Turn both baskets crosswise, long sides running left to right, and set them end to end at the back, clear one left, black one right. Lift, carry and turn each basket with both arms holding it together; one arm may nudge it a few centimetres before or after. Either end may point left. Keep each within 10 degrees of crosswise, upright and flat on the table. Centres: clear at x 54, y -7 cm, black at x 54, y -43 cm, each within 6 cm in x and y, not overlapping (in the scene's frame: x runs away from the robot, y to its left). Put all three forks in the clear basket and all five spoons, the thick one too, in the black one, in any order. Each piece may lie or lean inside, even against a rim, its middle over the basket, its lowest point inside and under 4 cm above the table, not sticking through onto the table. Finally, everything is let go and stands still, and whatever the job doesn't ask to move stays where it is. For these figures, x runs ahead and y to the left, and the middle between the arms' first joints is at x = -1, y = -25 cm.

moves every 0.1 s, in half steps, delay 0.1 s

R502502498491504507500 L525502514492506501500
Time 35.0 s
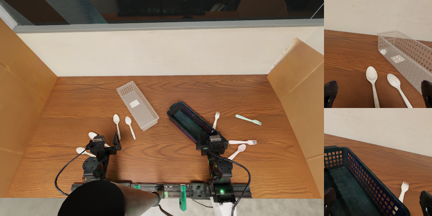C562 R556674306498514599598483504093 L430675308495515599599491506093

R504504498483506514500 L548504528486514505500
R506500499476510520500 L561508536477516506500
R508484499480512524500 L557490539481512506500
R510480499480514526490 L556472543487510507490
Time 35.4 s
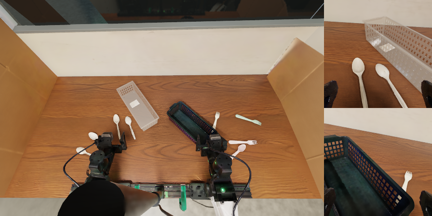C562 R556678306499527596599488504093 L439680311506527596600494495093

R510482499480516526490 L556470547488510505490
R510482499480518526489 L558472549488512505489
R512482501482520526494 L562470552489514505494
R512482501482522526491 L566470552489516505491
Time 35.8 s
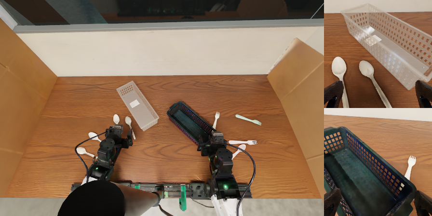C562 R557679305501543590600499500079 L450682317514541590599497486079

R512484501480524524494 L570470553489516505494
R514484501480526522491 L572472551489518505491
R516484503482526522493 L574476551488520505494
R514484503482526520491 L576478551488522505491
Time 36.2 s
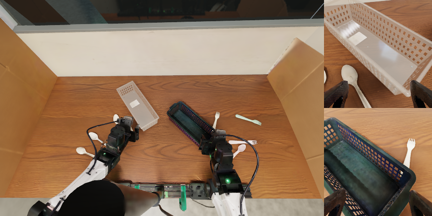C562 R558680304504557582599509489068 L460682324520552583597499477068

R514484503482528520494 L582480550488524505493
R514484503480528518491 L584480550488528505491
R514482503482530518493 L584480550487528507494
R514484505482530516491 L584482550487528507491
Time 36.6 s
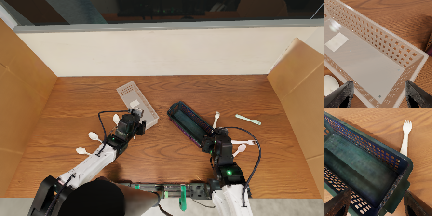C562 R559681303507570571596515477057 L471683331526563573594499467056

R516484505483532514493 L586482548489530507493
R516486505483532512492 L586482548489530505492
R516486505483532512495 L586484548487530507495
R516486505483534510500 L586484550487530507500
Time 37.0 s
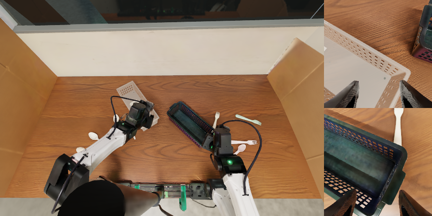C562 R561682302510580559591517462046 L483684338532572562589499455045

R515484507483534510500 L588484550489530505500
R515484507483534509500 L588486548489530505500
R515486507483534507500 L588488548489530505500
R513486509492526503500 L563488536496524502500
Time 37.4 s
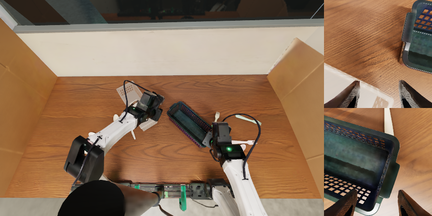C562 R562684301512590543584513448045 L495684345535580548583498444044

R513484509494526501500 L557488531496522502500
R514486505492524501500 L554490527494522503500
R513488507492524499500 L561490534496522504500
R511486509498518498500 L546492524498518502500
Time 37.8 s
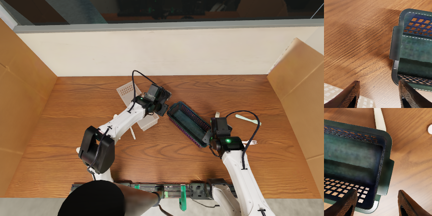C562 R562684300514593533578510439045 L502684349536584540578496437044

R511486509498518498500 L540492522500516500500
R511486507498516498500 L536492519500514500500
R511486509498516498500 L538494520500514500500
R511486509498514498500 L535496517498512500500
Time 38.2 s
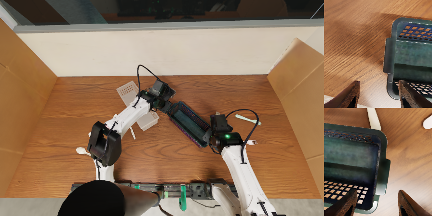C562 R563684300515595528574508434045 L507684352537586535574495433044

R511486509498512498500 L533496515498512500500
R509488509498512498500 L531496517500512500500
R509488507498512498500 L531496515500512500500
R511488507498512496500 L529498513500510500500
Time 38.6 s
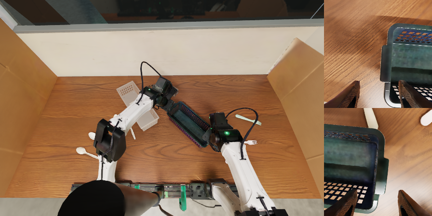C562 R563684300516596524572506431045 L510684354537587532572494431044

R511488509502510496500 L525498510500508500500
R511486509504508496500 L519498508502508498500
R509486509504508496500 L515496507502506498500
R509486509504508496500 L513496507502506498500
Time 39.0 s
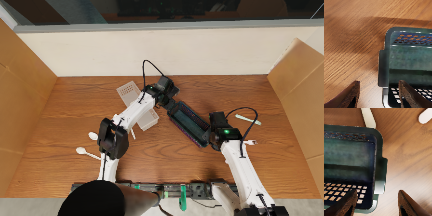C562 R563684300516596523571505430045 L511684354537588530571494430044

R509490507502506496500 L513496507502506498500
R506496503 L514498505502506498500
R504498500 L510500503
L508500501
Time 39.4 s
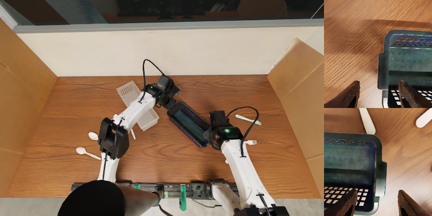C562 R564683301518595524569505428045 L512684355538588530570494429044

L506498503
hold
hold
hold
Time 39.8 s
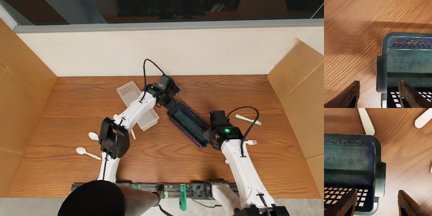C562 R564683301519595524569504427045 L513683355539587530569494428044

hold
R502524502 L504526498
R503548506500502502500 L510550497500502500500
R504570504 L512574497
R503582492492500501500 L507592491493502505500
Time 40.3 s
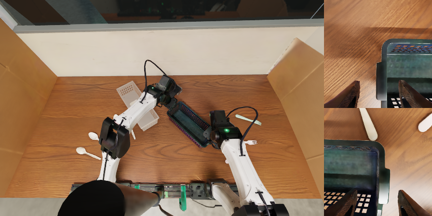C562 R565685304519595526568507427045 L515685357541585532568495427044

R501574490494500501500 L503586492491500505500
R501564492 L501572494493500505500
R499546488 L499546494
R499530486494498501500 L495530493
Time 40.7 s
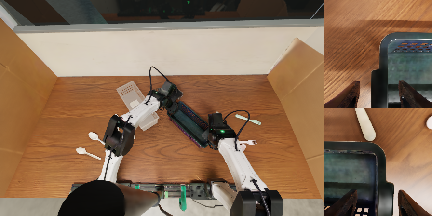C562 R566694304519595525567506426045 L517695357540587530567495426044

R497520488 L493520491
R497518490 L493518493
R497518490496496502495 L491518493498498502495
R497516490496496502495 L491518493498498502495
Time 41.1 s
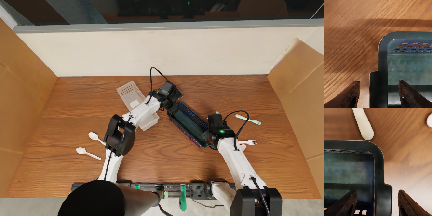C562 R566696304519595524567505426044 L517697357540587530567494426043

R497514492498498502492 L493514493498498502492
R496508496498498502492 L496502500500498500492
R496506498500498502492 L498496502500498500492
R496502498500498502492 L498496502500498500492
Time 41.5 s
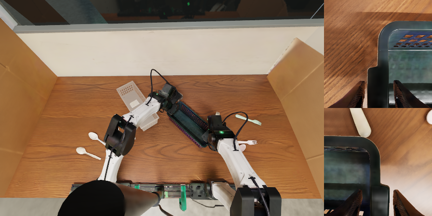C562 R566697303519595523567504426034 L517699355539588529567494426033

R496502498500498502492 L498496502500498500492
R498498500500500500492 L498496502500498500492
R498498500500500500492 L498496502500498500492
R500498500500500500492 L498496502500498500492
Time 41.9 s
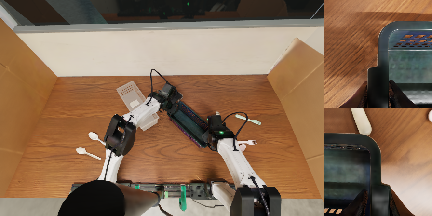C562 R566698303519596523567505426022 L517699355539587529567494426020

R500498500500500500492 L498496502500498500492
R500498500500500500492 L498496502500500500493
R500498500500500500495 L498496502502500500495
R500498500500500500495 L500496502502500500495
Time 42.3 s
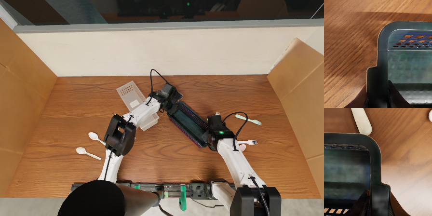C562 R566698303518596523567505426017 L517699355539587528568493427016

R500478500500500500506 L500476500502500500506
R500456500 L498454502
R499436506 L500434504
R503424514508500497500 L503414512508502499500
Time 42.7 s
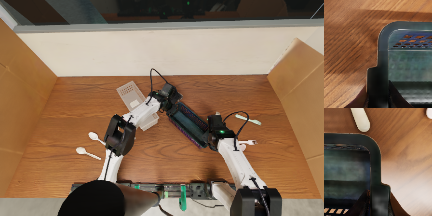C562 R565697301517596521567504426017 L516699354538589526568492427016

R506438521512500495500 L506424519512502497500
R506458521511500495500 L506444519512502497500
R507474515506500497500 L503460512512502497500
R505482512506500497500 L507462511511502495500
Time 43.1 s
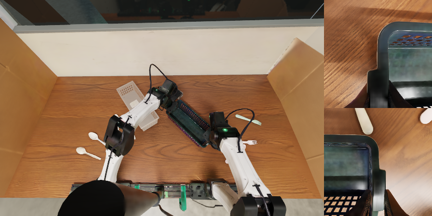C562 R565690302517596521567505426015 L516693354537589526569493428015

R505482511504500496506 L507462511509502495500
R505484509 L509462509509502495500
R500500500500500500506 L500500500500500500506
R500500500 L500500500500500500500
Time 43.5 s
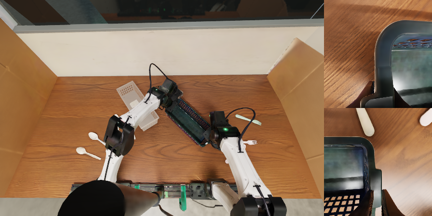C562 R565688302517596522567505426010 L516692355537589527569494427013

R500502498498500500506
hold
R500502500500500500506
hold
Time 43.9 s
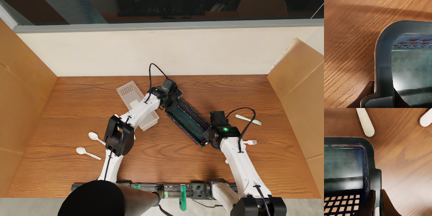C562 R565688303517596522567505426006 L516692355537589527569494427013

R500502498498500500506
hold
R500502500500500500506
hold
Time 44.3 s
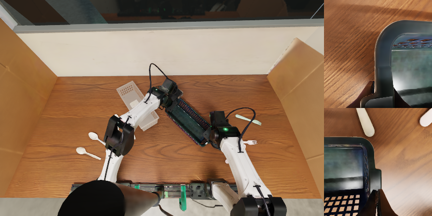C562 R565688303517596522567505426001 L516692355537589527569494427013

R500502498500500500506
hold
R498500496500500500529 L502512500
R498500496500500500529 L504520500502500498500
R500500498500500500516 L504522500
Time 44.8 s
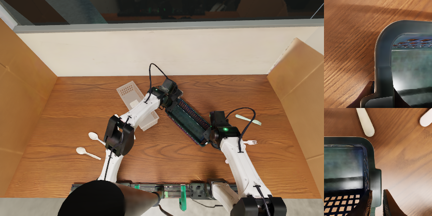C562 R565688303517596522567505426020 L516692356537589528568494427013

R500500498500500500516 L499532492
R500500498500500500515 L497530492498500500500
R498498496500500498507 L497532492
L497530492
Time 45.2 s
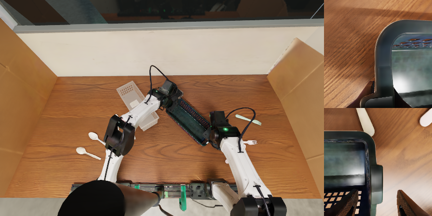C562 R565688303517596522567505426043 L517695356539587529568494427013

L497524494498500502500
L497524494
R500496498 L497522494
R498498496502502498500 L495520491
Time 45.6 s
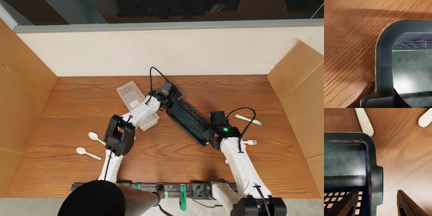C562 R565688302518596522567505426043 L517696356540587529568494427013

R498498496 L495518493
R498500496 L495518491
R498504496 L497518494
R498504496 L495518493
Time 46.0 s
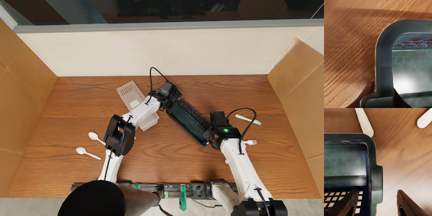C562 R565687302519595523567505426043 L517697356540587529568494427013

R498504496 L497514494
R498504496 L496512496
R500504496 L498506498
R500504496 L500504500
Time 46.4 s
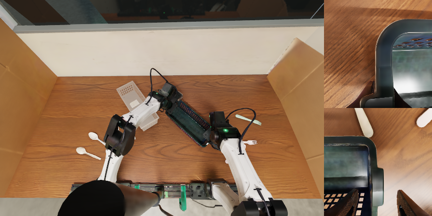C562 R565687302519595523567505426043 L517698355539588528568493427013

hold
hold
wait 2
R500518504
R499536508502498500500
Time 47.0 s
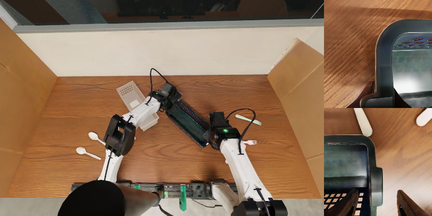C562 R565688301519596522567504426043 L517698355539588528568493427013

R499548512
R499552512
R499548512
R499540510
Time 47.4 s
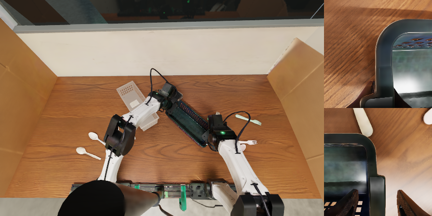C562 R565695302519595524567506426043 L517698355539588528568493427013

R499524508
R499514506
R499508506
R499506506
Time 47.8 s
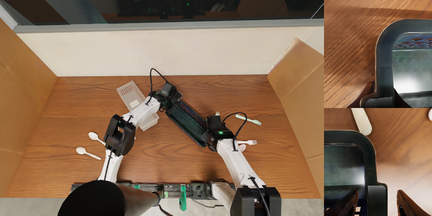C562 R565698303519595523567505426043 L517698355539588528568493427013

R499506506500498500495
R499506508500498500495
R500506504500498500492
R500504502498498500492
R498502502500498500492
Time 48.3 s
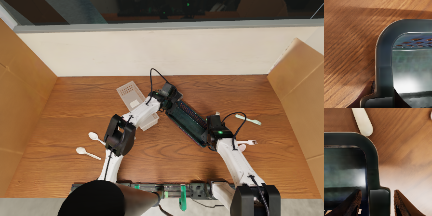C562 R565699303519595523567505426036 L517698355539588528568493427013

R498500502500500500492
R500498502500500500492
R500498502500500500492
R500498502500500500492
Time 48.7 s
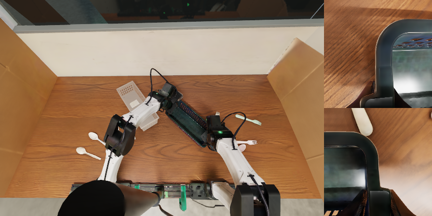C562 R565699303519595523567505426023 L517698355539588528568493427013

R500498502500500500492
R500498502500500500492
R500498502500502500495
R500498502502502500495
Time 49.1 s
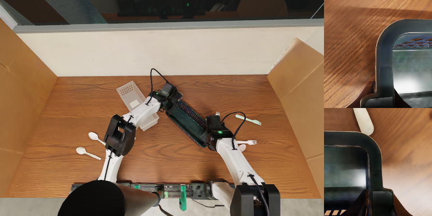C562 R565699303519595523568504427020 L517698355539588528568494427013

R500478502502502500506 L500482500
R500456500 L500462502
R501436506 L500444502
R503424510508504499500 L503430508504500496500
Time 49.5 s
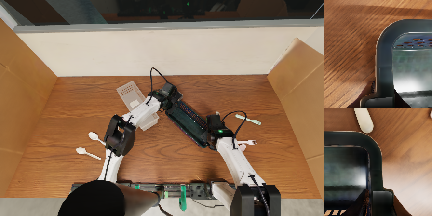C562 R565696303518596521568503427020 L516697355538589527568493427013

R503444510508504499500 L503446506506500497500
R503464512508504499500 L503460506506500497500
R501478510508502501500 L500470502
R501478510508502501500 L500472502
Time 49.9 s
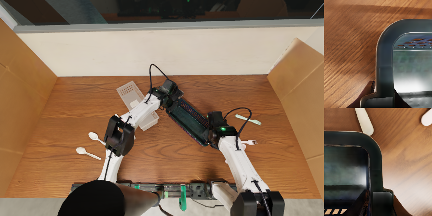C562 R565691303519596521568502427019 L517693355538588527568493427013

R501480508508502501500 L500472504
R501480508508502501500 L500472504
R501482508506502501500 L500472504
R501484508506502501500 L498476502
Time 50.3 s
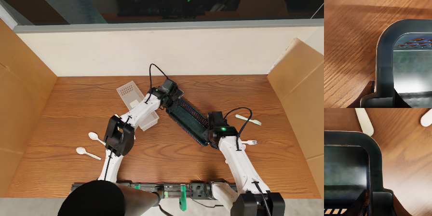C562 R565690303519596521568503427019 L517692355539588527568493427013

R499490506 L496480502
R500494504 L498486500
L498492500
hold
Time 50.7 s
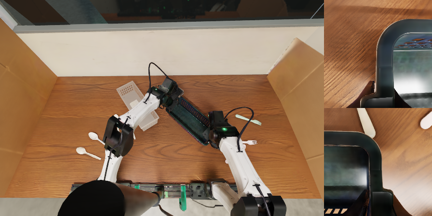C562 R565688303519595523568504427019 L517690356539587529568494427013

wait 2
R507502529500492500500 L489498509500492500500
R515502556500482500500 L478500518500482500500
R519502580500472500500 L470500525500472500500
R522502584498468498500 L472504526498470500500
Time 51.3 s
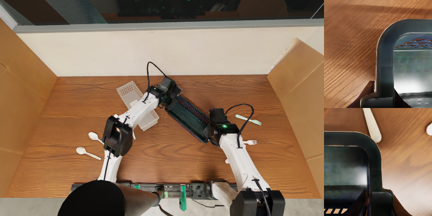C562 R565688308517595525572505431019 L514689358537587532572494431013

R524504585498468498500 L476506522498470500500
R524504585498468498500 L478506520498470500500
R524506587500468498500 L480508520498470500500
R522506586500468496500 L482508520500472498500
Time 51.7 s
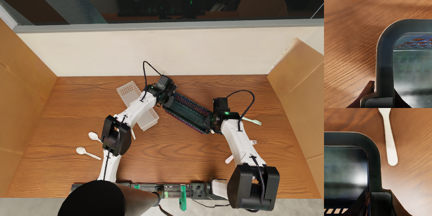C562 R567688320512596526581506442019 L510688362532588537582494443013

R520508586500468496500 L482510518498472498500
R520508586498468496500 L484514517498472500500
R518510586498468498500 L487514515496472500500
R518512584498470498500 L489516515496472500500
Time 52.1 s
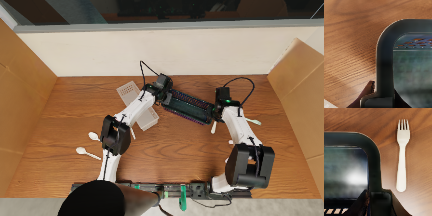C562 R569687337506595530591507459019 L505687366524587544591495459013

R519518578496472498500 L491524511494474499500
R519522574492472495500 L495534510492474499500
R519526574492472495500 L499540508490474499500
R519530574493474493500 L501544510490474497500
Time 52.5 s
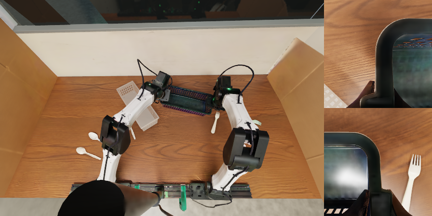C562 R569685352500594533596509475019 L501683370516585549597497475013

R520534572491474493500 L503548508490474497500
R519534574491474493500 L505548509490474497500
R520544570493474493500 L507556509490476499500
R519552560493478493500 L509562507490478499500
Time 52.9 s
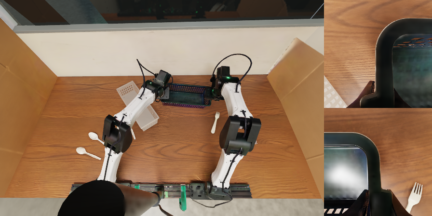C562 R569685366495594533599509491019 L499684373509585552599496490013

R518554542493482493500 L512564501490484499500
R520562522491490493500 L514572495490490499500
R521564508493494493500 L515574493490494499500
R522566500493498493500 L515580493490498499500
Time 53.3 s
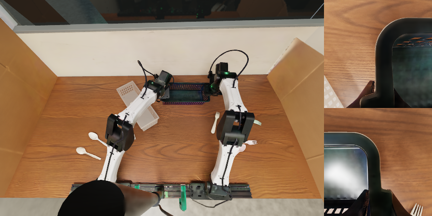C562 R569688374492594533600509499019 L498686374504585552600496499013

R523572494491498493500 L515584489488498499500
R519574486484500495500 L514586483486500499500
R520576484484500495500 L514586483486500499500
R520576484484500495500 L514584483486500501500
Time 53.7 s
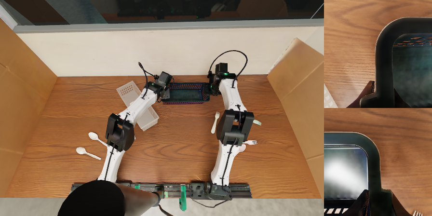C562 R569689376492593535600509501019 L498688375504584553600495500013

R520574482486500495500 L512582483486500501500
R520576482486500495500 L512584483486500501500
R520576480484500495500 L512584483486500501500
R520568480487500493500 L514578483486500499500
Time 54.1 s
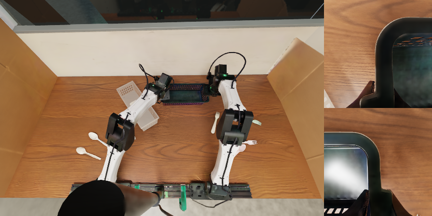C562 R569692376491593535600509501019 L498691375504585553600495500013

R520564482487502493500 L514574483486502499500
R520562480484502495500 L514572483486502501500
R520556482487502493500 L514568483488502499500
R520556482487502493500 L513566485488500499500
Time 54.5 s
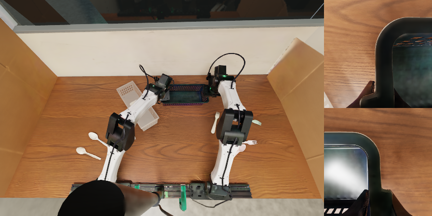C562 R569693376491593535600509501019 L498692375504585553600495500013

R518556482486500495500 L510562483488500501500
R514546483488500497500 L505548484490500503500
R509526491492500497500 L503526490494502501500
R507512495 L500508498
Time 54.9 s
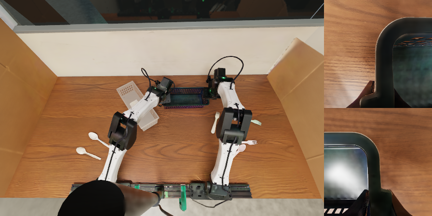C562 R571699374493595531600507500019 L500699373505587549600494501013

R507510495 L500508498
R507512495 L500508498
R505510494 L500508498
R505510494 L500506498
R505510494 L500506498
R504510496 L498506498
R504510496 L498506498
R504510496 L498506498
R504510496 L498504498
R504510496 L498504498
R502510496 L498504498
R502510496 L498504498
R504510496 L498504498
R502510496 L498504498
R502508496 L498504498
R502508496 L498504498
R502510496498500500521 L498504498500502504527
R502508496498500500521 L498504498500502502527
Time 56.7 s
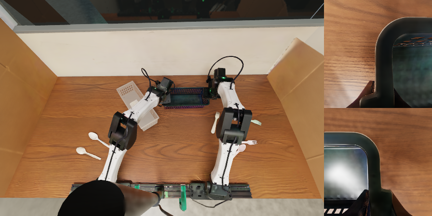C562 R572699374495595530600506500024 L500700373505588548600495499019

R494500497500500504512 L497494506502494498514
R481474506507496507500 L494474518507488493500
R479468510509494507500 L494470520507486491500
R479470510507494507500 L496472518507488493500
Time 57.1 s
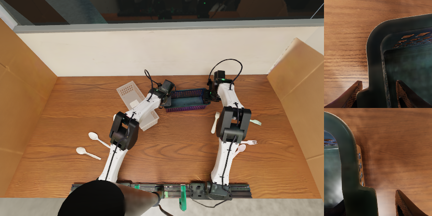C562 R574704372498597526600503497039 L501704370504589545600498494039

R483450510512496505500 L501452516511490491500
R487430513518496504500 L500432518513492489500
R491412513520496502500 L501418516517494490500
R493404513522498500500 L502398518519496488500
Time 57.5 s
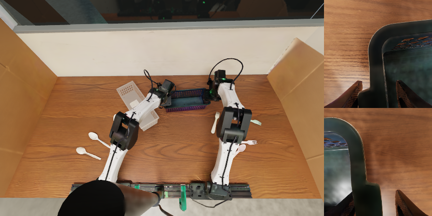C562 R574701373497596529600504498039 L501703371504589546600496497039

R474408504520494500500 L488386519519494488500
R456414494518492500500 L476386520519492488500
R431430484514488499500 L460396518515488489500
R413444480512486497500 L450410516511486491500
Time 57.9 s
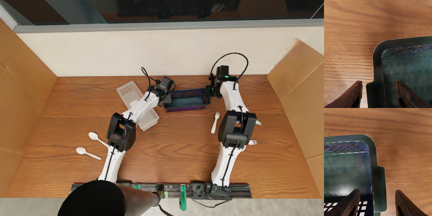C562 R571689373497593536600503500039 L500695372506586550600493499039

R408464476510486497500 L445428511507486493500
R412474472508486497500 L443440509507486493500
R416480470506488497500 L441444505505486492500
R420480471507490495500 L440450501503486494500
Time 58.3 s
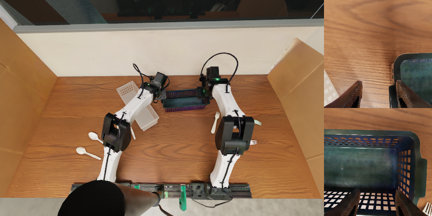C562 R556685368493592539600503509039 L492689375504586552599492506039

R420480471509490495500 L440458499501486494500
R420480471509490495500 L440462499501486494500
R420480471509490495500 L440464497501486494500
R420482471510490497500 L442464497501488494500
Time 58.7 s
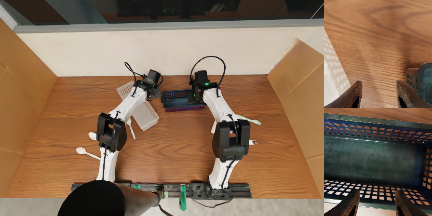C562 R543685363492591540599501517039 L483687376501586551599491513039

R422482471510490497500 L442462495501488492500
R423482469508492497500 L442464495501488492500
R422482471508492497500 L442464495499486492500
R422482471510492497500 L442466495499486494500
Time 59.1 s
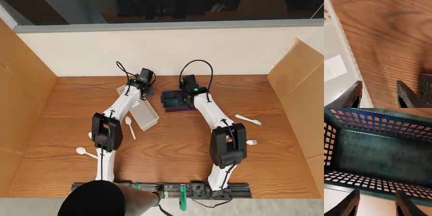C562 R529685358490590541597500524039 L474686376498587549598490520039

R424484471510492497500 L444466497501486492500
R424482471510492497500 L446462501503488492500
R424482471510492497500 L444462497503488492500
R422482471510492499500 L444464497503488494500
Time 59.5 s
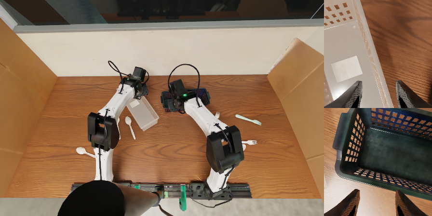C562 R515685352487589543595498531039 L465687377496588547596490527039

R422484471512492499500 L444464495503488494500
R424484471512492499500 L444468495501486494500
R425484469510492499500 L444468495501486492505
R424482471510492499500 L444466497503486492505
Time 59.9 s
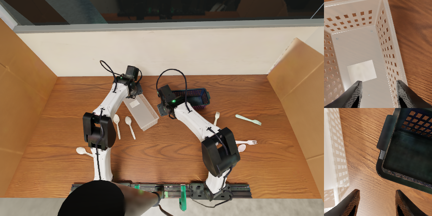C562 R502685347484588545593497538039 L456686377493589544593490534040

R422482473512492501500 L446464499505488492500
R422482475512492501500 L448464499503488492500
R422486475510492501500 L448464497503488492500
R420488477510492501500 L448460501505486492500
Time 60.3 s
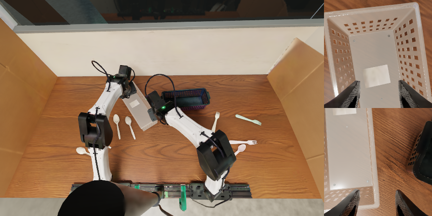C562 R491684342481587546590496543039 L448687378492591542591490540043

R415488482512492503500 L447460507507486493500
R411490484512492503500 L449460509507486493500
R417498484510492501500 L451464510507488493500
R427500487508494501500 L457472508505490494500
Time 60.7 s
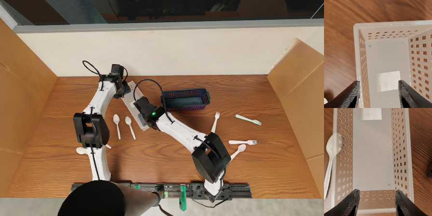C562 R477683335476585548586496550039 L438686378490591540587488548043

R438498492508496501500 L465480505505492494500
R458496500508498501500 L479482506504494496500
R462496503508500501500 L484486505502496496500
R464496503506500501500 L484488505502496496500
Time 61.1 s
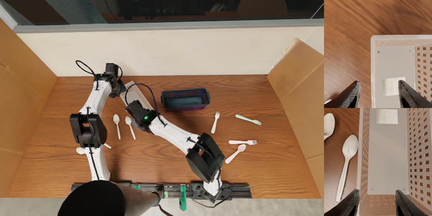C562 R469683332474584548584495553039 L433684378490591540585487551043

R462498501506498501500 L482490504502494496500
R464500499506498501500 L482494504502494496500
R468500501 L484494505500496496500
R468500503506498503500 L486494505
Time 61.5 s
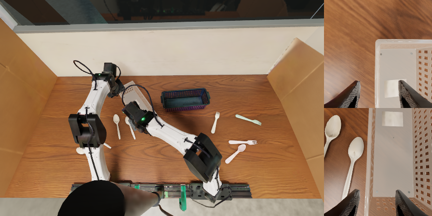C562 R466683331474584548584495554039 L431684378489591540584487552043

R468498503506498503500 L484496505500496496500
R468498501 L486502505
R472500501 L490504503
R478500502 L492504503
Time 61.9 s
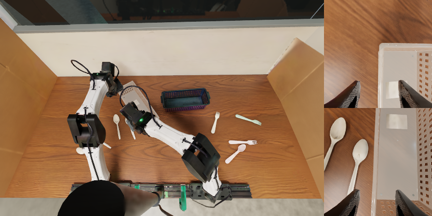C562 R463683330472583549583496555039 L429683378489591540583486554043

R482498504 L496502504
R483498507 L496502504
R483498507 L496502504
R483498507 L496502502
R488500503 L496502502
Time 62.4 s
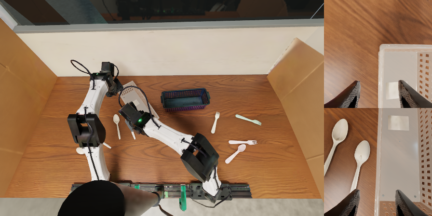C562 R461683330472583549583495555039 L428683379489591540583486554043

R494500503
R498498504
hold
hold
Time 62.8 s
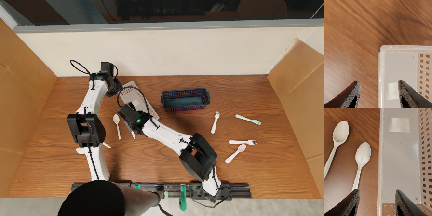C562 R460683331472582550583494555039 L428683379490591540583485554043

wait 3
R500524504 L501520508
R499550508 L504540518
R505574509 L506558525
R516596505493502491500 L506566521
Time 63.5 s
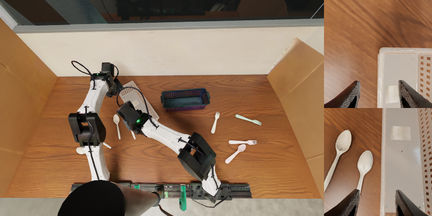C562 R457684333469579553583496555039 L428687381490591540583485554043

R518592504493502489500 L507558515
R518578504493500491500 L507554507
R520552502495500491500 L506544497
R520534498495500493500 L507534491
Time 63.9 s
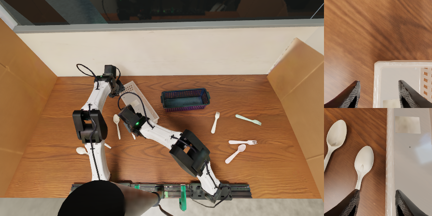C562 R456695334470580552583496555039 L428693385490590542582484554043

R522524498495500493500 L507524491
R522524498495500493500 L507518493
R520522498497500494495 L507518493498502502495
R520522498497500494495 L507518493498502502495
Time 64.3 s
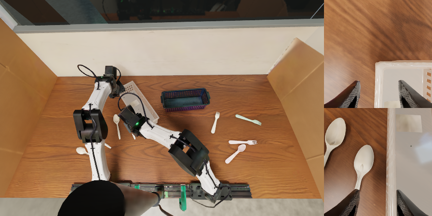C562 R456696334470580552583495555039 L428695385490591541582484555043

R518520498497500494492 L505514490498502502492
R514514499496500496492 L502504496500500500492
R508508499498498498492 L500496498502500500492
R504506496498498498492 L500492502502500500492
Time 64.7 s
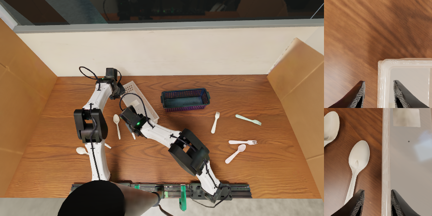C562 R458698334472581551584495554029 L428698383490591539582485555033

R500502496498498500492 L500492500502500500492
R498498498500498500492 L500490502502500500492
R498498498500500502492 L500490502502500500492
R498498498500500502492 L500490502502500500492
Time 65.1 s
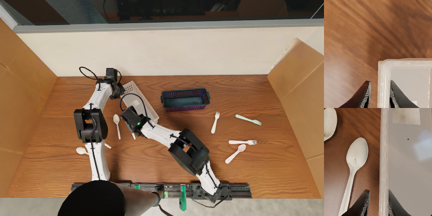C562 R459699334473582551583494555016 L428698383490591539582485555020

R498498498500500502494 L500490502502500500492
R496496498500500502495 L500490502502500500493
R496496500500500502495 L500490502502500500495
R496496500500500502495 L500490502502500500495
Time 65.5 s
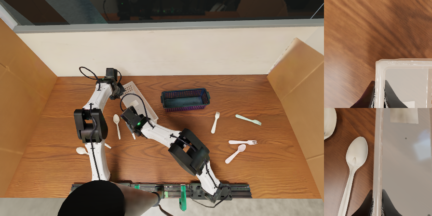C562 R459699334473582550583494555007 L428698383490591539582485555008

R496496500500500502495 L500490502502500500495
R498496500500500500495 L500490502502500500495
R498496500500500500506 L500490502502500500495
R498476500 L500470502502500500506
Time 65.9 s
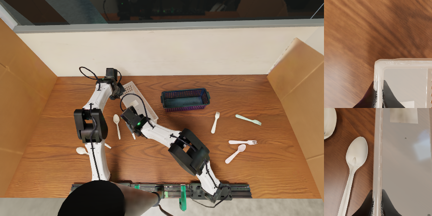C562 R459699334473582550583494555006 L428698383490591539582485555006

R498454500 L500448502
R498434502 L499428506
R493418505 L503418512508500499500
R491426507505500507500 L503438512508502499500
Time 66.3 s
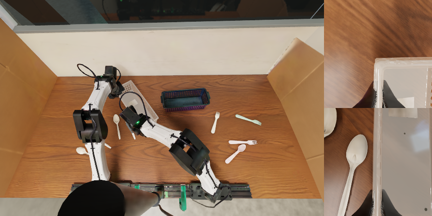C562 R460697333475584548583493555006 L428693382489592537582488555006

R491440507507500509500 L503458512508502499500
R493454505505500509500 L505474511506502499500
R496456504505500507500 L505476511506500499500
R494456503505500507500 L503478510506500497500
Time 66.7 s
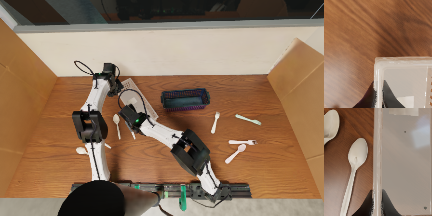C562 R460694334475584549583493555006 L427689382489592538582487555006

R494460503505500507500 L503484510506500499500
R496462504505500507500 L503488508
R498466504505500507500 L503490506
R496468504504500504500 L500492504
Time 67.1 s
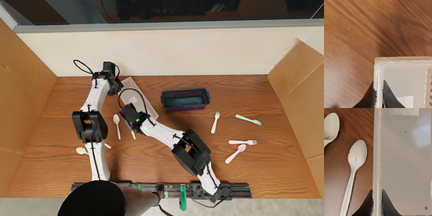C562 R460692334475583549583493555006 L428687383490592539583486555006

R496474504 L498498502
R494482503 L498504502
R494488503 L498508502
R496490502 L498508500
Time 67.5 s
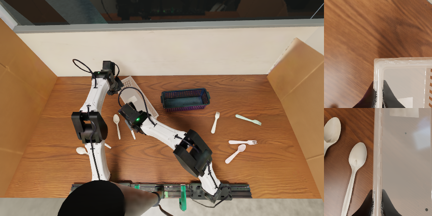C562 R460690334474583550583493555006 L429686384490591541583485554006

R496492502 L496510500
R496494502 L496508500
R496496502 L498510498
R498496502 L498510498
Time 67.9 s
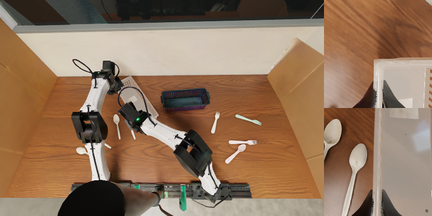C562 R460689335474583550583493555006 L428686384490591541583484554006

L498510498
L498510496
L498510496
R497500506502484502500 L471510485496484500500
R495500512500470502500 L446510473496468500500
R494502518500454500500 L431508460496456498500
R494502520500446500500 L424502451498448498500
R498500526502442500500 L432494450500446498500
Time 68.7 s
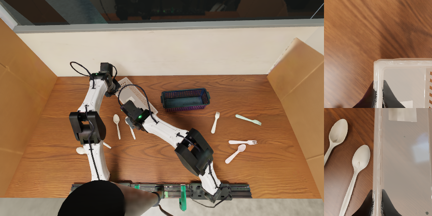C562 R459689336467583545575495565006 L422688381484591538574486566006

R499502530502442500500 L438492450502446500500
R503506534502440500500 L450494449502444500500
R505516535500438500500 L459500444498444500500
R511532535498438498500 L471504441498444500500
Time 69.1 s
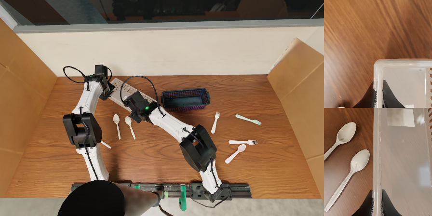C562 R461684341456581538559494581006 L414686375475590535556485581006

R515546534494436497500 L480506436496444500500
R519548536494436497500 L492506435494444499500
R522548540494436499500 L504502438496444500500
R528558543496438502500 L513510441498444500500
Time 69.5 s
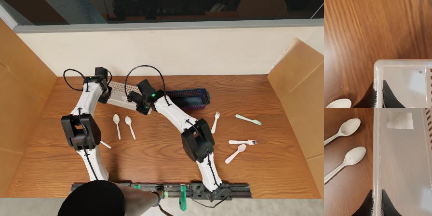C562 R465682349447582523531494595006 L410686367466591525528485595006

R526568541496442502500 L519516446498448502500
R514568523494454503500 L514514455498460502500
R501578508494468503500 L507522468498474502500
R496584496492480503500 L502530474496486502500
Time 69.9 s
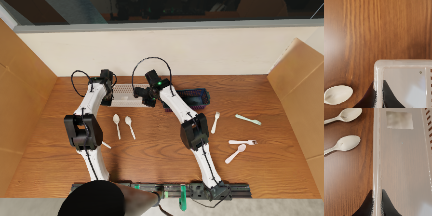C562 R471684357444582512508492599006 L413688362461590518505483598006

R495586489488486503500 L500534476494492501500
R495586486486490503500 L502532480494496501500
R494580481482490502500 L504526480492498499500
R496580480482492502500 L504524480492500499500
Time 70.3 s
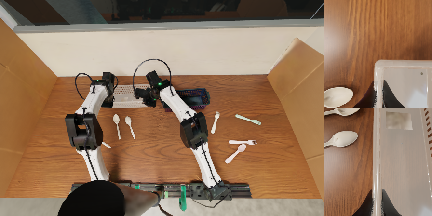C562 R471687358444582512504488599006 L413692361459590516500483598006

R496582480482492502500 L504526482492500499500
R496586480480494502500 L504530482492500499500
R496586478480494502500 L506530482492502499500
R496586478480494502500 L506530482492502499500
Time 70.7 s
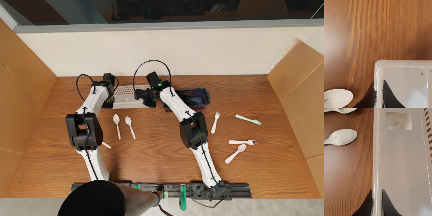C562 R471689359444582512503488599006 L413694361459590516500482598006

R496580478480494502500 L506526482490502499500
R496574478480494502500 L506520482490502499500
R496574478480494502500 L505518484490502499500
R496574478480494502500 L505518484490502499500
R498574478480496502500 L505518484490502499500
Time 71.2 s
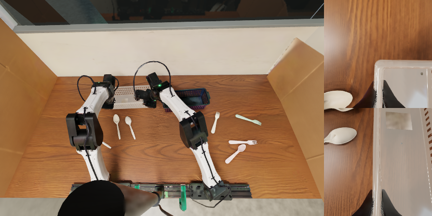C562 R470690359443581512503487599006 L412695361459590516499482598006

R500570476480496500500 L507520485490504497500
R504562478482498498500 L511520487492504495500
R505548484486500495500 L511512493494504495500
R507534491493500493500 L510506499498504496500
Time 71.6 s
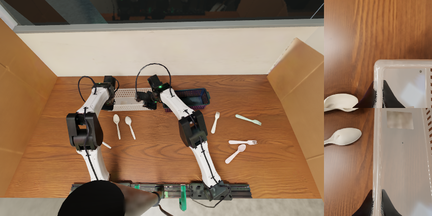C562 R470695357440579506501494600006 L412697358457590513499485599006

R507522495497502492500 L510502503
R506514497499502494500 L510500503
R506510499501502494500 L508500503
R504508498501502494500 L508498505
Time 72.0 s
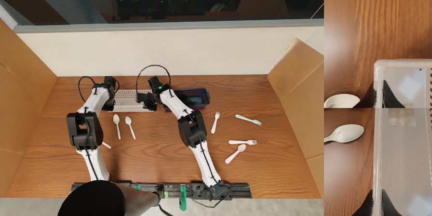C562 R470698356440580504501496600006 L412697358458590512500486599006

R504508500 L508498505
R504506500 L506498503
R502504500 L506498503
L506498503
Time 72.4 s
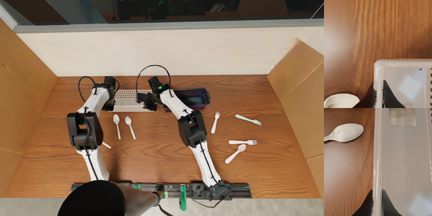C562 R470698357440580504501496600006 L412697358458590513500486599006

L504496500
L504496500
L504496500
L504496500
L504496500
L504496500
L504496500
L502498500
L502496500
R500502498500500498534 L502498500500500500534
R500502498500500498534 L502498500500500500534
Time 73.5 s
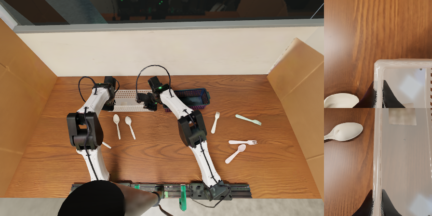C562 R471699357442581504501496600014 L413698359460591513500486599014

R494492501500498502518 L488494499500498504518
R495482506501500506500 L468492497499492508500
R495480510503500506500 L466492497499492508500
R497482508501500506500 L468492499501494508500
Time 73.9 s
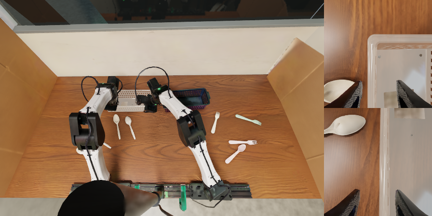C562 R471701355444583503501497600039 L418698359463592514503486599039

R497462510505500509500 L476472502507494507500
R495442512509500511500 L486454505512496505500
R495424512513500511500 L493438505516498503500
R495406512517500512500 L497430506518500502500
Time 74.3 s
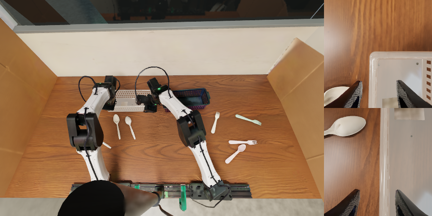C562 R471701355444583503501497600039 L414695359460590516501483599039

R514390501517510512500 L500442496512506501500
R533378489515522509500 L505458484508512503500
R555394475509534507500 L508478475502520502500
R569422470504544500500 L511492469496524504500
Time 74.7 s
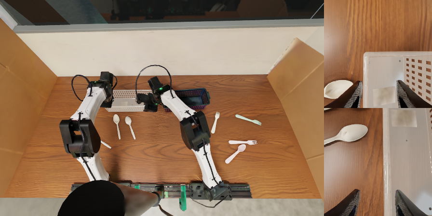C562 R472692353442581508505494600039 L414684359460588526503474596039

R581456465496550496500 L515504467492528503500
R589476468495552493500 L519512468492530503500
R589478470494554495500 L521516468492530501500
R589476470496554496500 L523518468490530501500
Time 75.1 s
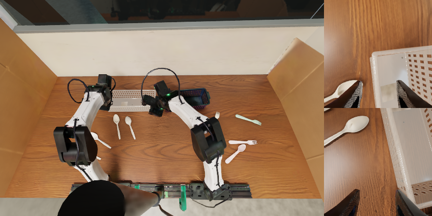C562 R483689345447583517526497597039 L415682355460587530514474595039

R587474470498554498500 L525520468490530501500
R587474470500554498500 L525522468490532501500
R587478470500556498500 L525522468492532501500
R587480470498556496500 L527522468492532503500
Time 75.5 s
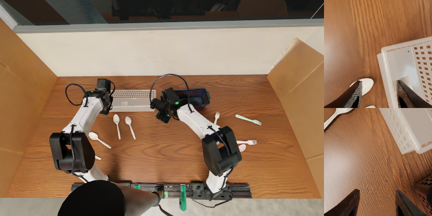C562 R494689338454585524546500589039 L415682350462587532524476594039

R587482470498556498500 L529522469490532503500
R589482470500556498500 L529524469490532503500
R589484468502556498500 L529526469492534503500
R587484468502556498500 L529526469492534503500
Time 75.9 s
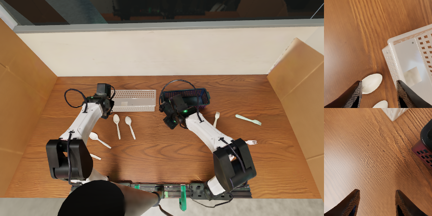C562 R508690330464588530569503573039 L417683345464586536538478590039

R587486468502556498500 L529524467490534503500
R589488468502556498500 L529524469490532503500
R590492464502556498500 L529526469492532503500
R590494462500556496500 L531526469492532503500
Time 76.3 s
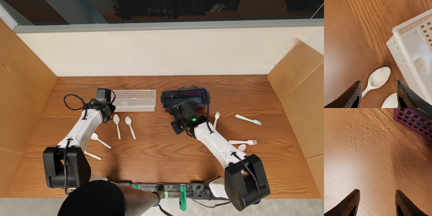C562 R519689323473589536585504553039 L419684341466586539550481585039

R592496458500556496500 L529528469492534503496
R592496460500556496500 L529526469492534503500
R592498458500556496500 L529526469492532503500
R590498458502556496500 L529526469492532503500
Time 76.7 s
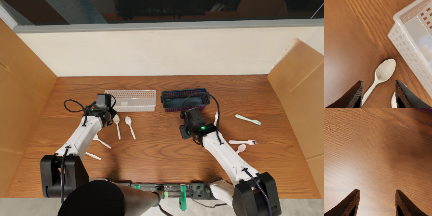C562 R531690316484591538595504530039 L421686337469585542560483578036

R590500456502556496500 L529528469492532503500
R590500456502556496500 L529528467491534505500
R588500456502554496500 L529528469493534505500
R588502456502554496500 L529528469493534505500
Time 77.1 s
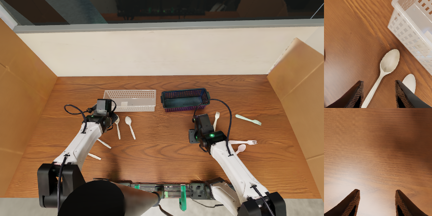C562 R544691309495592539600504503039 L423687332472584545570486570036

R589502454504554496500 L527528466491532505500
R587504454505554494500 L529528467491532505500
R587504452503552494500 L529528469493532505500
R587506452503552494500 L529528469493532505500
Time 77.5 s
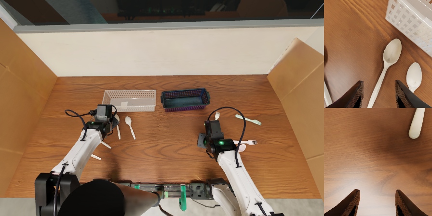C562 R556691301506592538597504477039 L425688328474584548579489561036

R587506450503552492500 L527530466493532505500
R583508449503550492500 L527528468493532505500
R583508447503550492500 L527528468493534505500
R583508445503550492500 L529528469493534507500
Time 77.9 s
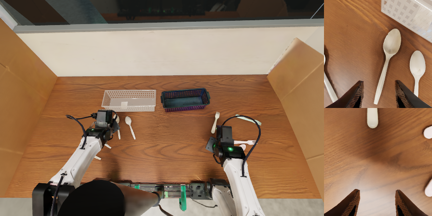C562 R569692294516592534588503452039 L426689324477582552586493551036

R558504461501534492500 L524528476491526505500
R551504465501530492500 L524528478492524503500
R551506465501528494500 L522528478494522503500
R554508461501530494500 L522526476494522503500
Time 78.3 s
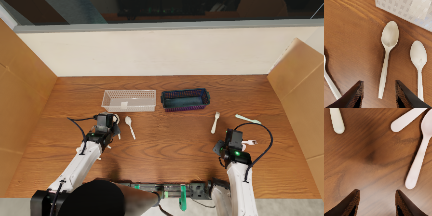C562 R578693289523592531576502435039 L428690321479582553591496542036

R535506471501518494500 L520524482494518501500
R528504476501514494500 L520524484494518501500
R528504478501512492500 L520526484494516499500
R528504478501514492500 L520524484494516499500
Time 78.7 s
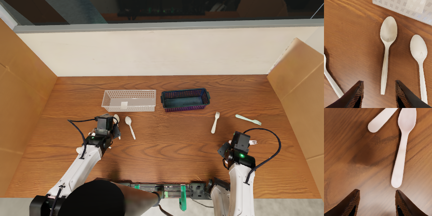C562 R584694285527592527567502426039 L428691319480581555593499537036

R526502480501512492500 L519524486494516499500
R526500482503510492500 L519524486494514499500
R526502484503510492500 L519524486494514499500
R524502484501510492500 L519524486494514499500
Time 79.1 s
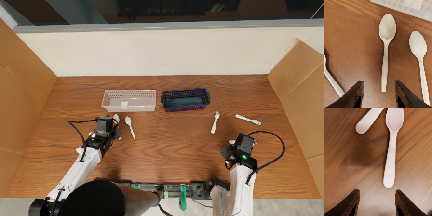C562 R587694283529592525562502422039 L429691317481581555594500533036

R521502486501508492500 L519524488494514499500
R519502490501506492500 L517524490492512497500
R515502491501504492500 L517522490492510497500
R511502493501502494500 L517522490492508497500
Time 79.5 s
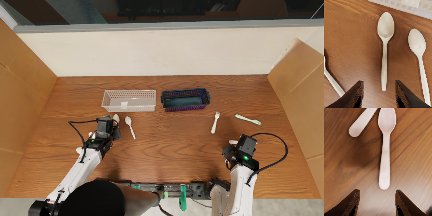C562 R588694282530592524559502420039 L429691317481581556595500531036

R511502491501502494500 L515522491494508497500
R511502493501502494500 L511520491494506497500
R509502493501500494500 L509514495496504500500
R507500495501500494500 L506508499
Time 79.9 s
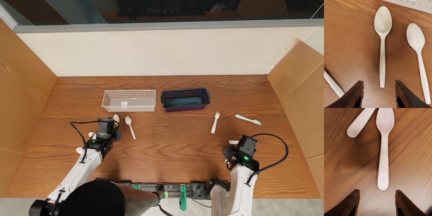C562 R589695281531592524559502419039 L431693316484582555596500528036

R506498497 L502506498
R506498499 L498506500
R504500498 L498504500
hold
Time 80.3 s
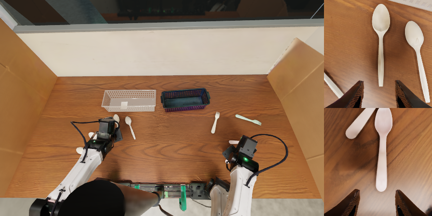C562 R590695281533591525559501419039 L432694316484582555596500527036

hold
hold
hold
R502520500 L500522500
R504542500 L502544500
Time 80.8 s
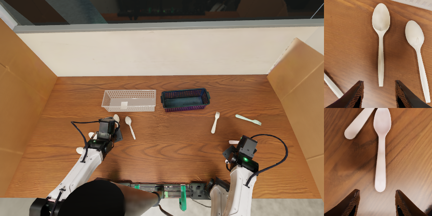C562 R590695281534591525559500419039 L432694316484582555596500527036

R502560496 L503562494
R501564494 L505564492
R499564494494500503500 L502560496
R496562496495500506500 L498558498
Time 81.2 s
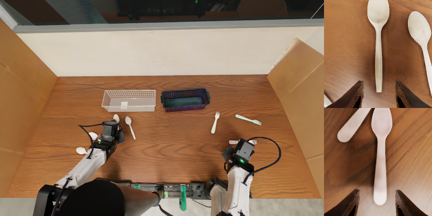C562 R592703282536590527558501419039 L433704316485582555597500526036

R496550496495500506500 L496546498
R496538496496500504500 L496536496
R496530498 L496526500
R496530498 L496524502
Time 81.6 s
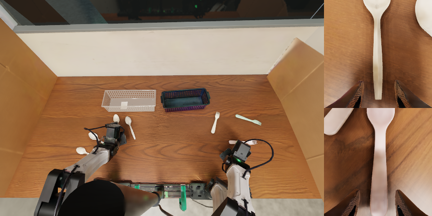C562 R592711281535590525558500418039 L433711316485582555597500526036

R494522497 L494516499
R494514495 L494508495
R496506498 L495508491496496500500
R496504500 L495508491496496500500
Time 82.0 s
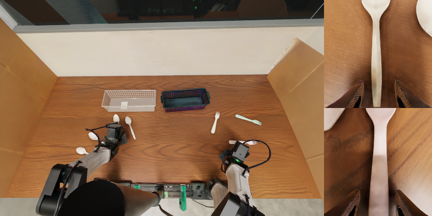C562 R592714281535591525558500418039 L433713318485581556597500526036

R496504500 L495508491496496500500
R496504500 L497508492
R496504500 L497508492
R498504500 L497508492
L497508492
L497508494
R498500500500498502460 L497508494496498500464
R498500500500498502460 L499508494496498500464
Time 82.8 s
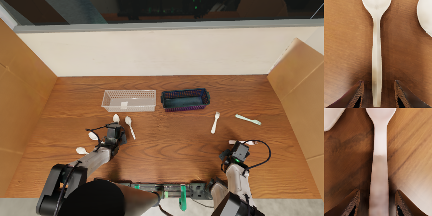C562 R592714281535591525558500418030 L432713317483581556596501528024

R498502500500498502480 L509506495496502496488
R498502498500500502480 L510506497496504496492
R496474498500500502480 L511478495498504496491
R494446495 L511450491496504496491
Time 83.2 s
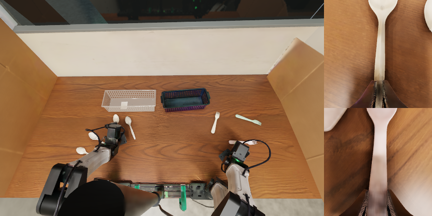C562 R592714281534591524558500419020 L431713317482581555596502529009

R496422502 L511424493500504496491
R507404517511500495490 L515402513511504495491
R514422527515500491490 L515412532519504494491
R512450523513500491490 L516424550525504494491
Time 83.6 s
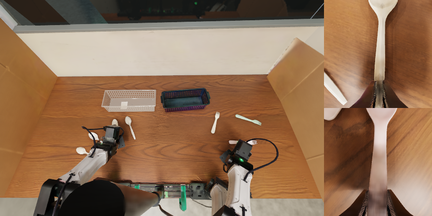C562 R590705278531593520558498419020 L431709309481587545596505529009

R507474515509500495490 L514444543522504496491
R507478513508500497490 L511452537518504496491
R509478515508502497490 L511452537518504496491
R507478515508500497490 L511452537518504496491
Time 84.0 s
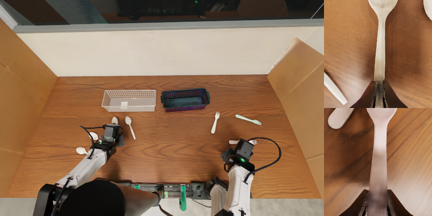C562 R590703279532592521558498419020 L432706311483586547596504529009

R505480512506500497490 L507458531516502497491
R503488508 L504474520510502499491
R502494504 L503486510
L501494506
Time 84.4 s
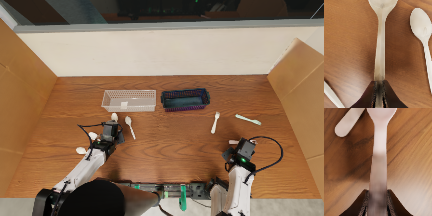C562 R591701280533591523558499419020 L432701314484583553596500528009

L502496504
L502496504
L502498502
L500498502
hold
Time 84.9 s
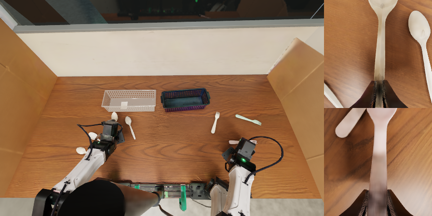C562 R591701280534591524558500419020 L433700315484583554596500528009

hold
hold
R484494523502504502490 L504482500500502500491
R468490547504506502490 L508466503500506502491
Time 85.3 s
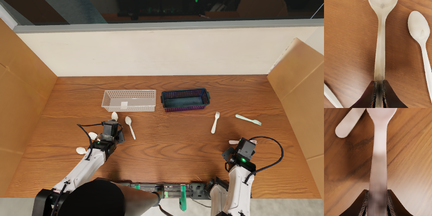C562 R591700281533591524558500419020 L433700315484583554596500528009

R458484562504512502490 L514454505500510502491
R460486561502520502490 L520452506500514504491
R465486557502524500490 L526460504499520506491
R466484559504524498490 L532466507499524508491
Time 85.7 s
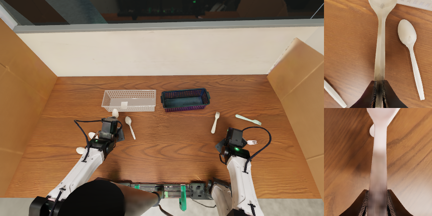C562 R582698292529592525559504419020 L435692316486582556598501522009

R466484559504524498490 L535478507497528510491
R466484559504524496490 L537486507497530510491
R466486559504522496490 L538496505497530510491
R466486561504522496490 L538504503495532512491
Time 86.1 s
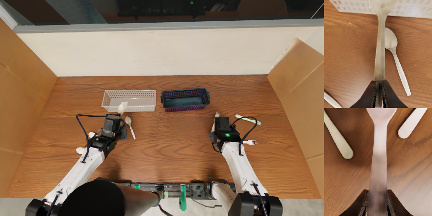C562 R575695302529592525554506416020 L441687319491580559599504510009

R464486561504520496490 L538508505495532512491
R464486561505520494490 L539508510495532512491
R464486561505518494490 L539508512497532512491
R464488563507518495490 L541506512497532512491
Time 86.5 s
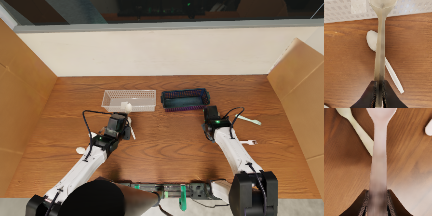C562 R566692315529592525547509412020 L448686320498580560599509491009

R464488563507518495490 L539508510499532512491
R462488563507516495490 L541508512499532512491
R462488563507516495490 L539508510499532512491
R462490565507514495490 L541508510499532514491
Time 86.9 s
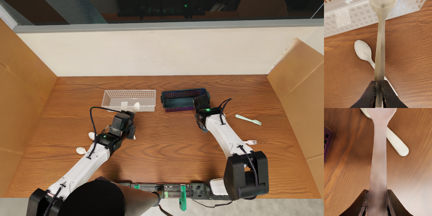C562 R558688326530592526540513409020 L454685322504579562596515475009

R462490565507514493490 L541508510499532512491
R462492565505514492490 L541510512499532512491
R462492565507514493490 L539510512499532512491
R462492565509514493490 L541510510499534512491
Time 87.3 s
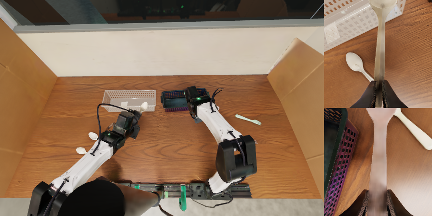C562 R550685338530591528535516408020 L461685324510578562589521460009

R462494565509512493490 L543510510501534512491
R462494565509512493490 L543510510501534512491
R464502561507510493490 L539512508501530512491
R469508553507510493490 L533510507499528512491
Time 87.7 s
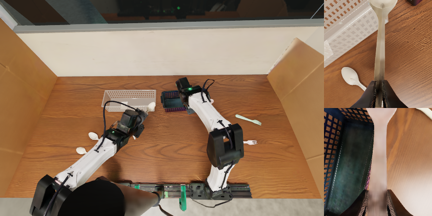C562 R543682350531590530529521407020 L467684327516577562580527447009

R476512542505508492490 L530512505499524510491
R488514525503506492490 L520512504497516506491
R490516521501504492490 L518514502497514506491
R490516519501504490490 L516512501497512506491
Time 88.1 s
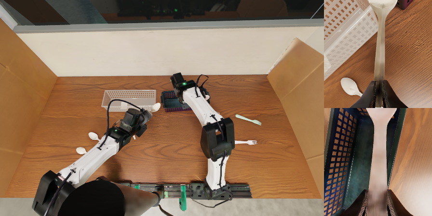C562 R538682357531589532526525407020 L471684328520576562573531439009

R488520519501502490490 L516512503498512504491
R491522515499502490490 L514514503498510504491
R493520513499502490490 L514514501498508504491
R495518514499502490490 L514514501496508504491
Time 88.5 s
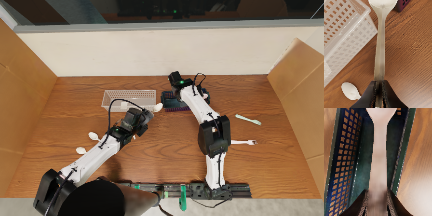C562 R536683360532589533524526407020 L473683328521576562569533436009

R493518513499502490490 L512512501496508504491
R493518513501502490490 L512512503496508504491
R495520508499500490490 L508516501496506502491
R500518502499500490490 L506518499496504502491
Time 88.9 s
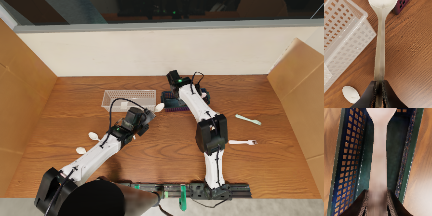C562 R534683362532589534523527407020 L474683329523576561566534434009

R502516500499500490490 L504518496
R504516498497500490490 L502520496494502501492
R502518498497500490490 L502520496494500501491
R502516500497498490490 L502520496494500501491
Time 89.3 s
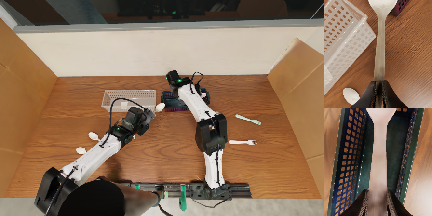C562 R534683362532588534523527406020 L475683329523575562566534433009

R502514500497498492490 L502516496
R502508498 L500510496
L500506496
L500506498
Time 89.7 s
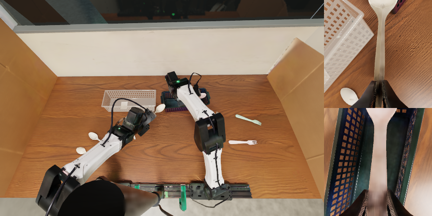C562 R534685362535588533524526406020 L475684329523576560565534432009

L500506498
L498504498
hold
hold
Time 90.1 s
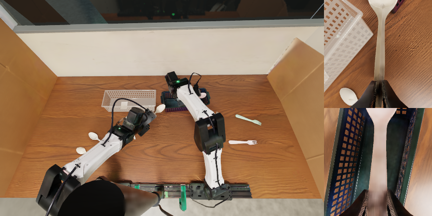C562 R534685362536587533524526406020 L475685329523577560565534432009

R497522512497506508490
R496544526494510518490
R495564534492516523490
R495572534489520529490
R501568534489524533490
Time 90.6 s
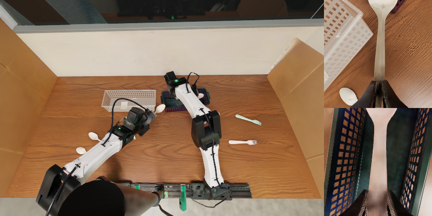C562 R532690366533589531522525406020 L475685329523577560565533432009

R499564536491524535490
R497552530495522532490
R496542522496518526490
R494532518496516524490
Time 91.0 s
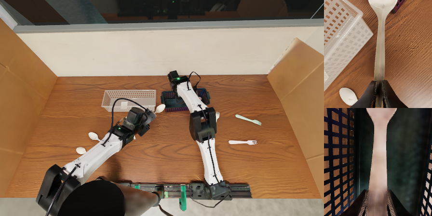C562 R532702372524594523509521403020 L475685329523577560566533432009

R496528518496516522490
R501520512496512518490
R505514507497510512490
R506508503499508510490
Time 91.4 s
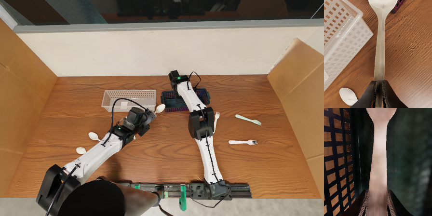C562 R531705374519596520504520402020 L475685329523577560566533432009

R506504503499508508490
R506504501499508508490
R508504503499508508490
R506504503499506506515
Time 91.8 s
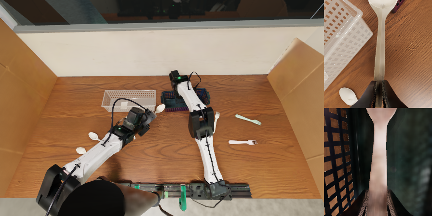C562 R531706374518597519503519402020 L475685329523577560565533432009

R504502500500504504515
R500500500500502502513
hold
R498476502506498503500
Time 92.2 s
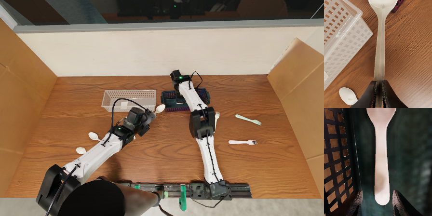C562 R532706374516597519500519402034 L475685329523577560565533432009

R495450506512498503500
R496428504514498503500
R493400505520498504500
R493380507526498506500
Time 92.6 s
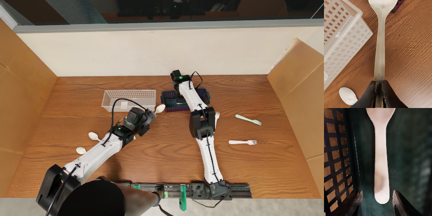C562 R531705374515597520499520402034 L475685329523577560565533432009

R491374507526498506500
R491378505526498506500
R489388505524498504500
R492410503518498504500
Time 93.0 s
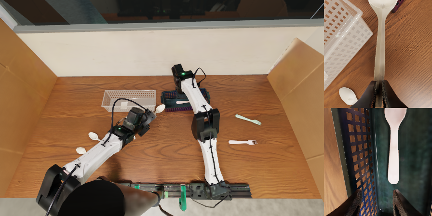C562 R531691376513595529499529404034 L475685329523577560565533432009

R496426502516498503500
R498442500512498501500
R497450494508498501500
R497454494508498501500
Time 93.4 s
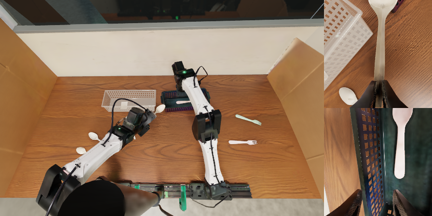C562 R531687377512594533498533406034 L475685329523577560565533432009

R496452496510498501500
R498458496508498501500
R499476494
R498500496
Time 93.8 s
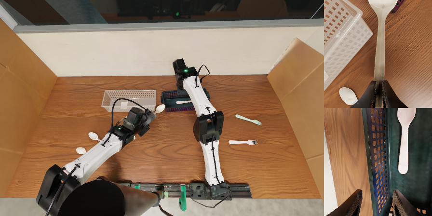C562 R531680377510592537498538407034 L475685329523577560565533432009

R498516496
R500516496
R500514498
R498510500
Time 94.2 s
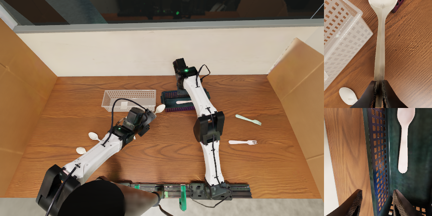C562 R531680376510592537498537407034 L475685329523577560565533432009

R498508500
R498508502
R498508500
R498506500
R500506500
R500506500
R500506500
R500506500
R518502480499488494500 L511498511504506504491
R536498461499478488500 L522494522505512507492
R551480446503468484500 L531492533509518509491
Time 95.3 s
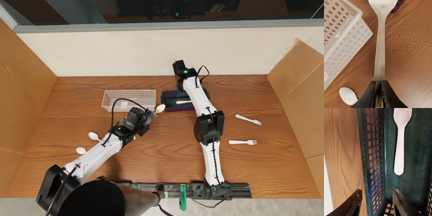C562 R531685374511594533502533406034 L475685329523577560565534432009

R557444447511464485500 L542488544511522511491
R565436450516462483500 L546482550515522511491
R569450450514462483500 L548480551515524509491
R569472446508462481500 L546480550515524511492
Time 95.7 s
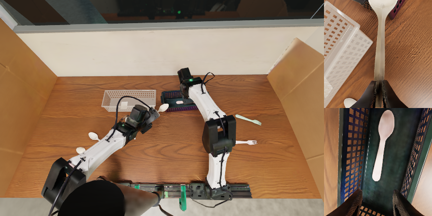C562 R538684364512592537523533408034 L479685333524576560558539428009

R567484446506462478500 L546482550515524511491
R563488448506462478506 L548482551515524511491
R561488449508462479506 L548484549515524511491
R563490450508462479500 L550484549517524512491
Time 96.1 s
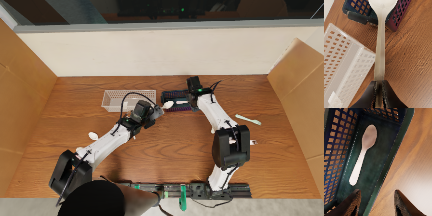C562 R547686353513591539543530415038 L484683339527574562548546425009

R563492450508462477500 L550484549517524512491
R561496449506462476500 L548486549515524511491
R557498449506462476500 L548488549515522513491
R557500449504462476500 L548488549517522512491
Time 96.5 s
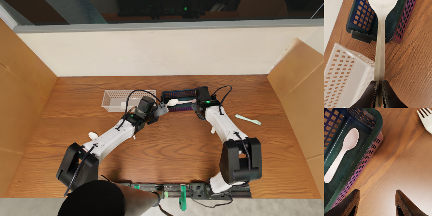C562 R556689344516589542562525425039 L490681345529572564538552424009

R557502449504464476500 L550488549517524512491
R555502451504462476500 L548490549517522514491
R553504451504462476500 L550492549517522514491
R548502454504464478500 L548496545515522511491
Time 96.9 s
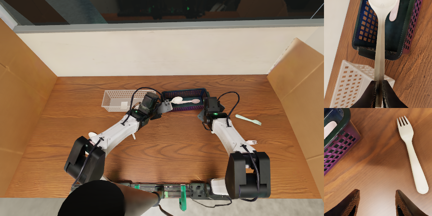C562 R565693334520587545576515437039 L495680351531569565528559424009

R540500461504468482500 L540500542513520511491
R531498471505472484500 L537500537513518509491
R517492486507478491500 L530500529509514507491
R515492489507482493500 L528500525510512505491
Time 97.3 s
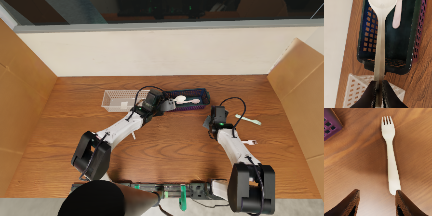C562 R571695327522586546586505449039 L499680355533567566519564426009

R515490491507486495500 L528500525508510505491
R517492490506488497500 L530500525508510505491
R515490491508490497500 L528502523508510505492
R512490495508490497500 L526502520506508503491
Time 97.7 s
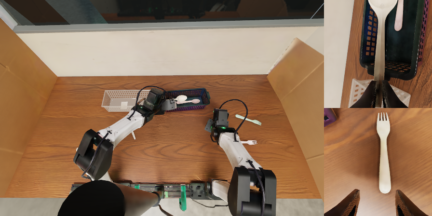C562 R574697324523585547589500455039 L501680357534566567515566427009

R511488495508490499500 L526502522506508503492
R512490495508492499500 L526502522506508503491
R510488497510492499500 L526502522506508503491
R506486501510494501500 L524502518506506503491
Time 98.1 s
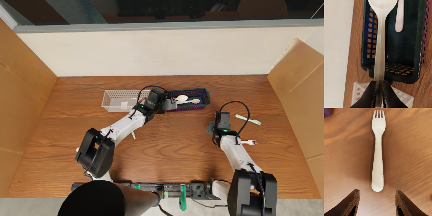C562 R576698321524585547591497459039 L502680358534566567512567427009

R504486504510496503500 L523500516506506501491
R501484506510498503500 L521500516506504501491
R501484506510500503500 L517502516
R501484506510500505500 L517504514
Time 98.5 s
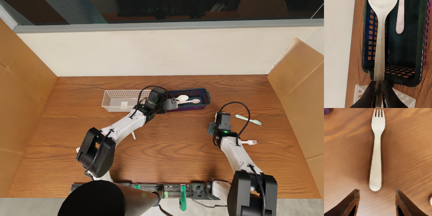C562 R576698321524585548592496461039 L503680358535566567511568428009

R501484506510500505500 L517504514
R501488506508500505500 L513504511
R500494504 L507500509
L501496506
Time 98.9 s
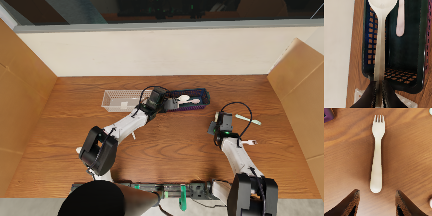C562 R577696322522583551592499461039 L505681360536565567510569428009

L500496502
hold
hold
R500520502 L515516515495508512491
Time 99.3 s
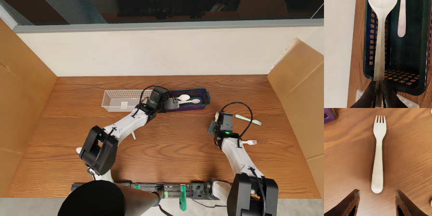C562 R576696322521583551592500461039 L505680360536565567510569428009

R499540506500504498500 L530534529490516523491
R500562504 L539550536485524533491
R498576498492504501500 L541560534485526537491
R498576496492504501500 L545554534487528535491
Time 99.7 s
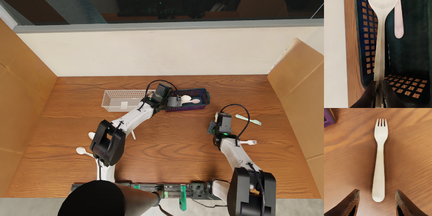C562 R577701324522581555592501461039 L509686365531573560496564424009

R498572496492504501500 L545550536489530535491
R498560496492504501500 L533538529491524527491
R499550494492504501500 L524530522494520522491
R499540494494504499500 L517524516494516518491
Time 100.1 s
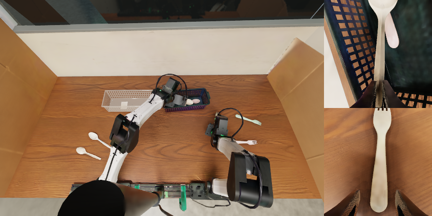C562 R577709325522581554592501461039 L516693371526582551477556421009

R501540494494504499500 L517522516494514518491
R499532492492504499500 L509520507497510512491
R499524492492504499500 L502518502499506508491
R499516494494504499500 L494512497497502506491
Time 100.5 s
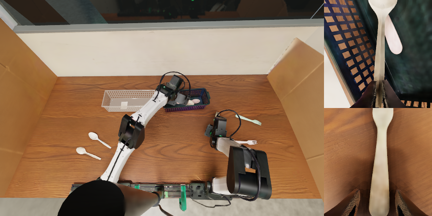C562 R577713325522582553592501461039 L520696374524585546466552422009

R499514494494504499500 L494508497
R501516494494504499500 L494510497
R501514494494504499500 L492514495
R498512496 L494514495
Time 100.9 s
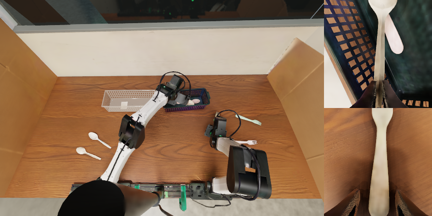C562 R577714325522582553592501460039 L520695374523585547465552422009

R498512496 L494510497
R500512496 L496504498
R500512496
R498512496496500500460 L498502498500500500515
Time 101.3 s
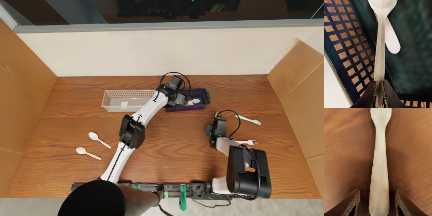C562 R577714325523582553591501459039 L519697374522586546465551422009

R498512496494500499460 L498502500500500500515
R501512492494500499480 L498502498500500500511
R501512492494500499480
R499490490494500499480 L498480500502500498500
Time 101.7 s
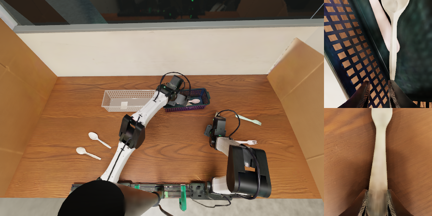C562 R577714325523581553591501459021 L519697374522586545465550421022

R497468488 L500452502509500495500
R497444490 L501428506511500491500
R496426498 L501406506515498489500
R497422514510498499490 L501380508517498486500
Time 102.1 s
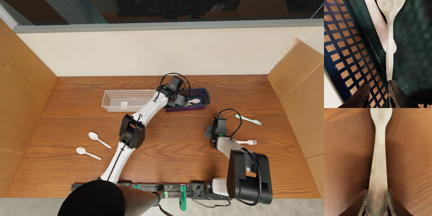C562 R577712320523586546591498459021 L519698373522587545464550421022

R498420526516498499490 L501366508522498484500
R499434532518498498490 L501384506517498488500
R499448528518498498490 L500412504513498489500
R500458526514498499490 L500438504509498493500
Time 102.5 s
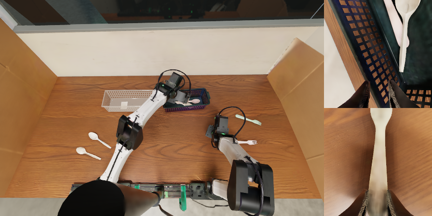C562 R576707320523586546591498459021 L519688374525583550466556424022

R500460524514500499490 L498444504509500493500
R500460524514500499490 L500444504509500493500
R500460524514500499490 L500444504509500493500
R498466522512498499490 L500448502509500493500
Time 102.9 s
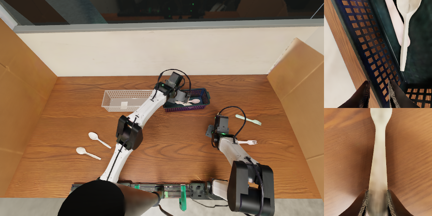C562 R576705321523585547591498459021 L519687374525583550467556424022

R499480512508498501490 L500458502507500495500
R498492504 L500478500
R498498502
L500512500
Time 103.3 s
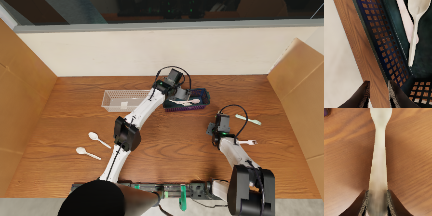C562 R577702322523583551591499459021 L519679374528580554468560427022

L500512500
L500512500
L500512500
L500512500
L500512500
L500512500
L500512500
L500512500
R496472500498496498490 L477508488494486495500
R488444499498490496490 L454504476489474491500
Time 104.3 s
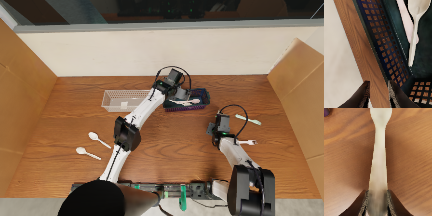C562 R576701322523583550591500459021 L519680374528580554469560427023

R479420506501480494490 L435490464487462487500
R471414511503474492490 L428452469494454479500
R457430508501464490490 L422438475498450476500
R447446505499456488490 L420446473498448476500
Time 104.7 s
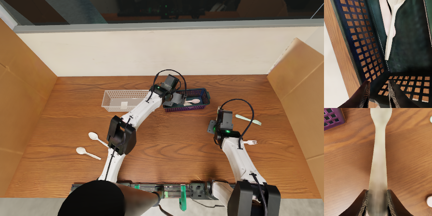C562 R574689322520583552594497467021 L511685367522584549481553418023

R442466503497450486490 L420466471496446478500
R439480504497446486490 L423480469494446477500
R437490504497446486490 L425484467494446477500
R437494504497446484490 L423484467496446478500
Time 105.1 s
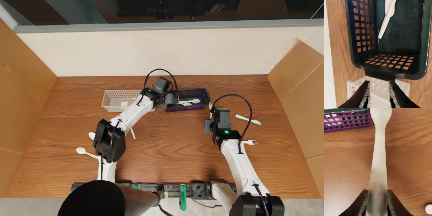C562 R565683323512581557599492491021 L500683361517584551506550414023

R435494506497444484490 L427482469498446478505
R435494508499444484490 L428482469498446478505
R432494514501446484490 L431486468498446480500
R430496516501446484490 L433490468500446480500
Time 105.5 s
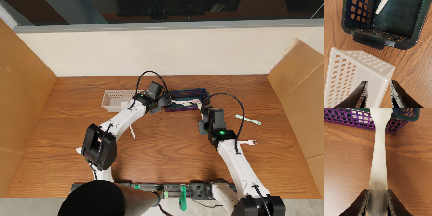C562 R555682324503581559597484518021 L489685355512586550531545416027

R428496522503446484490 L435490468502444480500
R427500525501446484490 L437490468502444480500
R425504527502446482490 L439490466502444478500
R423504531504446482490 L441492468504444478500
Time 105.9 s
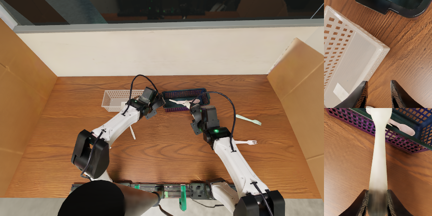C562 R545680327493579560587476542021 L480686349506586550554540426027

R420504535504446482490 L443492467504444480500
R420506537504446482490 L445494467504444480500
R420506539505446484490 L449496467506444480505
R418506541507446485490 L449496467506444480505
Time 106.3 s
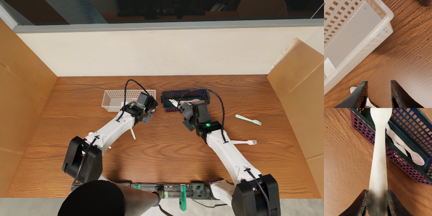C562 R533680333483578560571467563021 L473688342501586550573533441028

R418508543507448485490 L453496468508444481500
R416510543507448485490 L455496468508442481500
R418512543507450485490 L457498466510442481500
R418512543507450487490 L459500466510442483500
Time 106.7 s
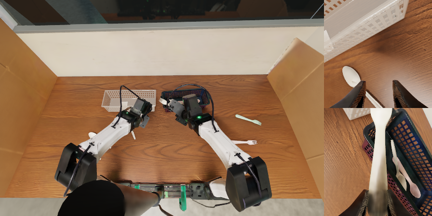C562 R522679340475577559553460575021 L468689337496586550586528458031

R418512545507452487490 L463500464510444483500
R418512545509452487490 L467500465512444483500
R418514545509454487490 L469500461512444483500
R420516545509454487490 L473500461514446483500
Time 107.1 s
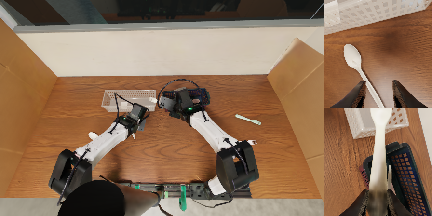C562 R509678349465575556529452583021 L461692330489586550597520486031

R420516545509456489490 L475502462514446483500
R420520543509456489490 L476502460514446483500
R442524523503468490490 L480498472511458489500
R446530517501470490490 L480498474511460491500
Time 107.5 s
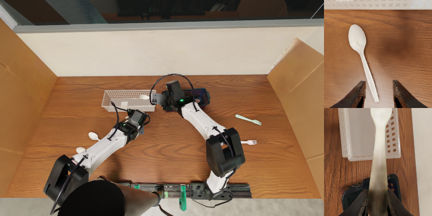C562 R498677358458572555510444582021 L459693324484585550599512510031

R450530518501472492490 L480500474511464491500
R448530523501472492490 L480502472511466493500
R461534508497478494490 L484498480509474495500
R465536505497480494490 L484496482508476497500
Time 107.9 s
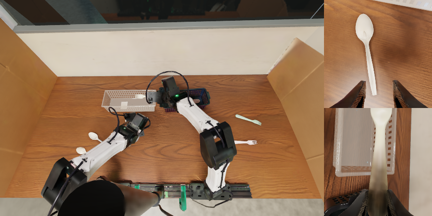C562 R492677363454571552499440580021 L458695320481585550597507525031

R466534503496482496490 L484496482508478497500
R465536507496484496490 L486498483508480499500
R468538503496484496490 L485498485508482499500
R472540501494486495490 L485498485506484499500
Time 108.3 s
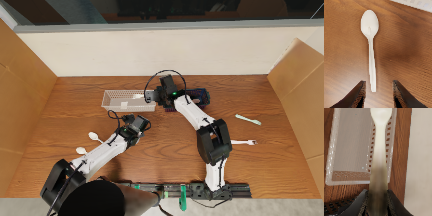C562 R488677366451571551493438578021 L457695319479584550594503534031

R474538500494486495490 L485496485506484499500
R474536500494488495490 L485496485506484501500
R472536499494488495490 L485496487506486501500
R476538496494490495490 L487496489506488501500
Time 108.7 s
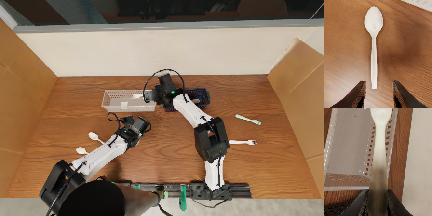C562 R486678368450570550489437577021 L457695317478584550592501539031

R481538492492492497490 L489494491506492503500
R485536491492494497490 L489494493504494502500
R487536491492494497490 L489494493504496504500
R487536491490494497490 L489496493504496504500
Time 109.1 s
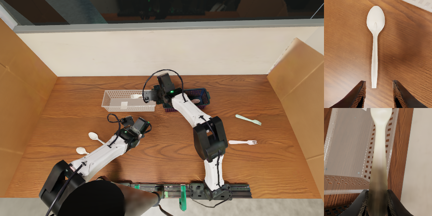C562 R485678368449570550487437576021 L457695316477584550591500542031

R487536491490494497490 L490496497
R489530493492496499490 L492498497
R494518495 L496498500
R496504498
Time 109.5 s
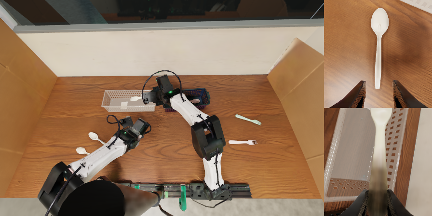C562 R484682367449573546484439578021 L455695316475582551590501543031

hold
hold
hold
R493516507501500488490 L500522498
R485530515500502478490 L500542498498504500500
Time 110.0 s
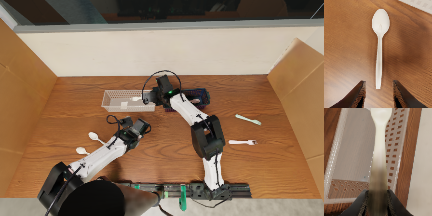C562 R483682367449573545484440578021 L455695316475582551590501543031

R480542522503502468490 L500558498
R484546527505504464490 L500566498496506502500
R491542533508504461490 L498570496494506503500
R497538538510506461490 L496570496494506503500
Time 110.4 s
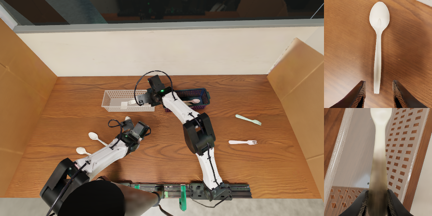C562 R477689368458580542474445579021 L455702316476581553590498543031

R499532536511506465490 L496558498492506503500
R503528530511506469490 L496548498492506503500
R506524527509506471490 L500540500494506503500
R504522526509506471490 L500540500494504501500
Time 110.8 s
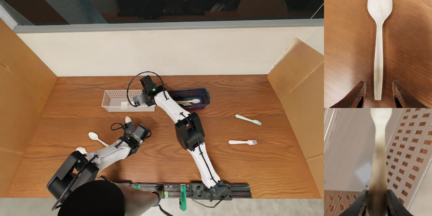C562 R474695372471585543466448579021 L455709316476581554591499542031

R506514523508504479490 L498532498492504501500
R510508517507504485490 L498522498494504501500
R517502512505504490490 L498516500494504501500
R517504510505504490490 L498516500494504501500
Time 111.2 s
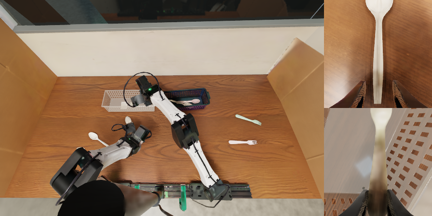C562 R473697374477586545462450578021 L455712316476581553591499541031

R515504507503504492490 L498516500494504501500
R515506507503504492490 L498514500494502501500
R513506507503504494490 L500512498
R510506505 L502506500
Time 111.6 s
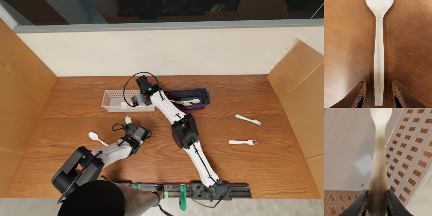C562 R473696374478586546462449577021 L455713316476582552591501541031

R510506503500502496515 L502508500498502500468
R510506503500502496515 L502508498498500498468
R508506503500502496513 L504508496496502498490
L505508494496502498491
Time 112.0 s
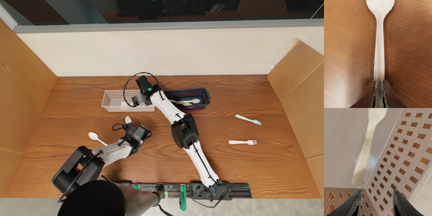C562 R475697375481586547462449577034 L455713317475581553591502540009

R498476498502500504500 L505486492496502498491
R496454500505498509500 L505462490496500498491
R496434500509498509500 L509440493
R496412500511498511500 L516422499505500492491
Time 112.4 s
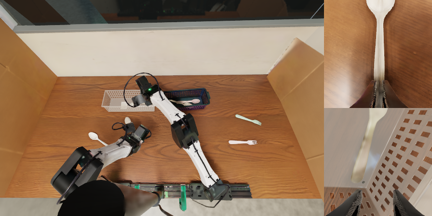C562 R475698375482586547461450577035 L454712314474583549592505540009

R496392502515498513500 L521420512511500491491
R494372501519498516500 L520420522517498490491
R494386501517498516500 L516436524517496491491
R496408500513500513500 L512450519517496493491
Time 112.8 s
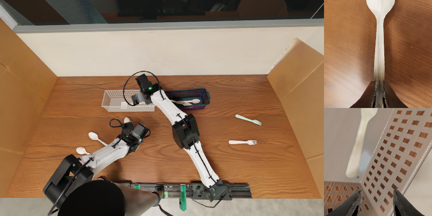C562 R475691375480584550462446575035 L454706312475585546592505539009

R496434498507498509500 L510460519516496495491
R496446498505500509500 L510460517516496495491
R496446498507498509500 L509462517514498497491
R494446501507498509500 L509462517514498497491
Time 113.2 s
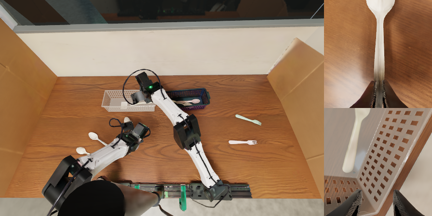C562 R475688375480583551463445575035 L454705312476585546592505539009

R496450500507500509500 L507466517514498497491
R496458500507500507500 L503476512510498499491
R496472500503500506500 L499488506506498501491
R498494498 L498494504
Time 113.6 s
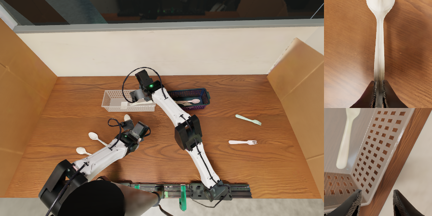C562 R475681376477580555464441572035 L456701314477583551592501540009

R498514498
R498518498
R500518498
R500516498
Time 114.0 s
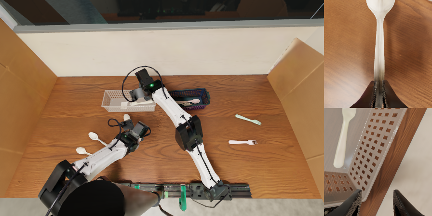C562 R474679376476580555465440572035 L455700315477582552592501540009

R500516498
R502516500
R502514500
R500514498
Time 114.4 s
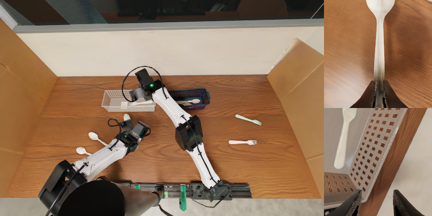C562 R474679375476580555465440572035 L455700315477582552592501540009

R500512498
R500512500
R500508502
R500508502
R500508502
R500508500
R500506500
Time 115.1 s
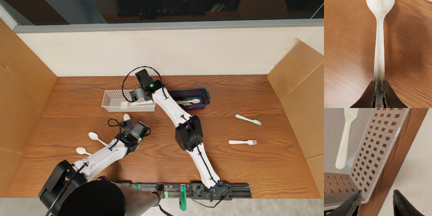C562 R474680375476580554465441572035 L455700315477582552592501540009

R500504500
R500504500
hold
hold
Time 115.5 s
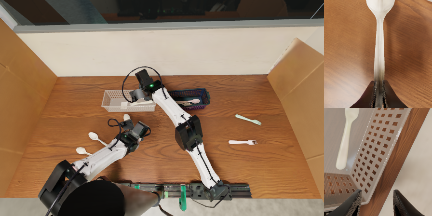C562 R474681375476581554465441573035 L455700315477582552592501540009

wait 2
R521496490498516504500 L502484500
R542490478493530507500 L504466502498502502491
R561474467493544511500 L509450507500504500491
R563428474502552518500 L511444511502506498491
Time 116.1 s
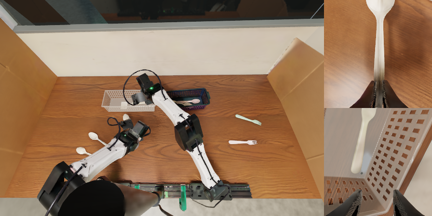C562 R477690371481586548469448580035 L455697314476583550592503540009

R566404480508556523500 L511446511500508498491
R572412482508560523500 L513450511496510500491
R576432479506560519500 L519452516494514499491
R576448477504562518500 L522454518494518501491
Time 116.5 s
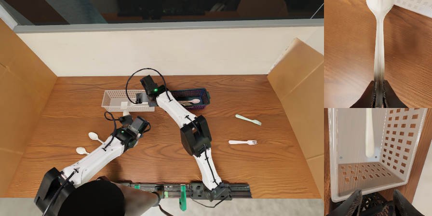C562 R486686365487586549494450586035 L457688316478583551593502537009

R574450477507560517500 L526462520492524501491
R574446479508562519500 L528470525490528503491
R576442479510562519500 L530482525486530505491
R576442479510562517500 L530494527483532507491
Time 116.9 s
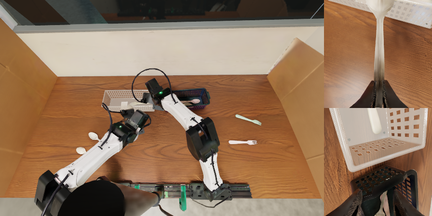C562 R497686360497588548521454586035 L461679319484584552596502527009

R576446477510562517500 L532502527483534507491
R577452475510560517500 L532504527483536507491
R579458469511560515500 L532506525483536507491
R579462469511560515500 L532508525485536507491
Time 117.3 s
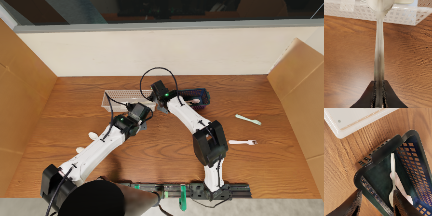C562 R507685355504588547548457576035 L466676324490586549599505511009

R577464471511562513500 L532510525486536505491
R577466471511562513500 L532510527488536505491
R579468469513562511505 L532510527488538505491
R579468467513560511505 L534512527488538505491
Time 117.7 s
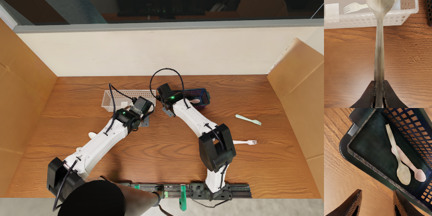C562 R516686350512589544568460562035 L470675327496588548600507496009

R579468467515560511500 L534512527488538503491
R579470467515560511500 L534514525488538503491
R577472467515560509500 L532516525490538503491
R577472467515560509500 L534516527490538503491
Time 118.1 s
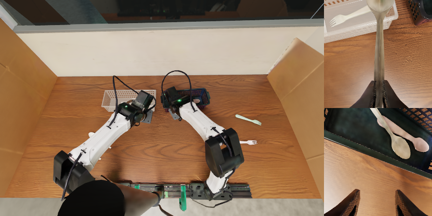C562 R528687344520589540586464536039 L476673332504589545597508476009

R577474467517560508500 L534518527492538503491
R579474467517560508500 L534518527492538501491
R579476467518560506500 L534520525492538501491
R578476465518560504500 L534520527494538501491
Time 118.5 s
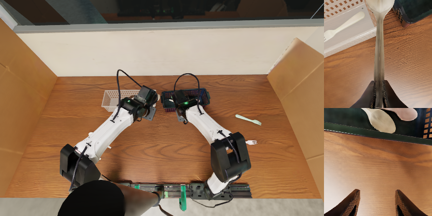C562 R538689338527590535594468509039 L481673337511590542591508460009

R578478465520560504500 L534522527494538501491
R578478465520560504500 L534522527494538501491
R580476465520560502500 L534522527496538500491
R578478465520560502500 L534524525496538500491
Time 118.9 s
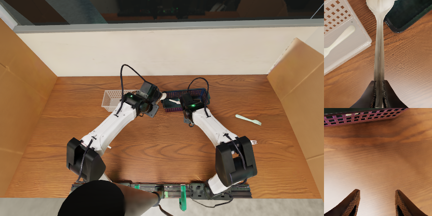C562 R549691332534589530594471480039 L486673341517590540583509444009

R578480465522558500505 L534526527496538500491
R578480463520558498505 L535526529496538498491
R578480461520558498500 L536526527498538498491
R578480463522558496500 L536526527498538498491
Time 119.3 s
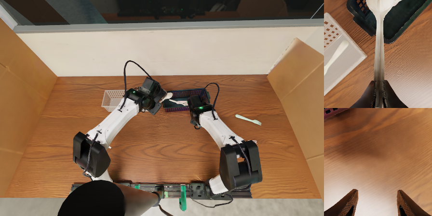C562 R560692327539589523584475452043 L491674345524590537572510431009

R578482463522558496500 L536526527500538498491
R578482463521556494500 L535528529500538496491
R578482463521556494500 L536530527500538496491
R576482461523556492500 L535530529502538496491
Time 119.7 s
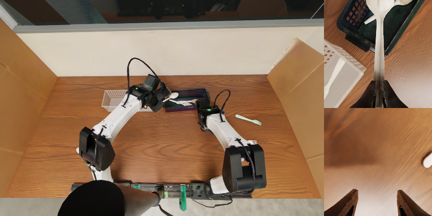C562 R571694321544588516567479429043 L495675349530589535559511420009

R576482461523556492500 L535528529502538496491
R576482465523554490500 L537528530505538494491
R577484467525554488500 L535530529505538494491
R577484467525554488500 L535534529505538494491
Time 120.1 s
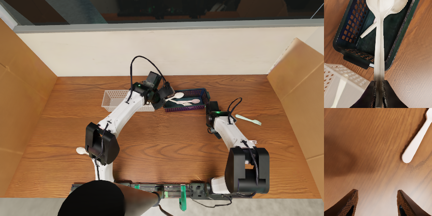C562 R581696314548587507543484411043 L500676354537587532544514412009

R573482467523552486500 L536536527505534494491
R565480472521544486500 L532536525505532494491
R554480477519538486500 L526534520503528494491
R540476484513526487500 L519530516500520496491
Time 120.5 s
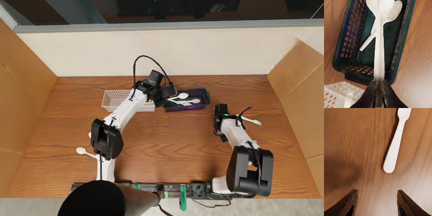C562 R591698309551586501519490402043 L505678357542586530531517406009

R535476487513522487500 L517530514498516496491
R535478487511518487500 L515530513499514494491
R535478487511518487500 L515532513499514494491
R533478487509516487500 L513532511498514496491
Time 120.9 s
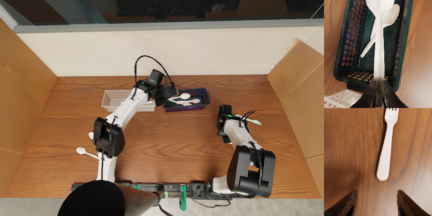C562 R595698307552586498508493401043 L507679359545584529524520405009

R531478489509516487500 L513532511496512496491
R531478487509516487500 L513532511496512496491
R531480487507514487500 L513532511496512496491
R527480488507512489500 L511532509496510496491
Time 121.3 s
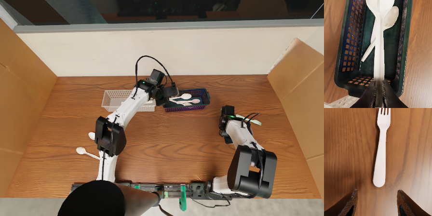C562 R597698306552585497501496400043 L508679360547584528520521404009

R521480492505508488500 L507530507496506496491
R516478495505506488500 L505528507494504495491
R516478495503504488500 L504528504494504497491
R516478495503502488500 L504530504494504497491
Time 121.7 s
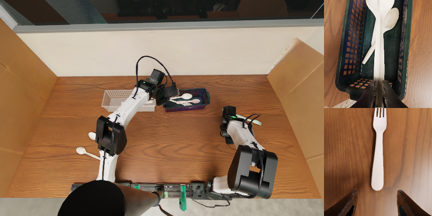C562 R599698305553585496497497400043 L509680361548583528518522404009

R514478497503502490500 L504530504494504497491
R512480497503502492500 L502526502494502497491
R510484499503502494500 L502514502
R506490499 L502504500
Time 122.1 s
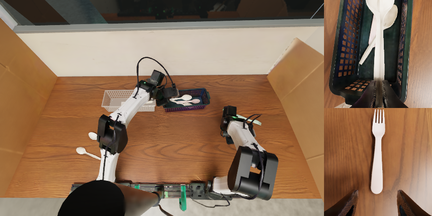C562 R600697305555583496496498400043 L509683361549584525517519403009

R502494500
hold
hold
hold
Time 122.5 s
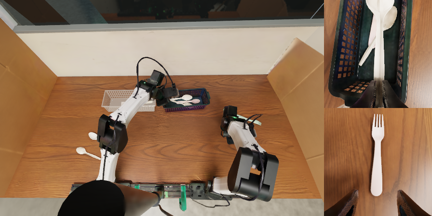C562 R601696304556582496496498400043 L509683361550583525517519403009

R500520502 L511518513507506511491
R502540504 L522534526516512520491
R502558502 L531546535524516528491
R499574494494500503500 L533550535527516535491
R499578490490500503500 L539544534529518537491
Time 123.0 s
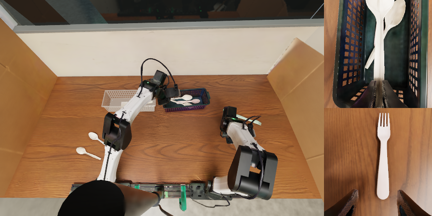C562 R601699307558582500496503400043 L512689366545585528511526404009

R499576488490500503500 L535542537531518537491
R501564488492500503500 L521534530527514533491
R499554486492498503500 L512528523522510528491
R499546486492498503500 L510518521520508524491
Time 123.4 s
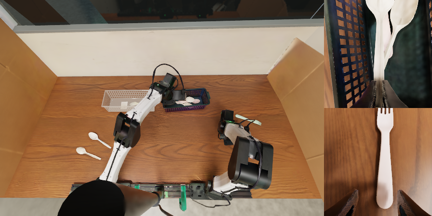C562 R602708307557582499495502400043 L518697372535587535497539408009

R499546488490498503500 L514514519518508522491
R497538488490498503500 L511510511512506517491
R497530488492496503500 L506506501507504513491
R497522488492496503500 L500502496503502510491
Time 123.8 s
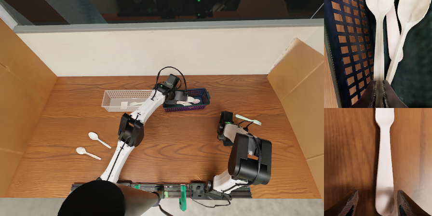C562 R602712306557582499495502400043 L520699375531586541490545411009

R497520490492496503500 L499504494503500508491
R495520491492496503500 L501504494501500508491
R495520491492498503500 L501506492501500508491
R495518491494498503500 L501504492501500506491
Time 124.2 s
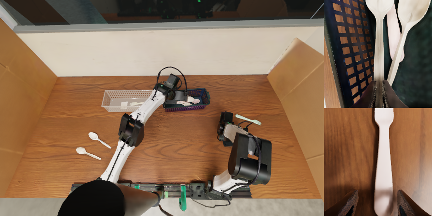C562 R603713306557582498495501400043 L520698375531586541489546412009

R497512494 L499506494
R496508496 L496508496
R496508496 L494508497
R496508496498500502460 L494506497498498504515
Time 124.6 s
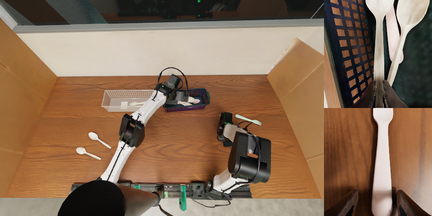C562 R603713306557582497496500400043 L521698375530586542488547413009

R496508496498500502460 L494506497498498504515
R495508493498500502479 L496502500500498502512
R495508493498500504479 L504500500
R492482495498500502479 L506474501503500494500
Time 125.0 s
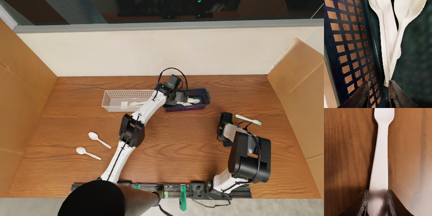C562 R603713306558582498496500400021 L519699374526587542487546412023

R488456495 L506444505507500491500
R488432501 L507416507511500487500
R494410522510500499490 L505392509515500485500
R504414545523500494490 L505384509518500484500
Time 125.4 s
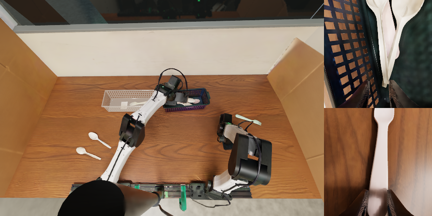C562 R600712299554583488496489401021 L519700374526587542487546412023

R507430551525500492490 L505380509518500484500
R504448541521500494490 L503392508515500485500
R503454536519500494490 L503410506513500487500
R505452539519500494490 L503416506513500487500
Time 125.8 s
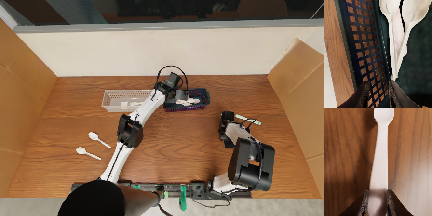C562 R600707300554584490496491401021 L519693375528585545489550414023

R505452539519500492490 L501412506513500487500
R505450539519502492490 L501408506513500487500
R505450539519500492490 L501412506513500487500
R506452539521502492490 L501420506511500489500
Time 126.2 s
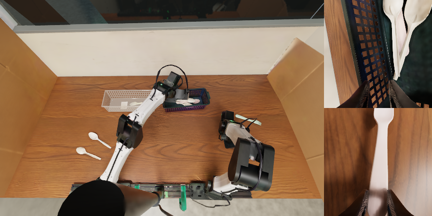C562 R600707300554584490496490401021 L519690375529584546489551415023

R506452539521500492490 L501424506511500489500
R506452539521500492490 L501424506511500489500
R505462531517500493490 L501424506511500489500
R503480516509502495490 L501424506511500489500
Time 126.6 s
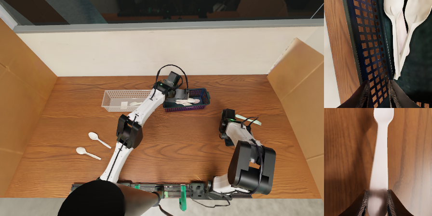C562 R601703304555583495496497400021 L519690375529584546489551415023

R502492504 L504430504509500489500
R502496500 L506448503507500491500
R504496500 L506474501503500494500
R504498500 L504498498
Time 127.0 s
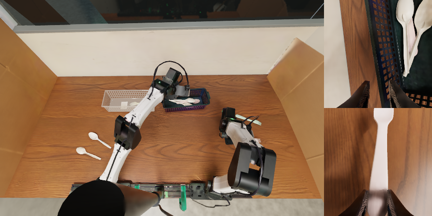C562 R601701305556583497495500400021 L520680376533580551491556418023

L500508498
L500510500
L500510500
L500510500
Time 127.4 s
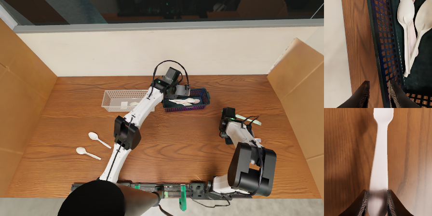C562 R601701305557582497495500400021 L520679375534579551491556418023

L500508500
L500508500
L500508500
L500508500
L500508502
R484494503496484504490 L485506491496488500500
R467484505491468507490 L470504479492478495500
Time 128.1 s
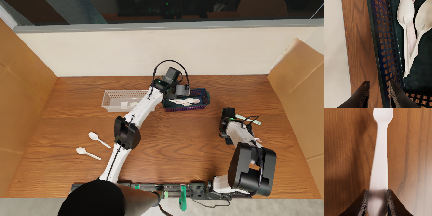C562 R601701305557582497495500400021 L520679375534580550492556417023

R453478508489454511490 L455504468488468495500
R447476509489450513490 L447482467491462491500
R443482505487446515490 L444468471495460489500
R441488505487444515490 L442470473497458490500
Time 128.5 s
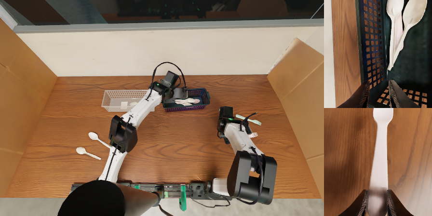C562 R595696307555583505515496401021 L515683369529583547504548413023

R441488505487444513490 L438482472495456491500
R440492501485442513490 L434490472495454493500
R440494499483442512490 L434494474495454493500
R440494501485442511490 L434492474497454494500
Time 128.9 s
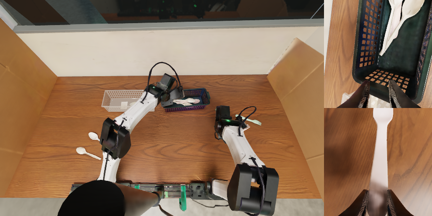C562 R587691310549586515541493409021 L508681363524584548523544413023

R439494504485442511490 L432490476497454492500
R437490506487442509490 L432492474497454492500
R437488510489442509490 L432494474499452492500
R438482514491442507490 L432496474499452494500
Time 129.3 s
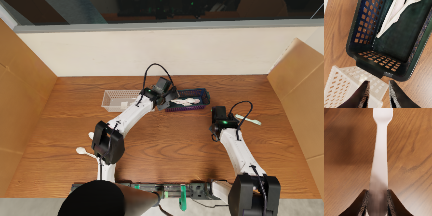C562 R579689310542588521564488424021 L500681358517586549542538418023

R438478518493442507490 L432500472499454494500
R438476520495440508490 L430502472499454494500
R436476522495440506490 L430502472501454494500
R434476522495440506490 L432502472501452494500
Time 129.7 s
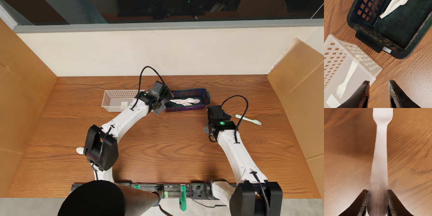C562 R571686313534589529582486445021 L492682352510587548560534427023

R434478522496440504490 L432502470503452494505
R434478522498440504490 L430504470503452494505
R434478522498440504490 L430506470503454494500
R432478524500440504490 L430506472502454496500
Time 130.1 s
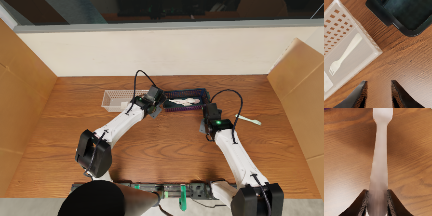C562 R562682316526590535594484470021 L485683347504588548575529441028

R431480526500440502490 L430506470502454496500
R429484528500440502490 L431508468502452496500
R429488532502440502490 L427510465502452496500
R426492535502440500490 L427510463504452498500
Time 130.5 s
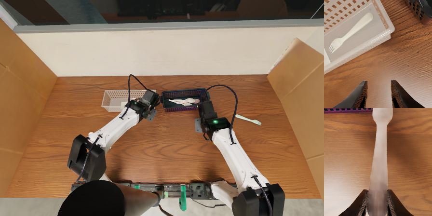C562 R554678320517589542598483497021 L477684342497588548587525458028

R426500535500438500490 L427510463504454498500
R424500535500438500490 L427510463504454498500
R424502535502438498490 L425512463504454498500
R422502537504438498490 L425512461504452500500
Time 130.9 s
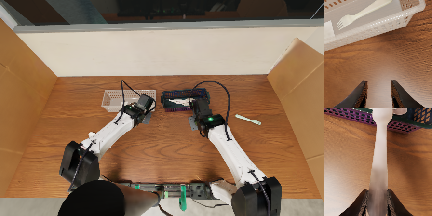C562 R545677326507588547595480523021 L469685336491588547595522478028

R422506537504438498490 L427514459504454500505
R422506537504438498490 L427514459504454500505
R420506537504438498490 L425514459506454501500
R420506539506438497490 L425514459506454501500
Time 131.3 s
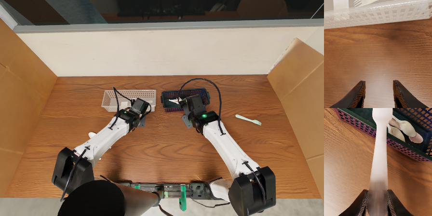C562 R535677332497586550584475547021 L461686331484588545598518498032

R418506539508438497490 L426514457506454503500
R418506539508438497490 L426514457506454503500
R418506539508438497490 L428516457506454503500
R418504541510438497490 L426516457508454503500
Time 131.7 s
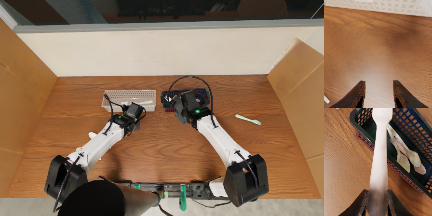C562 R525677339487584553568469567021 L453688325478588543597515520032

R416506541512438497490 L426516455508454503500
R414506538512438497490 L426516455508454505500
R414506538512438497490 L426516455508454505500
R414506538512438497490 L426516455508456505500
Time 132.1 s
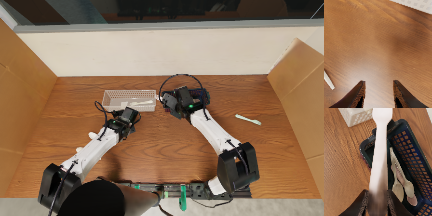C562 R515677347477581554546461579021 L444689319472587540591511541032

R414506540514438497490 L426516453508456505500
R414506540516438497490 L428516453509456507500
R412508540518438498490 L428516451509456507500
R412508538518438498490 L426518451509456507500
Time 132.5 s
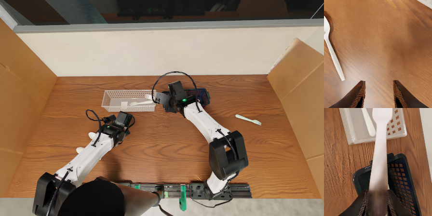C562 R504678355466578553523452585021 L436690314466586537580506559032

R417510535516442497490 L430516453507460507500
R425510529516446497490 L436516456505464509500
R434510522514454499490 L445514461505470509500
R451510510508464503490 L459512468503478510500
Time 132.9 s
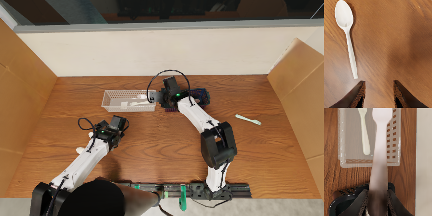C562 R495678363458575551501444583021 L429692309460585535567501574032

R455510506506470503490 L461512470501482510500
R457510508506472505490 L462512472499484510500
R459514508506474505490 L461512470499484510500
R461516505504474504490 L464512473499486510500
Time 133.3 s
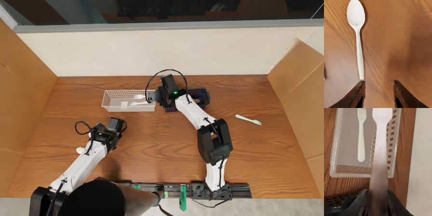C562 R491678366454573550491440580021 L425692306458585533561499579032

R464516503502476504490 L466512473499488512500
R462512503504476504490 L466512473499488512500
R462514503502478504490 L466512473499488510500
R466516501501478506490 L468512475497488510500
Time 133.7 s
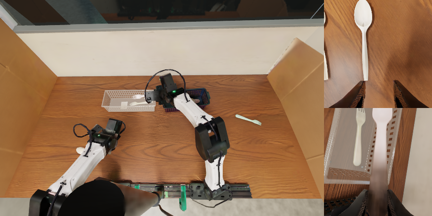C562 R488679368451572549485438577021 L423693305457584532557498582032

R470516497499482506490 L472510479497492510500
R476516494497486506490 L476510482495494512500
R478512494497488506490 L478512482495496512500
R478510494497488508490 L480510482495496512500
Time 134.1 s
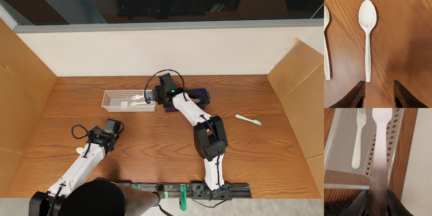C562 R487679368450572548482437576021 L422693304456584532554497584032

R478510494497488508490 L480510482495496512500
R478512494497488508490 L483508486497498510500
R482510494497490506490 L489504491497498506500
R488506495498494504490 L492502495
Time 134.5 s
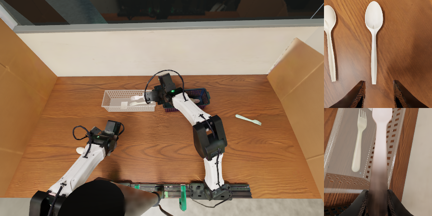C562 R485680368448571547482437575021 L421694303453583530554500584032

R494500497
R496498500
hold
hold
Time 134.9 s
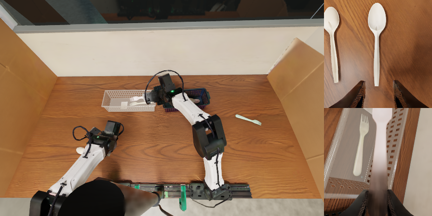C562 R484681367445571544481437575021 L419694302451582529553501585032

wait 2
R491516507501498488490 L500522498
R479532514502494476490 L500542496
R474548516501494466490 L499556492
R478558518504494460490 L499562492
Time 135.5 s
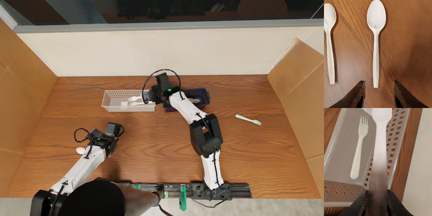C562 R480682369447573543475438575021 L419698302451582531553499585032

R486556523506496458490 L497564492
R489550527508496457490 L497564494494500501500
R496540526510498461490 L497552494494500501500
R500534522509498467490 L497542494494502501500
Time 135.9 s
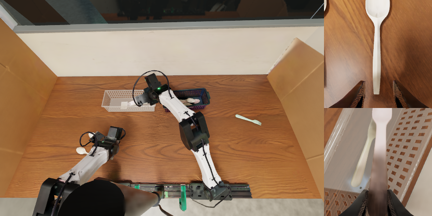C562 R475690371457581540462444573021 L419706302451582531552498585032

R504530518507498470490 L496532498
R505528516505500472490 L498530498
R509522513504500478490 L498522496494502501500
R511514507503502484490 L498514496494502501500
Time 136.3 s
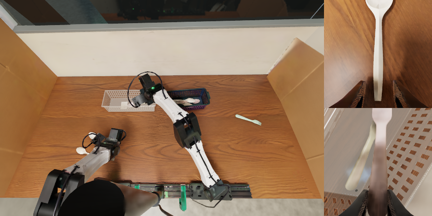C562 R471695374467585541451447570021 L418712301451582531552499585032

R516508503503502488490 L500508500
R516504501501504492490 L500508500
R516506501501504492490 L500508500
R516504499501504492490 L502506500
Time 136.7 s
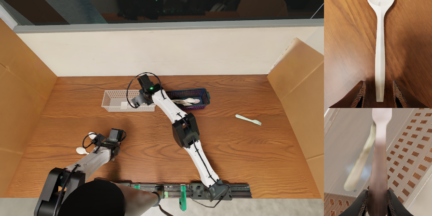C562 R471696374469585542449448569021 L418713301451582530552500585032

R514504499499504494490 L500506500
R510504497 L502504500
R504500500500500498515 L502504500498500498467
R502498502500500500515 L504504498498500498467
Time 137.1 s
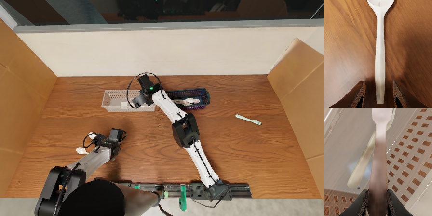C562 R473697374472586542449450570021 L418713301450581530552501585021

R500498502500500500513 L506504501498500496490
L506506501498500496492
R500480502504500502500 L508482499498500496492
R500462500506500505500 L510460497498500496492
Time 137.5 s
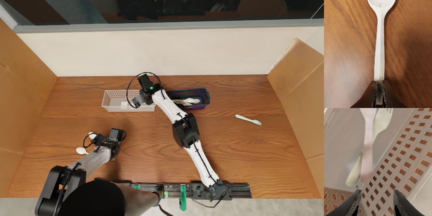C562 R473696374472586543449449569035 L417713301449581529552502585009

R498444500509500507500 L514438503503500494492
R498422500511500509500 L516422520512500495492
R498414500513500509500 L514432527518498496492
R498412500513500509500 L512450525516498497492
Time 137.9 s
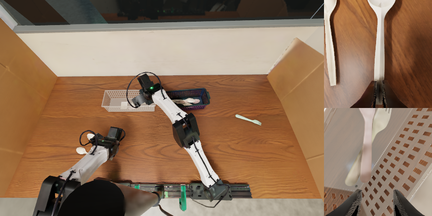C562 R473695374472586543449449569035 L418708297450583524553507585009

R498418500513500507500 L508464519512498497492
R498430498511500507500 L509468517512498499492
R498434498509500507500 L508468519512498499492
R498432498509500507500 L506466519512498499492
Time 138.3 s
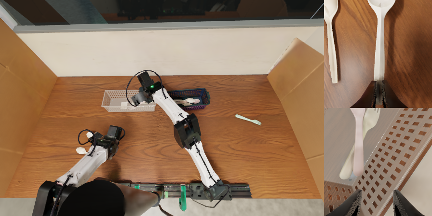C562 R472689375470584546450445567035 L419704298451583525553506585009

R496432498509500507500 L504466518514498499492
R498432498509500507500 L504468518514500499492
R496432500511500507500 L505472516512500499492
R496434500511500507500 L505474516510500499492
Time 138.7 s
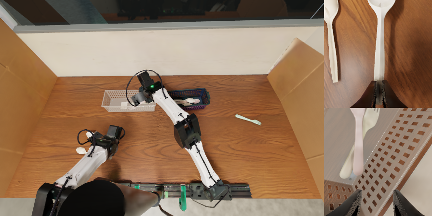C562 R472689375470584546450445567035 L419703299451583526552505585009

R496434500511500507500 L505476514510498499492
R496436498509500507500 L505476516510498499492
R496440498509498507500 L505480514510500499492
R496448498507498507500 L501488508506500501492
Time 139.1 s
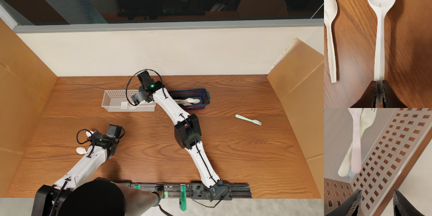C562 R472686375470583548451444566035 L419701300451583528552502585009

R498468498506500505500 L500494502
R498494498
R500514498
R500520498
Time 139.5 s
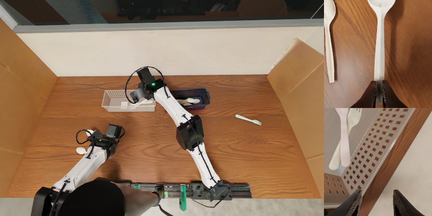C562 R472678375467579551452439563035 L420700300452583529553501585009

R500516500
R502516500
R502516500
R502514500
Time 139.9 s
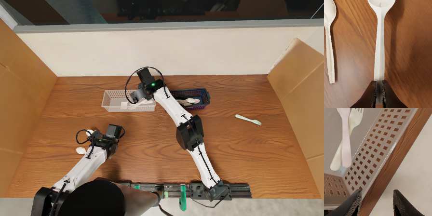C562 R472679375467580551452440564035 L419700300451582529552501585009

R500510502
R500510502
R500510502
R520506498492516503500 L513490509496508500492
R543504494487530507500 L526480518494518499492
R561500490483544510500 L536476527492526497492
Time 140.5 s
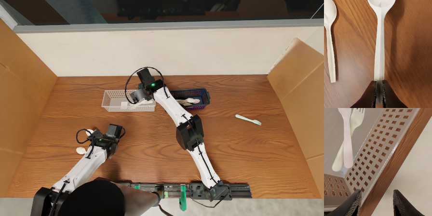C562 R473681374468581550454441566035 L420698301452582530554501584009

R571478492487552513500 L538480526488530497492
R576448499492556517500 L542484524484532497492
R582440501494560518500 L544486524482534498492
R585448498494560518500 L544488524482536498492
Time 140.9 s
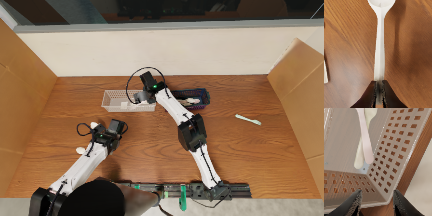C562 R480685371477585547472448580035 L426692306456583535564502577009

R583462494493560515500 L544488524482536496492
R581470493491560515500 L544488524484538497492
R581470493493560515500 L546488524484538497492
R583468494495560516500 L546488522484540499492
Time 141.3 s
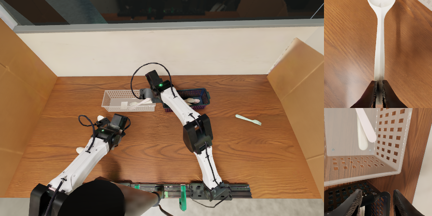C562 R491684370485587547498452588035 L432687311462585538575505565009

R585466492495562516500 L546490522484538499492
R583464492497562516500 L548490524484540499492
R581466491499562514500 L548490524484540501492
R581468491499562514500 L548490524484540501492
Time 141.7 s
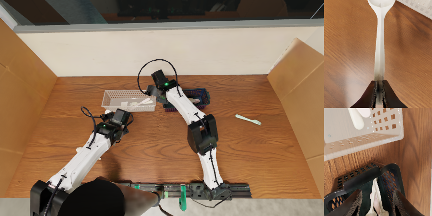C562 R501683368494589545526458587035 L438683315468586540585508551009

R583468490499562514500 L548492524486540501492
R583468490499562514500 L548496524486540499492
R583468490501562512500 L548500522486540499492
R581468491503562512500 L548504522486542501492
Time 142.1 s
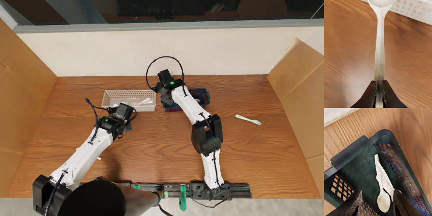C562 R512683366502591542552463577035 L444678320475587542593510536009

R581470489503560512500 L548508522488542501492
R581470487503562510505 L548512524488542501492
R581470487505562511505 L550512527490542501492
R581470487505562511500 L552514529490542499492
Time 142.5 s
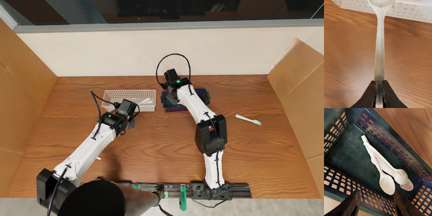C562 R522683365510592538573467559038 L450677324481588543598512518009

R582470485505562509500 L552514529492542499492
R584470486507562509500 L552514529492542499492
R581470487509562507500 L554514529494542499492
R582470485509562507500 L554516529494542499492
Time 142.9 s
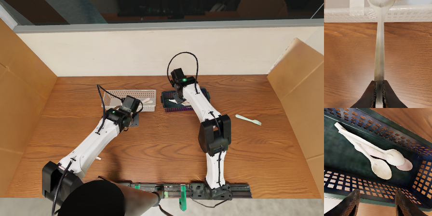C562 R533683363518592534588470536039 L457677328488589544599513501009

R582470485510562505500 L554516527494544499492
R584472484510562505500 L552516527494544499492
R584470484510562505500 L554516529496544500492
R584470484510562503500 L554516529496544500492
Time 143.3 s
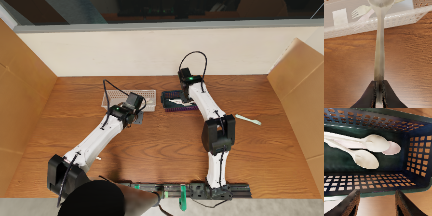C562 R544683361525593528596472508039 L463677333495589545598514483009

R582468485512562503500 L554518527496544500492
R579468489516560501500 L554518527496544500492
R579466493516560501500 L554516527498544500492
R581468489516562499500 L556516527498544500492
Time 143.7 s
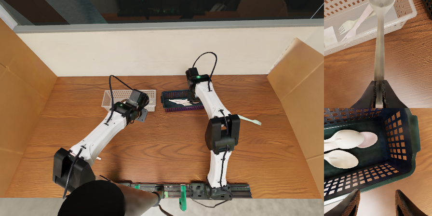C562 R555684359530593521594474480039 L469677337502589546593516466009

R581468491516562497500 L556518527498544500492
R581468495516562497500 L556518527500544500492
R581472495516560495500 L554518525500544500492
R581482495516560495505 L554518525500544500492
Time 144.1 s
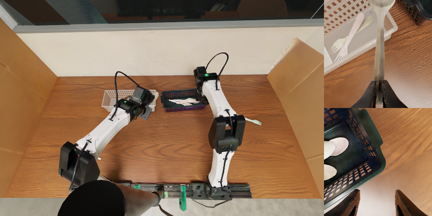C562 R565681357536592516584476452039 L475678342509588547585518451009

R581494491512560495505 L554518525500544500492
R583500492511560493500 L556518525500544500492
R583506492511560493500 L556518525502544500492
R583510492511560491500 L556518525502544500492
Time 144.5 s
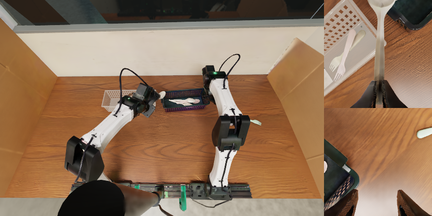C562 R576681355540591510567478429043 L481678346515587547575521437009

R583514490513560491500 L554520525502544500492
R583516490513560489500 L556520525504544500492
R583518488513560489500 L556522525504544498492
R583520488513560487500 L556522523504544498492
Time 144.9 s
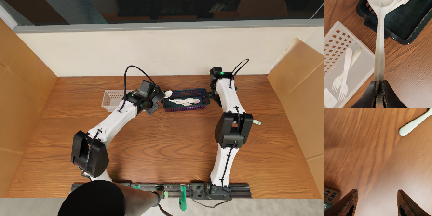C562 R587684353544590502543481412043 L487678351521586547563525426009

R584520486511560487500 L556522523504544498492
R586518486511560485500 L556520523504544500492
R586518486513558485500 L556520521506544499492
R586518484514558483500 L556522521506544499492
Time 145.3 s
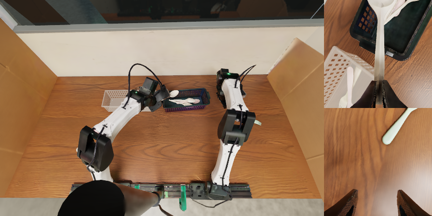C562 R598689352546588493515485402043 L493678356528584546549529418009

R586518484512558483500 L554524521506544499492
R580518485512554481500 L554526521506542499492
R572516486512548483500 L549528517504540498492
R562512486510542483500 L545528512504536498492
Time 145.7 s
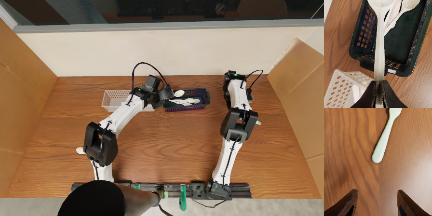C562 R609693350548586485488490401043 L499679360534582545534534412009

R547502490505528486500 L533524507500528498492
R541502490503524488500 L532524505500524496492
R539502490503522488500 L530524505500522496492
R541504490503520488500 L530528503498520496492
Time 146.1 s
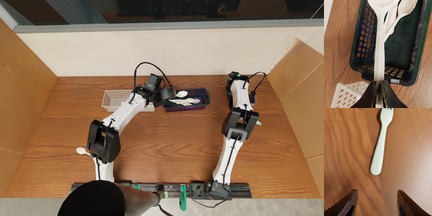C562 R614695349549585482473495404043 L502679362538581544526537410009

R541504488501520490500 L530528505498520496492
R539504488501518490500 L530526505498518496492
R537504489501518490500 L528524505498518496492
R537504489501516490500 L528524503498518496492
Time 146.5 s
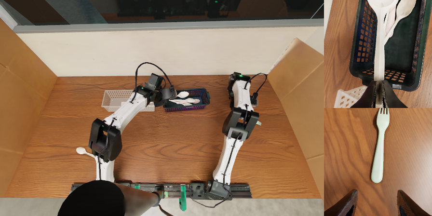C562 R617696348550584479465497406043 L504680363540581543521538410009

R533502489499514492500 L526524502498516496492
R527500488499510494500 L522526500498514496492
R523498490499506494500 L520524498496512496492
R521498492499504494500 L518524498496512496492
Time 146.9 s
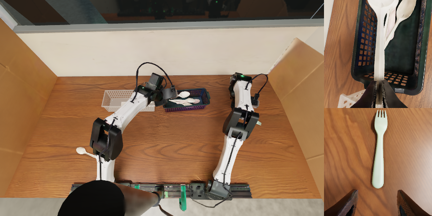C562 R619697348550584477461498408043 L505680364541580543519539410009

R519498492497504494500 L518526496494512495492
R519498490497504494500 L518526496494510495492
R517498493498504496500 L514522497494508495492
R511500495 L508510499498506498492
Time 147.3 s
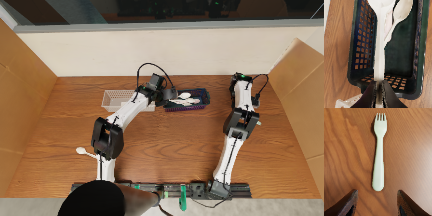C562 R620696348551583477460499408043 L506683363542581541516538409009

R506500499 L506502499
hold
hold
hold
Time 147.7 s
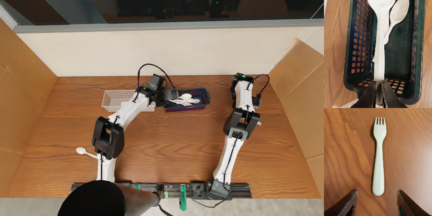C562 R622696347551582476459499409043 L507683363544581539514537408009

hold
hold
R500522500 L511514511503506510492
R502542500 L524528520506512519492
R501562494 L530546525509516529492
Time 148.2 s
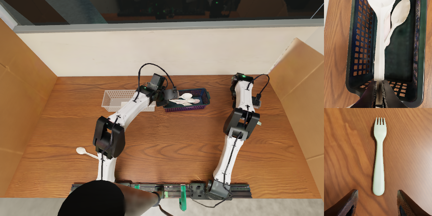C562 R622697348551582476459499409043 L509683364544580540512539409009

R501566490 L528558525511516535492
R501562488 L522556528513516537492
R503560490 L519550532515516537492
R501552490 L511540529513512533492
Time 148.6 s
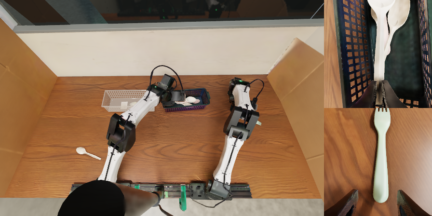C562 R622706348551582476459500409043 L516690368538584539499542409009

R501544488 L506532525511510529492
R501540488 L502528520510508525492
R501538490 L502524520510508523492
R499530490 L495520514506504519492
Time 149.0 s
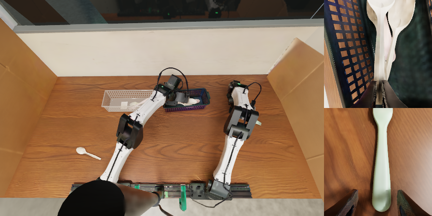C562 R623712347551582476458500409043 L521696372530586541485547413009

R499522490494498501500 L489516507503500514492
R499516492 L486510503501498510492
R497516492 L488508503501498508492
R497516492 L488510501499498506492
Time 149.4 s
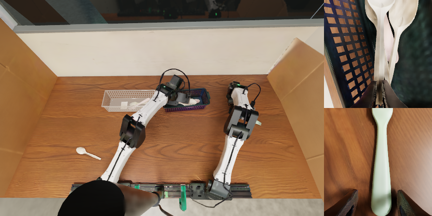C562 R623713347552582476458500409043 L521697373528586542481548414009

R497516492 L488510501499498506492
R497516494 L488510499499498506492
R495516493496498504500 L490508499
R493514493497498506500 L492508497
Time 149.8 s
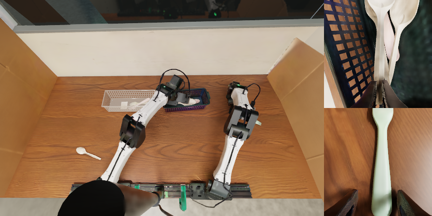C562 R624713347553581476458500409043 L521697373526587543480548415009

R492514495497498506500 L494508497
R490516495497500508460 L496506498498498502515
R490516495497500508460 L496506498498498502515
R488516495497500508479 L498504500498498500511
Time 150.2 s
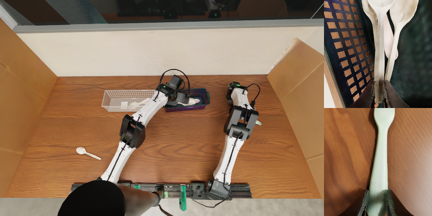C562 R624713347555580476459501409021 L520698373524587543480548414017

R490516495497500508480
R488490497497500506480 L502474502504500496500
R486466497497500506490 L504450502509500493500
R486442503 L504426502511500491500
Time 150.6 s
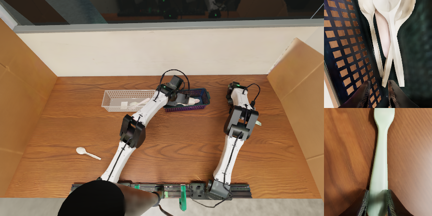C562 R624713346553581474459498409021 L520698373524587542480547414022

R488422517508500503490 L504402502515500487500
R499424530514500495490 L506388505517500486500
R503436528515500493490 L505386507517500486500
R506444525513500491490 L506400505515500487500
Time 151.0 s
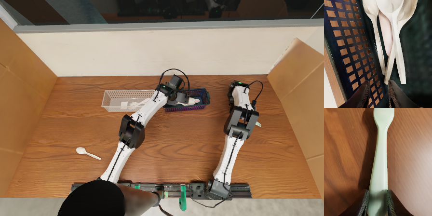C562 R621709344548582471459492409021 L520695373525586544480549415022

R506446525513500491490 L504414504513500489500
R506448523513500491490 L504414504513500489500
R506450523513500491490 L504408504513500487500
R506450521511500491490 L504402504515500487500
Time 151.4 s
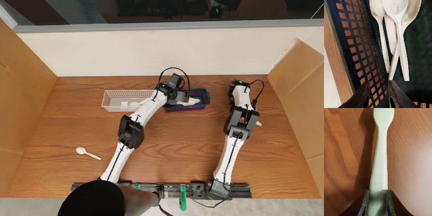C562 R621708344548583471459492409021 L520693373526586545481550416022

R506450521511500491490 L504402504515500487500
R508452523513500489490 L504408504515500489500
R508456521511500489490 L504418504513500489500
R508456521511500491490 L504424504511500489500
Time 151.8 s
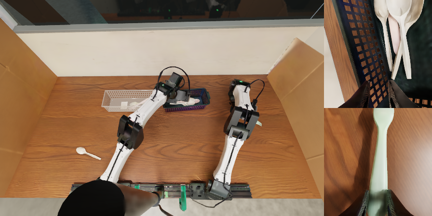C562 R621707344548583471458493409021 L520690373527585546481552416022

R506458519511500491490 L504424504511500489500
R505470511507500493490 L504424504511500489500
R502478504505500492490 L504428504511500491500
R501478506505500494490 L504442502509500493500
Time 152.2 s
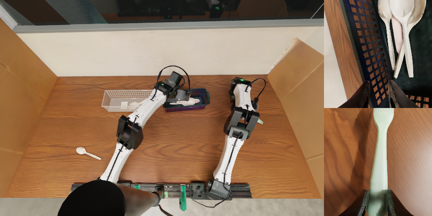C562 R622705346549583474458496409021 L520686373528583548482554418022

R500480504 L502472500504500496500
R500482504
R500484504 L500516498
R500488502 L500518498
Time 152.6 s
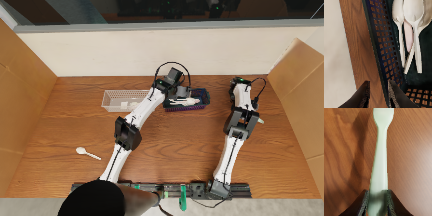C562 R622703346551582474458497409021 L521678374531580552484558420022

L500518500
R500504500 L500516500
R500506498 L500516500
R500506498 L500514500
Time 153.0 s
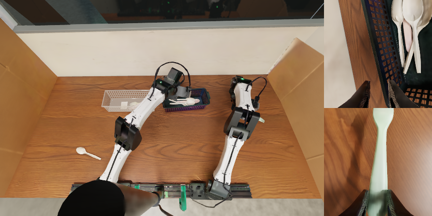C562 R622701347551582475458499409021 L520678374530580551484558420022

R498506498 L500514500
R498506498 L502514500
R498506498 L500514500
R500504498 L500514500
R500506498 L500514500
R498506498 L500514500
R498504498 L500514500
L500512500
L500512500
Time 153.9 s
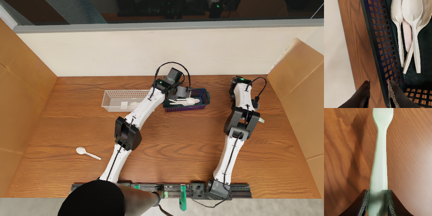C562 R622702346551582475458498409021 L520679374530580551483557420022

L500508500
L500504500
hold
hold
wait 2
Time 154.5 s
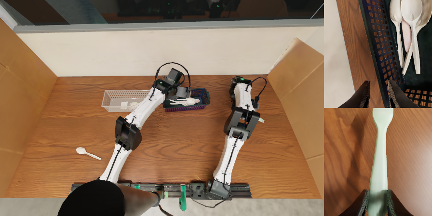C562 R622702346551582475458498409021 L520680374530581551483557419022

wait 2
R487492491497486506490 L485498487496488496500
R474482480495470512490 L468496475495476493500
R464466475493458515490 L451478461493466491500
R460448478495450516490 L449426467503460486500
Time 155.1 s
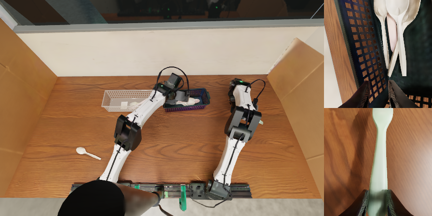C562 R620703343550583476465494407021 L518691370526585545487549414022

R459450482495446516490 L448398473510458483500
R458460480490444517490 L446402475510456483500
R456468480488444517490 L444424471507456485500
R456470480488442517490 L443442469505456486500
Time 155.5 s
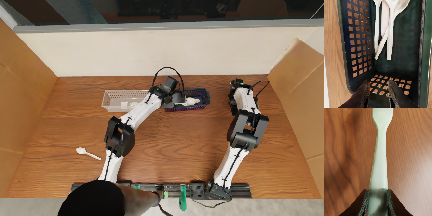C562 R614696339549586487489491401021 L510687363521586547506547412022

R453468484491442515490 L443448469505456488500
R453468484493442515490 L442444471505454486500
R453468488493442513490 L442442473507454487500
R451470487493442513490 L442442475509454487500
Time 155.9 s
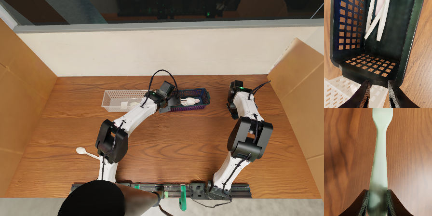C562 R607691334546589495517486402021 L502688356514587547525542413022

R451472491493440513490 L440444474509454487500
R448472493495440512490 L438448474509454487500
R448474495495440510490 L436450476511452487500
R446474497495440510490 L436452476511452487500
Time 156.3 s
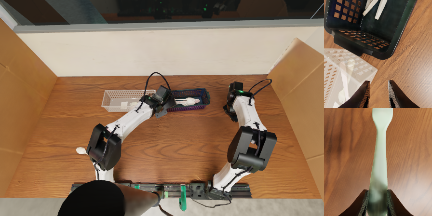C562 R600686331541591505544485411021 L495687349508588547544539419022

R444476499495440510490 L434454476511452487505
R442476501497440510490 L434456476511452489505
R440476503497440508490 L434458478513452489500
R439476504499440508490 L434458476513452489500
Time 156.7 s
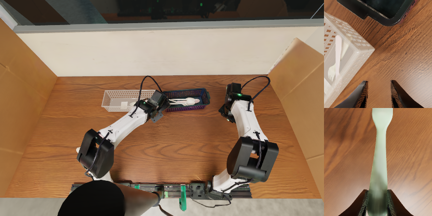C562 R591682329535593513567484428021 L487688343502588547561536430027

R437476508499442506490 L434460474513452489500
R437478508499442506490 L434460476513452489500
R433480510500440504490 L434462474513452489500
R433480510500440504490 L432466472513452491500
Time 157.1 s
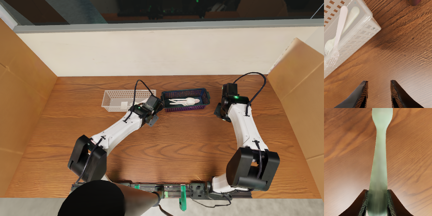C562 R583678330530593521583485446021 L479688338496588546575533443027

R430482514500440504490 L430468470513452491500
R430486516500442504490 L430470470513452493500
R428492516502442504490 L430470470513452493500
R426494517502442502490 L430470470513454493500
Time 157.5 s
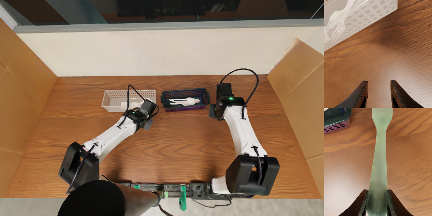C562 R572675331522593528596485476021 L470689331489589545588530463027

R424494519504442502490 L430472470515454493500
R422496521504442502490 L431472468515454493500
R422498523504442502490 L431474468514454495505
R419500525504442500490 L431474468514452495505
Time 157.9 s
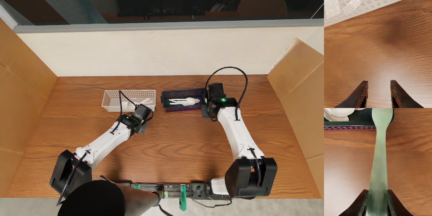C562 R561675334514593535599484503021 L462689325483589543595527482028

R417500527506442501490 L433476468514452495500
R417504529504442500490 L433478468516454495500
R415508530504442498490 L433478468516454497500
R415510534504442498490 L431478466516454497500
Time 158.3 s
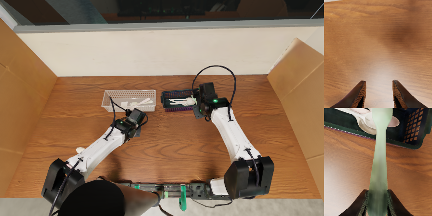C562 R550673337505591542594481529021 L453690318477589540597524504031

R410512540504442498490 L431480468516454497500
R410508544506442499490 L431480466516454497500
R407502550508444499490 L431482466516454499500
R407498550510444499490 L433482466518456500500
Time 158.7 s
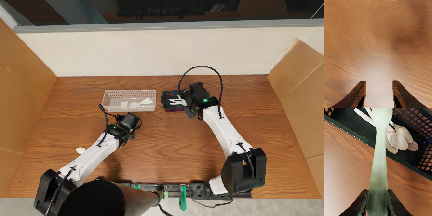C562 R537676342497590544581477553021 L445691312471588537595520525031

R407498550510444499490 L431484466518456502500
R407500550510444497490 L431484464518456502500
R407502552512446497490 L431484464518456502500
R407502550512446497490 L433484464518456502500
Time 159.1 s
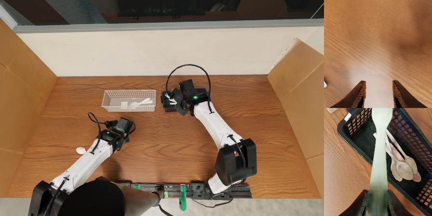C562 R524676348488588546564471571021 L436692306466588534587516546031

R407502550512446499490 L433486464518456504500
R407502550512446499490 L433488462516456503500
R405502550514448499490 L431488460516458505500
R405504550514448497490 L431488462518458506500
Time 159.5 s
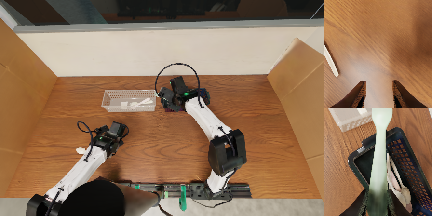C562 R512677355479585548544464583021 L427693299461587530576512564031

R405506548514448497490 L433488460518458506500
R405506550514448497490 L433490460516458505500
R411508546514452499490 L437488460515462507500
R420508539514456501490 L443488465513468507500
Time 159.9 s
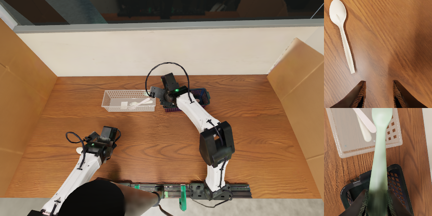C562 R499677362471583548522457587021 L419694293456586526560506580031

R431508532512462501490 L451488469511474509500
R450506522508472503490 L464488479507482509500
R454506520506476503490 L468488481505484509500
R456508520506478503490 L470488481507486509500
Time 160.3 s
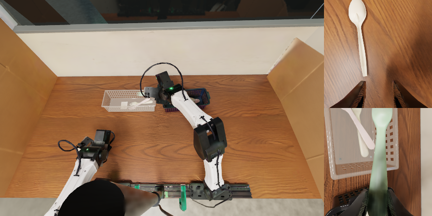C562 R491678366465580548508452587021 L414694289453585523549503587031

R456510520504480504490 L470488481507486509500
R460514516504480504490 L472488481505488511500
R462512517504482504490 L473488486505488511500
R464510517504482504490 L473488486505488511500
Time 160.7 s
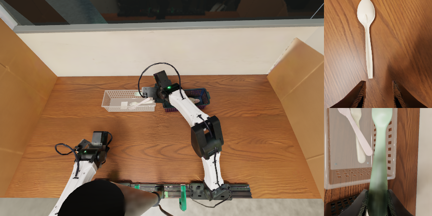C562 R488679368463580548502449586021 L411695287452585522544502590031

R462508517504484504490 L473486486505488509500
R463510515502484504490 L473484486505490509500
R467510511502486504490 L477486490505492509500
R473510508500488504490 L483486492503496508500
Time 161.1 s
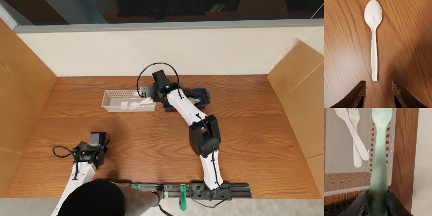C562 R485679370461579548498447585021 L409695286451585520539501592031

R480510504497490506490 L486488495503498508500
R480510504497492506490 L486486495503498508500
R482512504497492506490 L486486495503498508500
R482512504497492506490 L486486495503498508500
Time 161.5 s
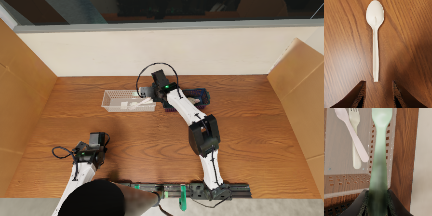C562 R485679370460578548497447585021 L409695285451585520539501592031

R486510503498494504490 L488488495501498508500
R490504503 L490494495499500508500
R494498503 L494496495
R498496502 L496498496
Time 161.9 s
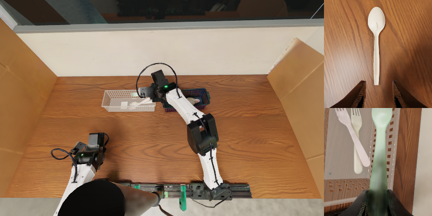C562 R483681371458578546495448585021 L407694285448583521537500593031

hold
hold
hold
hold
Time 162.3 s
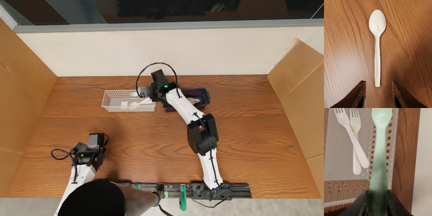C562 R482680371457578546495448585021 L407693285447582522538500593031

R496516504501500490490 L500524500
R489532505502500480490 L500548498
R485546507503502472490 L498564498500498498500
R487552507503502468490 L498566498
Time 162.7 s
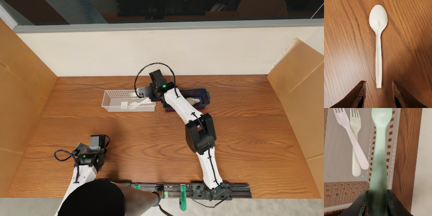C562 R480682371459579545492448585021 L407698284447582522538500592031

R493550511505504466490 L496566498
R499544516507504465490 L496566496
R503536516507506467490 L496552498
R503532514507504470490 L498538498
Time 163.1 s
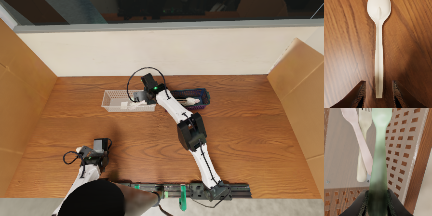C562 R476691372471585544483450585021 L406709284446581522537499593031

R505528514509504473490 L500528500
R505528514509504473490 L500526502
R509520509506504478490 L502520502
R511510507503504486490 L504514500
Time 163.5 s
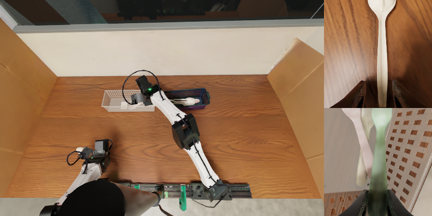C562 R474696373480586546477450583021 L405713284445581522537500593031

R516504503503506490490 L506512499
R518506506503506490490 L506512497497498494500
R516508503501504492490 L506512497497498494500
R516508503501504492490 L506512499499498494500
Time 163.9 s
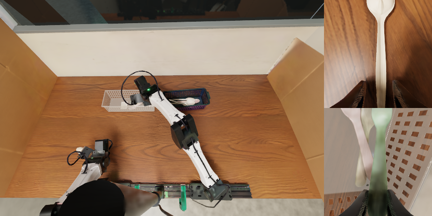C562 R473696373481586547476450583021 L405713285445580522537500593031

R514508503501504492490 L508512499499500494500
R512508501501504494490 L508512497499500492500
R508508501500502496515 L510512497499500492468
R504506498498500498515 L510514497499500492468
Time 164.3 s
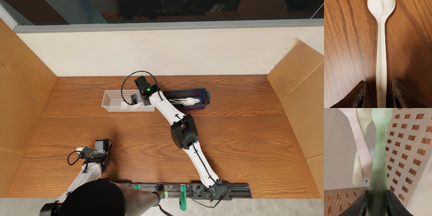C562 R475696374485586549476449583021 L404713284444580521537501593021

R502506496498500500513 L512512501501500492490
R500504496 L512512501501500492491
R498478498502500504500 L514490499499500492491
R496456500505498507500 L518468498499502490491
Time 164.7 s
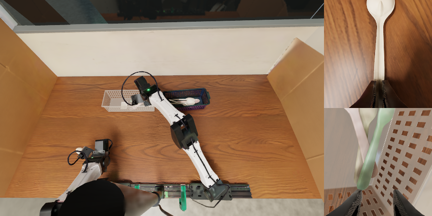C562 R476697374486587548476450583034 L404713284443580520536502593009

R496432502509498509500 L518446502503500492491
R496410502513498511500 L516428520513500493491
R496402504515500511500 L509434533516500497491
R496398504515500513500 L503446536518498502491
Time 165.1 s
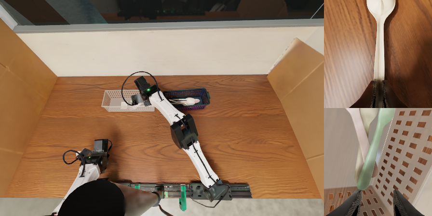C562 R476696374486586548476450583034 L407708280447584515537507593010

R496406502515500511500 L501460528514498503491
R496414502513500511500 L500464522512498503491
R496418502513500511500 L498462524514498503491
R496420502511500511500 L498462524514500503491
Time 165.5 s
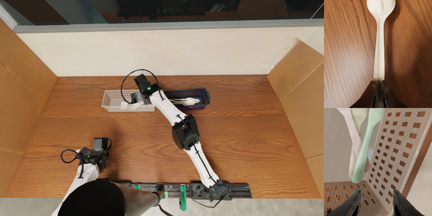C562 R475691374485585551477447582034 L407706281448584515536505593010

R496418502511500511500 L498462524514500503491
R496420502511500511500 L498466524512500503491
R494418503513500511500 L496468524512500505491
R494418503513500511500 L496470524512500505491
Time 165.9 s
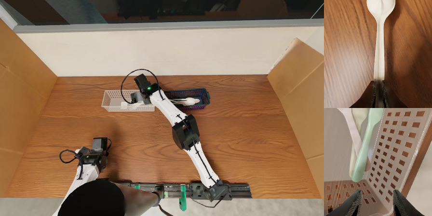C562 R476690374485585550477447582034 L407705281448584516536504593010

R494420503513500511500 L496470522512500505491
R494420503513500511500 L496470522512500505491
R494420503513500511500 L496474518510498505491
R494428503511500511500 L495484510506498505491
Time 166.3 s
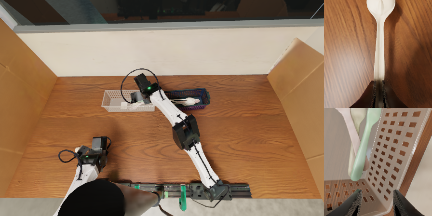C562 R476688374484584552477446581034 L407703283448583519537502593009

R496452504507500507500 L496492504
R496482502 L496496502
hold
R500508498
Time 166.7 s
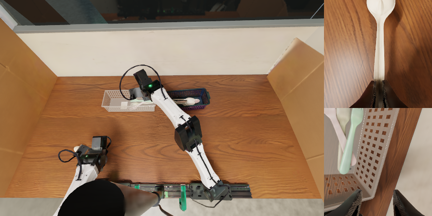C562 R475679375481581556479441578034 L407701284447582520536501593009

R500508498
R500508498
R500508498
R500508498
R500508500
R500508500
R500506500
R498506500
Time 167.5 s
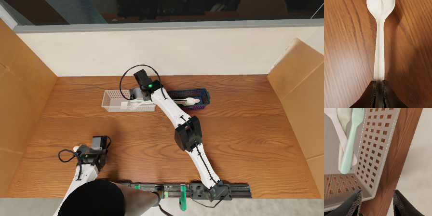C562 R475679374481581556479441578035 L407701284446582520536501593009

R498506500
R523504488497510506500 L523492516496514498491
R544502476497520512500 L543482532492530497491
R567494466495528516500 L558474547492540497491
R575472467496534518500 L564476548490544497491
R583464471498536520500 L566480546488546497491
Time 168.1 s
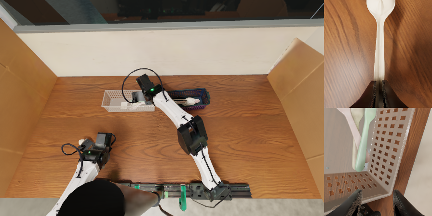C562 R480683369483582554487444582035 L413697290450582527550502587009

R587472474500538522500 L568480544488548497491
R587484472498540520500 L568480544488550499491
R585488470496540520500 L568480544486550499491
R583488469496538520500 L568482542486552501491
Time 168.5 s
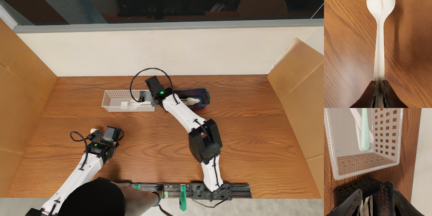C562 R491679363485582556507445583035 L424692298458584535569505572009

R583486469498538520500 L568482542486554501491
R583486469498538522500 L568482542488554503491
R583488469498538522500 L568482542488556503491
R583490467498538520500 L570482545490556503491
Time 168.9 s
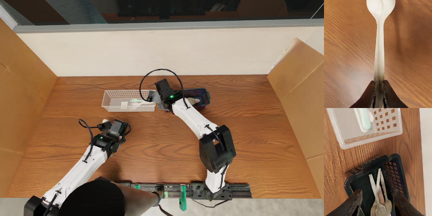C562 R503677357488582557527448581035 L434687306466585540585509552009

R581492467500538520500 L572480547490558503491
R579492467500538522500 L574480549491558505491
R580492465500538522500 L576480549493560505491
R580494465500538522500 L576484549495560506491
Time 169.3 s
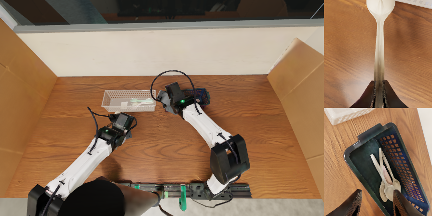C562 R516676352492581558547452574035 L445683314475585546595513528009

R578496465500536522500 L576488547495560506491
R576496465500536522500 L576494547495560508491
R576498465500536522500 L576498545495562508491
R574498463500534522500 L576502545497562508491
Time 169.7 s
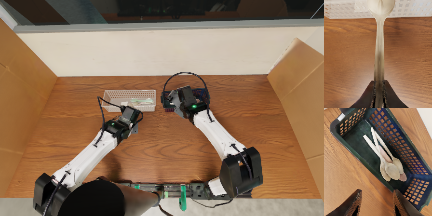C562 R528674346496581559564457563035 L455680323485585551599516501009

R574500463500534522500 L578506545497562508491
R572500462500534522505 L578508545499562510491
R572502460500534522505 L578508543499562510491
R572504460500534522500 L578508543501562510491
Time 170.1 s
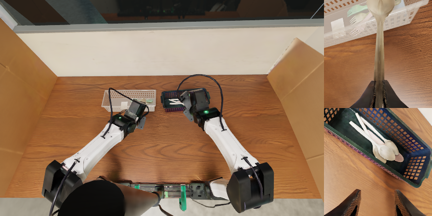C562 R540672341499579561579463549038 L466679331496584555594521475009

R572506458498534522500 L578508543503562510491
R570506456498532522500 L578508543503564510491
R570510454498532522500 L579510541505564511491
R568510454500532522500 L580508543505564509491
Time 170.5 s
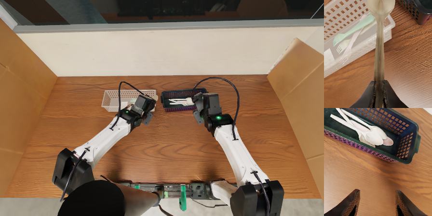C562 R552670335503578562590471533039 L476679339506582557583527451009

R566510454500532522500 L583510540507564509491
R566510454498530522500 L583508542507562509491
R566512456498530522500 L583510540509562509491
R564512458500530522500 L583508542511562509491
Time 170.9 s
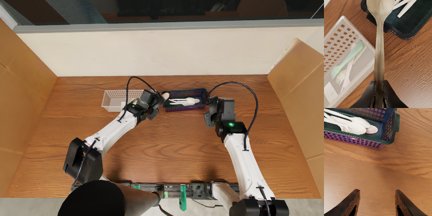C562 R564668329507578562597479515039 L487679348517580557566534433009

R562514455500528524500 L583510540511564509491
R556512457502526522500 L579512535511560509491
R548512462502522520500 L572512529511556507491
R535514467500518518500 L562512522510548505491
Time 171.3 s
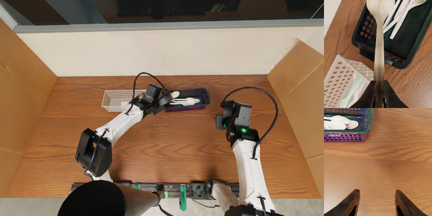C562 R576667323511577563599488497039 L497680356528578557545542421009

R520518478499510514500 L547510512506536503491
R516518481499508512500 L541512510504532500491
R516518479499508512500 L539514510504528500491
R518516480499510510500 L539516510504526500491
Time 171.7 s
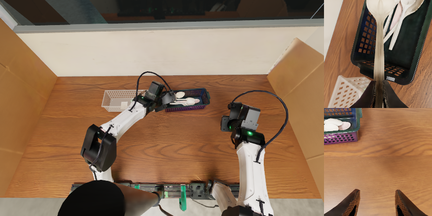C562 R580667321511577563599494490039 L502680359533576555532546417009

R514516479497508510500 L537516507504524500491
R512518481497506510500 L536514505504524498491
R514516483499506508500 L536512505502522498491
R514514483499506508500 L533514507502522498491
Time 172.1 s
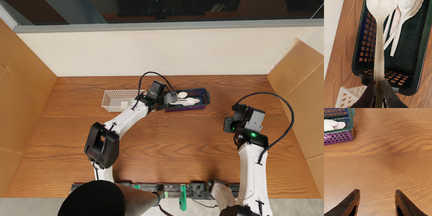C562 R583667319512577563599496486039 L504681361536575555525549416009

R511514485499506508500 L532514505502520498491
R505516486499504506500 L526516500500518498491
R501516490497502506500 L522512498498514496491
R499516490 L520510498498512496491
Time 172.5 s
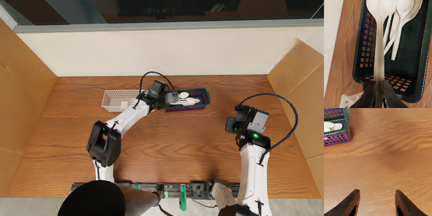C562 R585667318513577563598498482039 L506682362538575554520550416009

R501516490 L520510498498510496491
R501516492 L518512498498510496491
R499514492 L514512495498508498491
R498510496 L511506495498506498491
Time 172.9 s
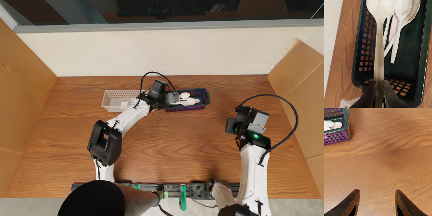C562 R585668318512577562598499482039 L508682362540575553518550415009

R500504498 L506502497
hold
hold
hold
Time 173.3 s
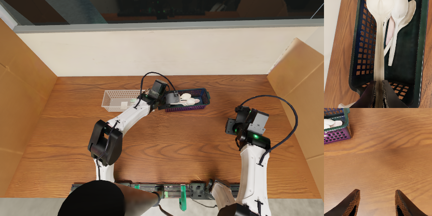C562 R585668317511578562598500482039 L509683362542575552517549415009

hold
L511522515499500516491
L521544530499502532491
L526562541500502546491
L522566546501500554491
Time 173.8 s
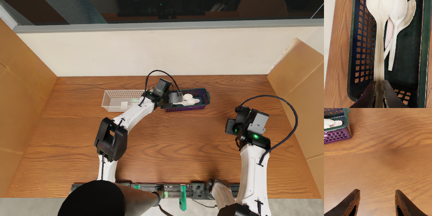C562 R585669317511578562598500482039 L513687364538579548511548413009

L510546543504498545491
L501526538509498535491
L493512532509496529491
L493512530508496527491
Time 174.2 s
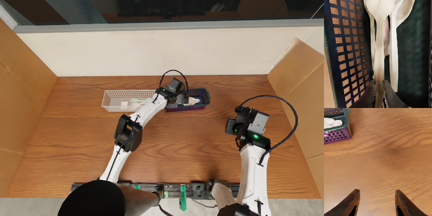C562 R585669317511578562598500482039 L518696369523586546499547412009

L488514519504496520491
L483518510503496516491
L476520504501496514491
L476520502499494514491
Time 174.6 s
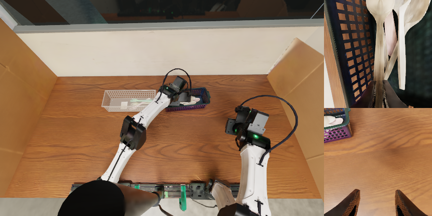C562 R585669317511578562598500482039 L520695372518585549496550414009

L476520502499494512491
L476520502499494512491
L476522502499496512515
L478520502499496510515
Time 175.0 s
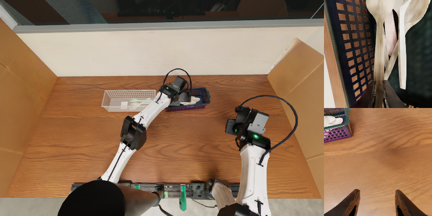C562 R585669317511578562598500482039 L520695372517585549495551414009

L484518499497498508511
L496506496
L502464498503500492500
L504434500509500489500
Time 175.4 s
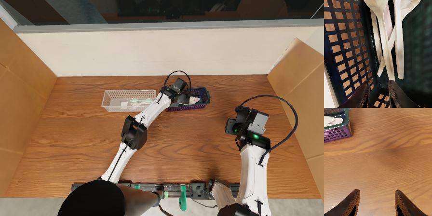C562 R585669317511578562598500482039 L517699372510587549493549413023

L504402502513500485500
L506362505520500480500
L507358509522500478505
L499356494520500480505
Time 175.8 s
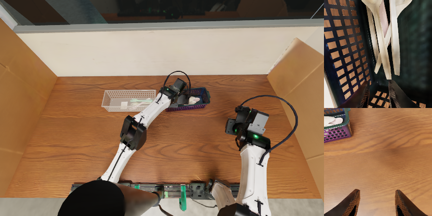C562 R585669317511578562598500482039 L517696371510586549493550414024

L486368479516500483500
L474380459513500485506
L470380453513500485506
L467380445511500487509
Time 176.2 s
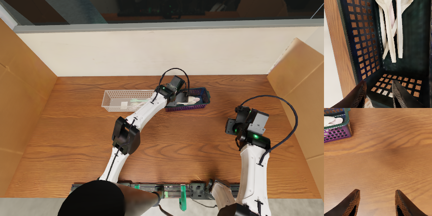C562 R585669317511578562598500482039 L513685366513585552495553415031

L469382445511500485506
L469390443511500487509
L469394441511500487506
L481414462511500487500
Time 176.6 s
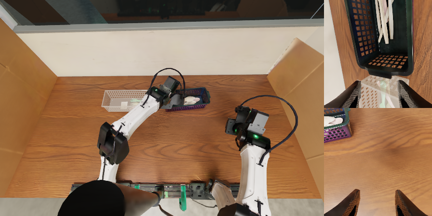C562 R585669317511578562598500482039 L506675357513584553495554416043

L492432479509500487500
L501450490507500489500
L503458492505500488500
L505456494507500489500
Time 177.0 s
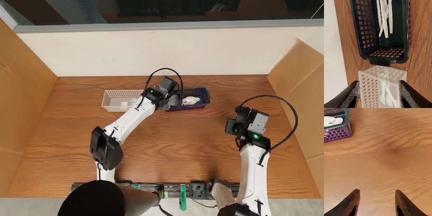C562 R585669317511578562598500482039 L504670354514583554496555417044

L505456494507500489500
L505458494505500488500
L506466497505500490500
L506482499503500494500
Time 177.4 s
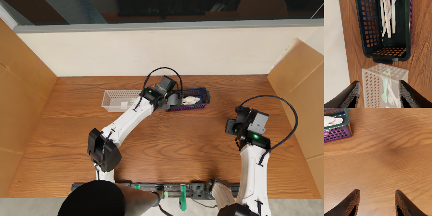C562 R585669317511578562598500482039 L503666354515581556497557418044

L506494501
L506500501
L504500500
hold
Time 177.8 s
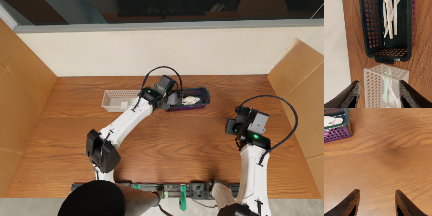C562 R585669317511578562598500482039 L503665353516581557498558418044

hold
hold
hold
hold
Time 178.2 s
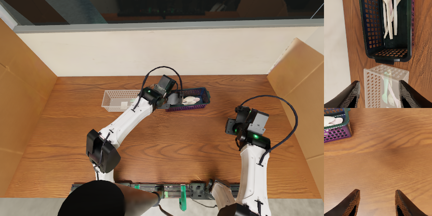C562 R585669317511578562598500482039 L504665353517581557498558418044

hold
hold
hold
hold
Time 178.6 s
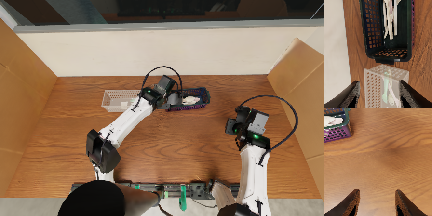C562 R585669317511578562598500482039 L504665354517581557498558418044

hold
hold
hold
hold
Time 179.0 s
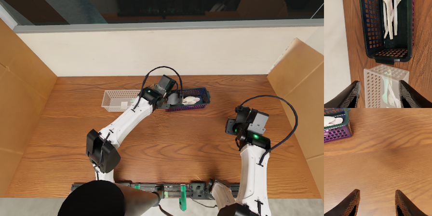C562 R585669317511578562598500482039 L504665354517581557498558418044

done
